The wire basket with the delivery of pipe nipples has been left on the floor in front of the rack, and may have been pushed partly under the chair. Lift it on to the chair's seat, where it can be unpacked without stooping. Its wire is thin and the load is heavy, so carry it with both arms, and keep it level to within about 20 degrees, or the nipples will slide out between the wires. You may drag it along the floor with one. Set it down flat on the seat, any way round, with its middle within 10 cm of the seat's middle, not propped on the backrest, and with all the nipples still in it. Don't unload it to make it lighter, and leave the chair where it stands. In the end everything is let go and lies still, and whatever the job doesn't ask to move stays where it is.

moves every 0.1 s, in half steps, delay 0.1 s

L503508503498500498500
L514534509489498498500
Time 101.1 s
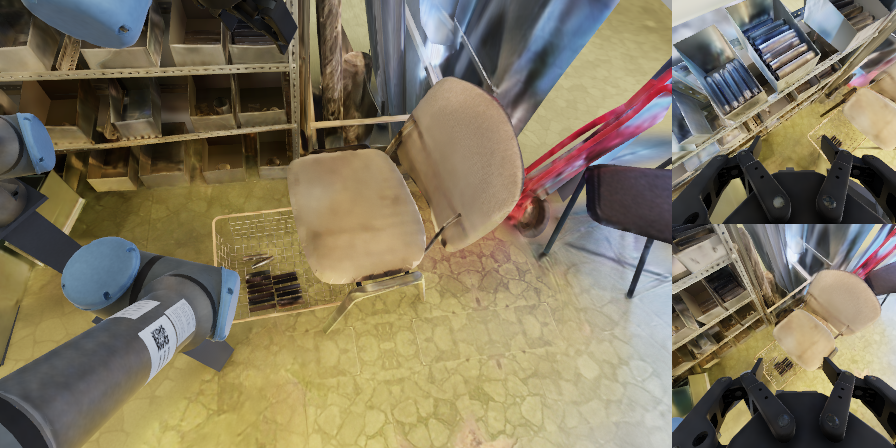C561 R482588374523588541588499452088 L351589445522588541589499454087

L531570518479496496500
L552612521467494497500
L572646519457494499500
L593678506450492505500
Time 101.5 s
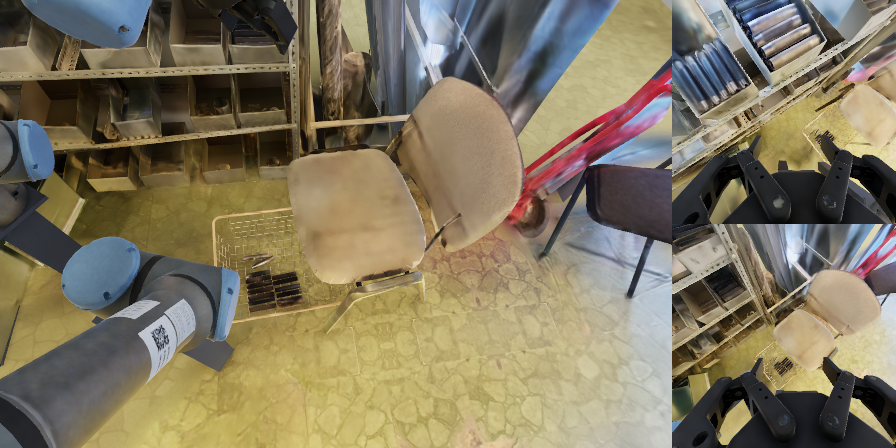C561 R482588374523588541588499452088 L357602448523593529590491457087

L610700486448492513500
L618716458447492522500
L618724429452492531500
L608722403457494538500
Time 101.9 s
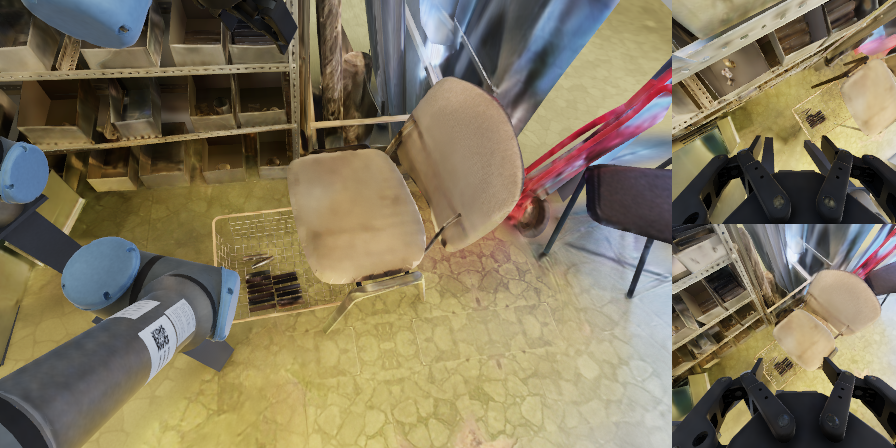C561 R482588374523588541588499452088 L376638445513599499593487466087

L591712384467496544500
L568694372473498547500
L546668375483500545500
L527636388490502539500
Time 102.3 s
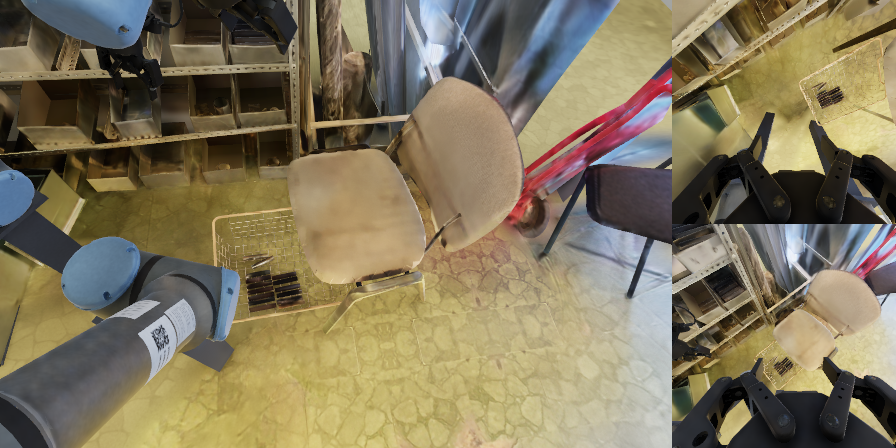C561 R482588374523588541588499452088 L392675424487597478595506469087

L511600412496502529500
L504562444498502519500
L501526475500500508500
L501506494
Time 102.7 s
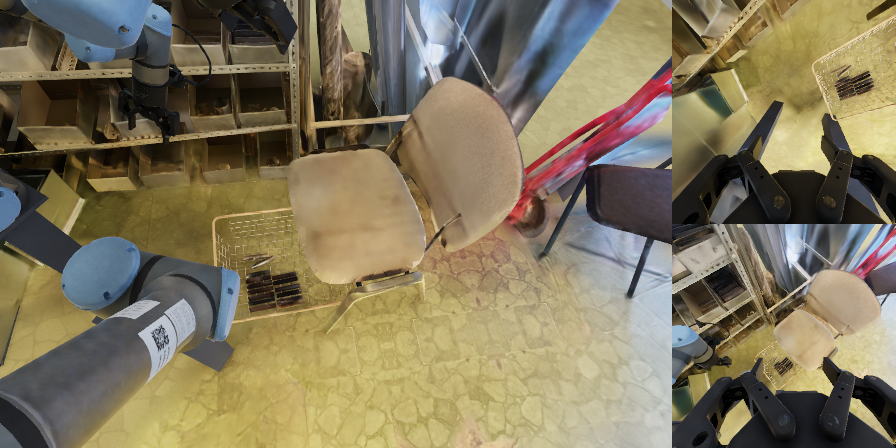C561 R482588374523588541588499452088 L394692410470592475592521468087

hold
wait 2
L504506501
L517520502500496502500
L536546506501494504500
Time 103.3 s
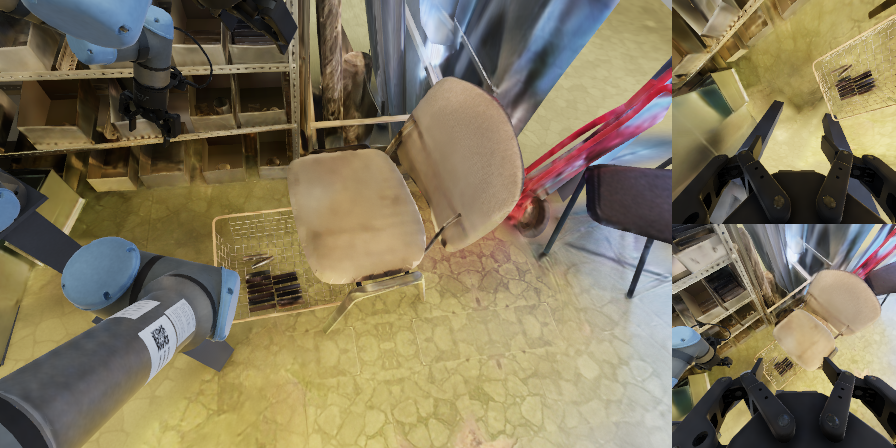C561 R482588374523588541588499452088 L394692409470592475592521468087

L557572506503488505500
L572598503505486505500
L583624494506482507500
L589650485506480509500
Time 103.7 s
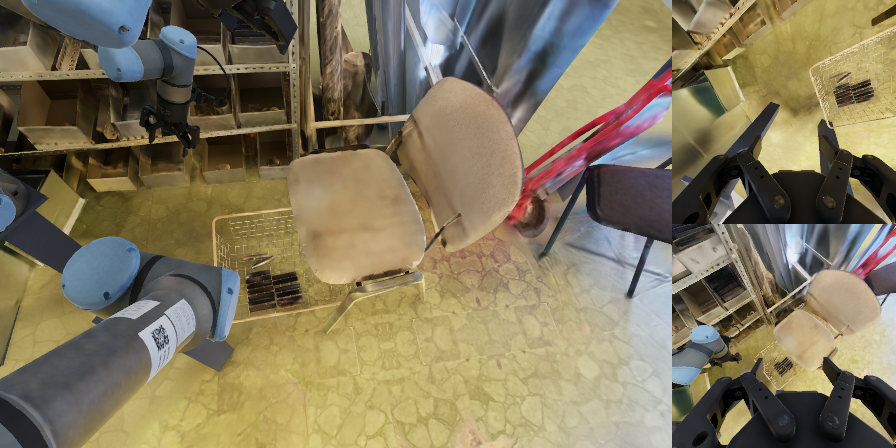C561 R482588374523588541588499452088 L405706410469592475594525476087

L588672471506478511500
L582692453508478510500
L572706437508478510500
L558716420509478512500
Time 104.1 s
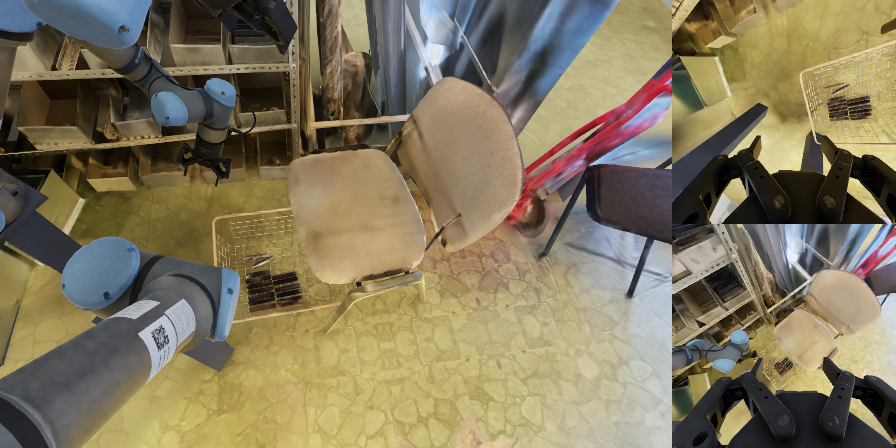C561 R482588374523588541588499452088 L420737405467591475594532490087

L539720407509476512500
L519718398509478512500
L500706396508480510500
L486686397508482510500
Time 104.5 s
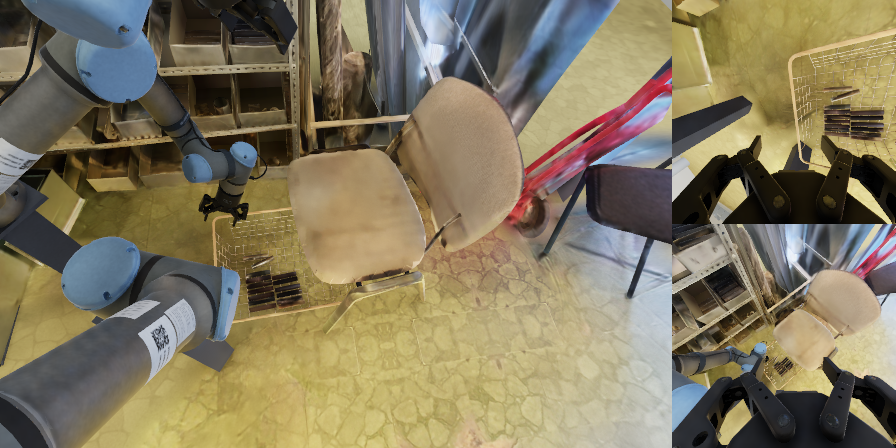C561 R482588374523588541588499452088 L427776388464590476592539505087

L473662406506484509500
L468634417506486507500
L470600437503490505500
L479562460503494503500
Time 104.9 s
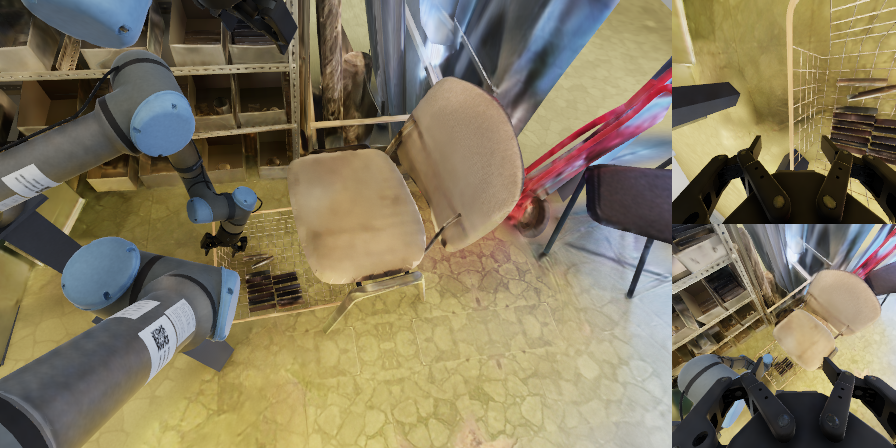C561 R482588374523588541588499452088 L423804372461589476589543515087

L490528482
L497508495
hold
hold
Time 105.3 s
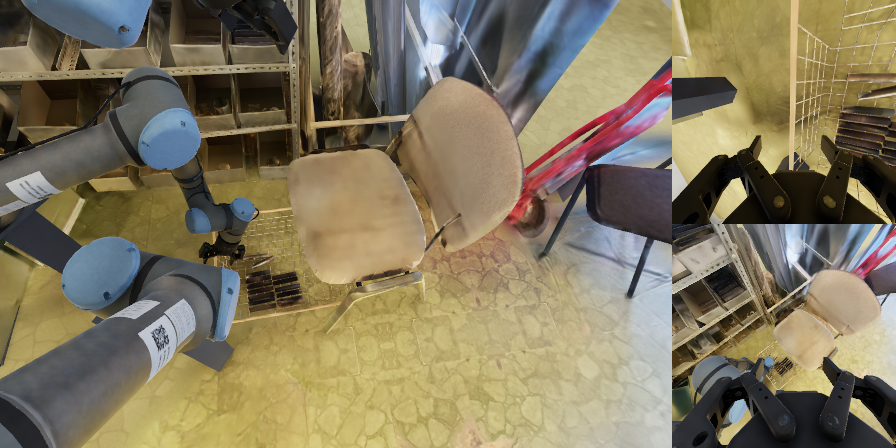C561 R482588374523588541588499452088 L421809369461589476588544517087

hold
L499512494500500500469
L498522490500500500469
L497530488500500500470
L497526488500500500486
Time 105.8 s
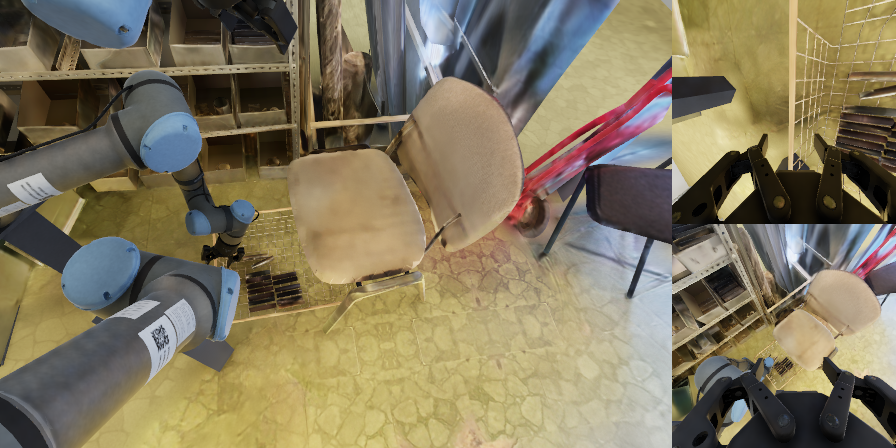C561 R482588374523588541588499452088 L421812368461589476588544517063

L496524491500500500481
L494520493500500500481
L493518495500500500481
L493516495
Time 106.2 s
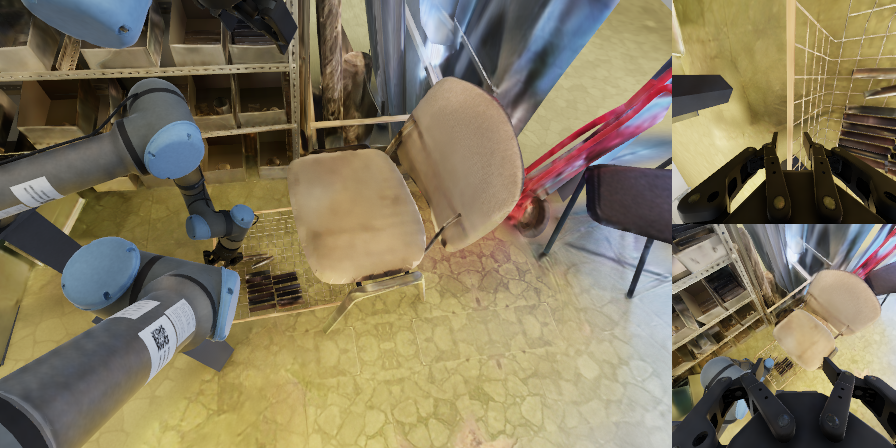C561 R482588374523588541588499452088 L420816366461589476588544517039

L493514495
L495514497
L498510498
L498510498500500500489
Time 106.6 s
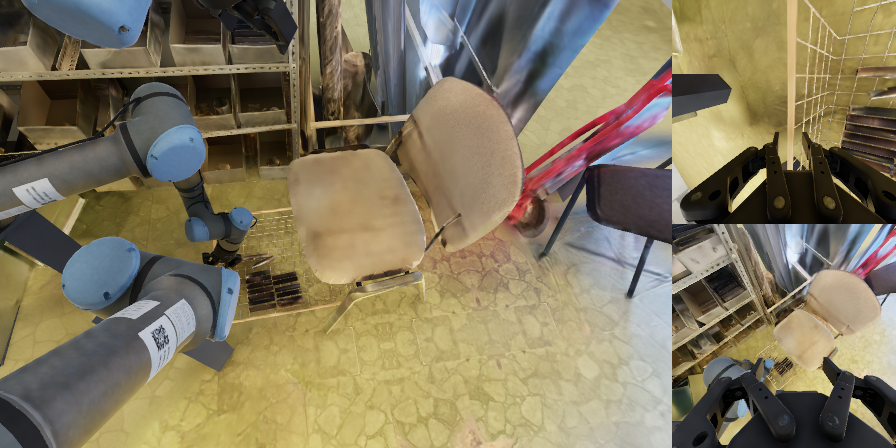C561 R482588374523588541588499452088 L419818366461589476588544517037

L495508497500500500489
L495508497500500500490
L497508497
L498508498
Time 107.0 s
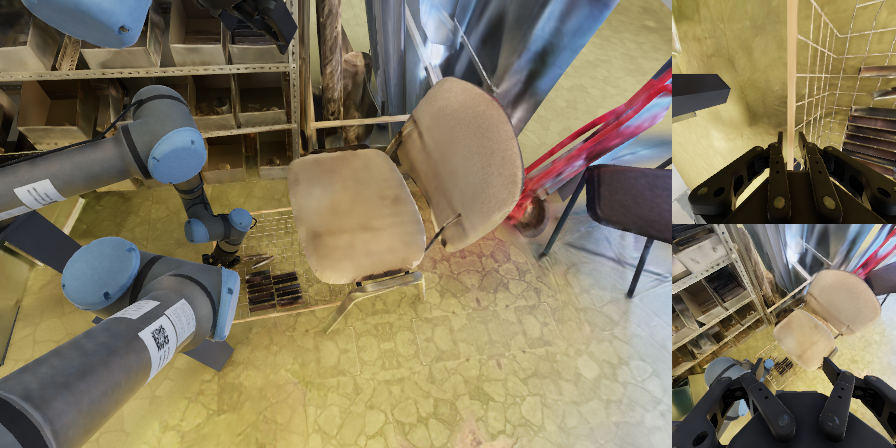C561 R482588374523588541588499452088 L418820365461589476588544517026

L498508498
L498506498
L498506498
L498506498
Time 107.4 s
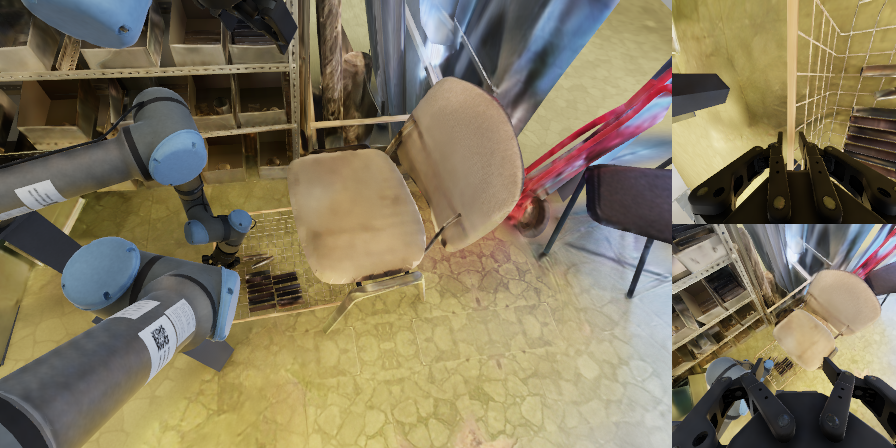C561 R482588374523588541588499452088 L417821365461589476588544517026

L498506498
L498504498
L498504498
L498504498
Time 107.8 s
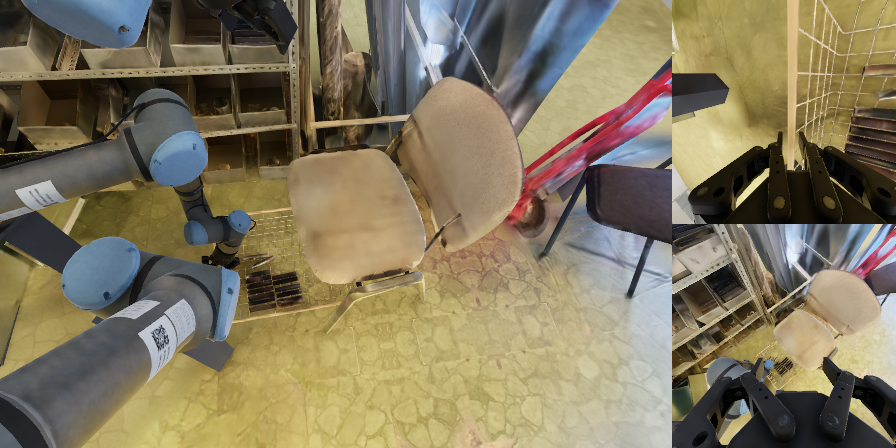C561 R482588374523588541588499452088 L417822365461589476588544517026

L498506498
L500506500
L500506498
L500502500500500500493
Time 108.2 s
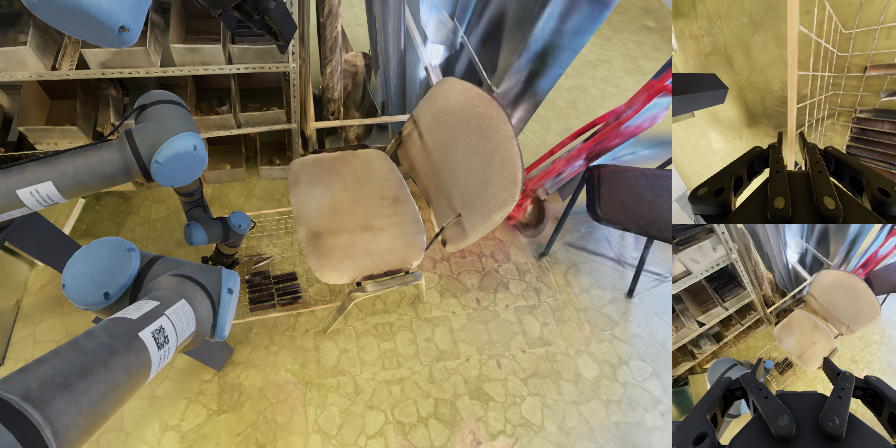C561 R482588374523588541588499452088 L417823365461589476588544517026

L500500498500500500493
L500500500500500500489
hold
L500498500502500500492
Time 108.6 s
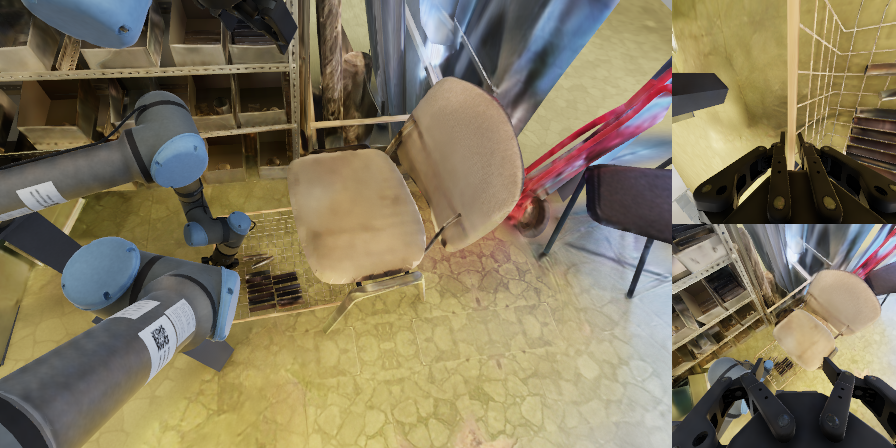C561 R482588374523588541588499452088 L417823364461589476588544517017

hold
L500498500500500500492
L500498502500500500494
L500498502500500500488
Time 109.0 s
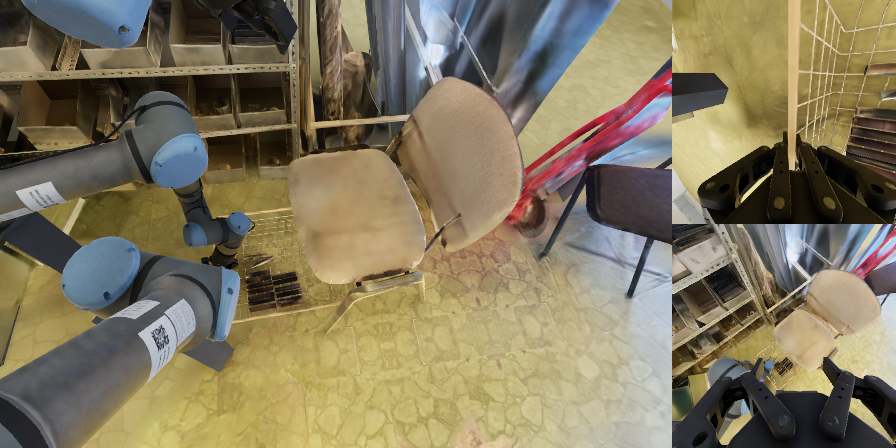C561 R482588374523588541588499452088 L416823364461589476588544517012

L500498502500500500488
L500498502500500500488
L502500500
hold
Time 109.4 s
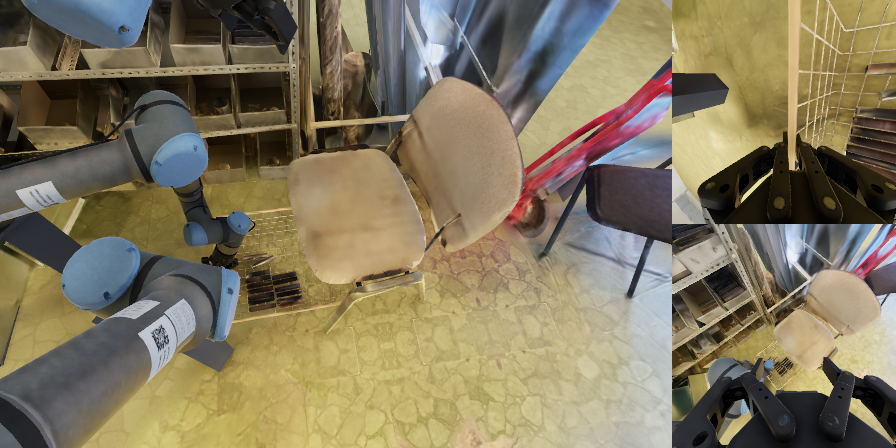C561 R482588374523588541588499452088 L416823364461589476588544517012

hold
L488500501
L476500501
L466500501
L464502502
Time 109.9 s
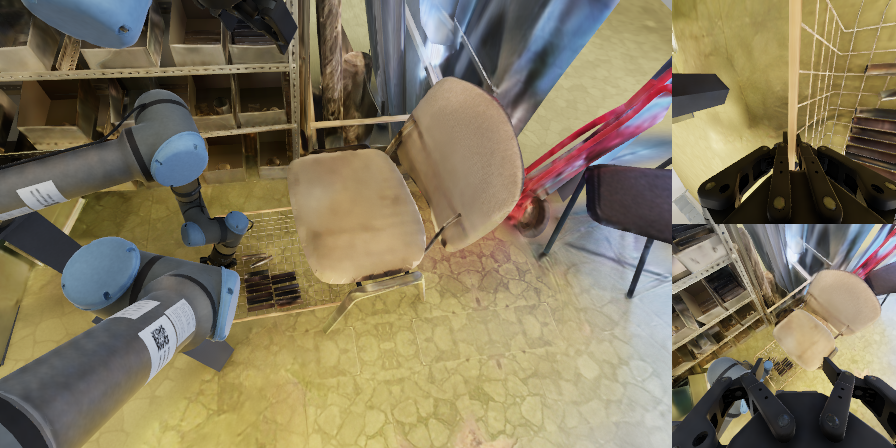C561 R482588374523588541588499452088 L415823365461589476588543517012

L462502502
L459502501500502502490
L461502500
L463502498
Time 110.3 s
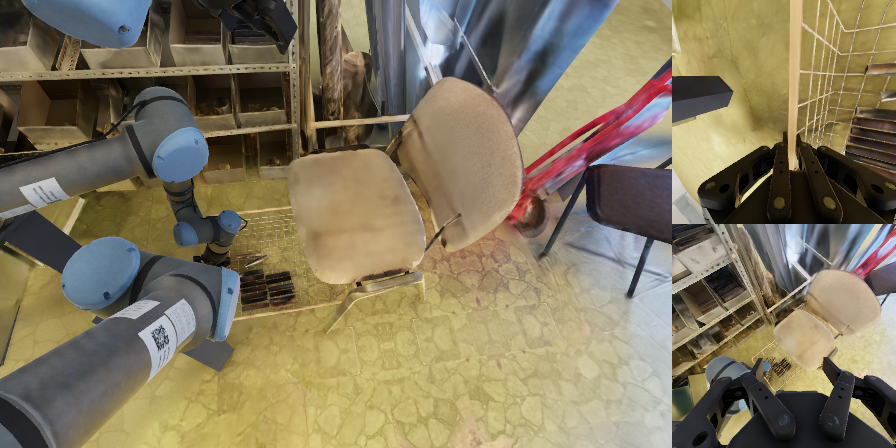C561 R482588374523588541588499452088 L409823365461589477589543517012

L461502500
L461502500498502500490
L460502503
L461502500
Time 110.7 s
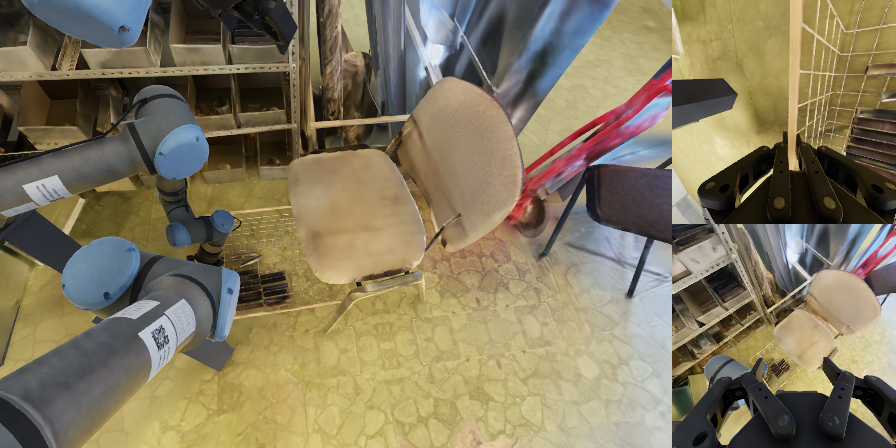C561 R482588374523588541588499452088 L403823366461589477589543516012

L459500501
L461500500500502502490
L459500501
L461502500
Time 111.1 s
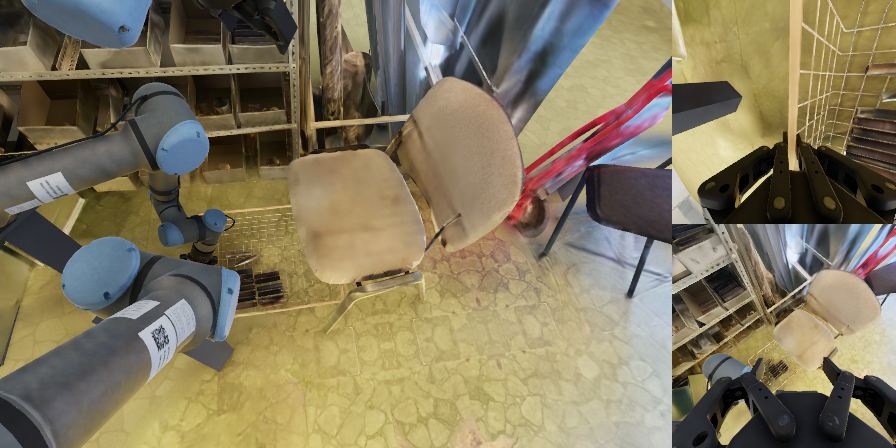C561 R482588374523588541588499452088 L397823366461589477589543515012

L469502499
L469502501
L467500501500502500490
L460500503
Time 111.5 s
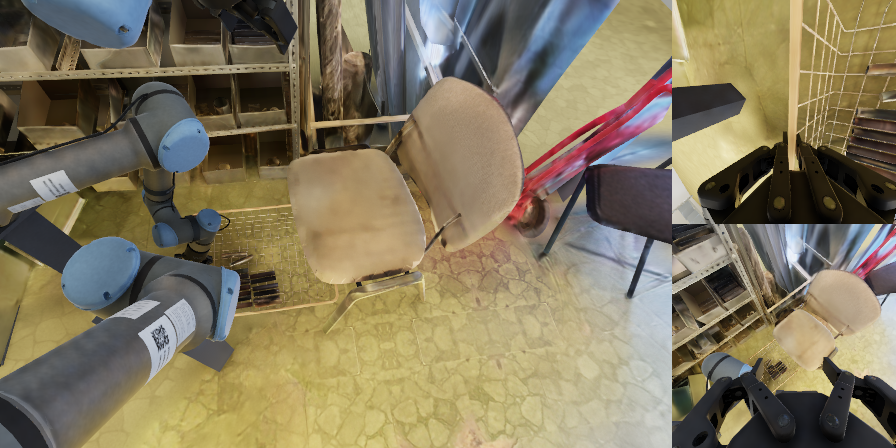C561 R482588374523588541588499452088 L392823367460589478589543515012

L461500500
L462502502498502502490
L461502500
L460500503
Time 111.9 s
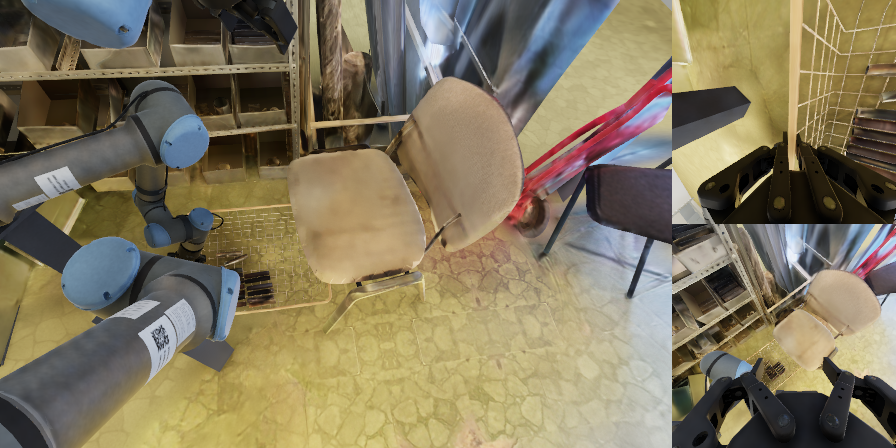C561 R482588374523588541588499452088 L387823368460589478589543514012

L459500501
L469500501
L471502500500502500490
L467500501
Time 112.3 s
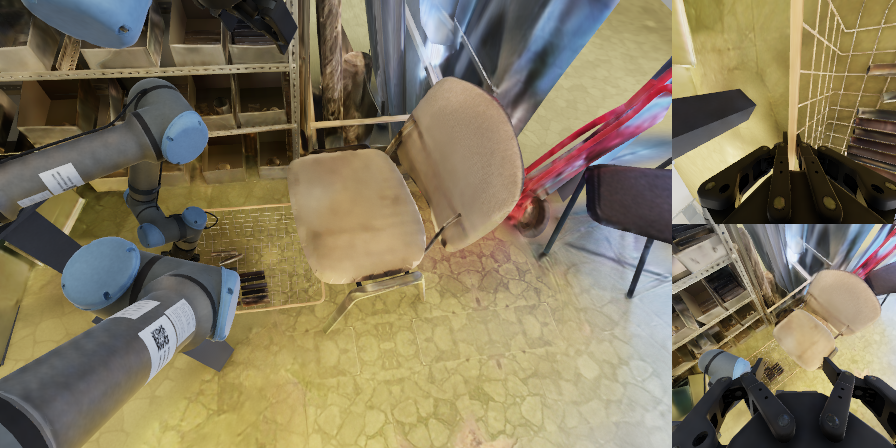C561 R482588374523588541588499452088 L381823368460589478589543514012

L460500503
L460500503498502502490
L462500502
L462500502
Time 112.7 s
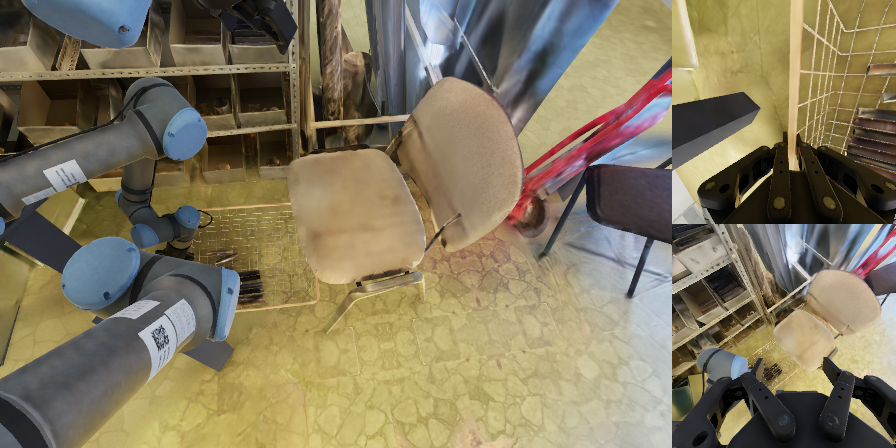C561 R482588374523588541588499452088 L375823370460589479589543512012

L461500500500502502490
L462500502
L469500501
L469500501498502500490
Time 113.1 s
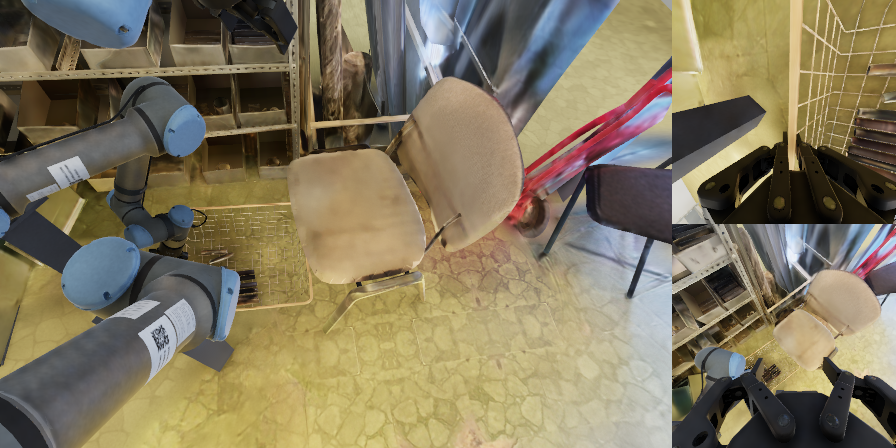C561 R482588374523588541588499452088 L370823371459589479589544512012

L467500501
L460500503
L462500502500502502490
L462500504
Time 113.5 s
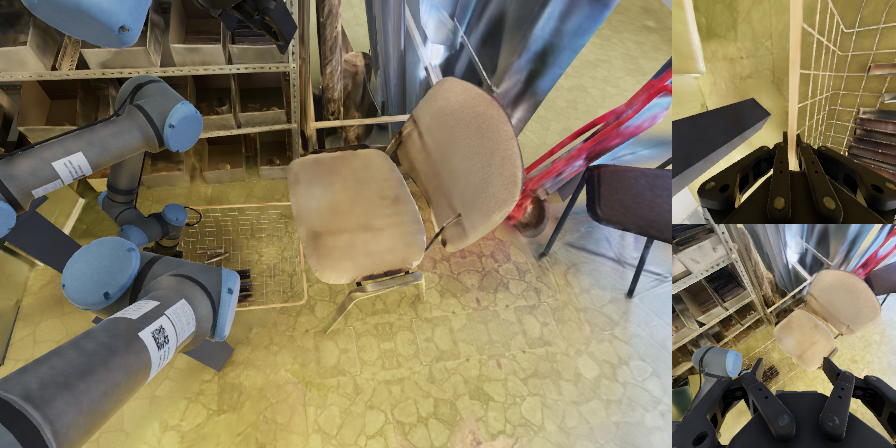C561 R482588374523588541588499452088 L365823372459589479590543511012

L462498502
L460500503498502500490
L462500502
L469500501
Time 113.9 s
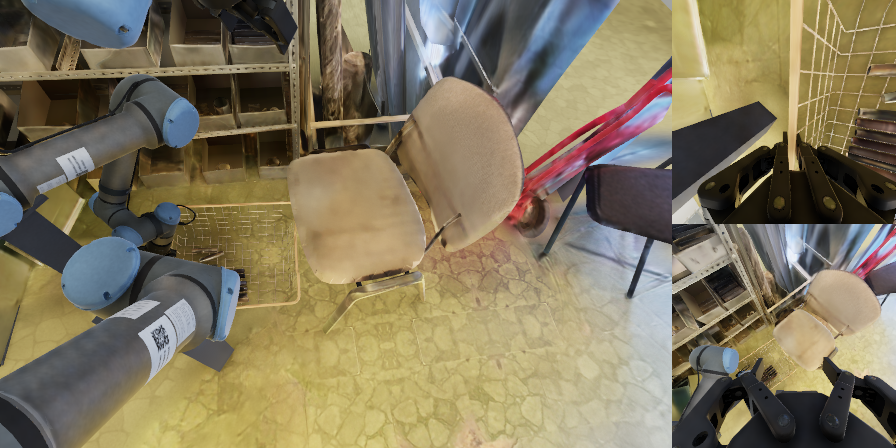C561 R482588374523588541588499452088 L359823373459589480590543510012

L473498500
L476500501500502502490
L472500502
L474500502
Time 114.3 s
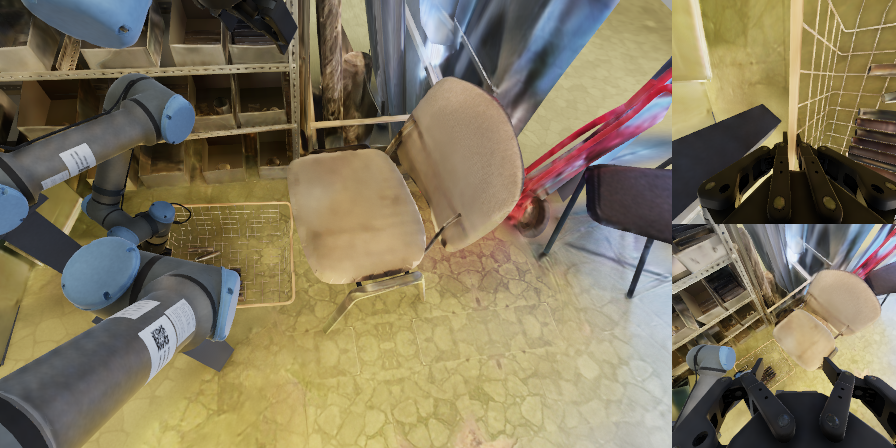C561 R482588374523588541588499452088 L354823374459589480590543509012

L473498500
L477498499
L479498498498502500490
L482500500
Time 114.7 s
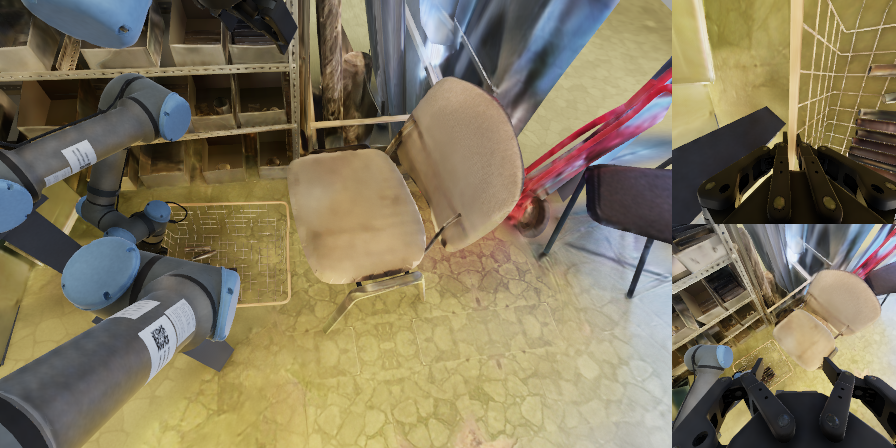C561 R482588374523588541588499452088 L351823375459589481590543509012

L482500500
L483500498
L485498497
L487498497
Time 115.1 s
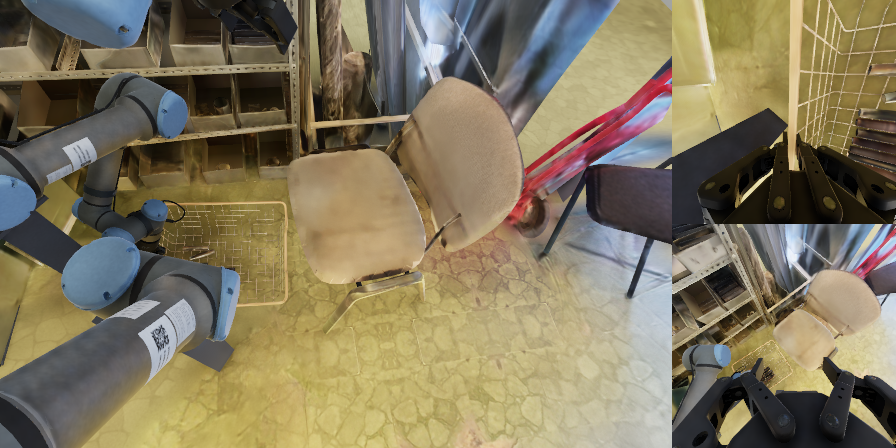C561 R482588374523588541588499452088 L349823375459589481590543508012

L487498497
L487500497
L487500497
L489500498
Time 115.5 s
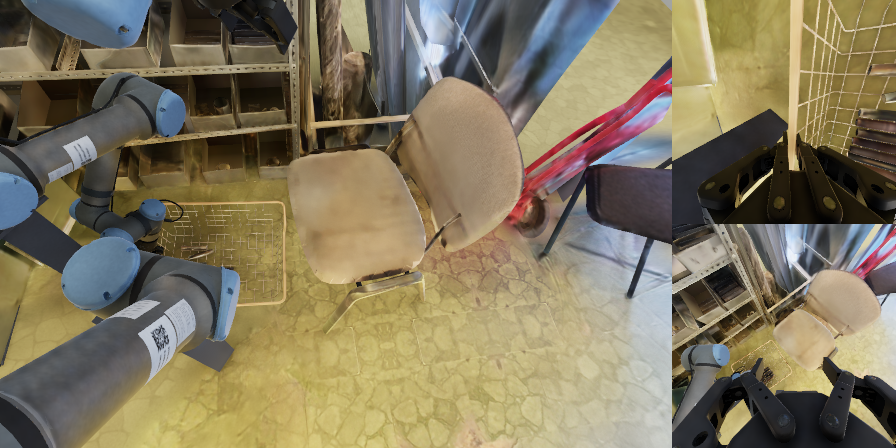C561 R482588374523588541588499452088 L347823376459589481590543508012

L491500498500502502490
L491498498
L489498496
L489500496
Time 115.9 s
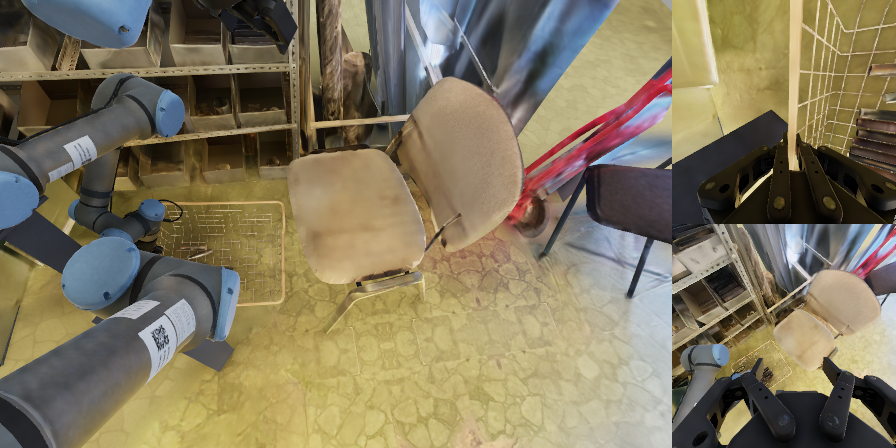C561 R482588374523588541588499452088 L346823376458589481590544507012

L489500496
L491500496
L491500498
L491500498
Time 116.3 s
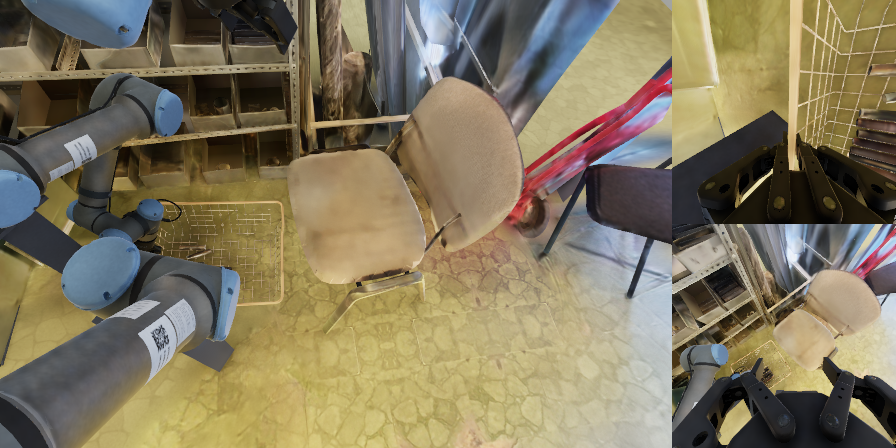C561 R482588374523588541588499452088 L345823376458589481590544507012

L491498498
L493498497
L493498495
L495500495
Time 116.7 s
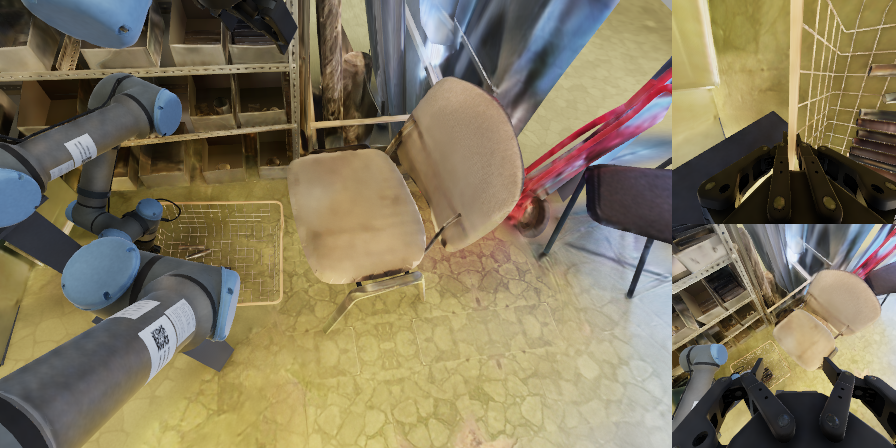C561 R482588374523588541588499452088 L344823377458589481590544507012

L495500495
L497500495
L497500495
L497500497
hold
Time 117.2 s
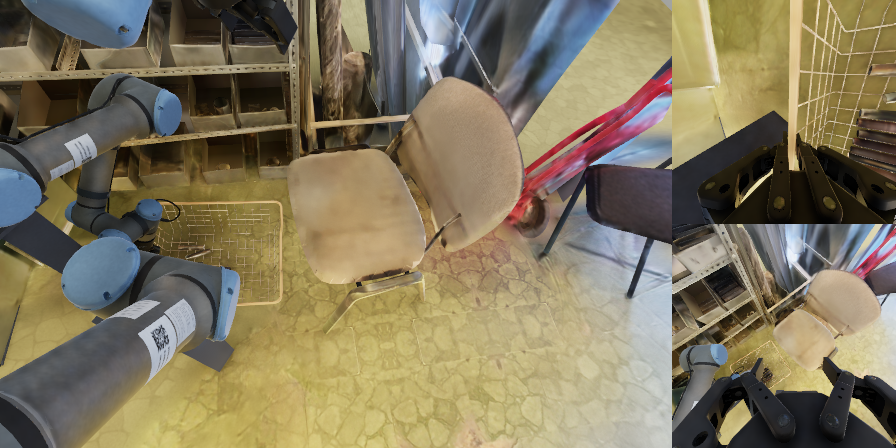C561 R482588375523588541588499452088 L344823376458589481590544507012

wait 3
R500510510498500500500
R497540535492496502500
R492588574484492501500
R482640606476488503500
R471688621470486503500
R461728619464484504500
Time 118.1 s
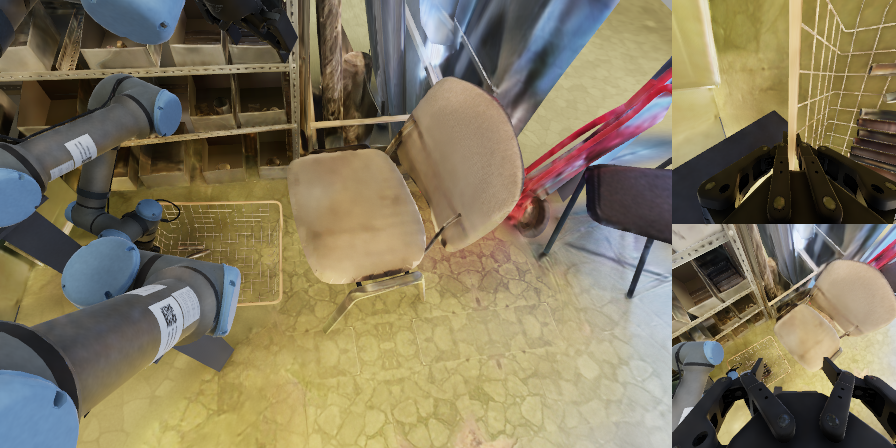C561 R480605388520592533590495457088 L344823376458589481590544507012

R447760602460482503500
R438782573455480502500
R430792536455480500500
R430786497454478498500
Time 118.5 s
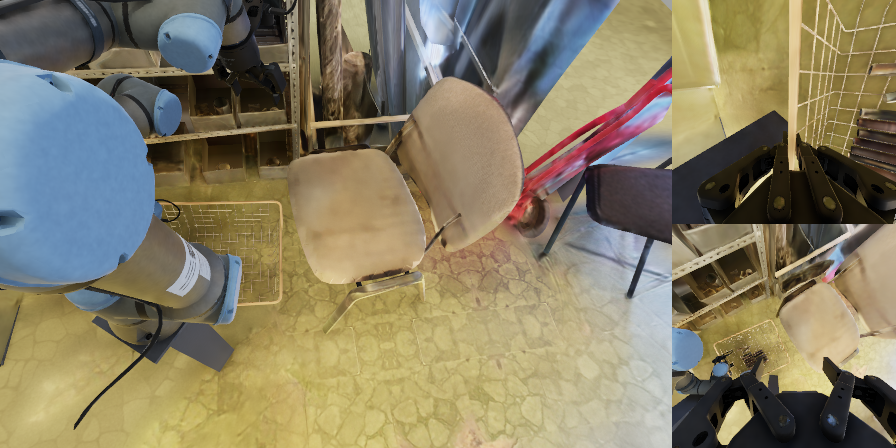C561 R471652405516598511594488470088 L344823376458589481590544507012

R434768461458480497500
R445740434460480496500
R456702420465484497500
R468660417469486497500
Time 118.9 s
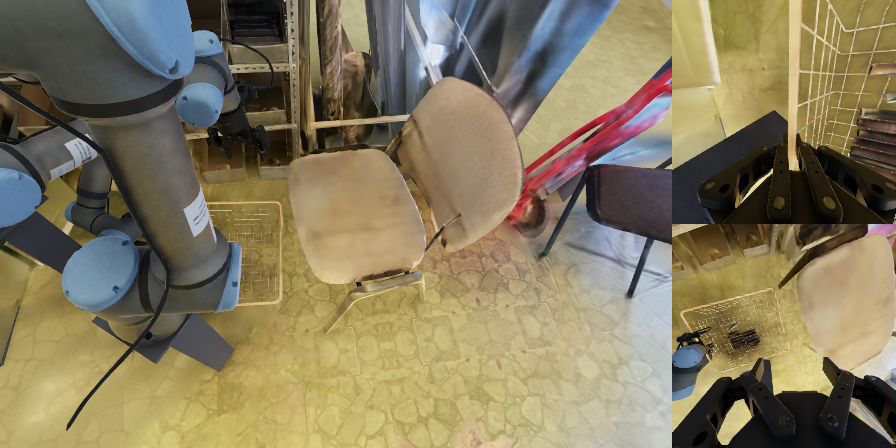C561 R460699398518598488597480486088 L344823376458589481590544507012

R478616429477490497500
R487570452485492497500
R495530479494496499500
R499506494
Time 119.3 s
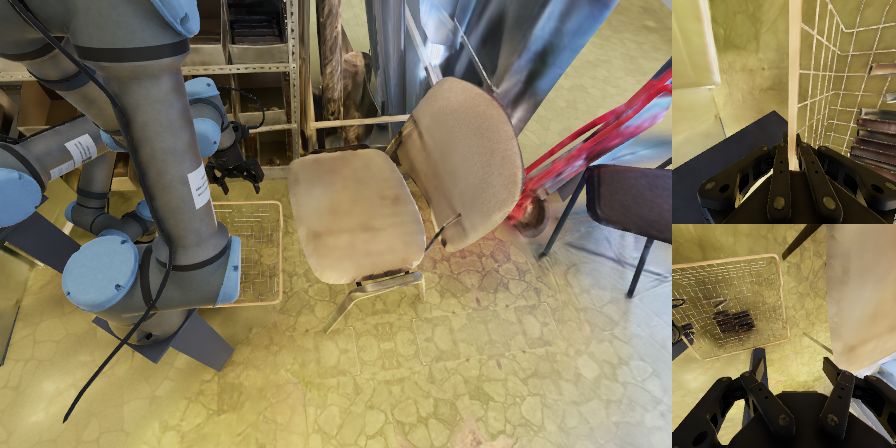C561 R456718387521595476597477495088 L344823376458589481590544507012

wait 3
R501504504
R503518512502500500500
R504540526504498501500
R508564535506496501500
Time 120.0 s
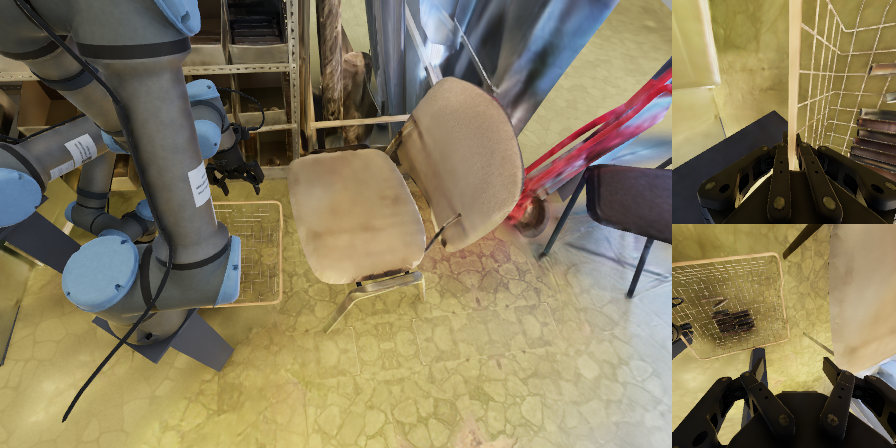C561 R456719387521595476597477495088 L344823376458589481590544507012

R512584545507494503500
R516604546509494502500
R519622547509494502500
R523638538511494502500
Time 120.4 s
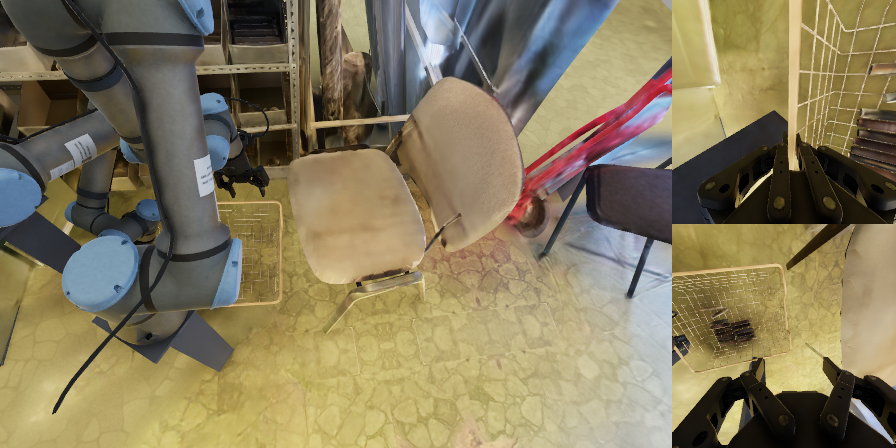C561 R458733394520596481598479497088 L344823376458589481590544507012

R527650531511492502500
R532660514513492501500
R533666499512492499500
R535668480512492499500
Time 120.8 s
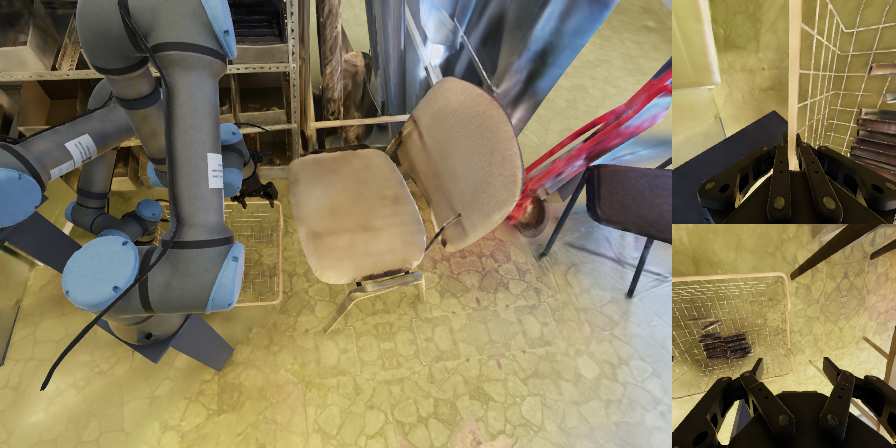C561 R463762401520597490598480500088 L344823376458589481590544507012

R533664464512492499500
R534654448510492500500
R531642436510492498500
R527628429510492498500
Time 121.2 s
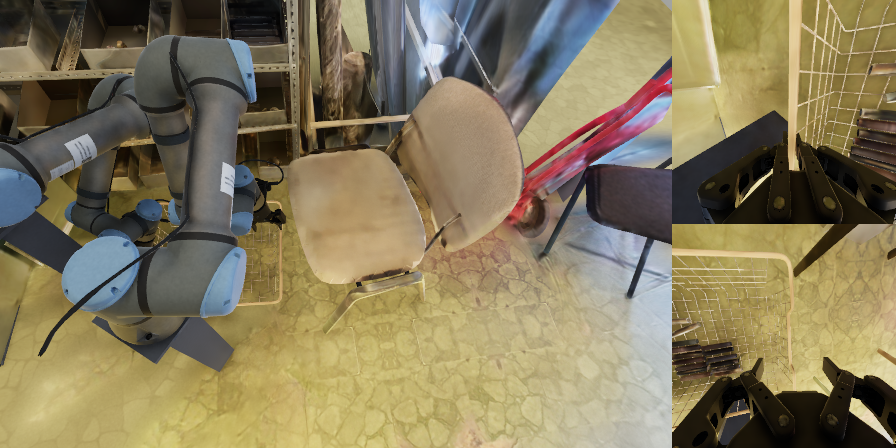C561 R469791394520598498598480504088 L344823376458589481590544507012

R522612423510494498500
R518592424508496498500
R516572433506496499500
R511552448
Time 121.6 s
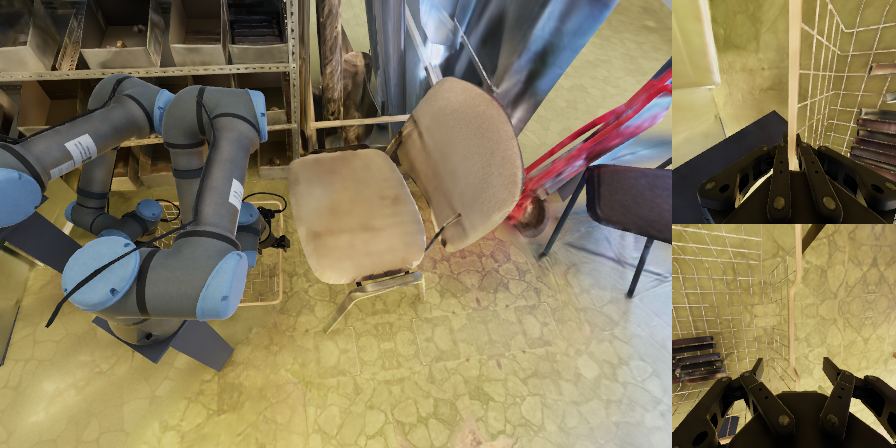C561 R473810382522598505597478506088 L344823376458589481590544507012

R507532466
R502514483
R501504494
hold
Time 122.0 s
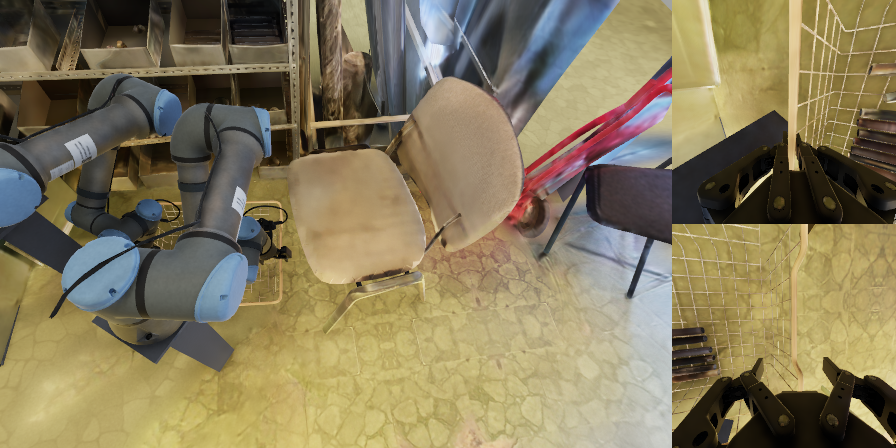C561 R474815376522597506597478507088 L344823376458589481590544507012

hold
hold
R502512502502498500470
R505522505502498500470
R510530506502498500470
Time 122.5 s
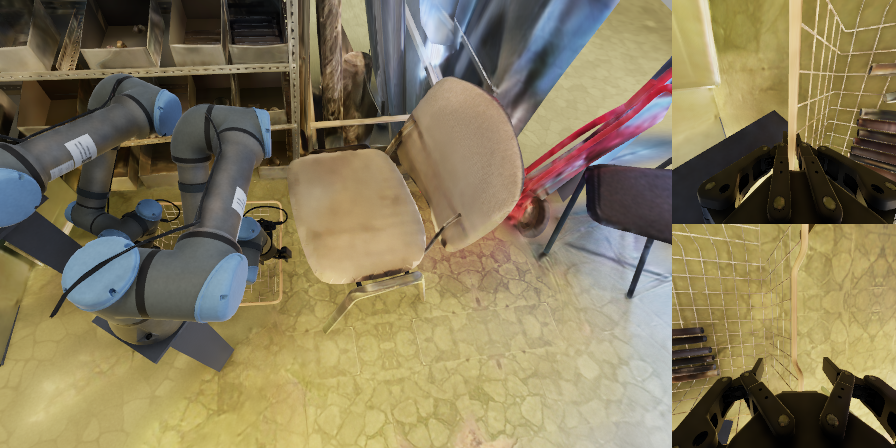C561 R474816376522597506597478507087 L344823376458589481590544507012

R509526504500500500484
R506524501498500500479
R504522499498500500480
R504522499500500500481
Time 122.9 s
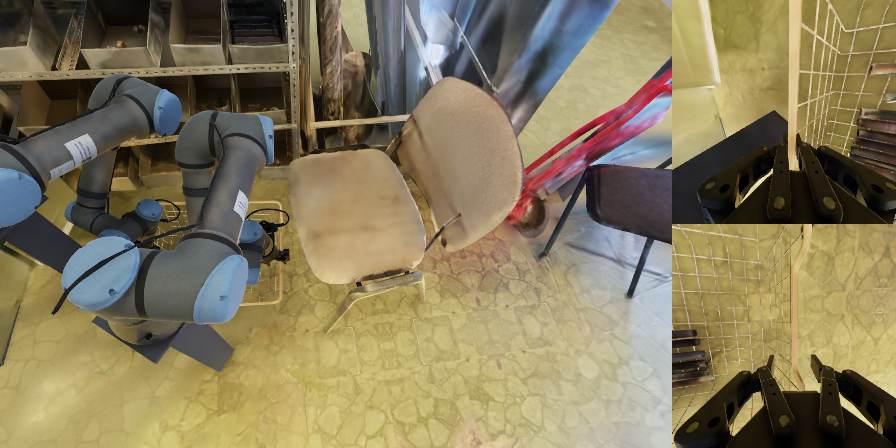C561 R475821377522597507597478507050 L344823376458589481590544507012

R506520499500500500495
R504516501
R504514501
R502512500
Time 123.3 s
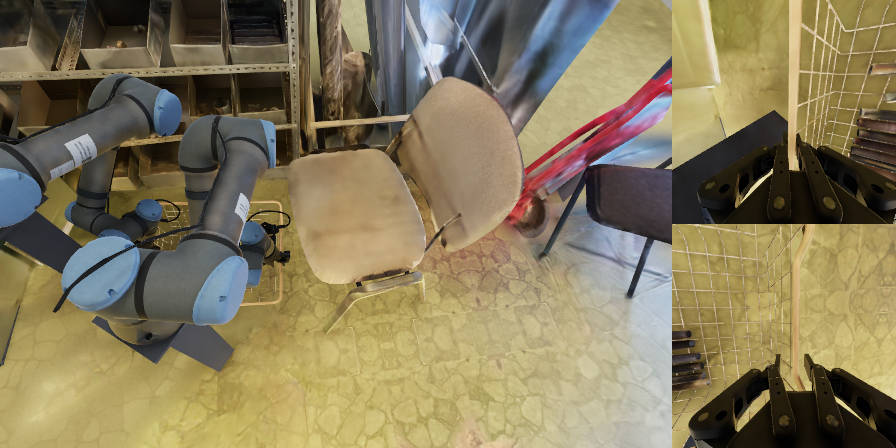C561 R476824377522597507597478507038 L344823376458589481590544507012

R503512497500500500489
R502510498500500500489
R504510499500500500489
R502508502
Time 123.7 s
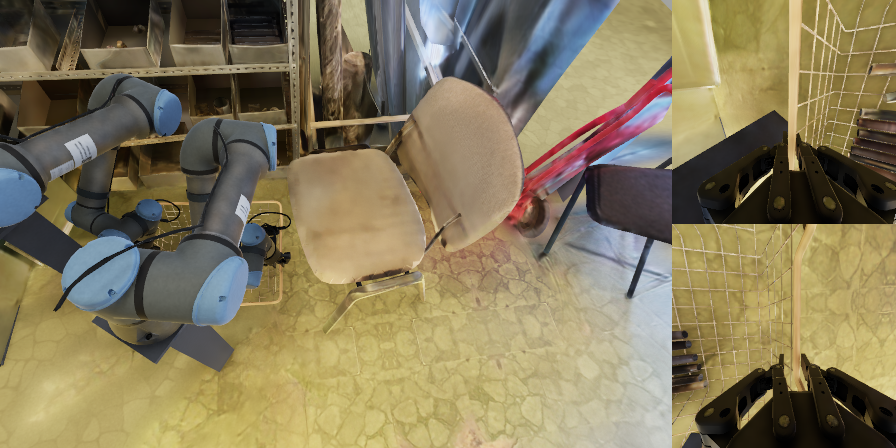C561 R477826377522597507597478507027 L344823376458589481590544507012

R502510500
R502510498
R502508500
R502506500
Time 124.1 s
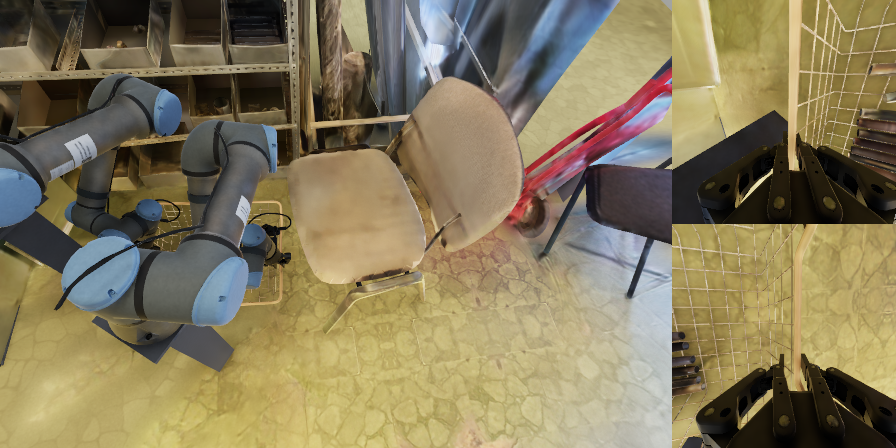C561 R477828378522597507597478507027 L344823376458589481590544507012

R502506500
R502506498
R502506498
R502506498
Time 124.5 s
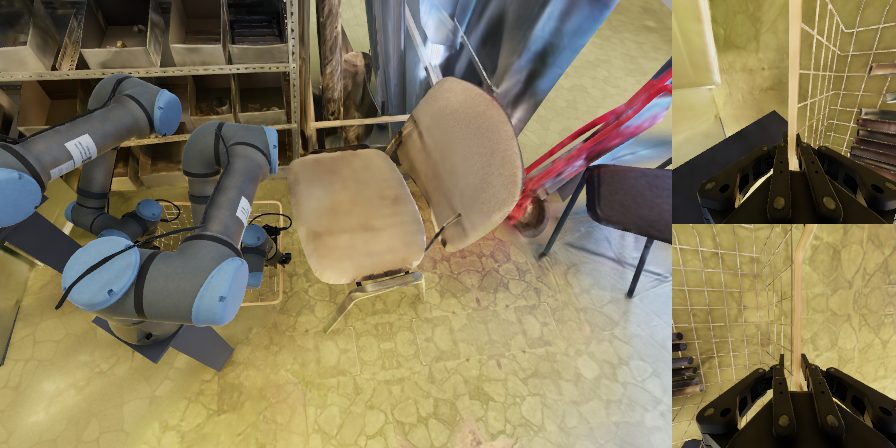C561 R477829378522597507597478507027 L344823376458589481590544507012

R502506500
R502506500
R502506498
R502506498
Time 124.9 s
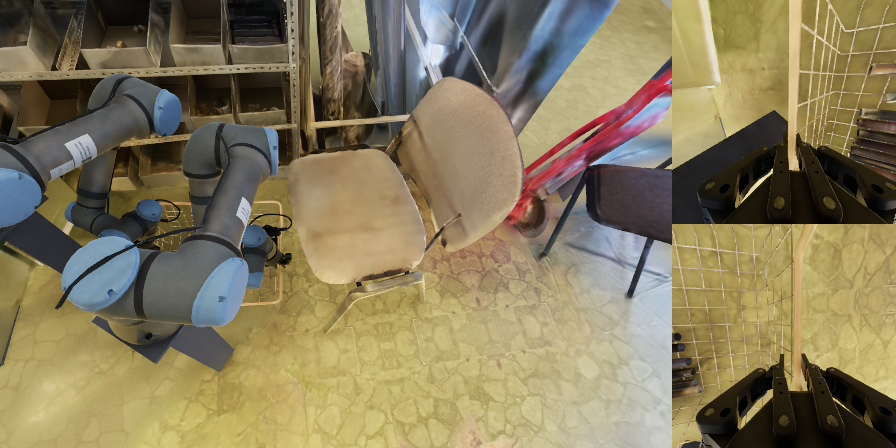C561 R478830378522597507597478507027 L344823376458589481590544507012

R502506498
R500504500500500500493
R500502498498500500493
R500500498498500500489
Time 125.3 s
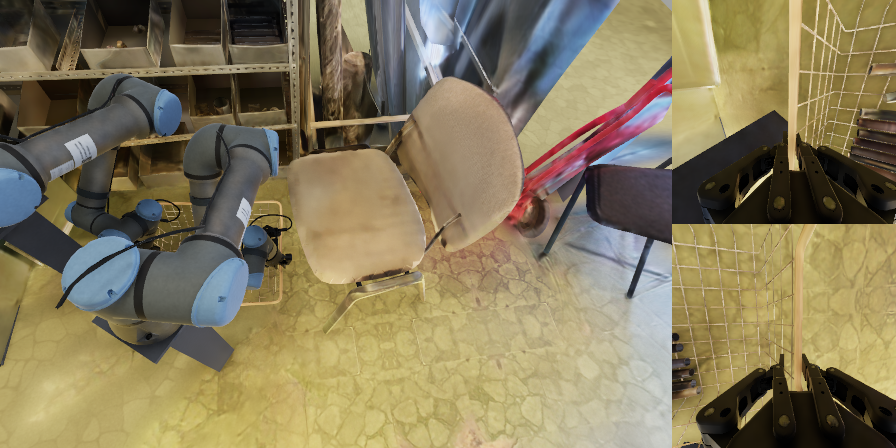C561 R478830378522597507597478507024 L344823376458589481590544507012

R498500498498500500494
R498500500500500500491
R500496500500500500495
R498496502500500500490
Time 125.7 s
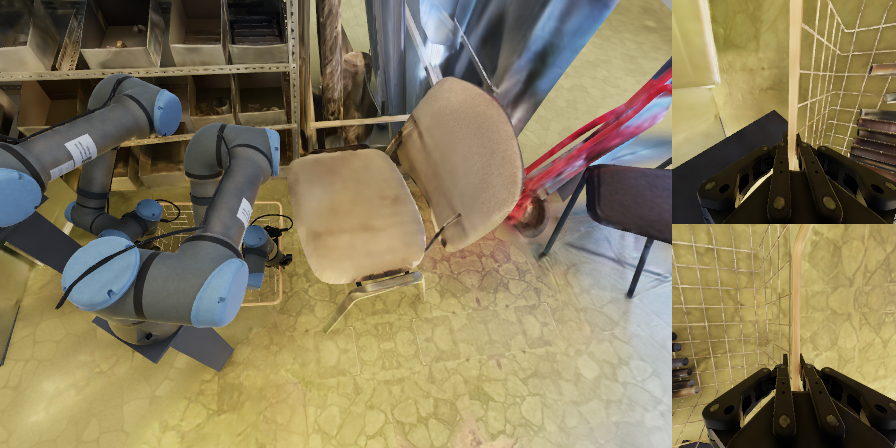C561 R478830377522597507597477507017 L344823376458589481590544507012

R498496502500500500490
R500496502500500500484
R499498504500500500484
R499498504500500500484
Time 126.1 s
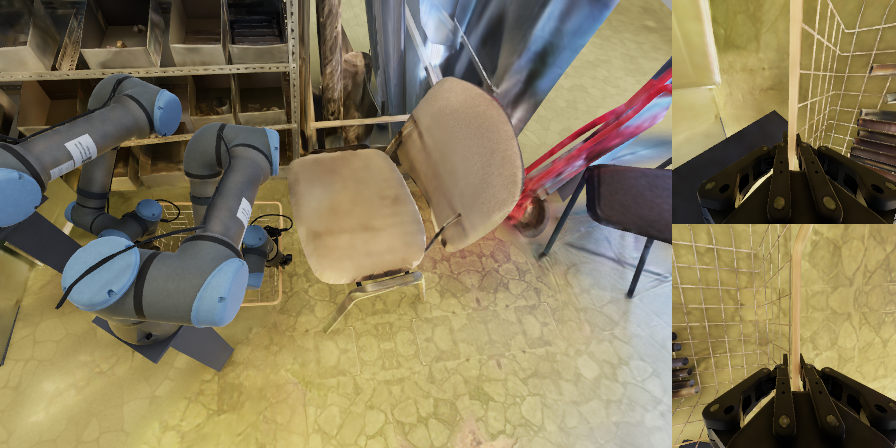C561 R478830377522597506597477507017 L344823376458589481589544507012

R499498504
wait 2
R500486502 L499488504
R500476502 L498478509500502498490
R501466504502502500490 L497468513
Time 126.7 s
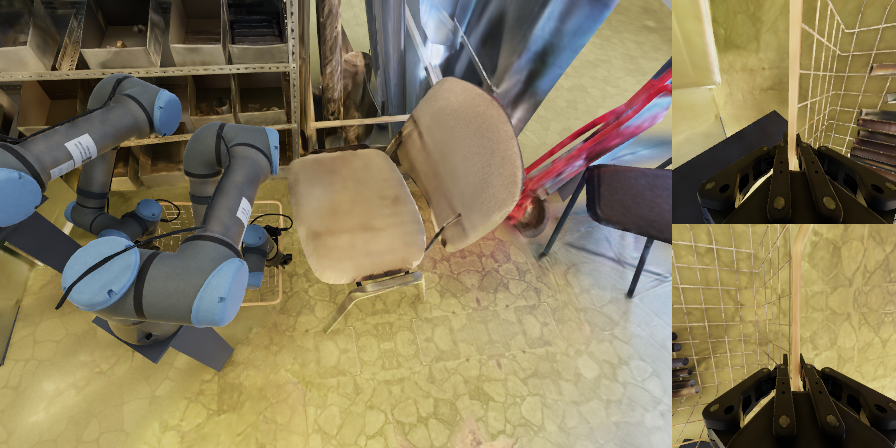C561 R478829377522597506597477507017 L343822376458589481590544507012

R501466504 L495468513500504500490
R503466503502504500490 L495466513
R503466503 L492466512
R505466503 L492466512
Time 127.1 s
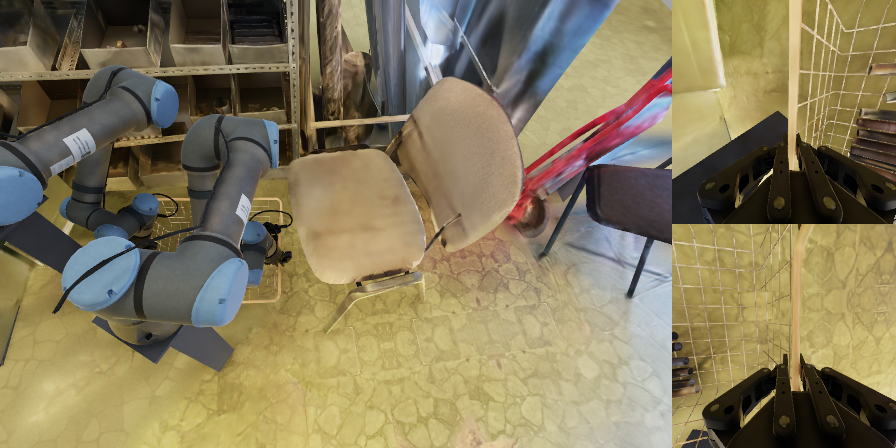C561 R478823378522597506597478506016 L343816378458589482590543505012

R505470503500502500490 L492472508500502502490
R505470503 L492472510
R505470503500504498490 L492470510500504502490
R504466501 L492466510
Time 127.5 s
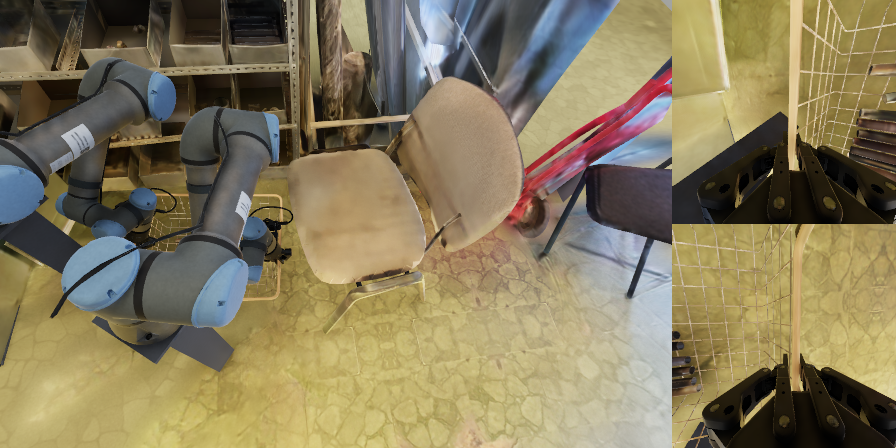C561 R478818378521598506598479505016 L343811380459589482590543505012

R505466503 L492466510
R506466501500502498490 L492466510498502502490
R504466501 L492464512
R504466501502504498490 L492464512500504502490
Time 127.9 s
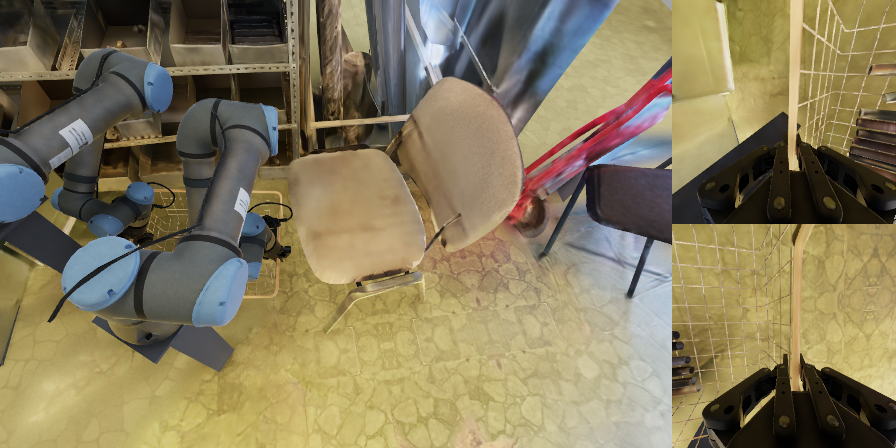C561 R477812378521598506598479504016 L343806382459589483590543504012

R504468501 L492466508
R505468503 L492468510
R505466503500502498490 L492468510498502502490
R505466503 L492466510
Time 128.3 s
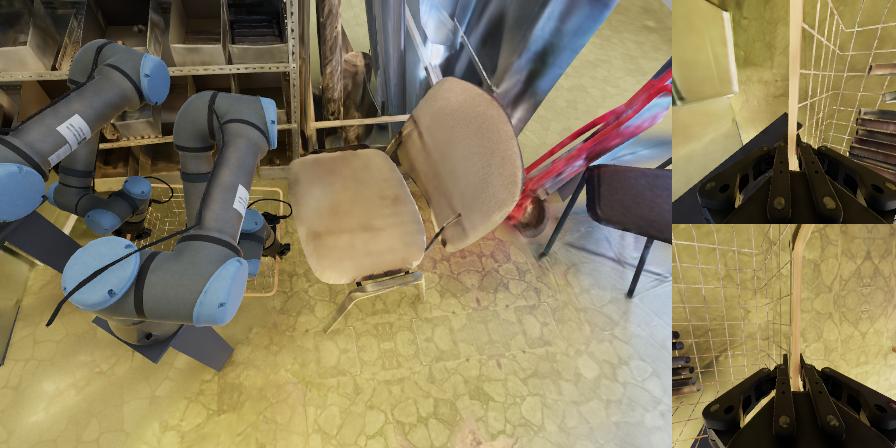C561 R477807378521598506598479503016 L342800384459590483591542503012

R504466501500504498490 L492464510499504504490
R505466503 L492464508
R504466501 L492464508
R505466503 L492466508
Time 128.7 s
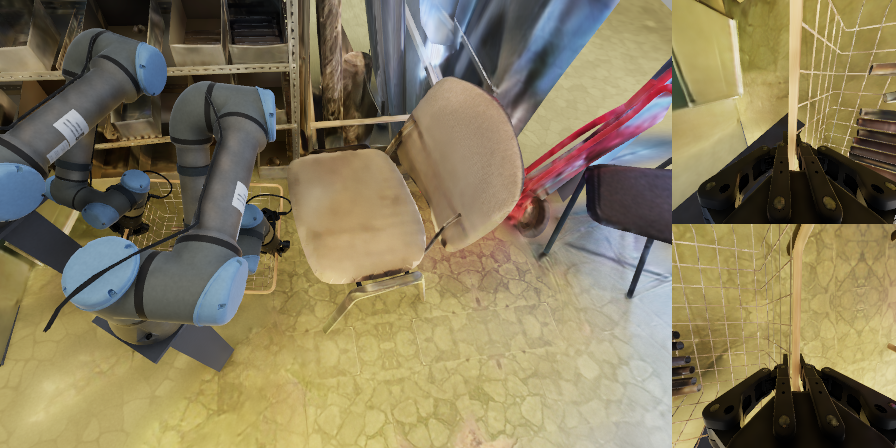C561 R477802378521598505598479501016 L342795386458589484590543501012

R504468501500504498490 L492466510500502502490
R504466501 L492466510
R504466501 L492466508
R504466501 L492466508500502502490
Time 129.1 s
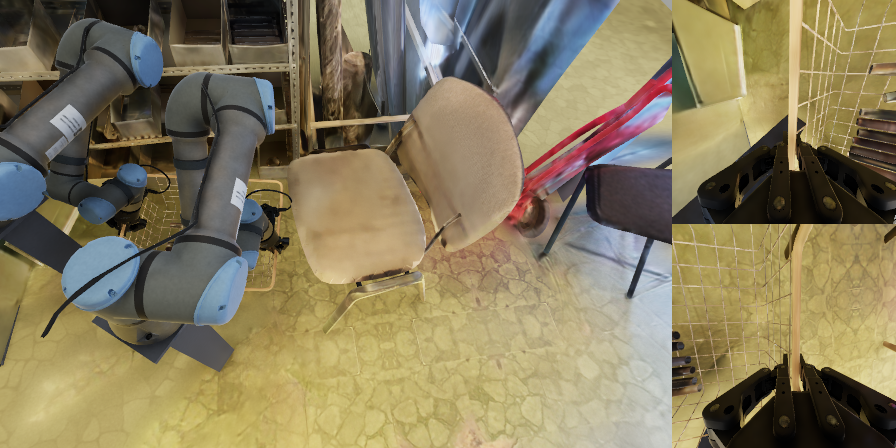C561 R476796379521598505598479500016 L342789387458589484590543501012

R504466501 L492466510
R504466501 L492464510500504502490
R504466501500502498490 L492464510
R506466501 L492464508
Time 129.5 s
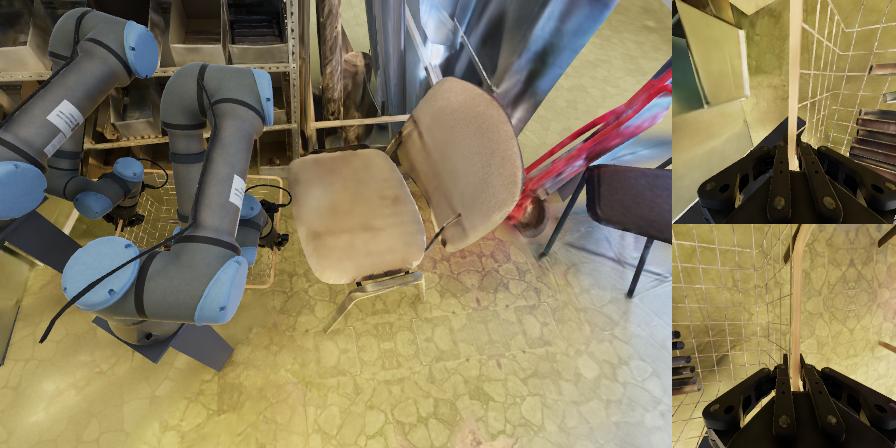C561 R476790379521598505598479500016 L342783389458589485590543500012

R506468501501504496490 L492466510
R504468501 L492466508
R505466503 L492466508
R505464505 L491464506
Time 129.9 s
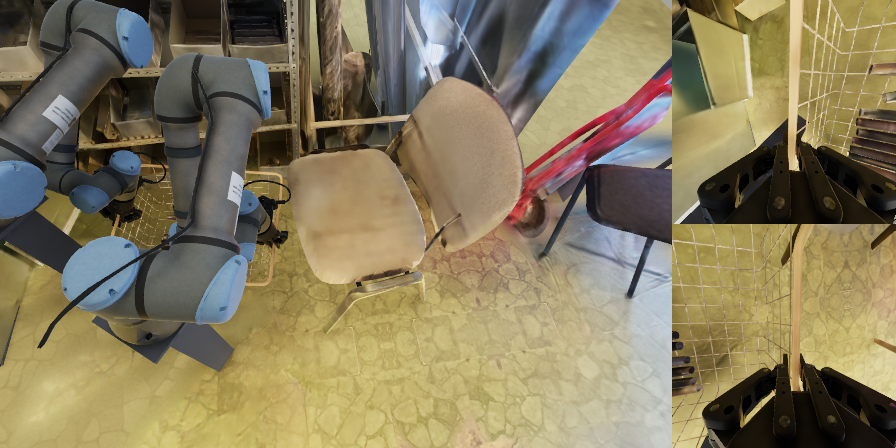C561 R475785379522597505598478498016 L341778390458589485591543499012

R505464503 L491464506498502502490
R505466503 L491464506
R504466501 L491464506
R507466503 L491464506
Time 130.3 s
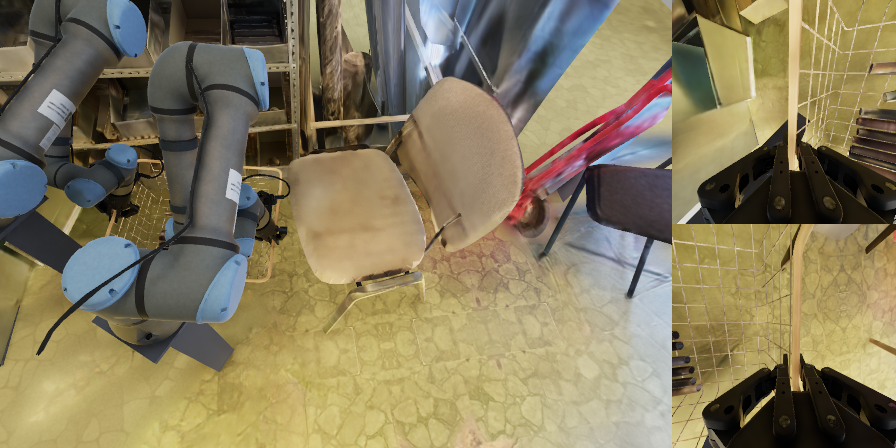C561 R475778380522597505598478498016 L341772392458589485591542498012

R506466501 L493464506
R506478501 L493476504
R506490499 L492488502
R508500498 L492498500
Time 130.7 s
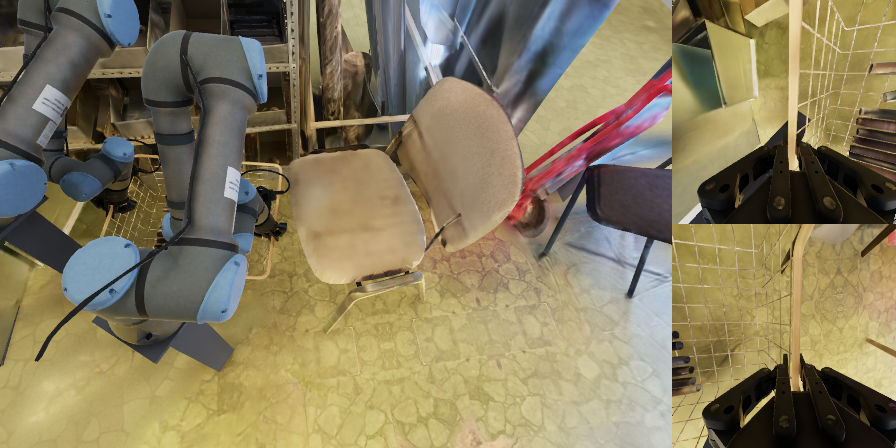C561 R475774381522597505598478498016 L341767392458589485591542498012

R508500498 L494498499
R508500498 L494498499
R507498496 L494498499
R508498498 L494498499
R508498498 L494498499
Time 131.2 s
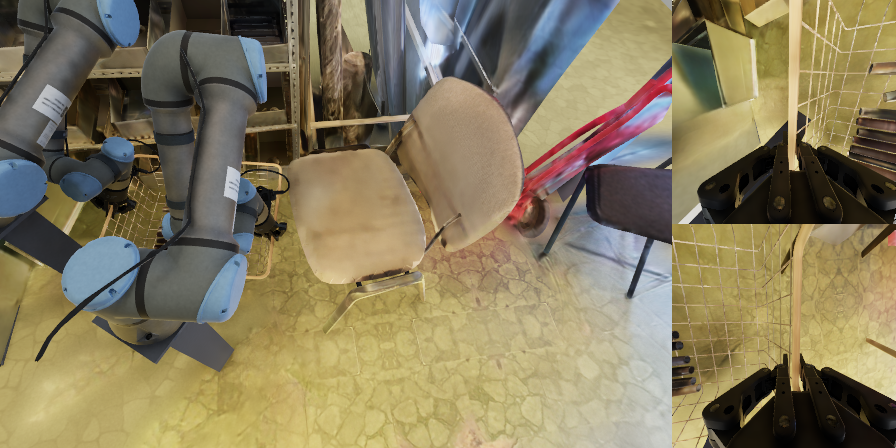C561 R475774381522597505598478498016 L341767392458589485591542498012

R508500498 L494498501
R508498498 L494498501
R508498498 L494498501
R508498498 L494498501
R508500498 L494498501
R508488500 L494486501
R507476503 L492474502
R507464503 L492464502
R505464503 L492464502
R507464503 L492464502
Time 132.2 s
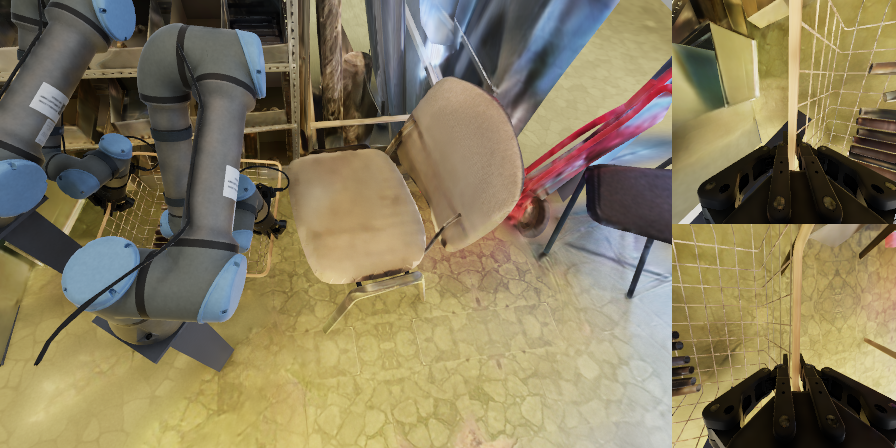C561 R475770381522597505598478498016 L341763392458589485591542498012

R505466505 L492464502
R505464505 L492464500
R505466505 L492464500
R507466505 L492464500
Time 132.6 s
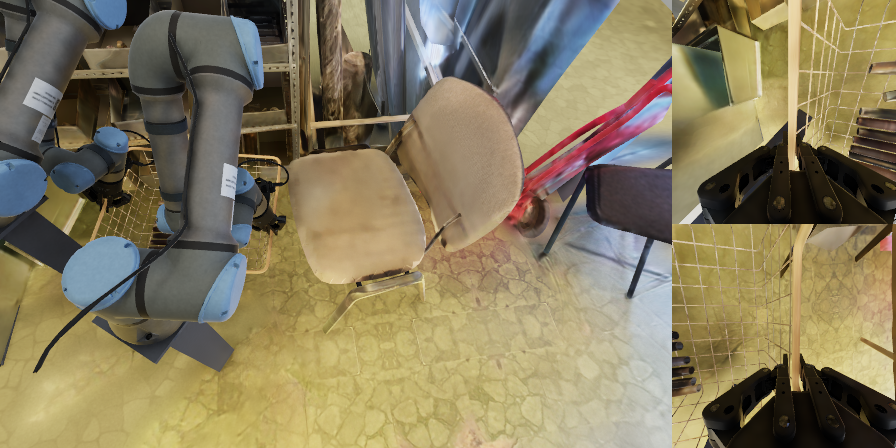C561 R475765382522597505598478498016 L340758393458589485590543498012

R507466505500498498490 L494464501
R509466504 L494464499501498504490
R509464504 L494464499
R509466502 L494464499
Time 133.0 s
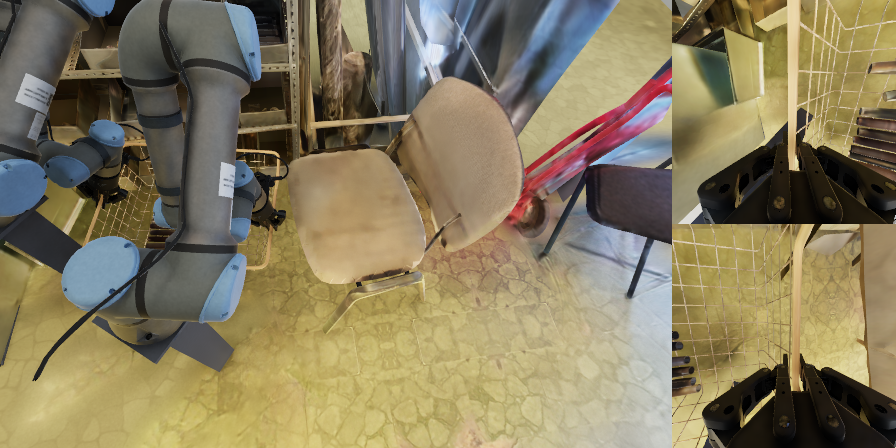C561 R475758383522597505598478500016 L340751393458589485590543499012

R509464502 L494464499
R509466502 L494464499
R509464504 L494464499
R509476502 L494474499
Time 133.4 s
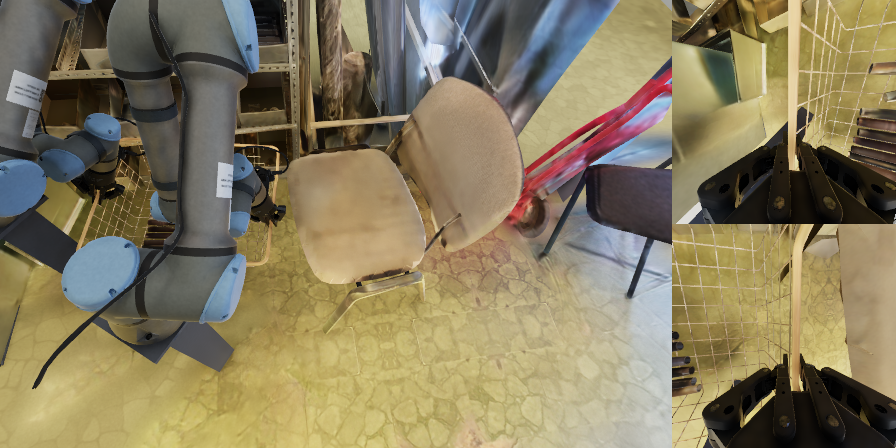C561 R475752384522597505598478500016 L340746393457589485590543500012

R509476502 L496474499500498502490
R510474500 L498472498
R512464499500500498490 L498464498
R514464499 L500466500
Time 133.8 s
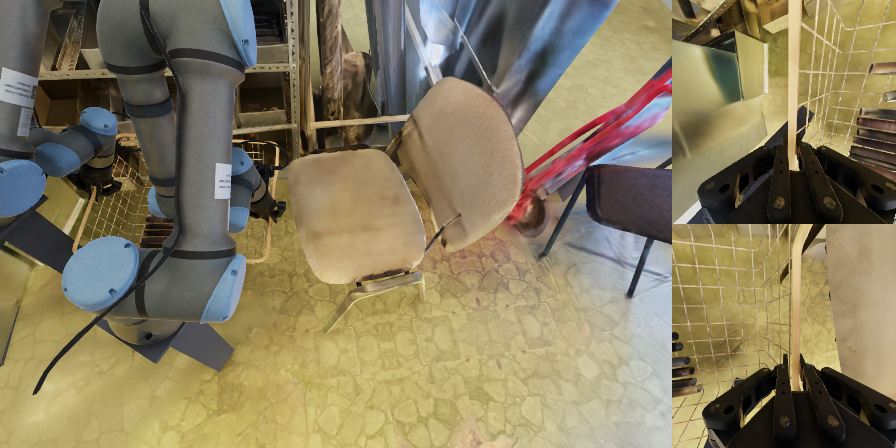C561 R475748384522597505598478500016 L341741393458589484590543501012

R512466499 L500466500
R514466499 L500464500
R513466501 L500464500
R512464499 L500464500
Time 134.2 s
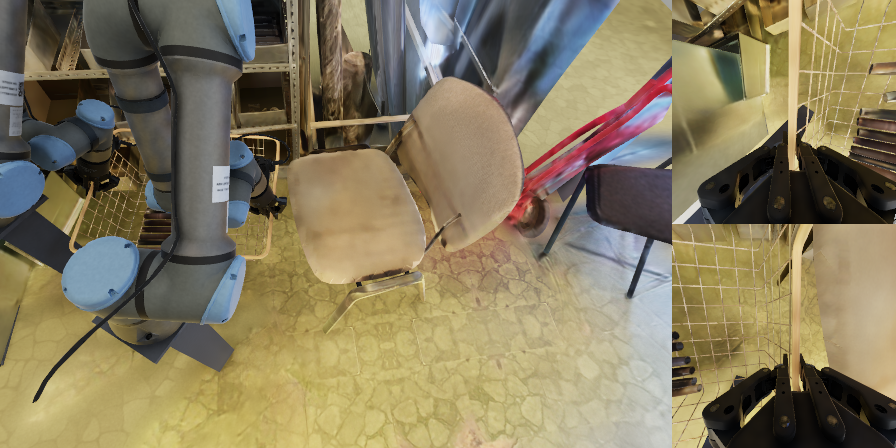C561 R476742384522598505598478500016 L341736393458589484590543501012

R510476500 L498476500
R512476499 L498476500
R514474499 L500474500
R516464499 L502464502
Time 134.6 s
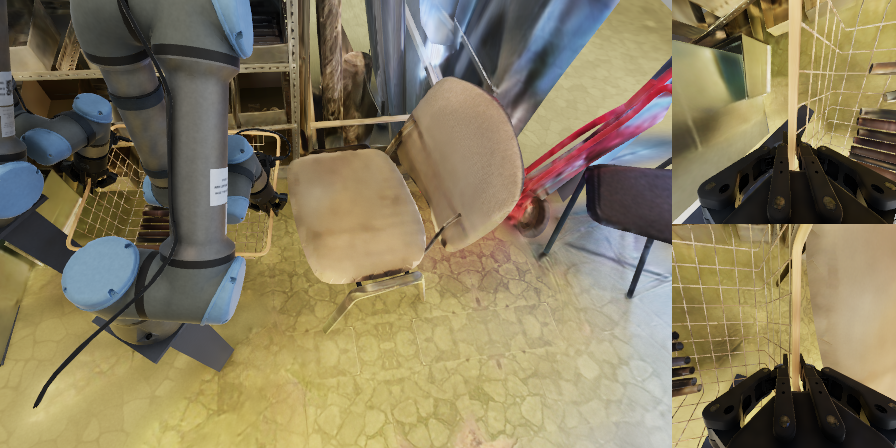C561 R476737385522598505598478500016 L342730393458589484590543501012

R516466497 L502466502
R518466496 L502466502
R516466497 L502466502
R518464498 L505466503
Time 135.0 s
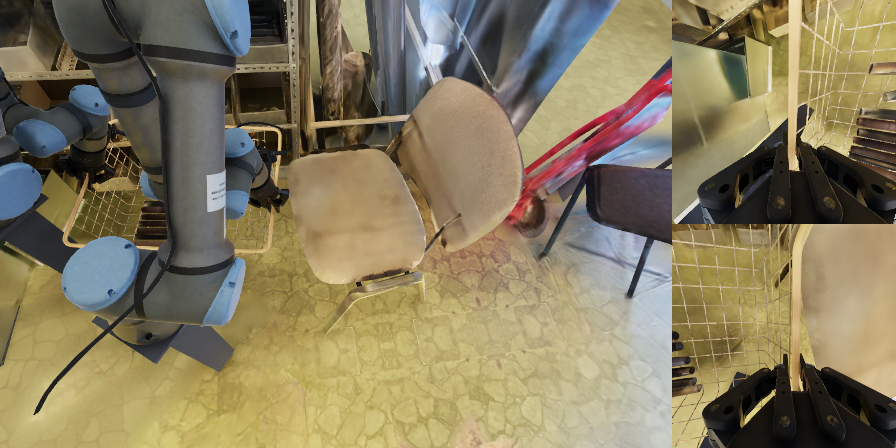C561 R478731384522598505598478500016 L343725393458589484590543501012

R518466498 L503466503
R516476499 L501476504
R514478497 L501476504500502502490
R517476494 L503476505
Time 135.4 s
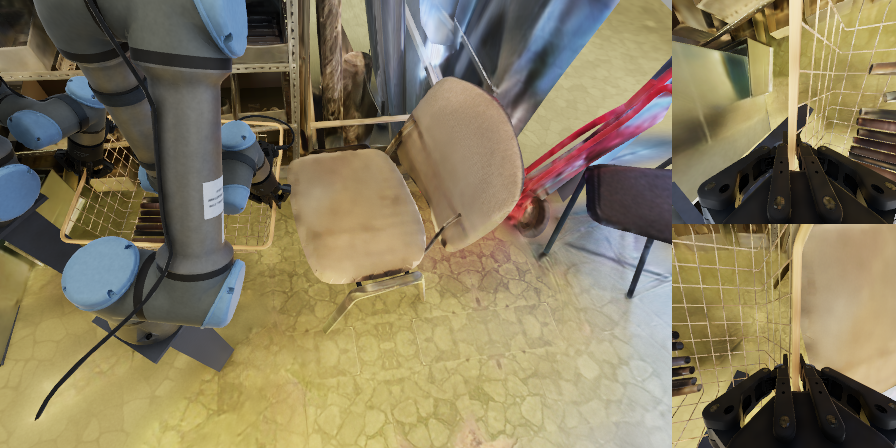C561 R479726384521598505598479500016 L345719393458589484590543501012

R521466493500504498490 L508468507500504502490
R521466495 L508466508
R520466496 L508466507
R521468495 L508466507500502502490
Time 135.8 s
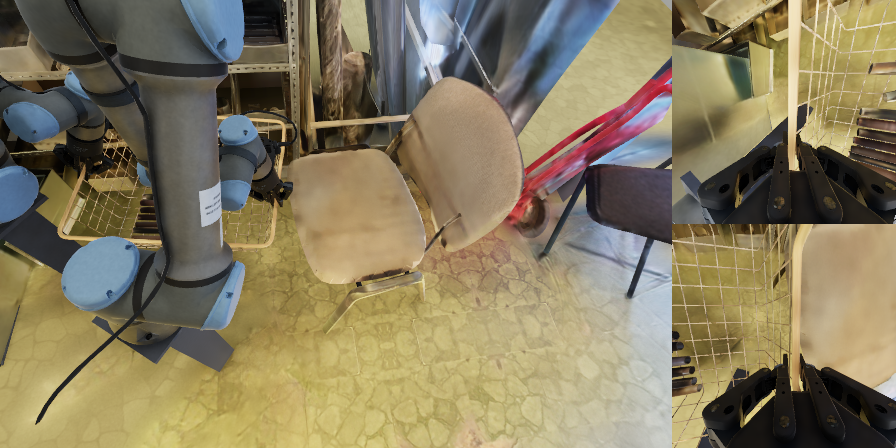C561 R481721383521598504598479499016 L347714394457589485590543499012

R519466494 L507468505
R521466493502504498490 L508468507500504502490
R516476497 L503478505
R519480494 L506480509
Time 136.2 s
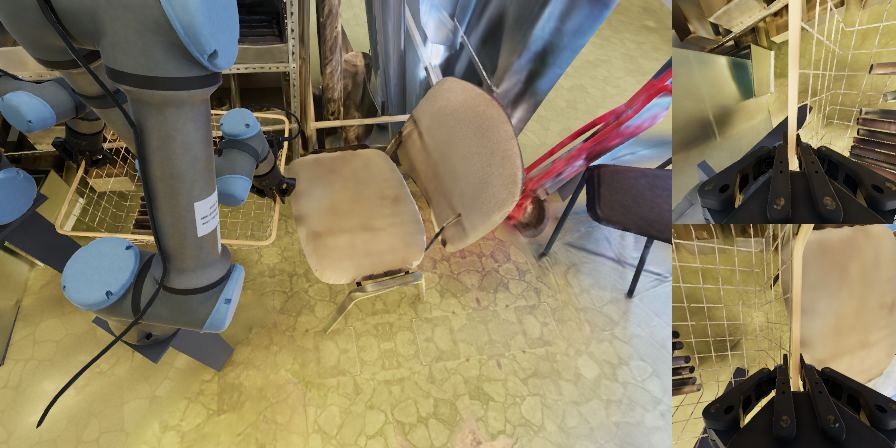C561 R483716383521598505598479498016 L349709395457589485590543498012

R521480491500504498490 L508480508498504502490
R526472488500506498490 L515472513
R526472486500506498490 L515472513500506502490
R526472488502506498490 L516472515502506502490
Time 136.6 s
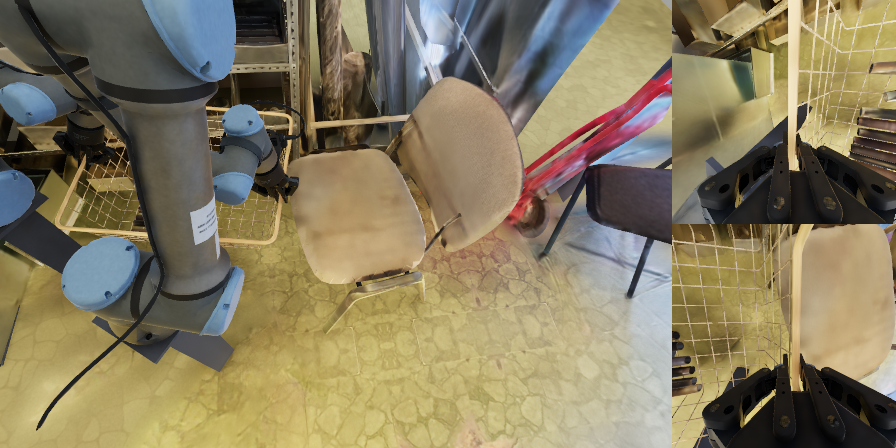C561 R485712381521598504598479496016 L351705396457589486590543496012

R524472489500506498490 L513474513500506502490
R526474488500506498490 L516472515500506502490
R526472488500506498490 L515474513
R527478484502506498490 L518478517500506502490
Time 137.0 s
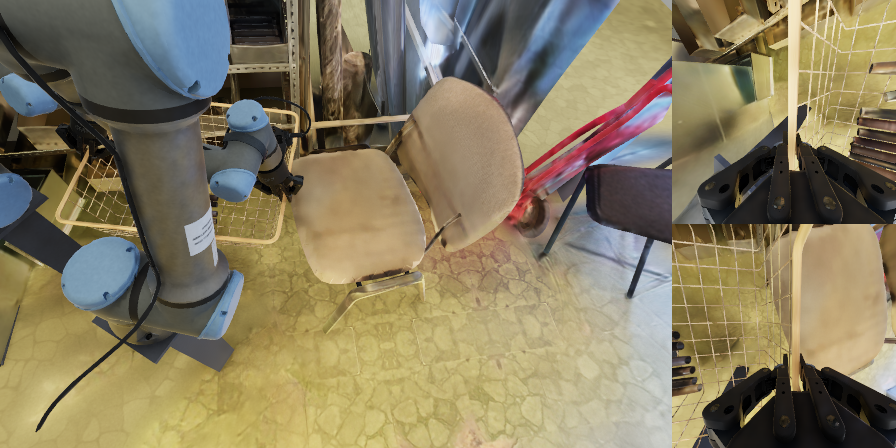C561 R488708379521598503597479493016 L355701398456589487590543493012

R527480482499508496490 L518482517500508502490
R528486479499508496490 L521484520500510502490
R529484481499508496490 L520486518500508502490
R529484481502508498490 L521486522500508502490
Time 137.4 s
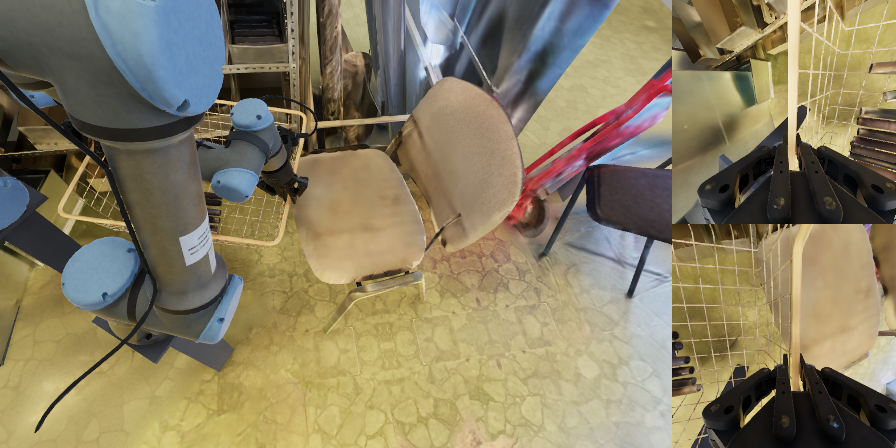C561 R491705377522598502597478489016 L358698400456589489590543490012

R526484480500508498490 L521486520500508502490
R528484479500510498490 L523484520500508502490
R527486482500508498490 L520486518500508502490
R522490487502506498490 L513490513
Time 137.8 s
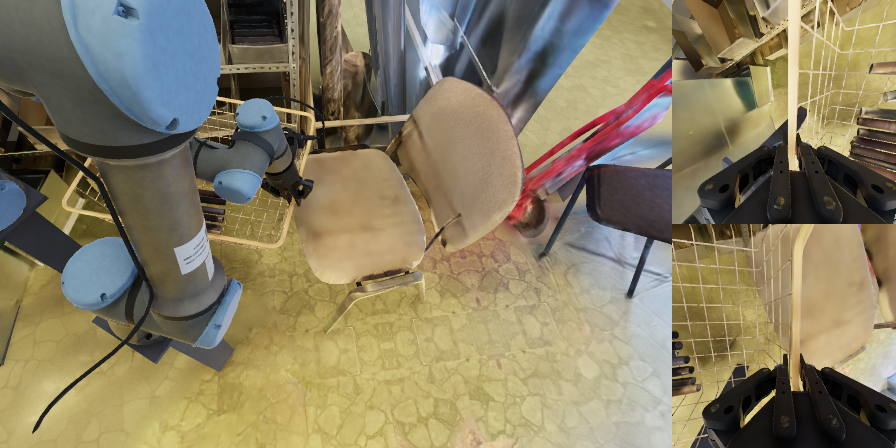C561 R494702373522598501596478484016 L363696404455589491589543485012

R520492487500506498490 L511494514500506502490
R521492483500508498490 L516494515500506502490
R526492480500510498490 L523492522500508502490
R526492480502508498490 L523492522500508502490
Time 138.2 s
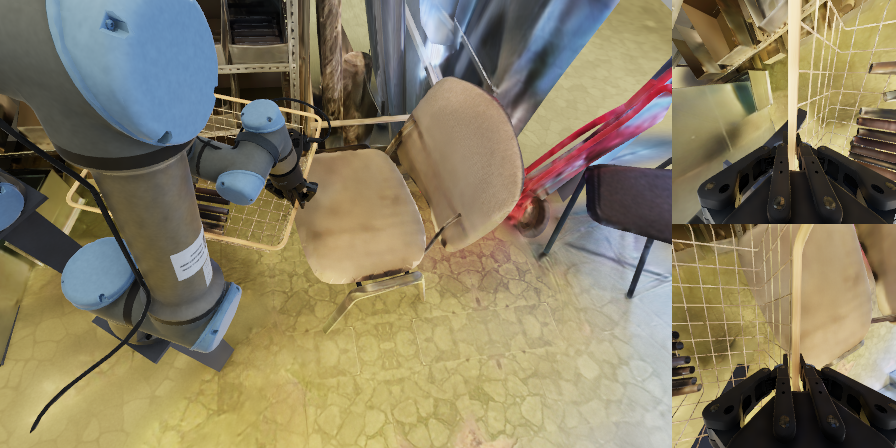C561 R497701371522598500596479480016 L367695406455589493589543482012

R524492480500508498490 L523492522500510502490
R526492478500510498490 L525494521500510502490
R524492478500510498490 L523494522500510502490
R526492480500510498490 L525494521500508502490
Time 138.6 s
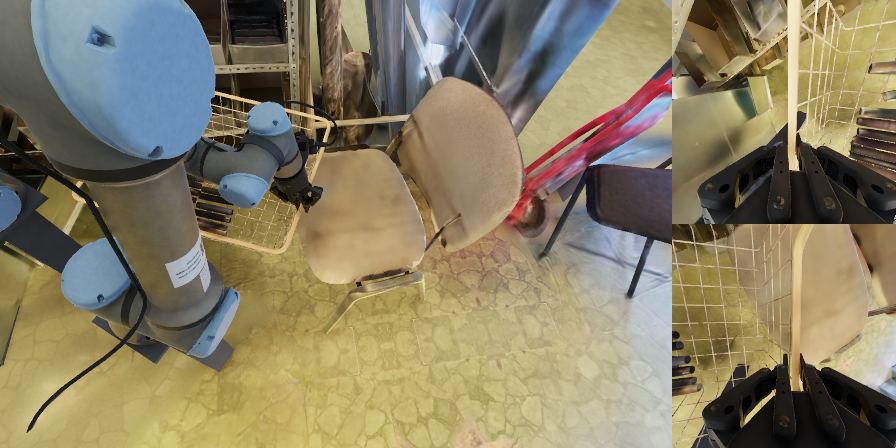C561 R500700367522598499595479476016 L372694410455589495587543477012

R519494486500506498490 L514494515500506502490
R519496486500506498490 L516494515500506502490
R519496486500506498490 L516496515500506502490
R524494480499508496490 L525496521502508502490
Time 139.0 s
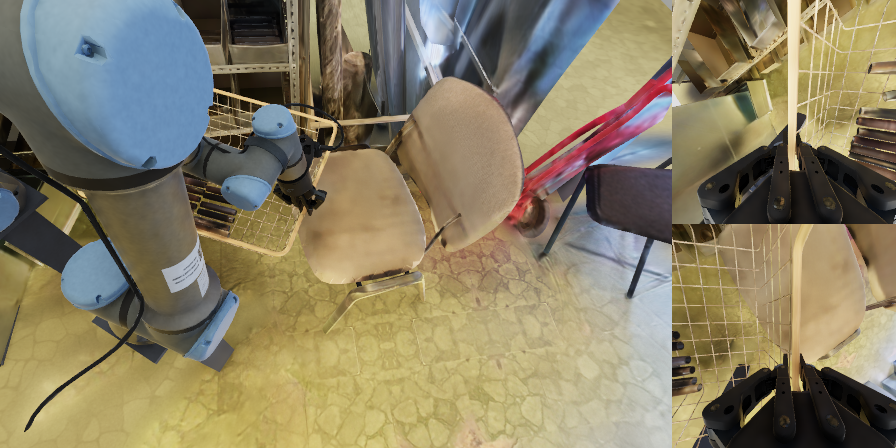C561 R502700365522598499594479472016 L376693412455589497587543474012

R524496480500508498490 L525498519502508502490
R522496479500510498490 L525496521500508502490
R522496481500510498490 L525496521500508502490
R520496481500510498490 L523496522500508502490
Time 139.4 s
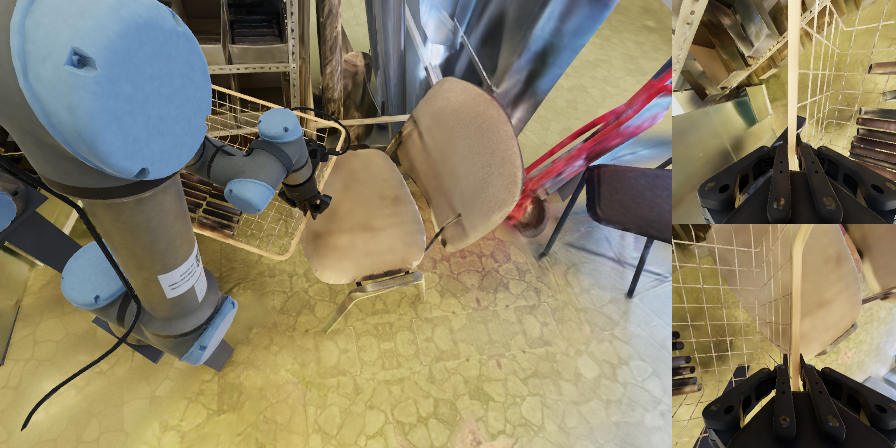C561 R505699362522598497592479468016 L381693415455589499585543470012

R522496481499508496490 L525496521502508502490
R517496486500506498490 L516496517500506502490
R517496486500506498490 L516496517501506504490
R517498484500506498490 L518498517500508502490
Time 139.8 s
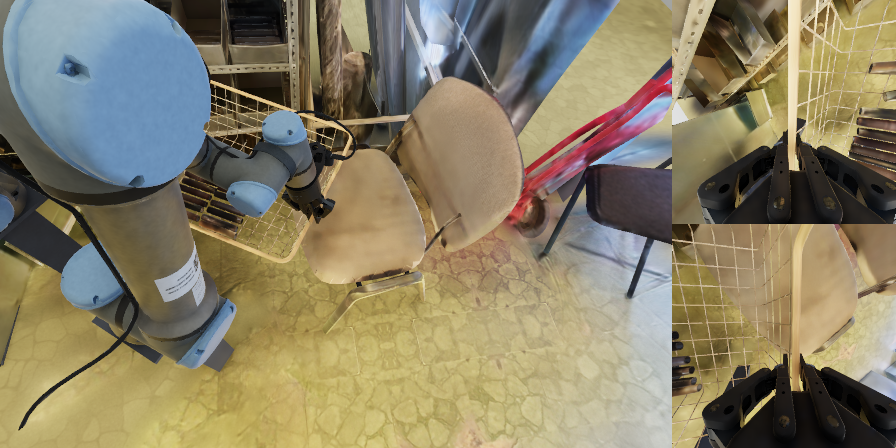C561 R507699360522598496591478464016 L386693417455589501584543466012

R520496481500508498490 L525498521502508502490
R520498481500508498490 L525498521502508502490
R520498481500510498490 L527496521502508502490
R518498482500510498490 L525496521500508502490
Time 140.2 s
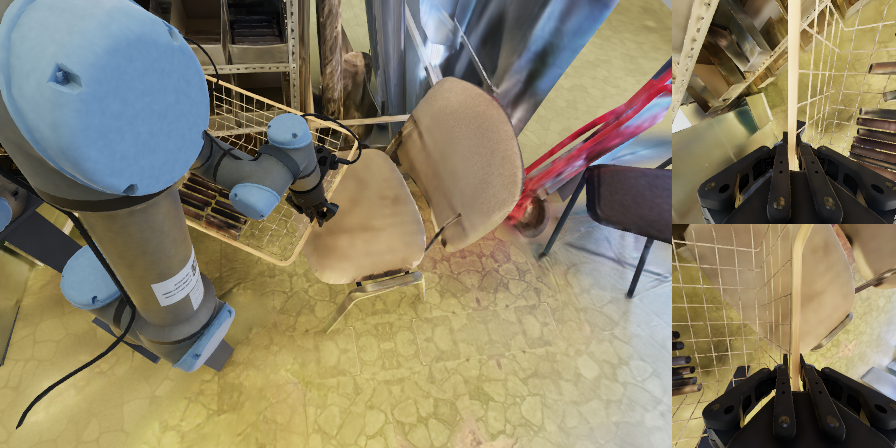C561 R509699357521598496589479460016 L391693420455589503582543463012

R520498481500510498490 L525496521500508502490
R520498481500508498490 L525498521500508502490
R515500484500506498490 L518498517500506502490
R515500486500506498490 L516498517502506502490
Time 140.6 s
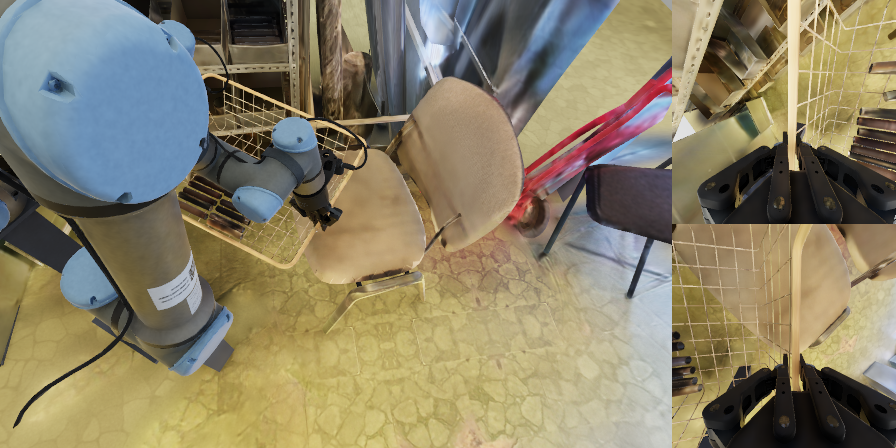C561 R511699354521598495587479456016 L396693423455589505580543459012

R515500486500506498490 L518498518502506502490
R518500482498508498490 L527498521502508502490
R517498482498508498490 L525496521500508502490
R518500482498510498490 L527496521500508502490
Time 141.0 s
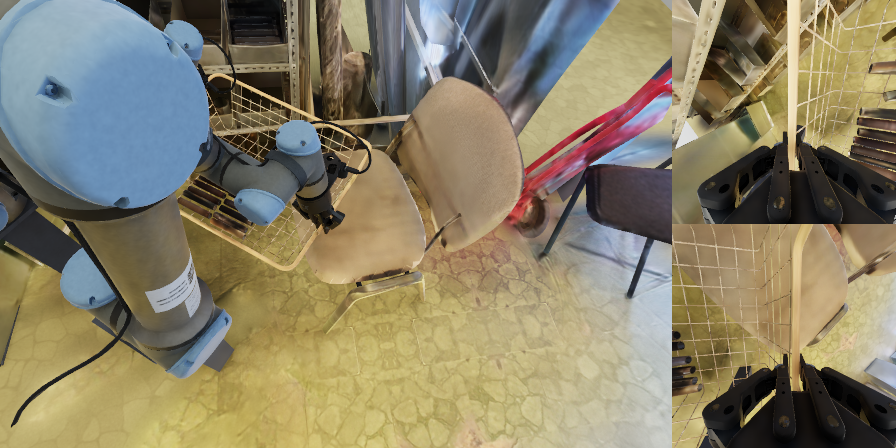C561 R513699352521598494585479453016 L400693425455589507579543456012

R517500482500508498490 L527498521500508502490
R518500482499508496490 L527498521502508502490
R517498482499508496490 L525498519502508502490
R513500485500506498490 L518498515
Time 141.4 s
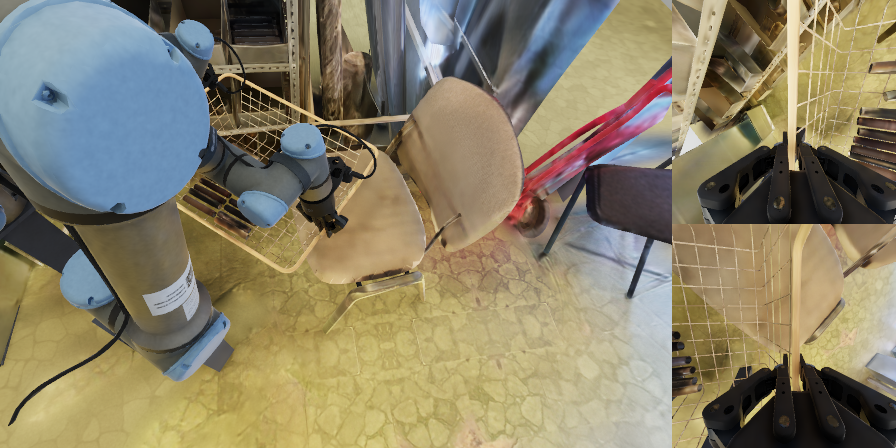C561 R515699350521598493583478449016 L405693428456589509577543452012

R513500485500506498490 L520498516500506502490
R513500485498506498490 L520498518
R517500484498508498490 L527498521502508502490
R517500482498510498490 L527498519502508502490
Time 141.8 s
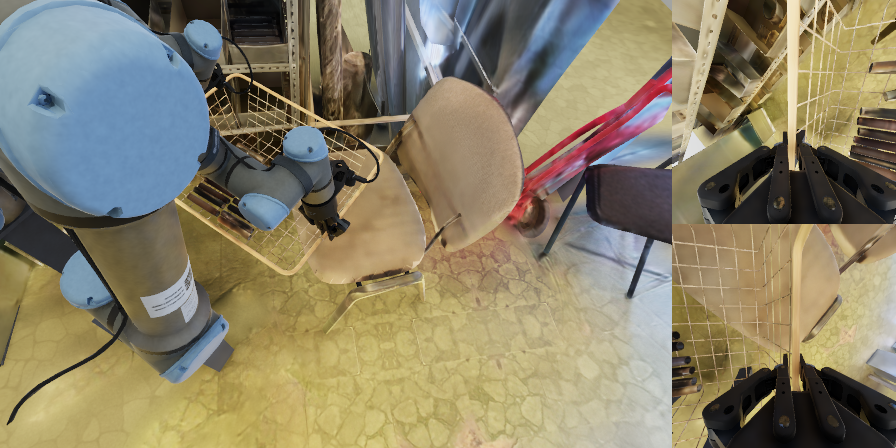C561 R516699348521597492581478446016 L410693430456589510575543449012

R517500482500508498490 L529498520502508502490
R515500482500508498490 L527496523502506502490
R515500484500508498490 L529498520502506502490
R515502482498508498490 L527498521502508502490
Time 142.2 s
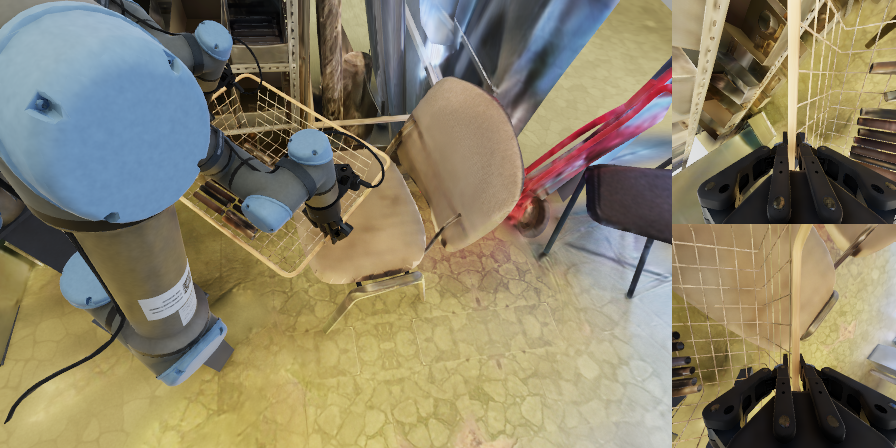C561 R518699346521597491579478442016 L415693432456589512573543446012

R512500487498506498490 L518498517500506502490
R512500487498506498490 L518498515500506500490
R511500485500506498490 L522496516502506502490
R515500482500508498490 L531498518502508500490
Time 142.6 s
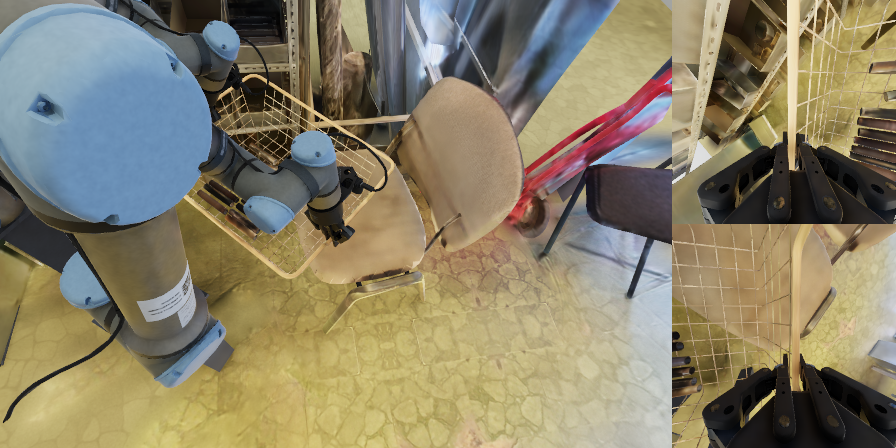C561 R519700344520597490577478440016 L419693434457589514570543443012

R515500482500508498490 L529498518502508502490
R513502485498508500490 L529498518500506500490
R513502485498508498490 L529498520502506502490
R513502485498508498490 L529496520502506502490
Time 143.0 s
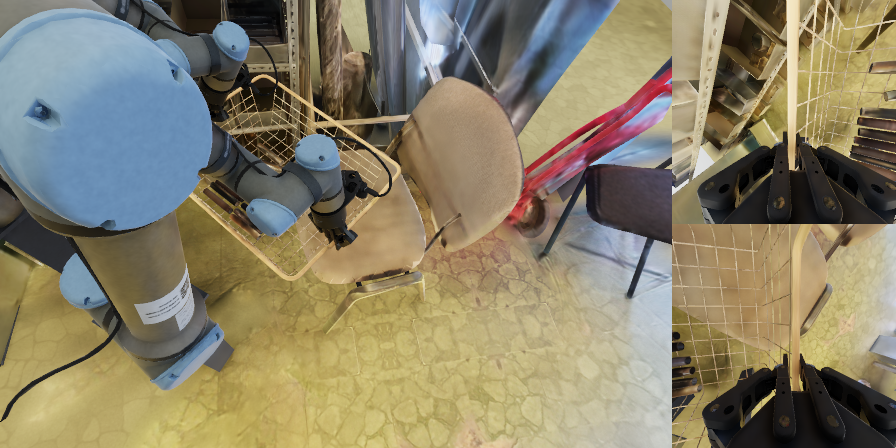C561 R521700342520597490574478436016 L425694436458589516568543441012

R513500483500508498490 L529498520502508502490
R511500485500506500490 L520496516
R510500488500506500490 L519498514500506502490
R512500487498506498490 L522496516502506502490
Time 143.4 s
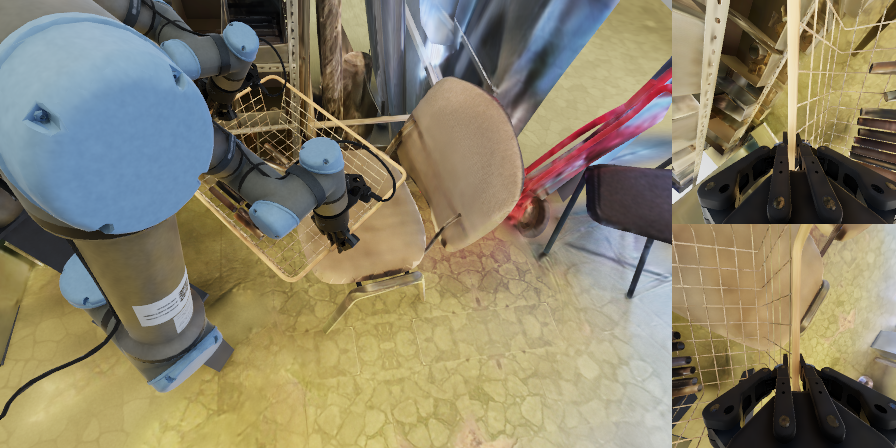C561 R522700340519598489571479433016 L430694438458589517566543438012

R513502485498508498490 L529498518502508502490
R513502485498508498490 L529498518502506500490
R511502485500508498490 L531498520502506500490
R511500485500508498490 L531496520502506500490
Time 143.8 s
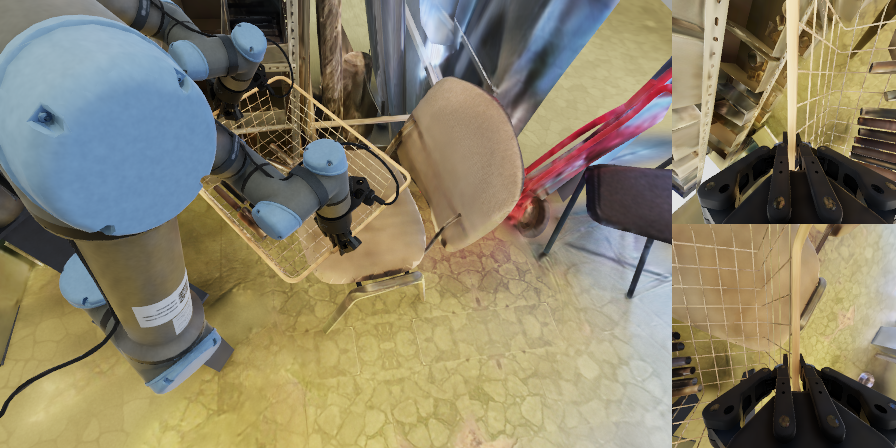C561 R524700339519598488569478431016 L435694440459589519563543435012

R511500485498508498490 L531498518502508502490
R511502485498508498490 L529496518500508502490
R510502488498506498490 L519498514
R510502488500506498490 L521496514502504500490
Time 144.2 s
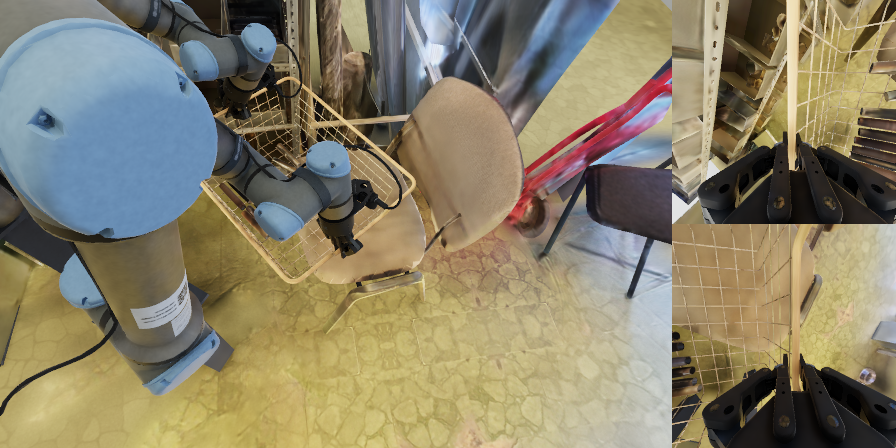C561 R525700337519597487566478428016 L440694442460589521560543433012

R509500486498506500490 L523498513502504500490
R511500485498508500490 L531496518502506500490
R512502487498508500490 L531496518502506502490
R509502486500508498490 L531498518502506502490
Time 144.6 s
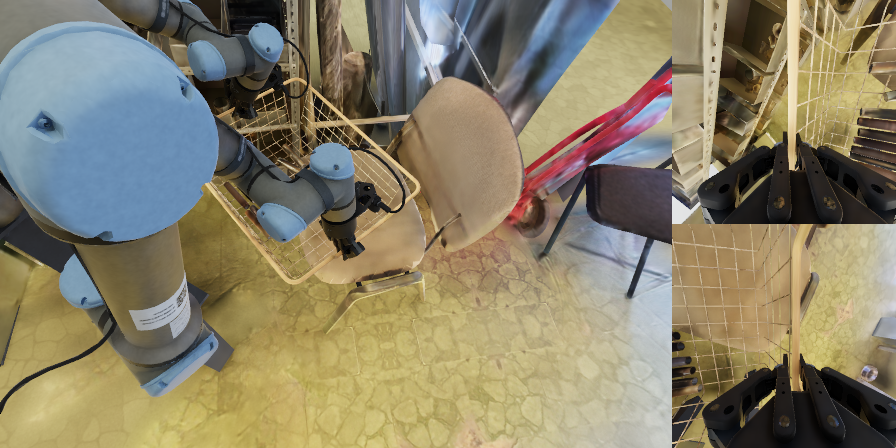C561 R526700336518597487564478426016 L444695443461589522559543431012

R511502485500508498490 L531498518502508502490
R512500487500508498490 L531498518502508500490
R512500487498508498490 L531496518502508500490
R508500488 L522496516
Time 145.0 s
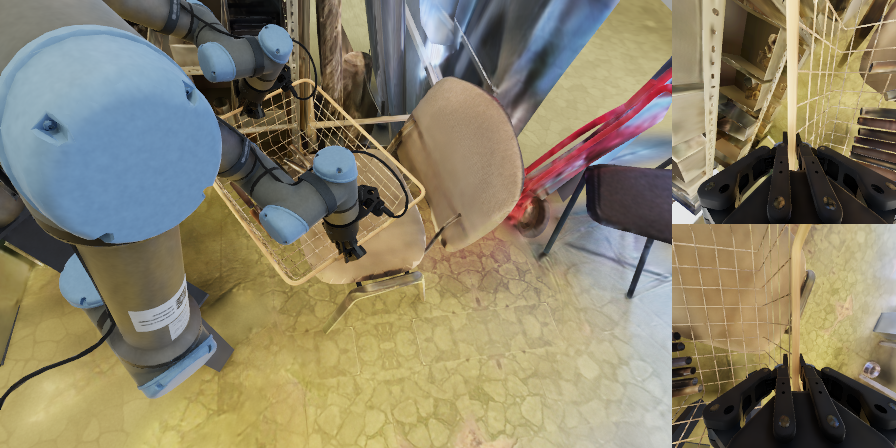C561 R527701334517598486560478423016 L451695445462589524555543428012

R508502488498504498490 L521496514502504502490
R508502488498506500490 L523496513502504502490
R510502488500508500490 L531496518502506502490
R510502488500508500490 L532496517502508500490
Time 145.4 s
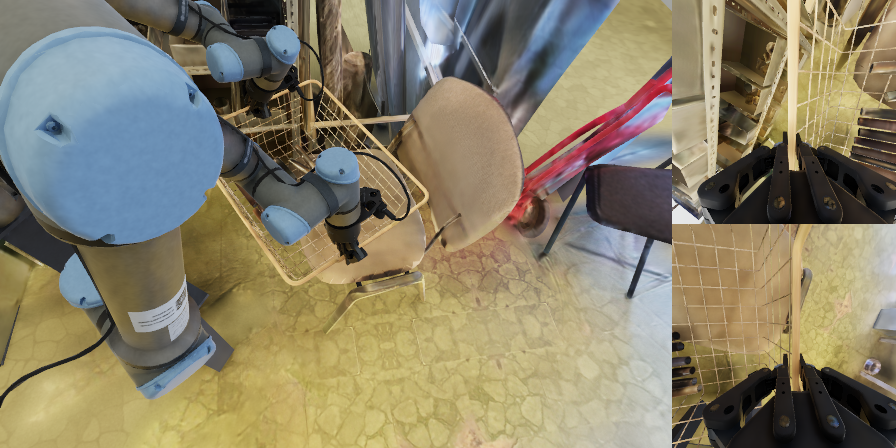C561 R528701333517597485557478421016 L455695446462589525553543427012

R508502488500506498490 L530496516502508502490
R510502488498506498490 L531496518502506502490
R510502488498508498490 L532496517502506502490
R510502488498508500490 L532498516500506500490
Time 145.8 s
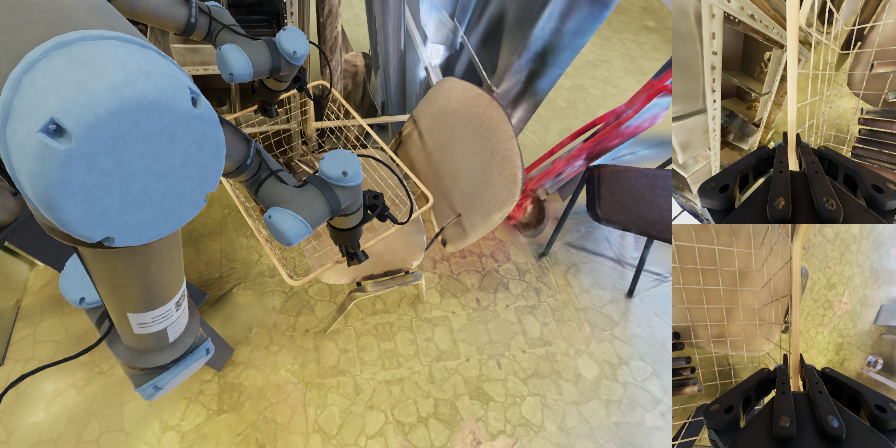C561 R529701332516597485554478419016 L461696448463589527550543425012

R508502488498506498490 L521496514
R508500490498506498490 L521496512502504500490
R506502489498506498490 L523496513502506500490
R508502488498508500490 L532496516502506500490
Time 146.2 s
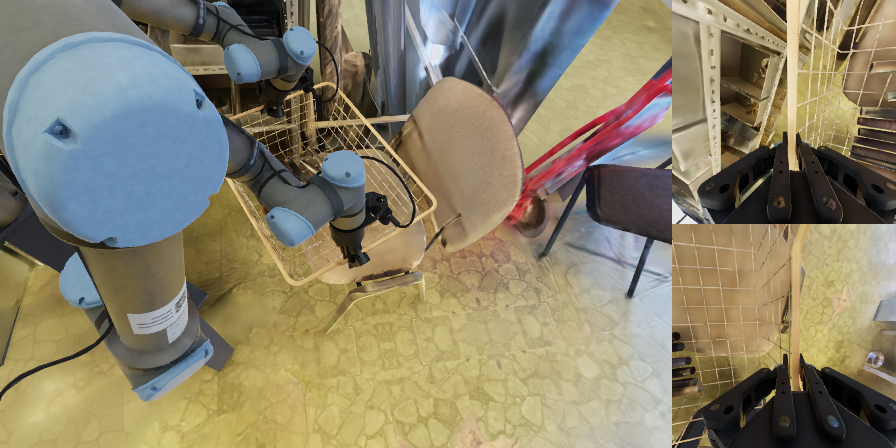C561 R530702331516597484551478417016 L466696449464589528547543423012

R508502488500506500490 L532496516502506500490
R510502488500508500490 L532496516502506500490
R508502488500506498490 L532496516502508502490
R508502490498508498490 L532496517502506502490
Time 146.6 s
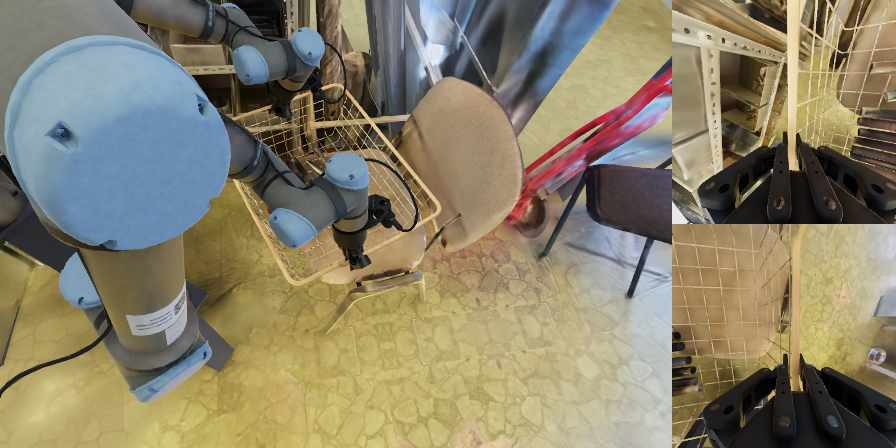C561 R530702330515598484549478415016 L471696450465589529545543421012

R508502488498508498490 L532496516502506502490
R506502490498506500490 L523496513
R506502490498506500490 L523496511502506500490
R506502490 L523496513
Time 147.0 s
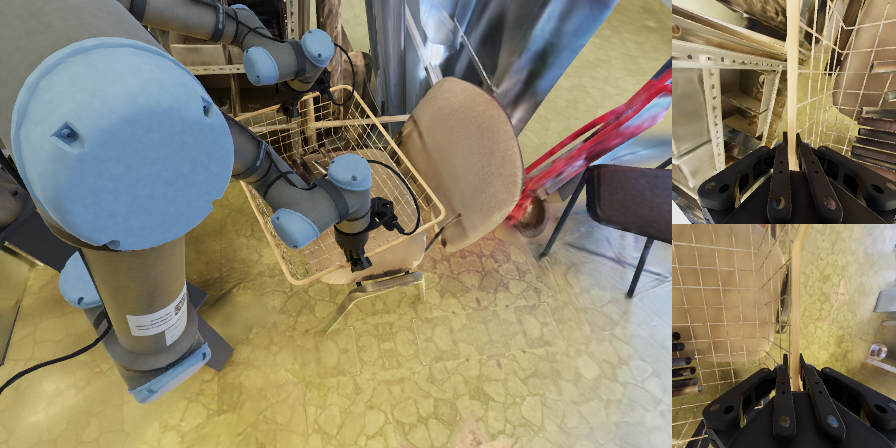C561 R531702329515597483545478413016 L477696452466589530541543420012

R508502490498506498490 L532496516502506500490
R508502490500506498490 L534494513502506500490
R508502490500508498490 L532494516502508500490
R508502490500508500490 L532496514502506500490
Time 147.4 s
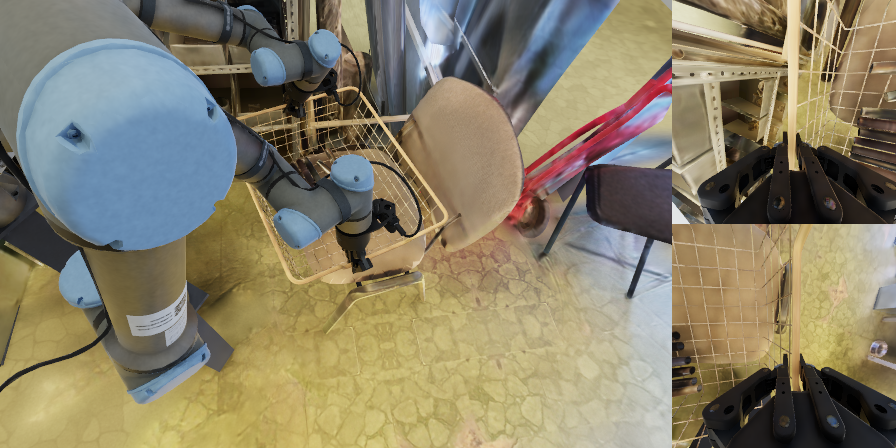C561 R532702328514597482543478412016 L481697453467589531539543418012

R508502490498508500490 L532496516502506502490
R506502490498508500490 L532496516502506502490
R504502491 L523494513
R506502490498506498490 L523496511502504500490
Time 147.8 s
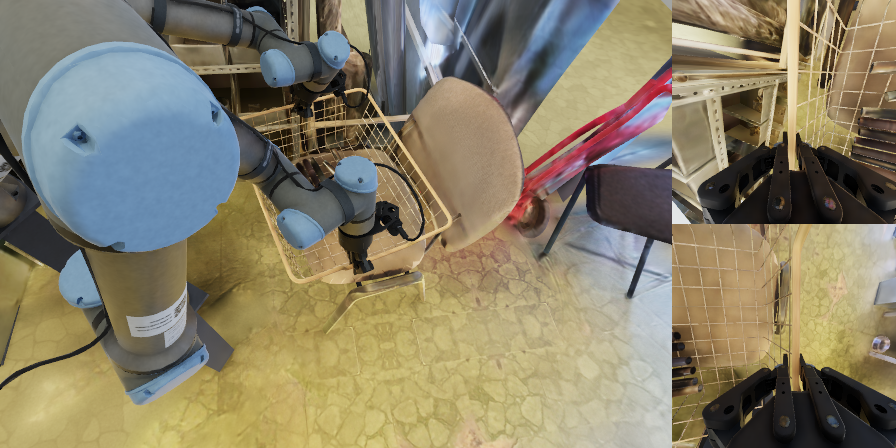C561 R533703328513597482538478410016 L488697454468589533535543417012

R506504490 L525498511502504500490
R506506490498508500490 L532500514502506500490
R506506490498506500490 L532500514502506500490
R507506492500508500490 L532498514502506500490
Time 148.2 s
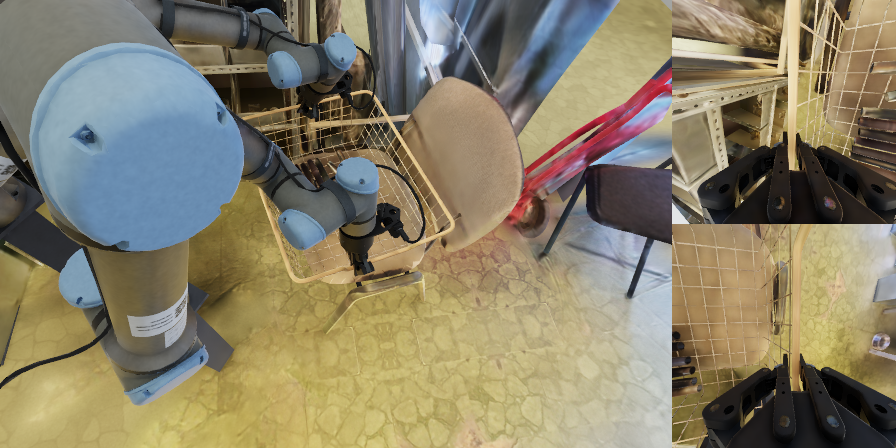C561 R534703327513597481535478409016 L493698455470589534532543416012

R507506492500506498490 L529498512502506500490
R506506490500506498490 L527498512502506500490
R505504493498506500490 L523498511
R507506492 L521500510502504500490
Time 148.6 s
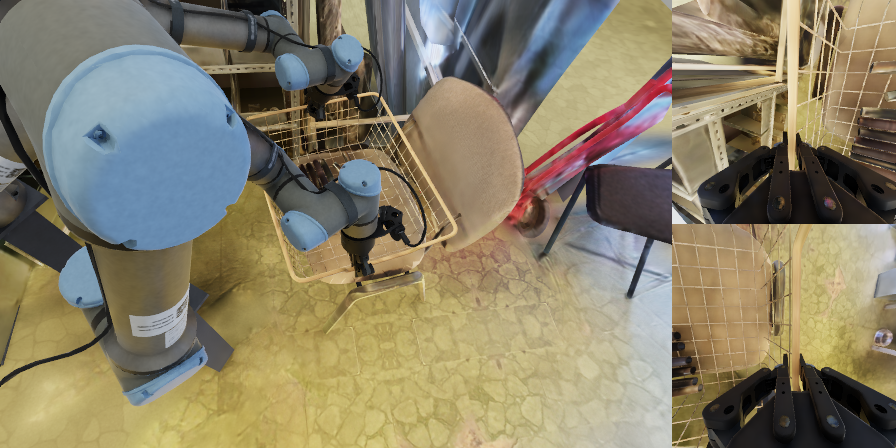C561 R534704327512597481532478408016 L498699456471589535529543415012

R505510493498504500490 L519502510
R503512493 L517504511502504500490
R503510493500504498490 L515502511
R503510493 L512502510
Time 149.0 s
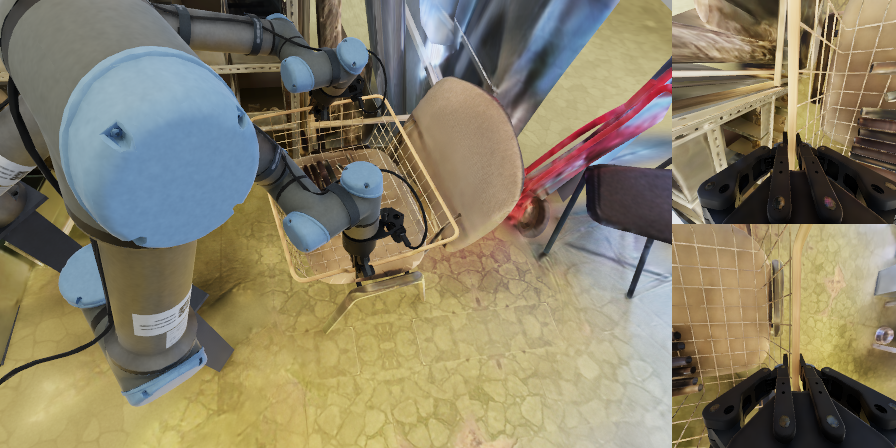C561 R535705326512597481531478407016 L501700456472589535528543414012

R505508493 L512500510502502500490
R503508493498504500490 L510500510
R503506493 L510498508
R503506493 L508496508
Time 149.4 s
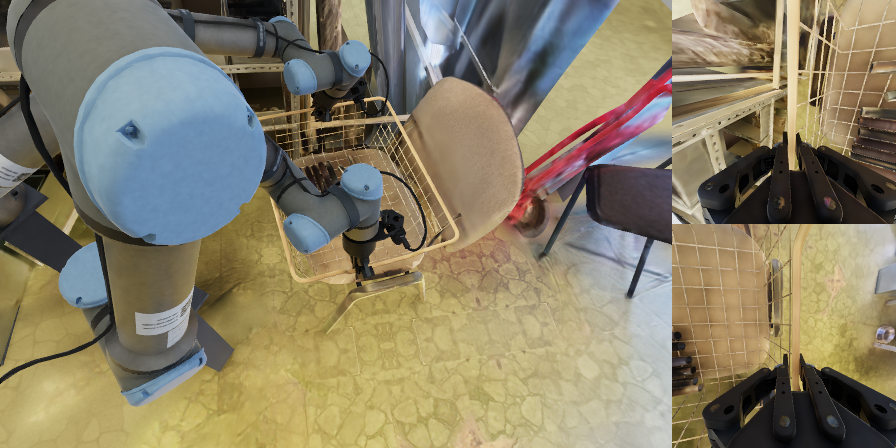C561 R535707326512597481529478407016 L503702457472589535526543414012

R503506493 L504498507502502500490
R503508493 L504498509
R503508493 L504500509
R503508495 L504498509
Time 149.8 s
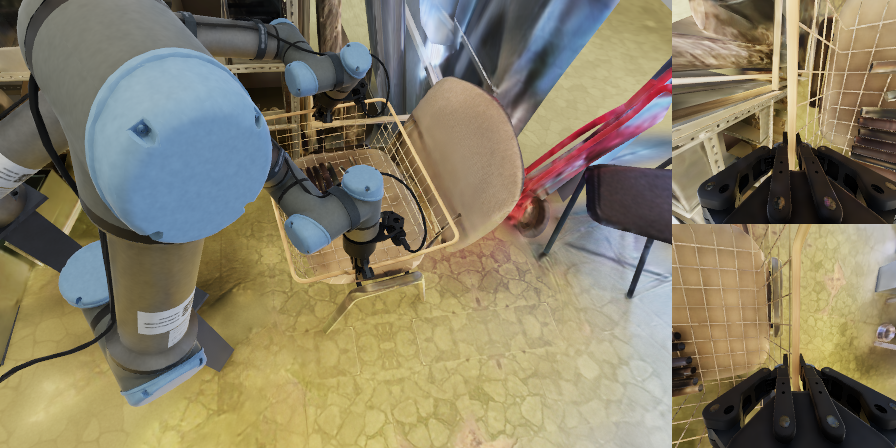C561 R535708326511597481528478407016 L504703457473589536526543413012

R501508494 L502500508
R501506494 L502498508
R501506494 L502498510
R501506494 L502498510
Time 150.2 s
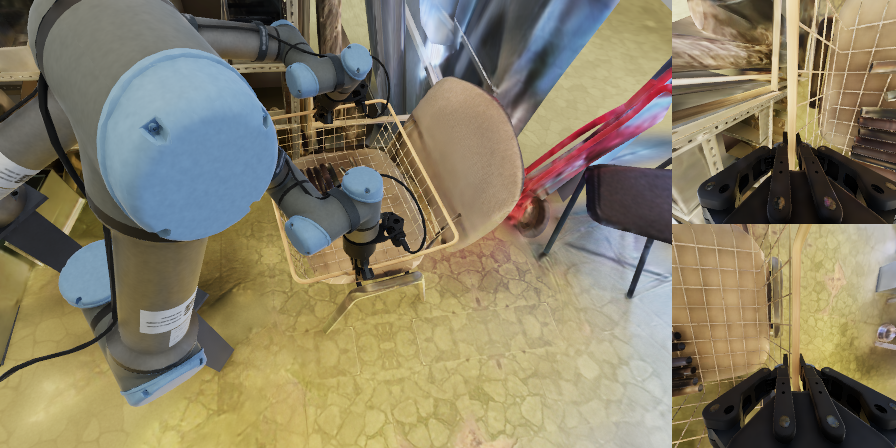C561 R535709326511597481528478407016 L504704457473589536525543413012

R501508494 L502498510
R501506494 L502498510
R501506494 L504498509
R501506494 L504498509
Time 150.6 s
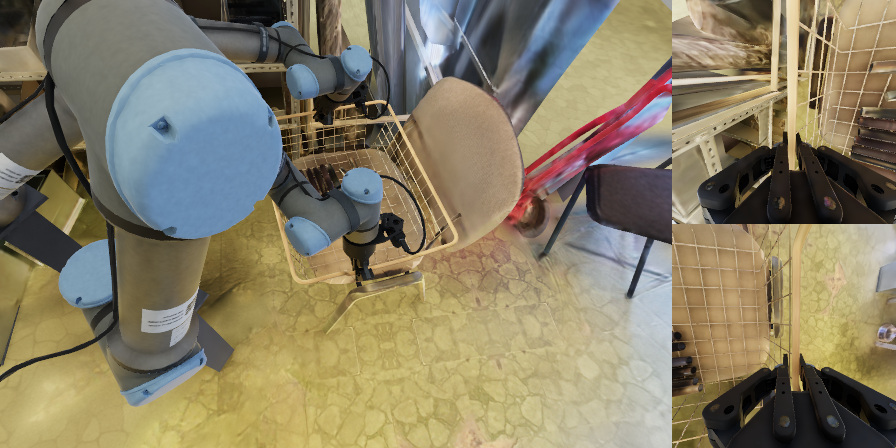C561 R535710326511597481528478407016 L504705457472589536525543413012

R501508494 L504496509
R501508494 L502498508
R501506494 L502498508
R501504494 L500498508
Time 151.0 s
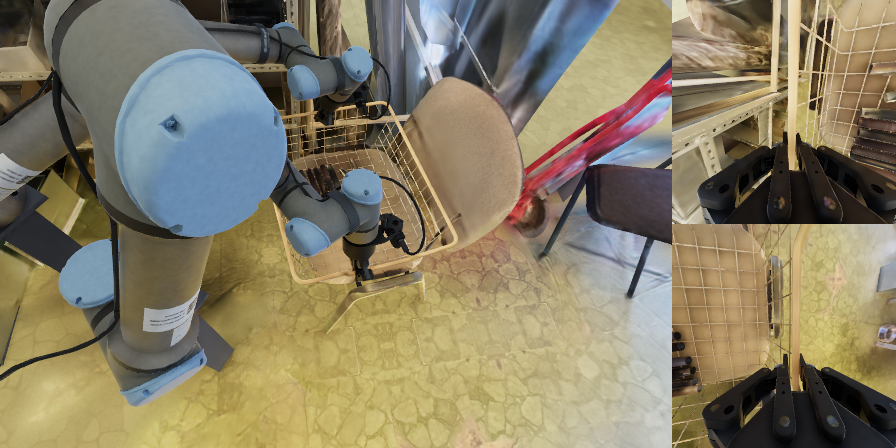C561 R535711326511597481528478407016 L505705457473589536526543413012

R501502494 L500498508
R501502494 L497496507
R501502494 L497496507
R501502494 L497496507
R501502494 L497496507
R501502494 L497496507
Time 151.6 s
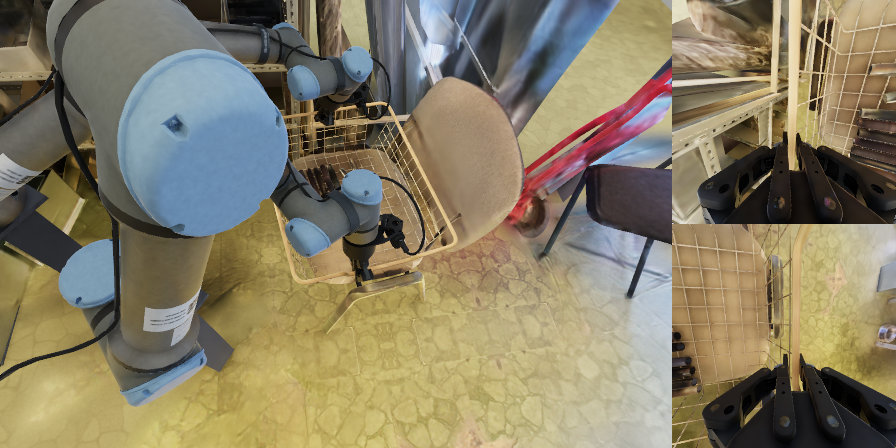C561 R535711326511597481528478407016 L505705457473589536526543413012

R501502494 L497496507
R501502494 L497496507
R501502494 L497496507
R501502494 L497496507
R501502494 L497496507
R501500494 L497496507
R501500494498502500514 L497496507502500502514
R501500494 L497496507502500502507
R501500494498502500519 L497496507502500502523
R502500498500500500513 L499498504500500500515
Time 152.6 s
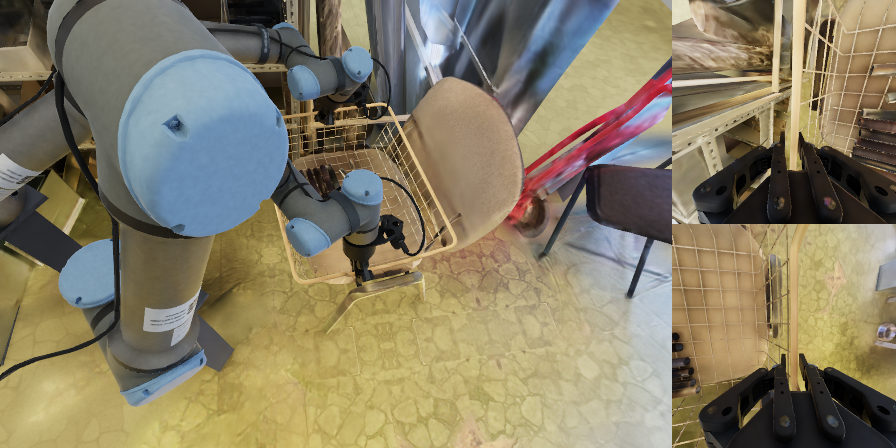C561 R535711326511597480528478407022 L505705457473589537525544414020

R502492500500500500514 L500492502500500500522
R500484500500500500509 L500484500500500500511
R500474500500500500531 L500474500500500500530
R500470500500500500523 L502466502500500500522
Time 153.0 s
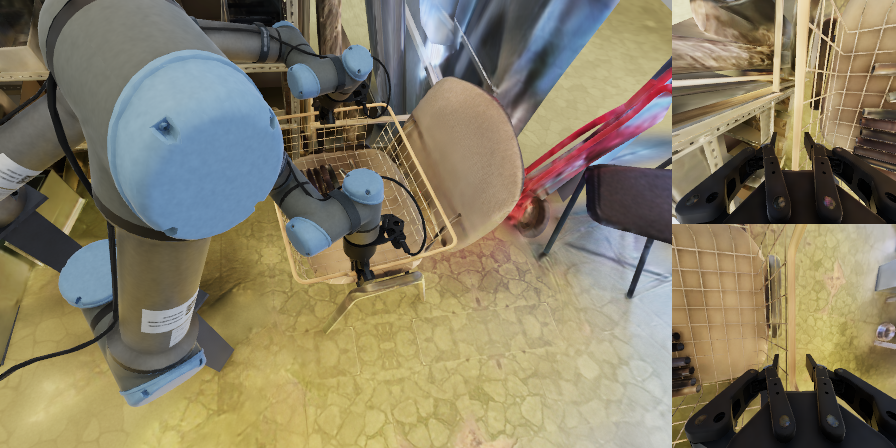C561 R536709325511597480528478407044 L505704458472589537525544414043

R500466500500500500522 L500464502500500500521
R500466502500500500511 L501462504500500500509
R500466500 L500462502
R500466502 L500464502
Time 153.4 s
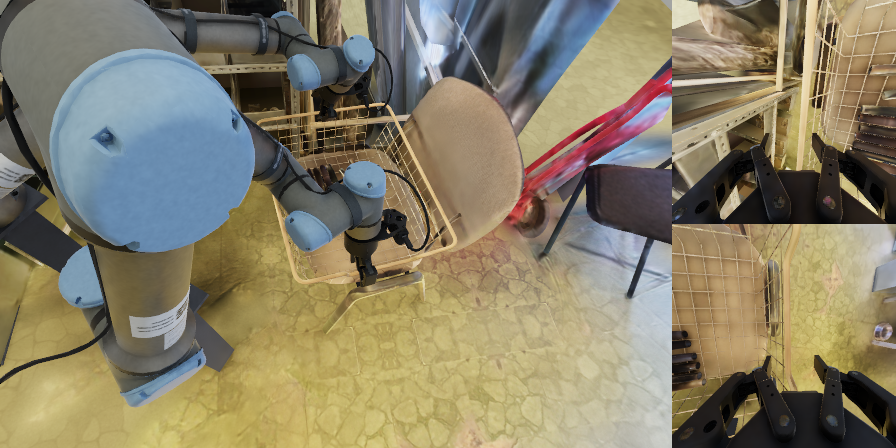C561 R535704325511597480528478407066 L505698458472589537525544414065

R500478500 L500474502
R500478502500502500522 L499474506500502498522
R500478500500502500522 L498474511500502498522
R500468502500500500522 L499466515502500500521
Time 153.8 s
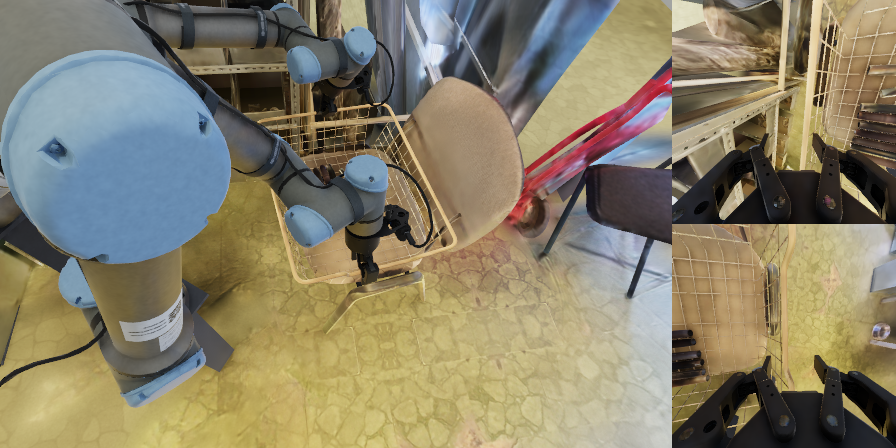C561 R535700325511597480528478407066 L505694459472589537525543414066

R500470500500500500510 L499468513502500500508
R500468502 L499464515
R500468500 L495470513
R500468502 L497466515
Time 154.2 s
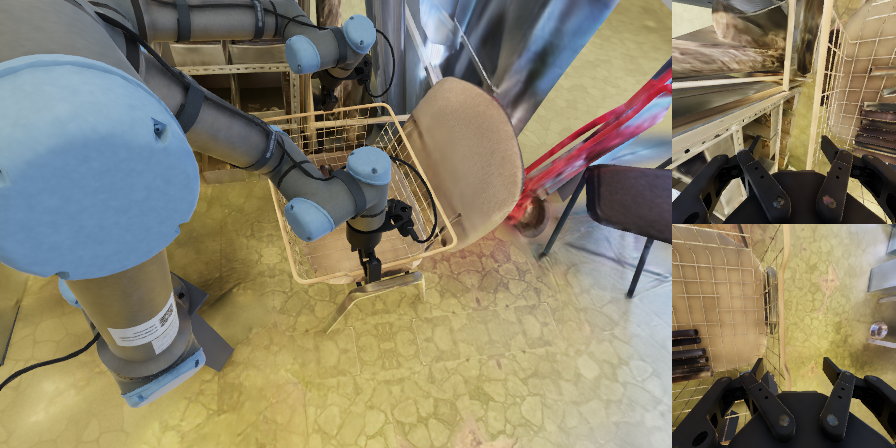C561 R535694325511597480527477406088 L504688461473589537525544414087

R500470500 L497466515
R500478502 L500476510
R500490500 L499486504
L500494500
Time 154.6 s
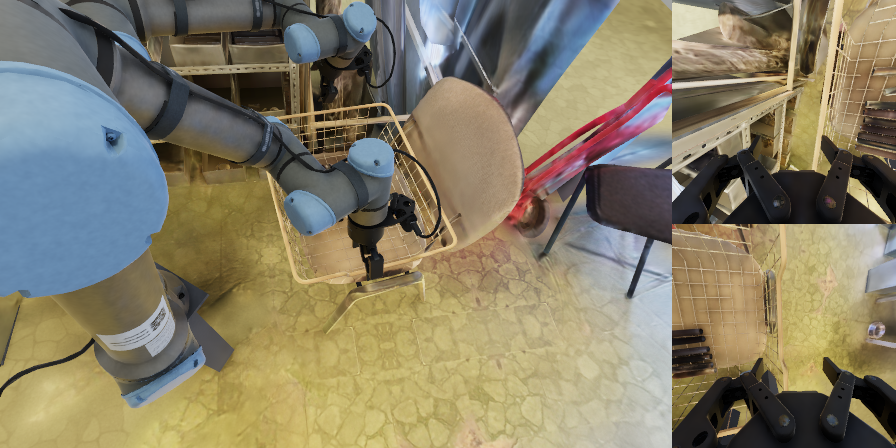C561 R536689325511597480527477406088 L504683464473589537525544414087

hold
hold
hold
hold
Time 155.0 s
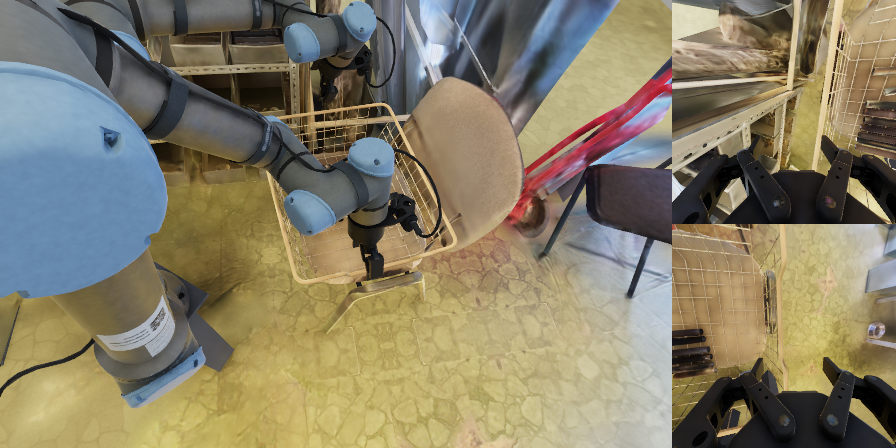C561 R536689325511597480527477406088 L504683464473589537525544414087

hold
hold
hold
hold
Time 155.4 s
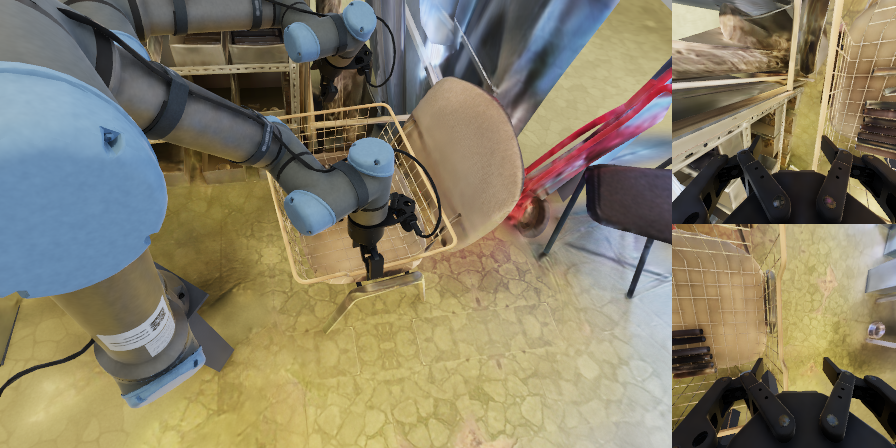C561 R536689325511597480527477406088 L504683464473589537525544414087

hold
hold
hold
hold
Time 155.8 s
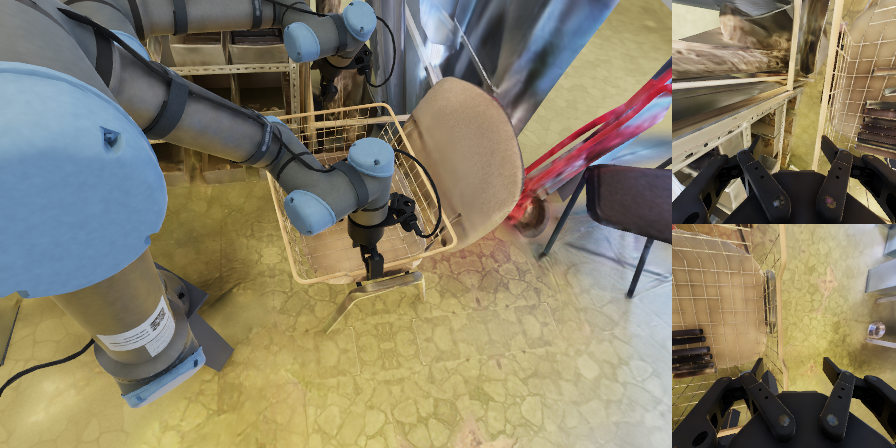C561 R536689325511597480527477406088 L504683464473589537525544414087

hold
hold
hold
hold
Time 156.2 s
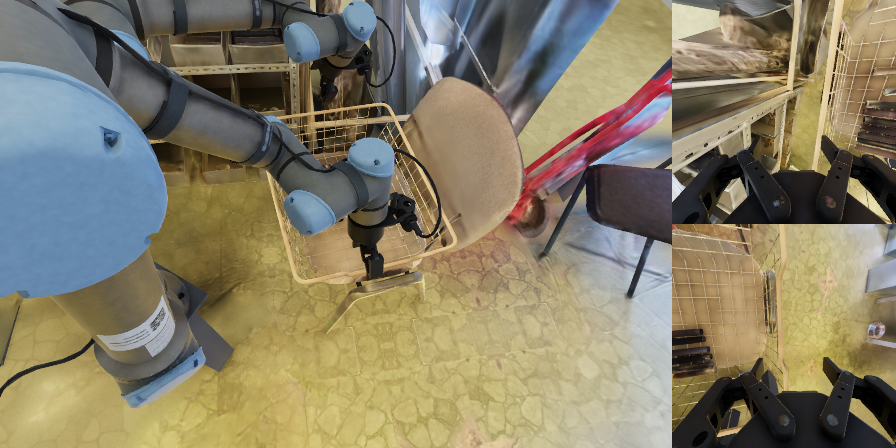C561 R536689325511597480527477406088 L504683464473589537525544414087

done
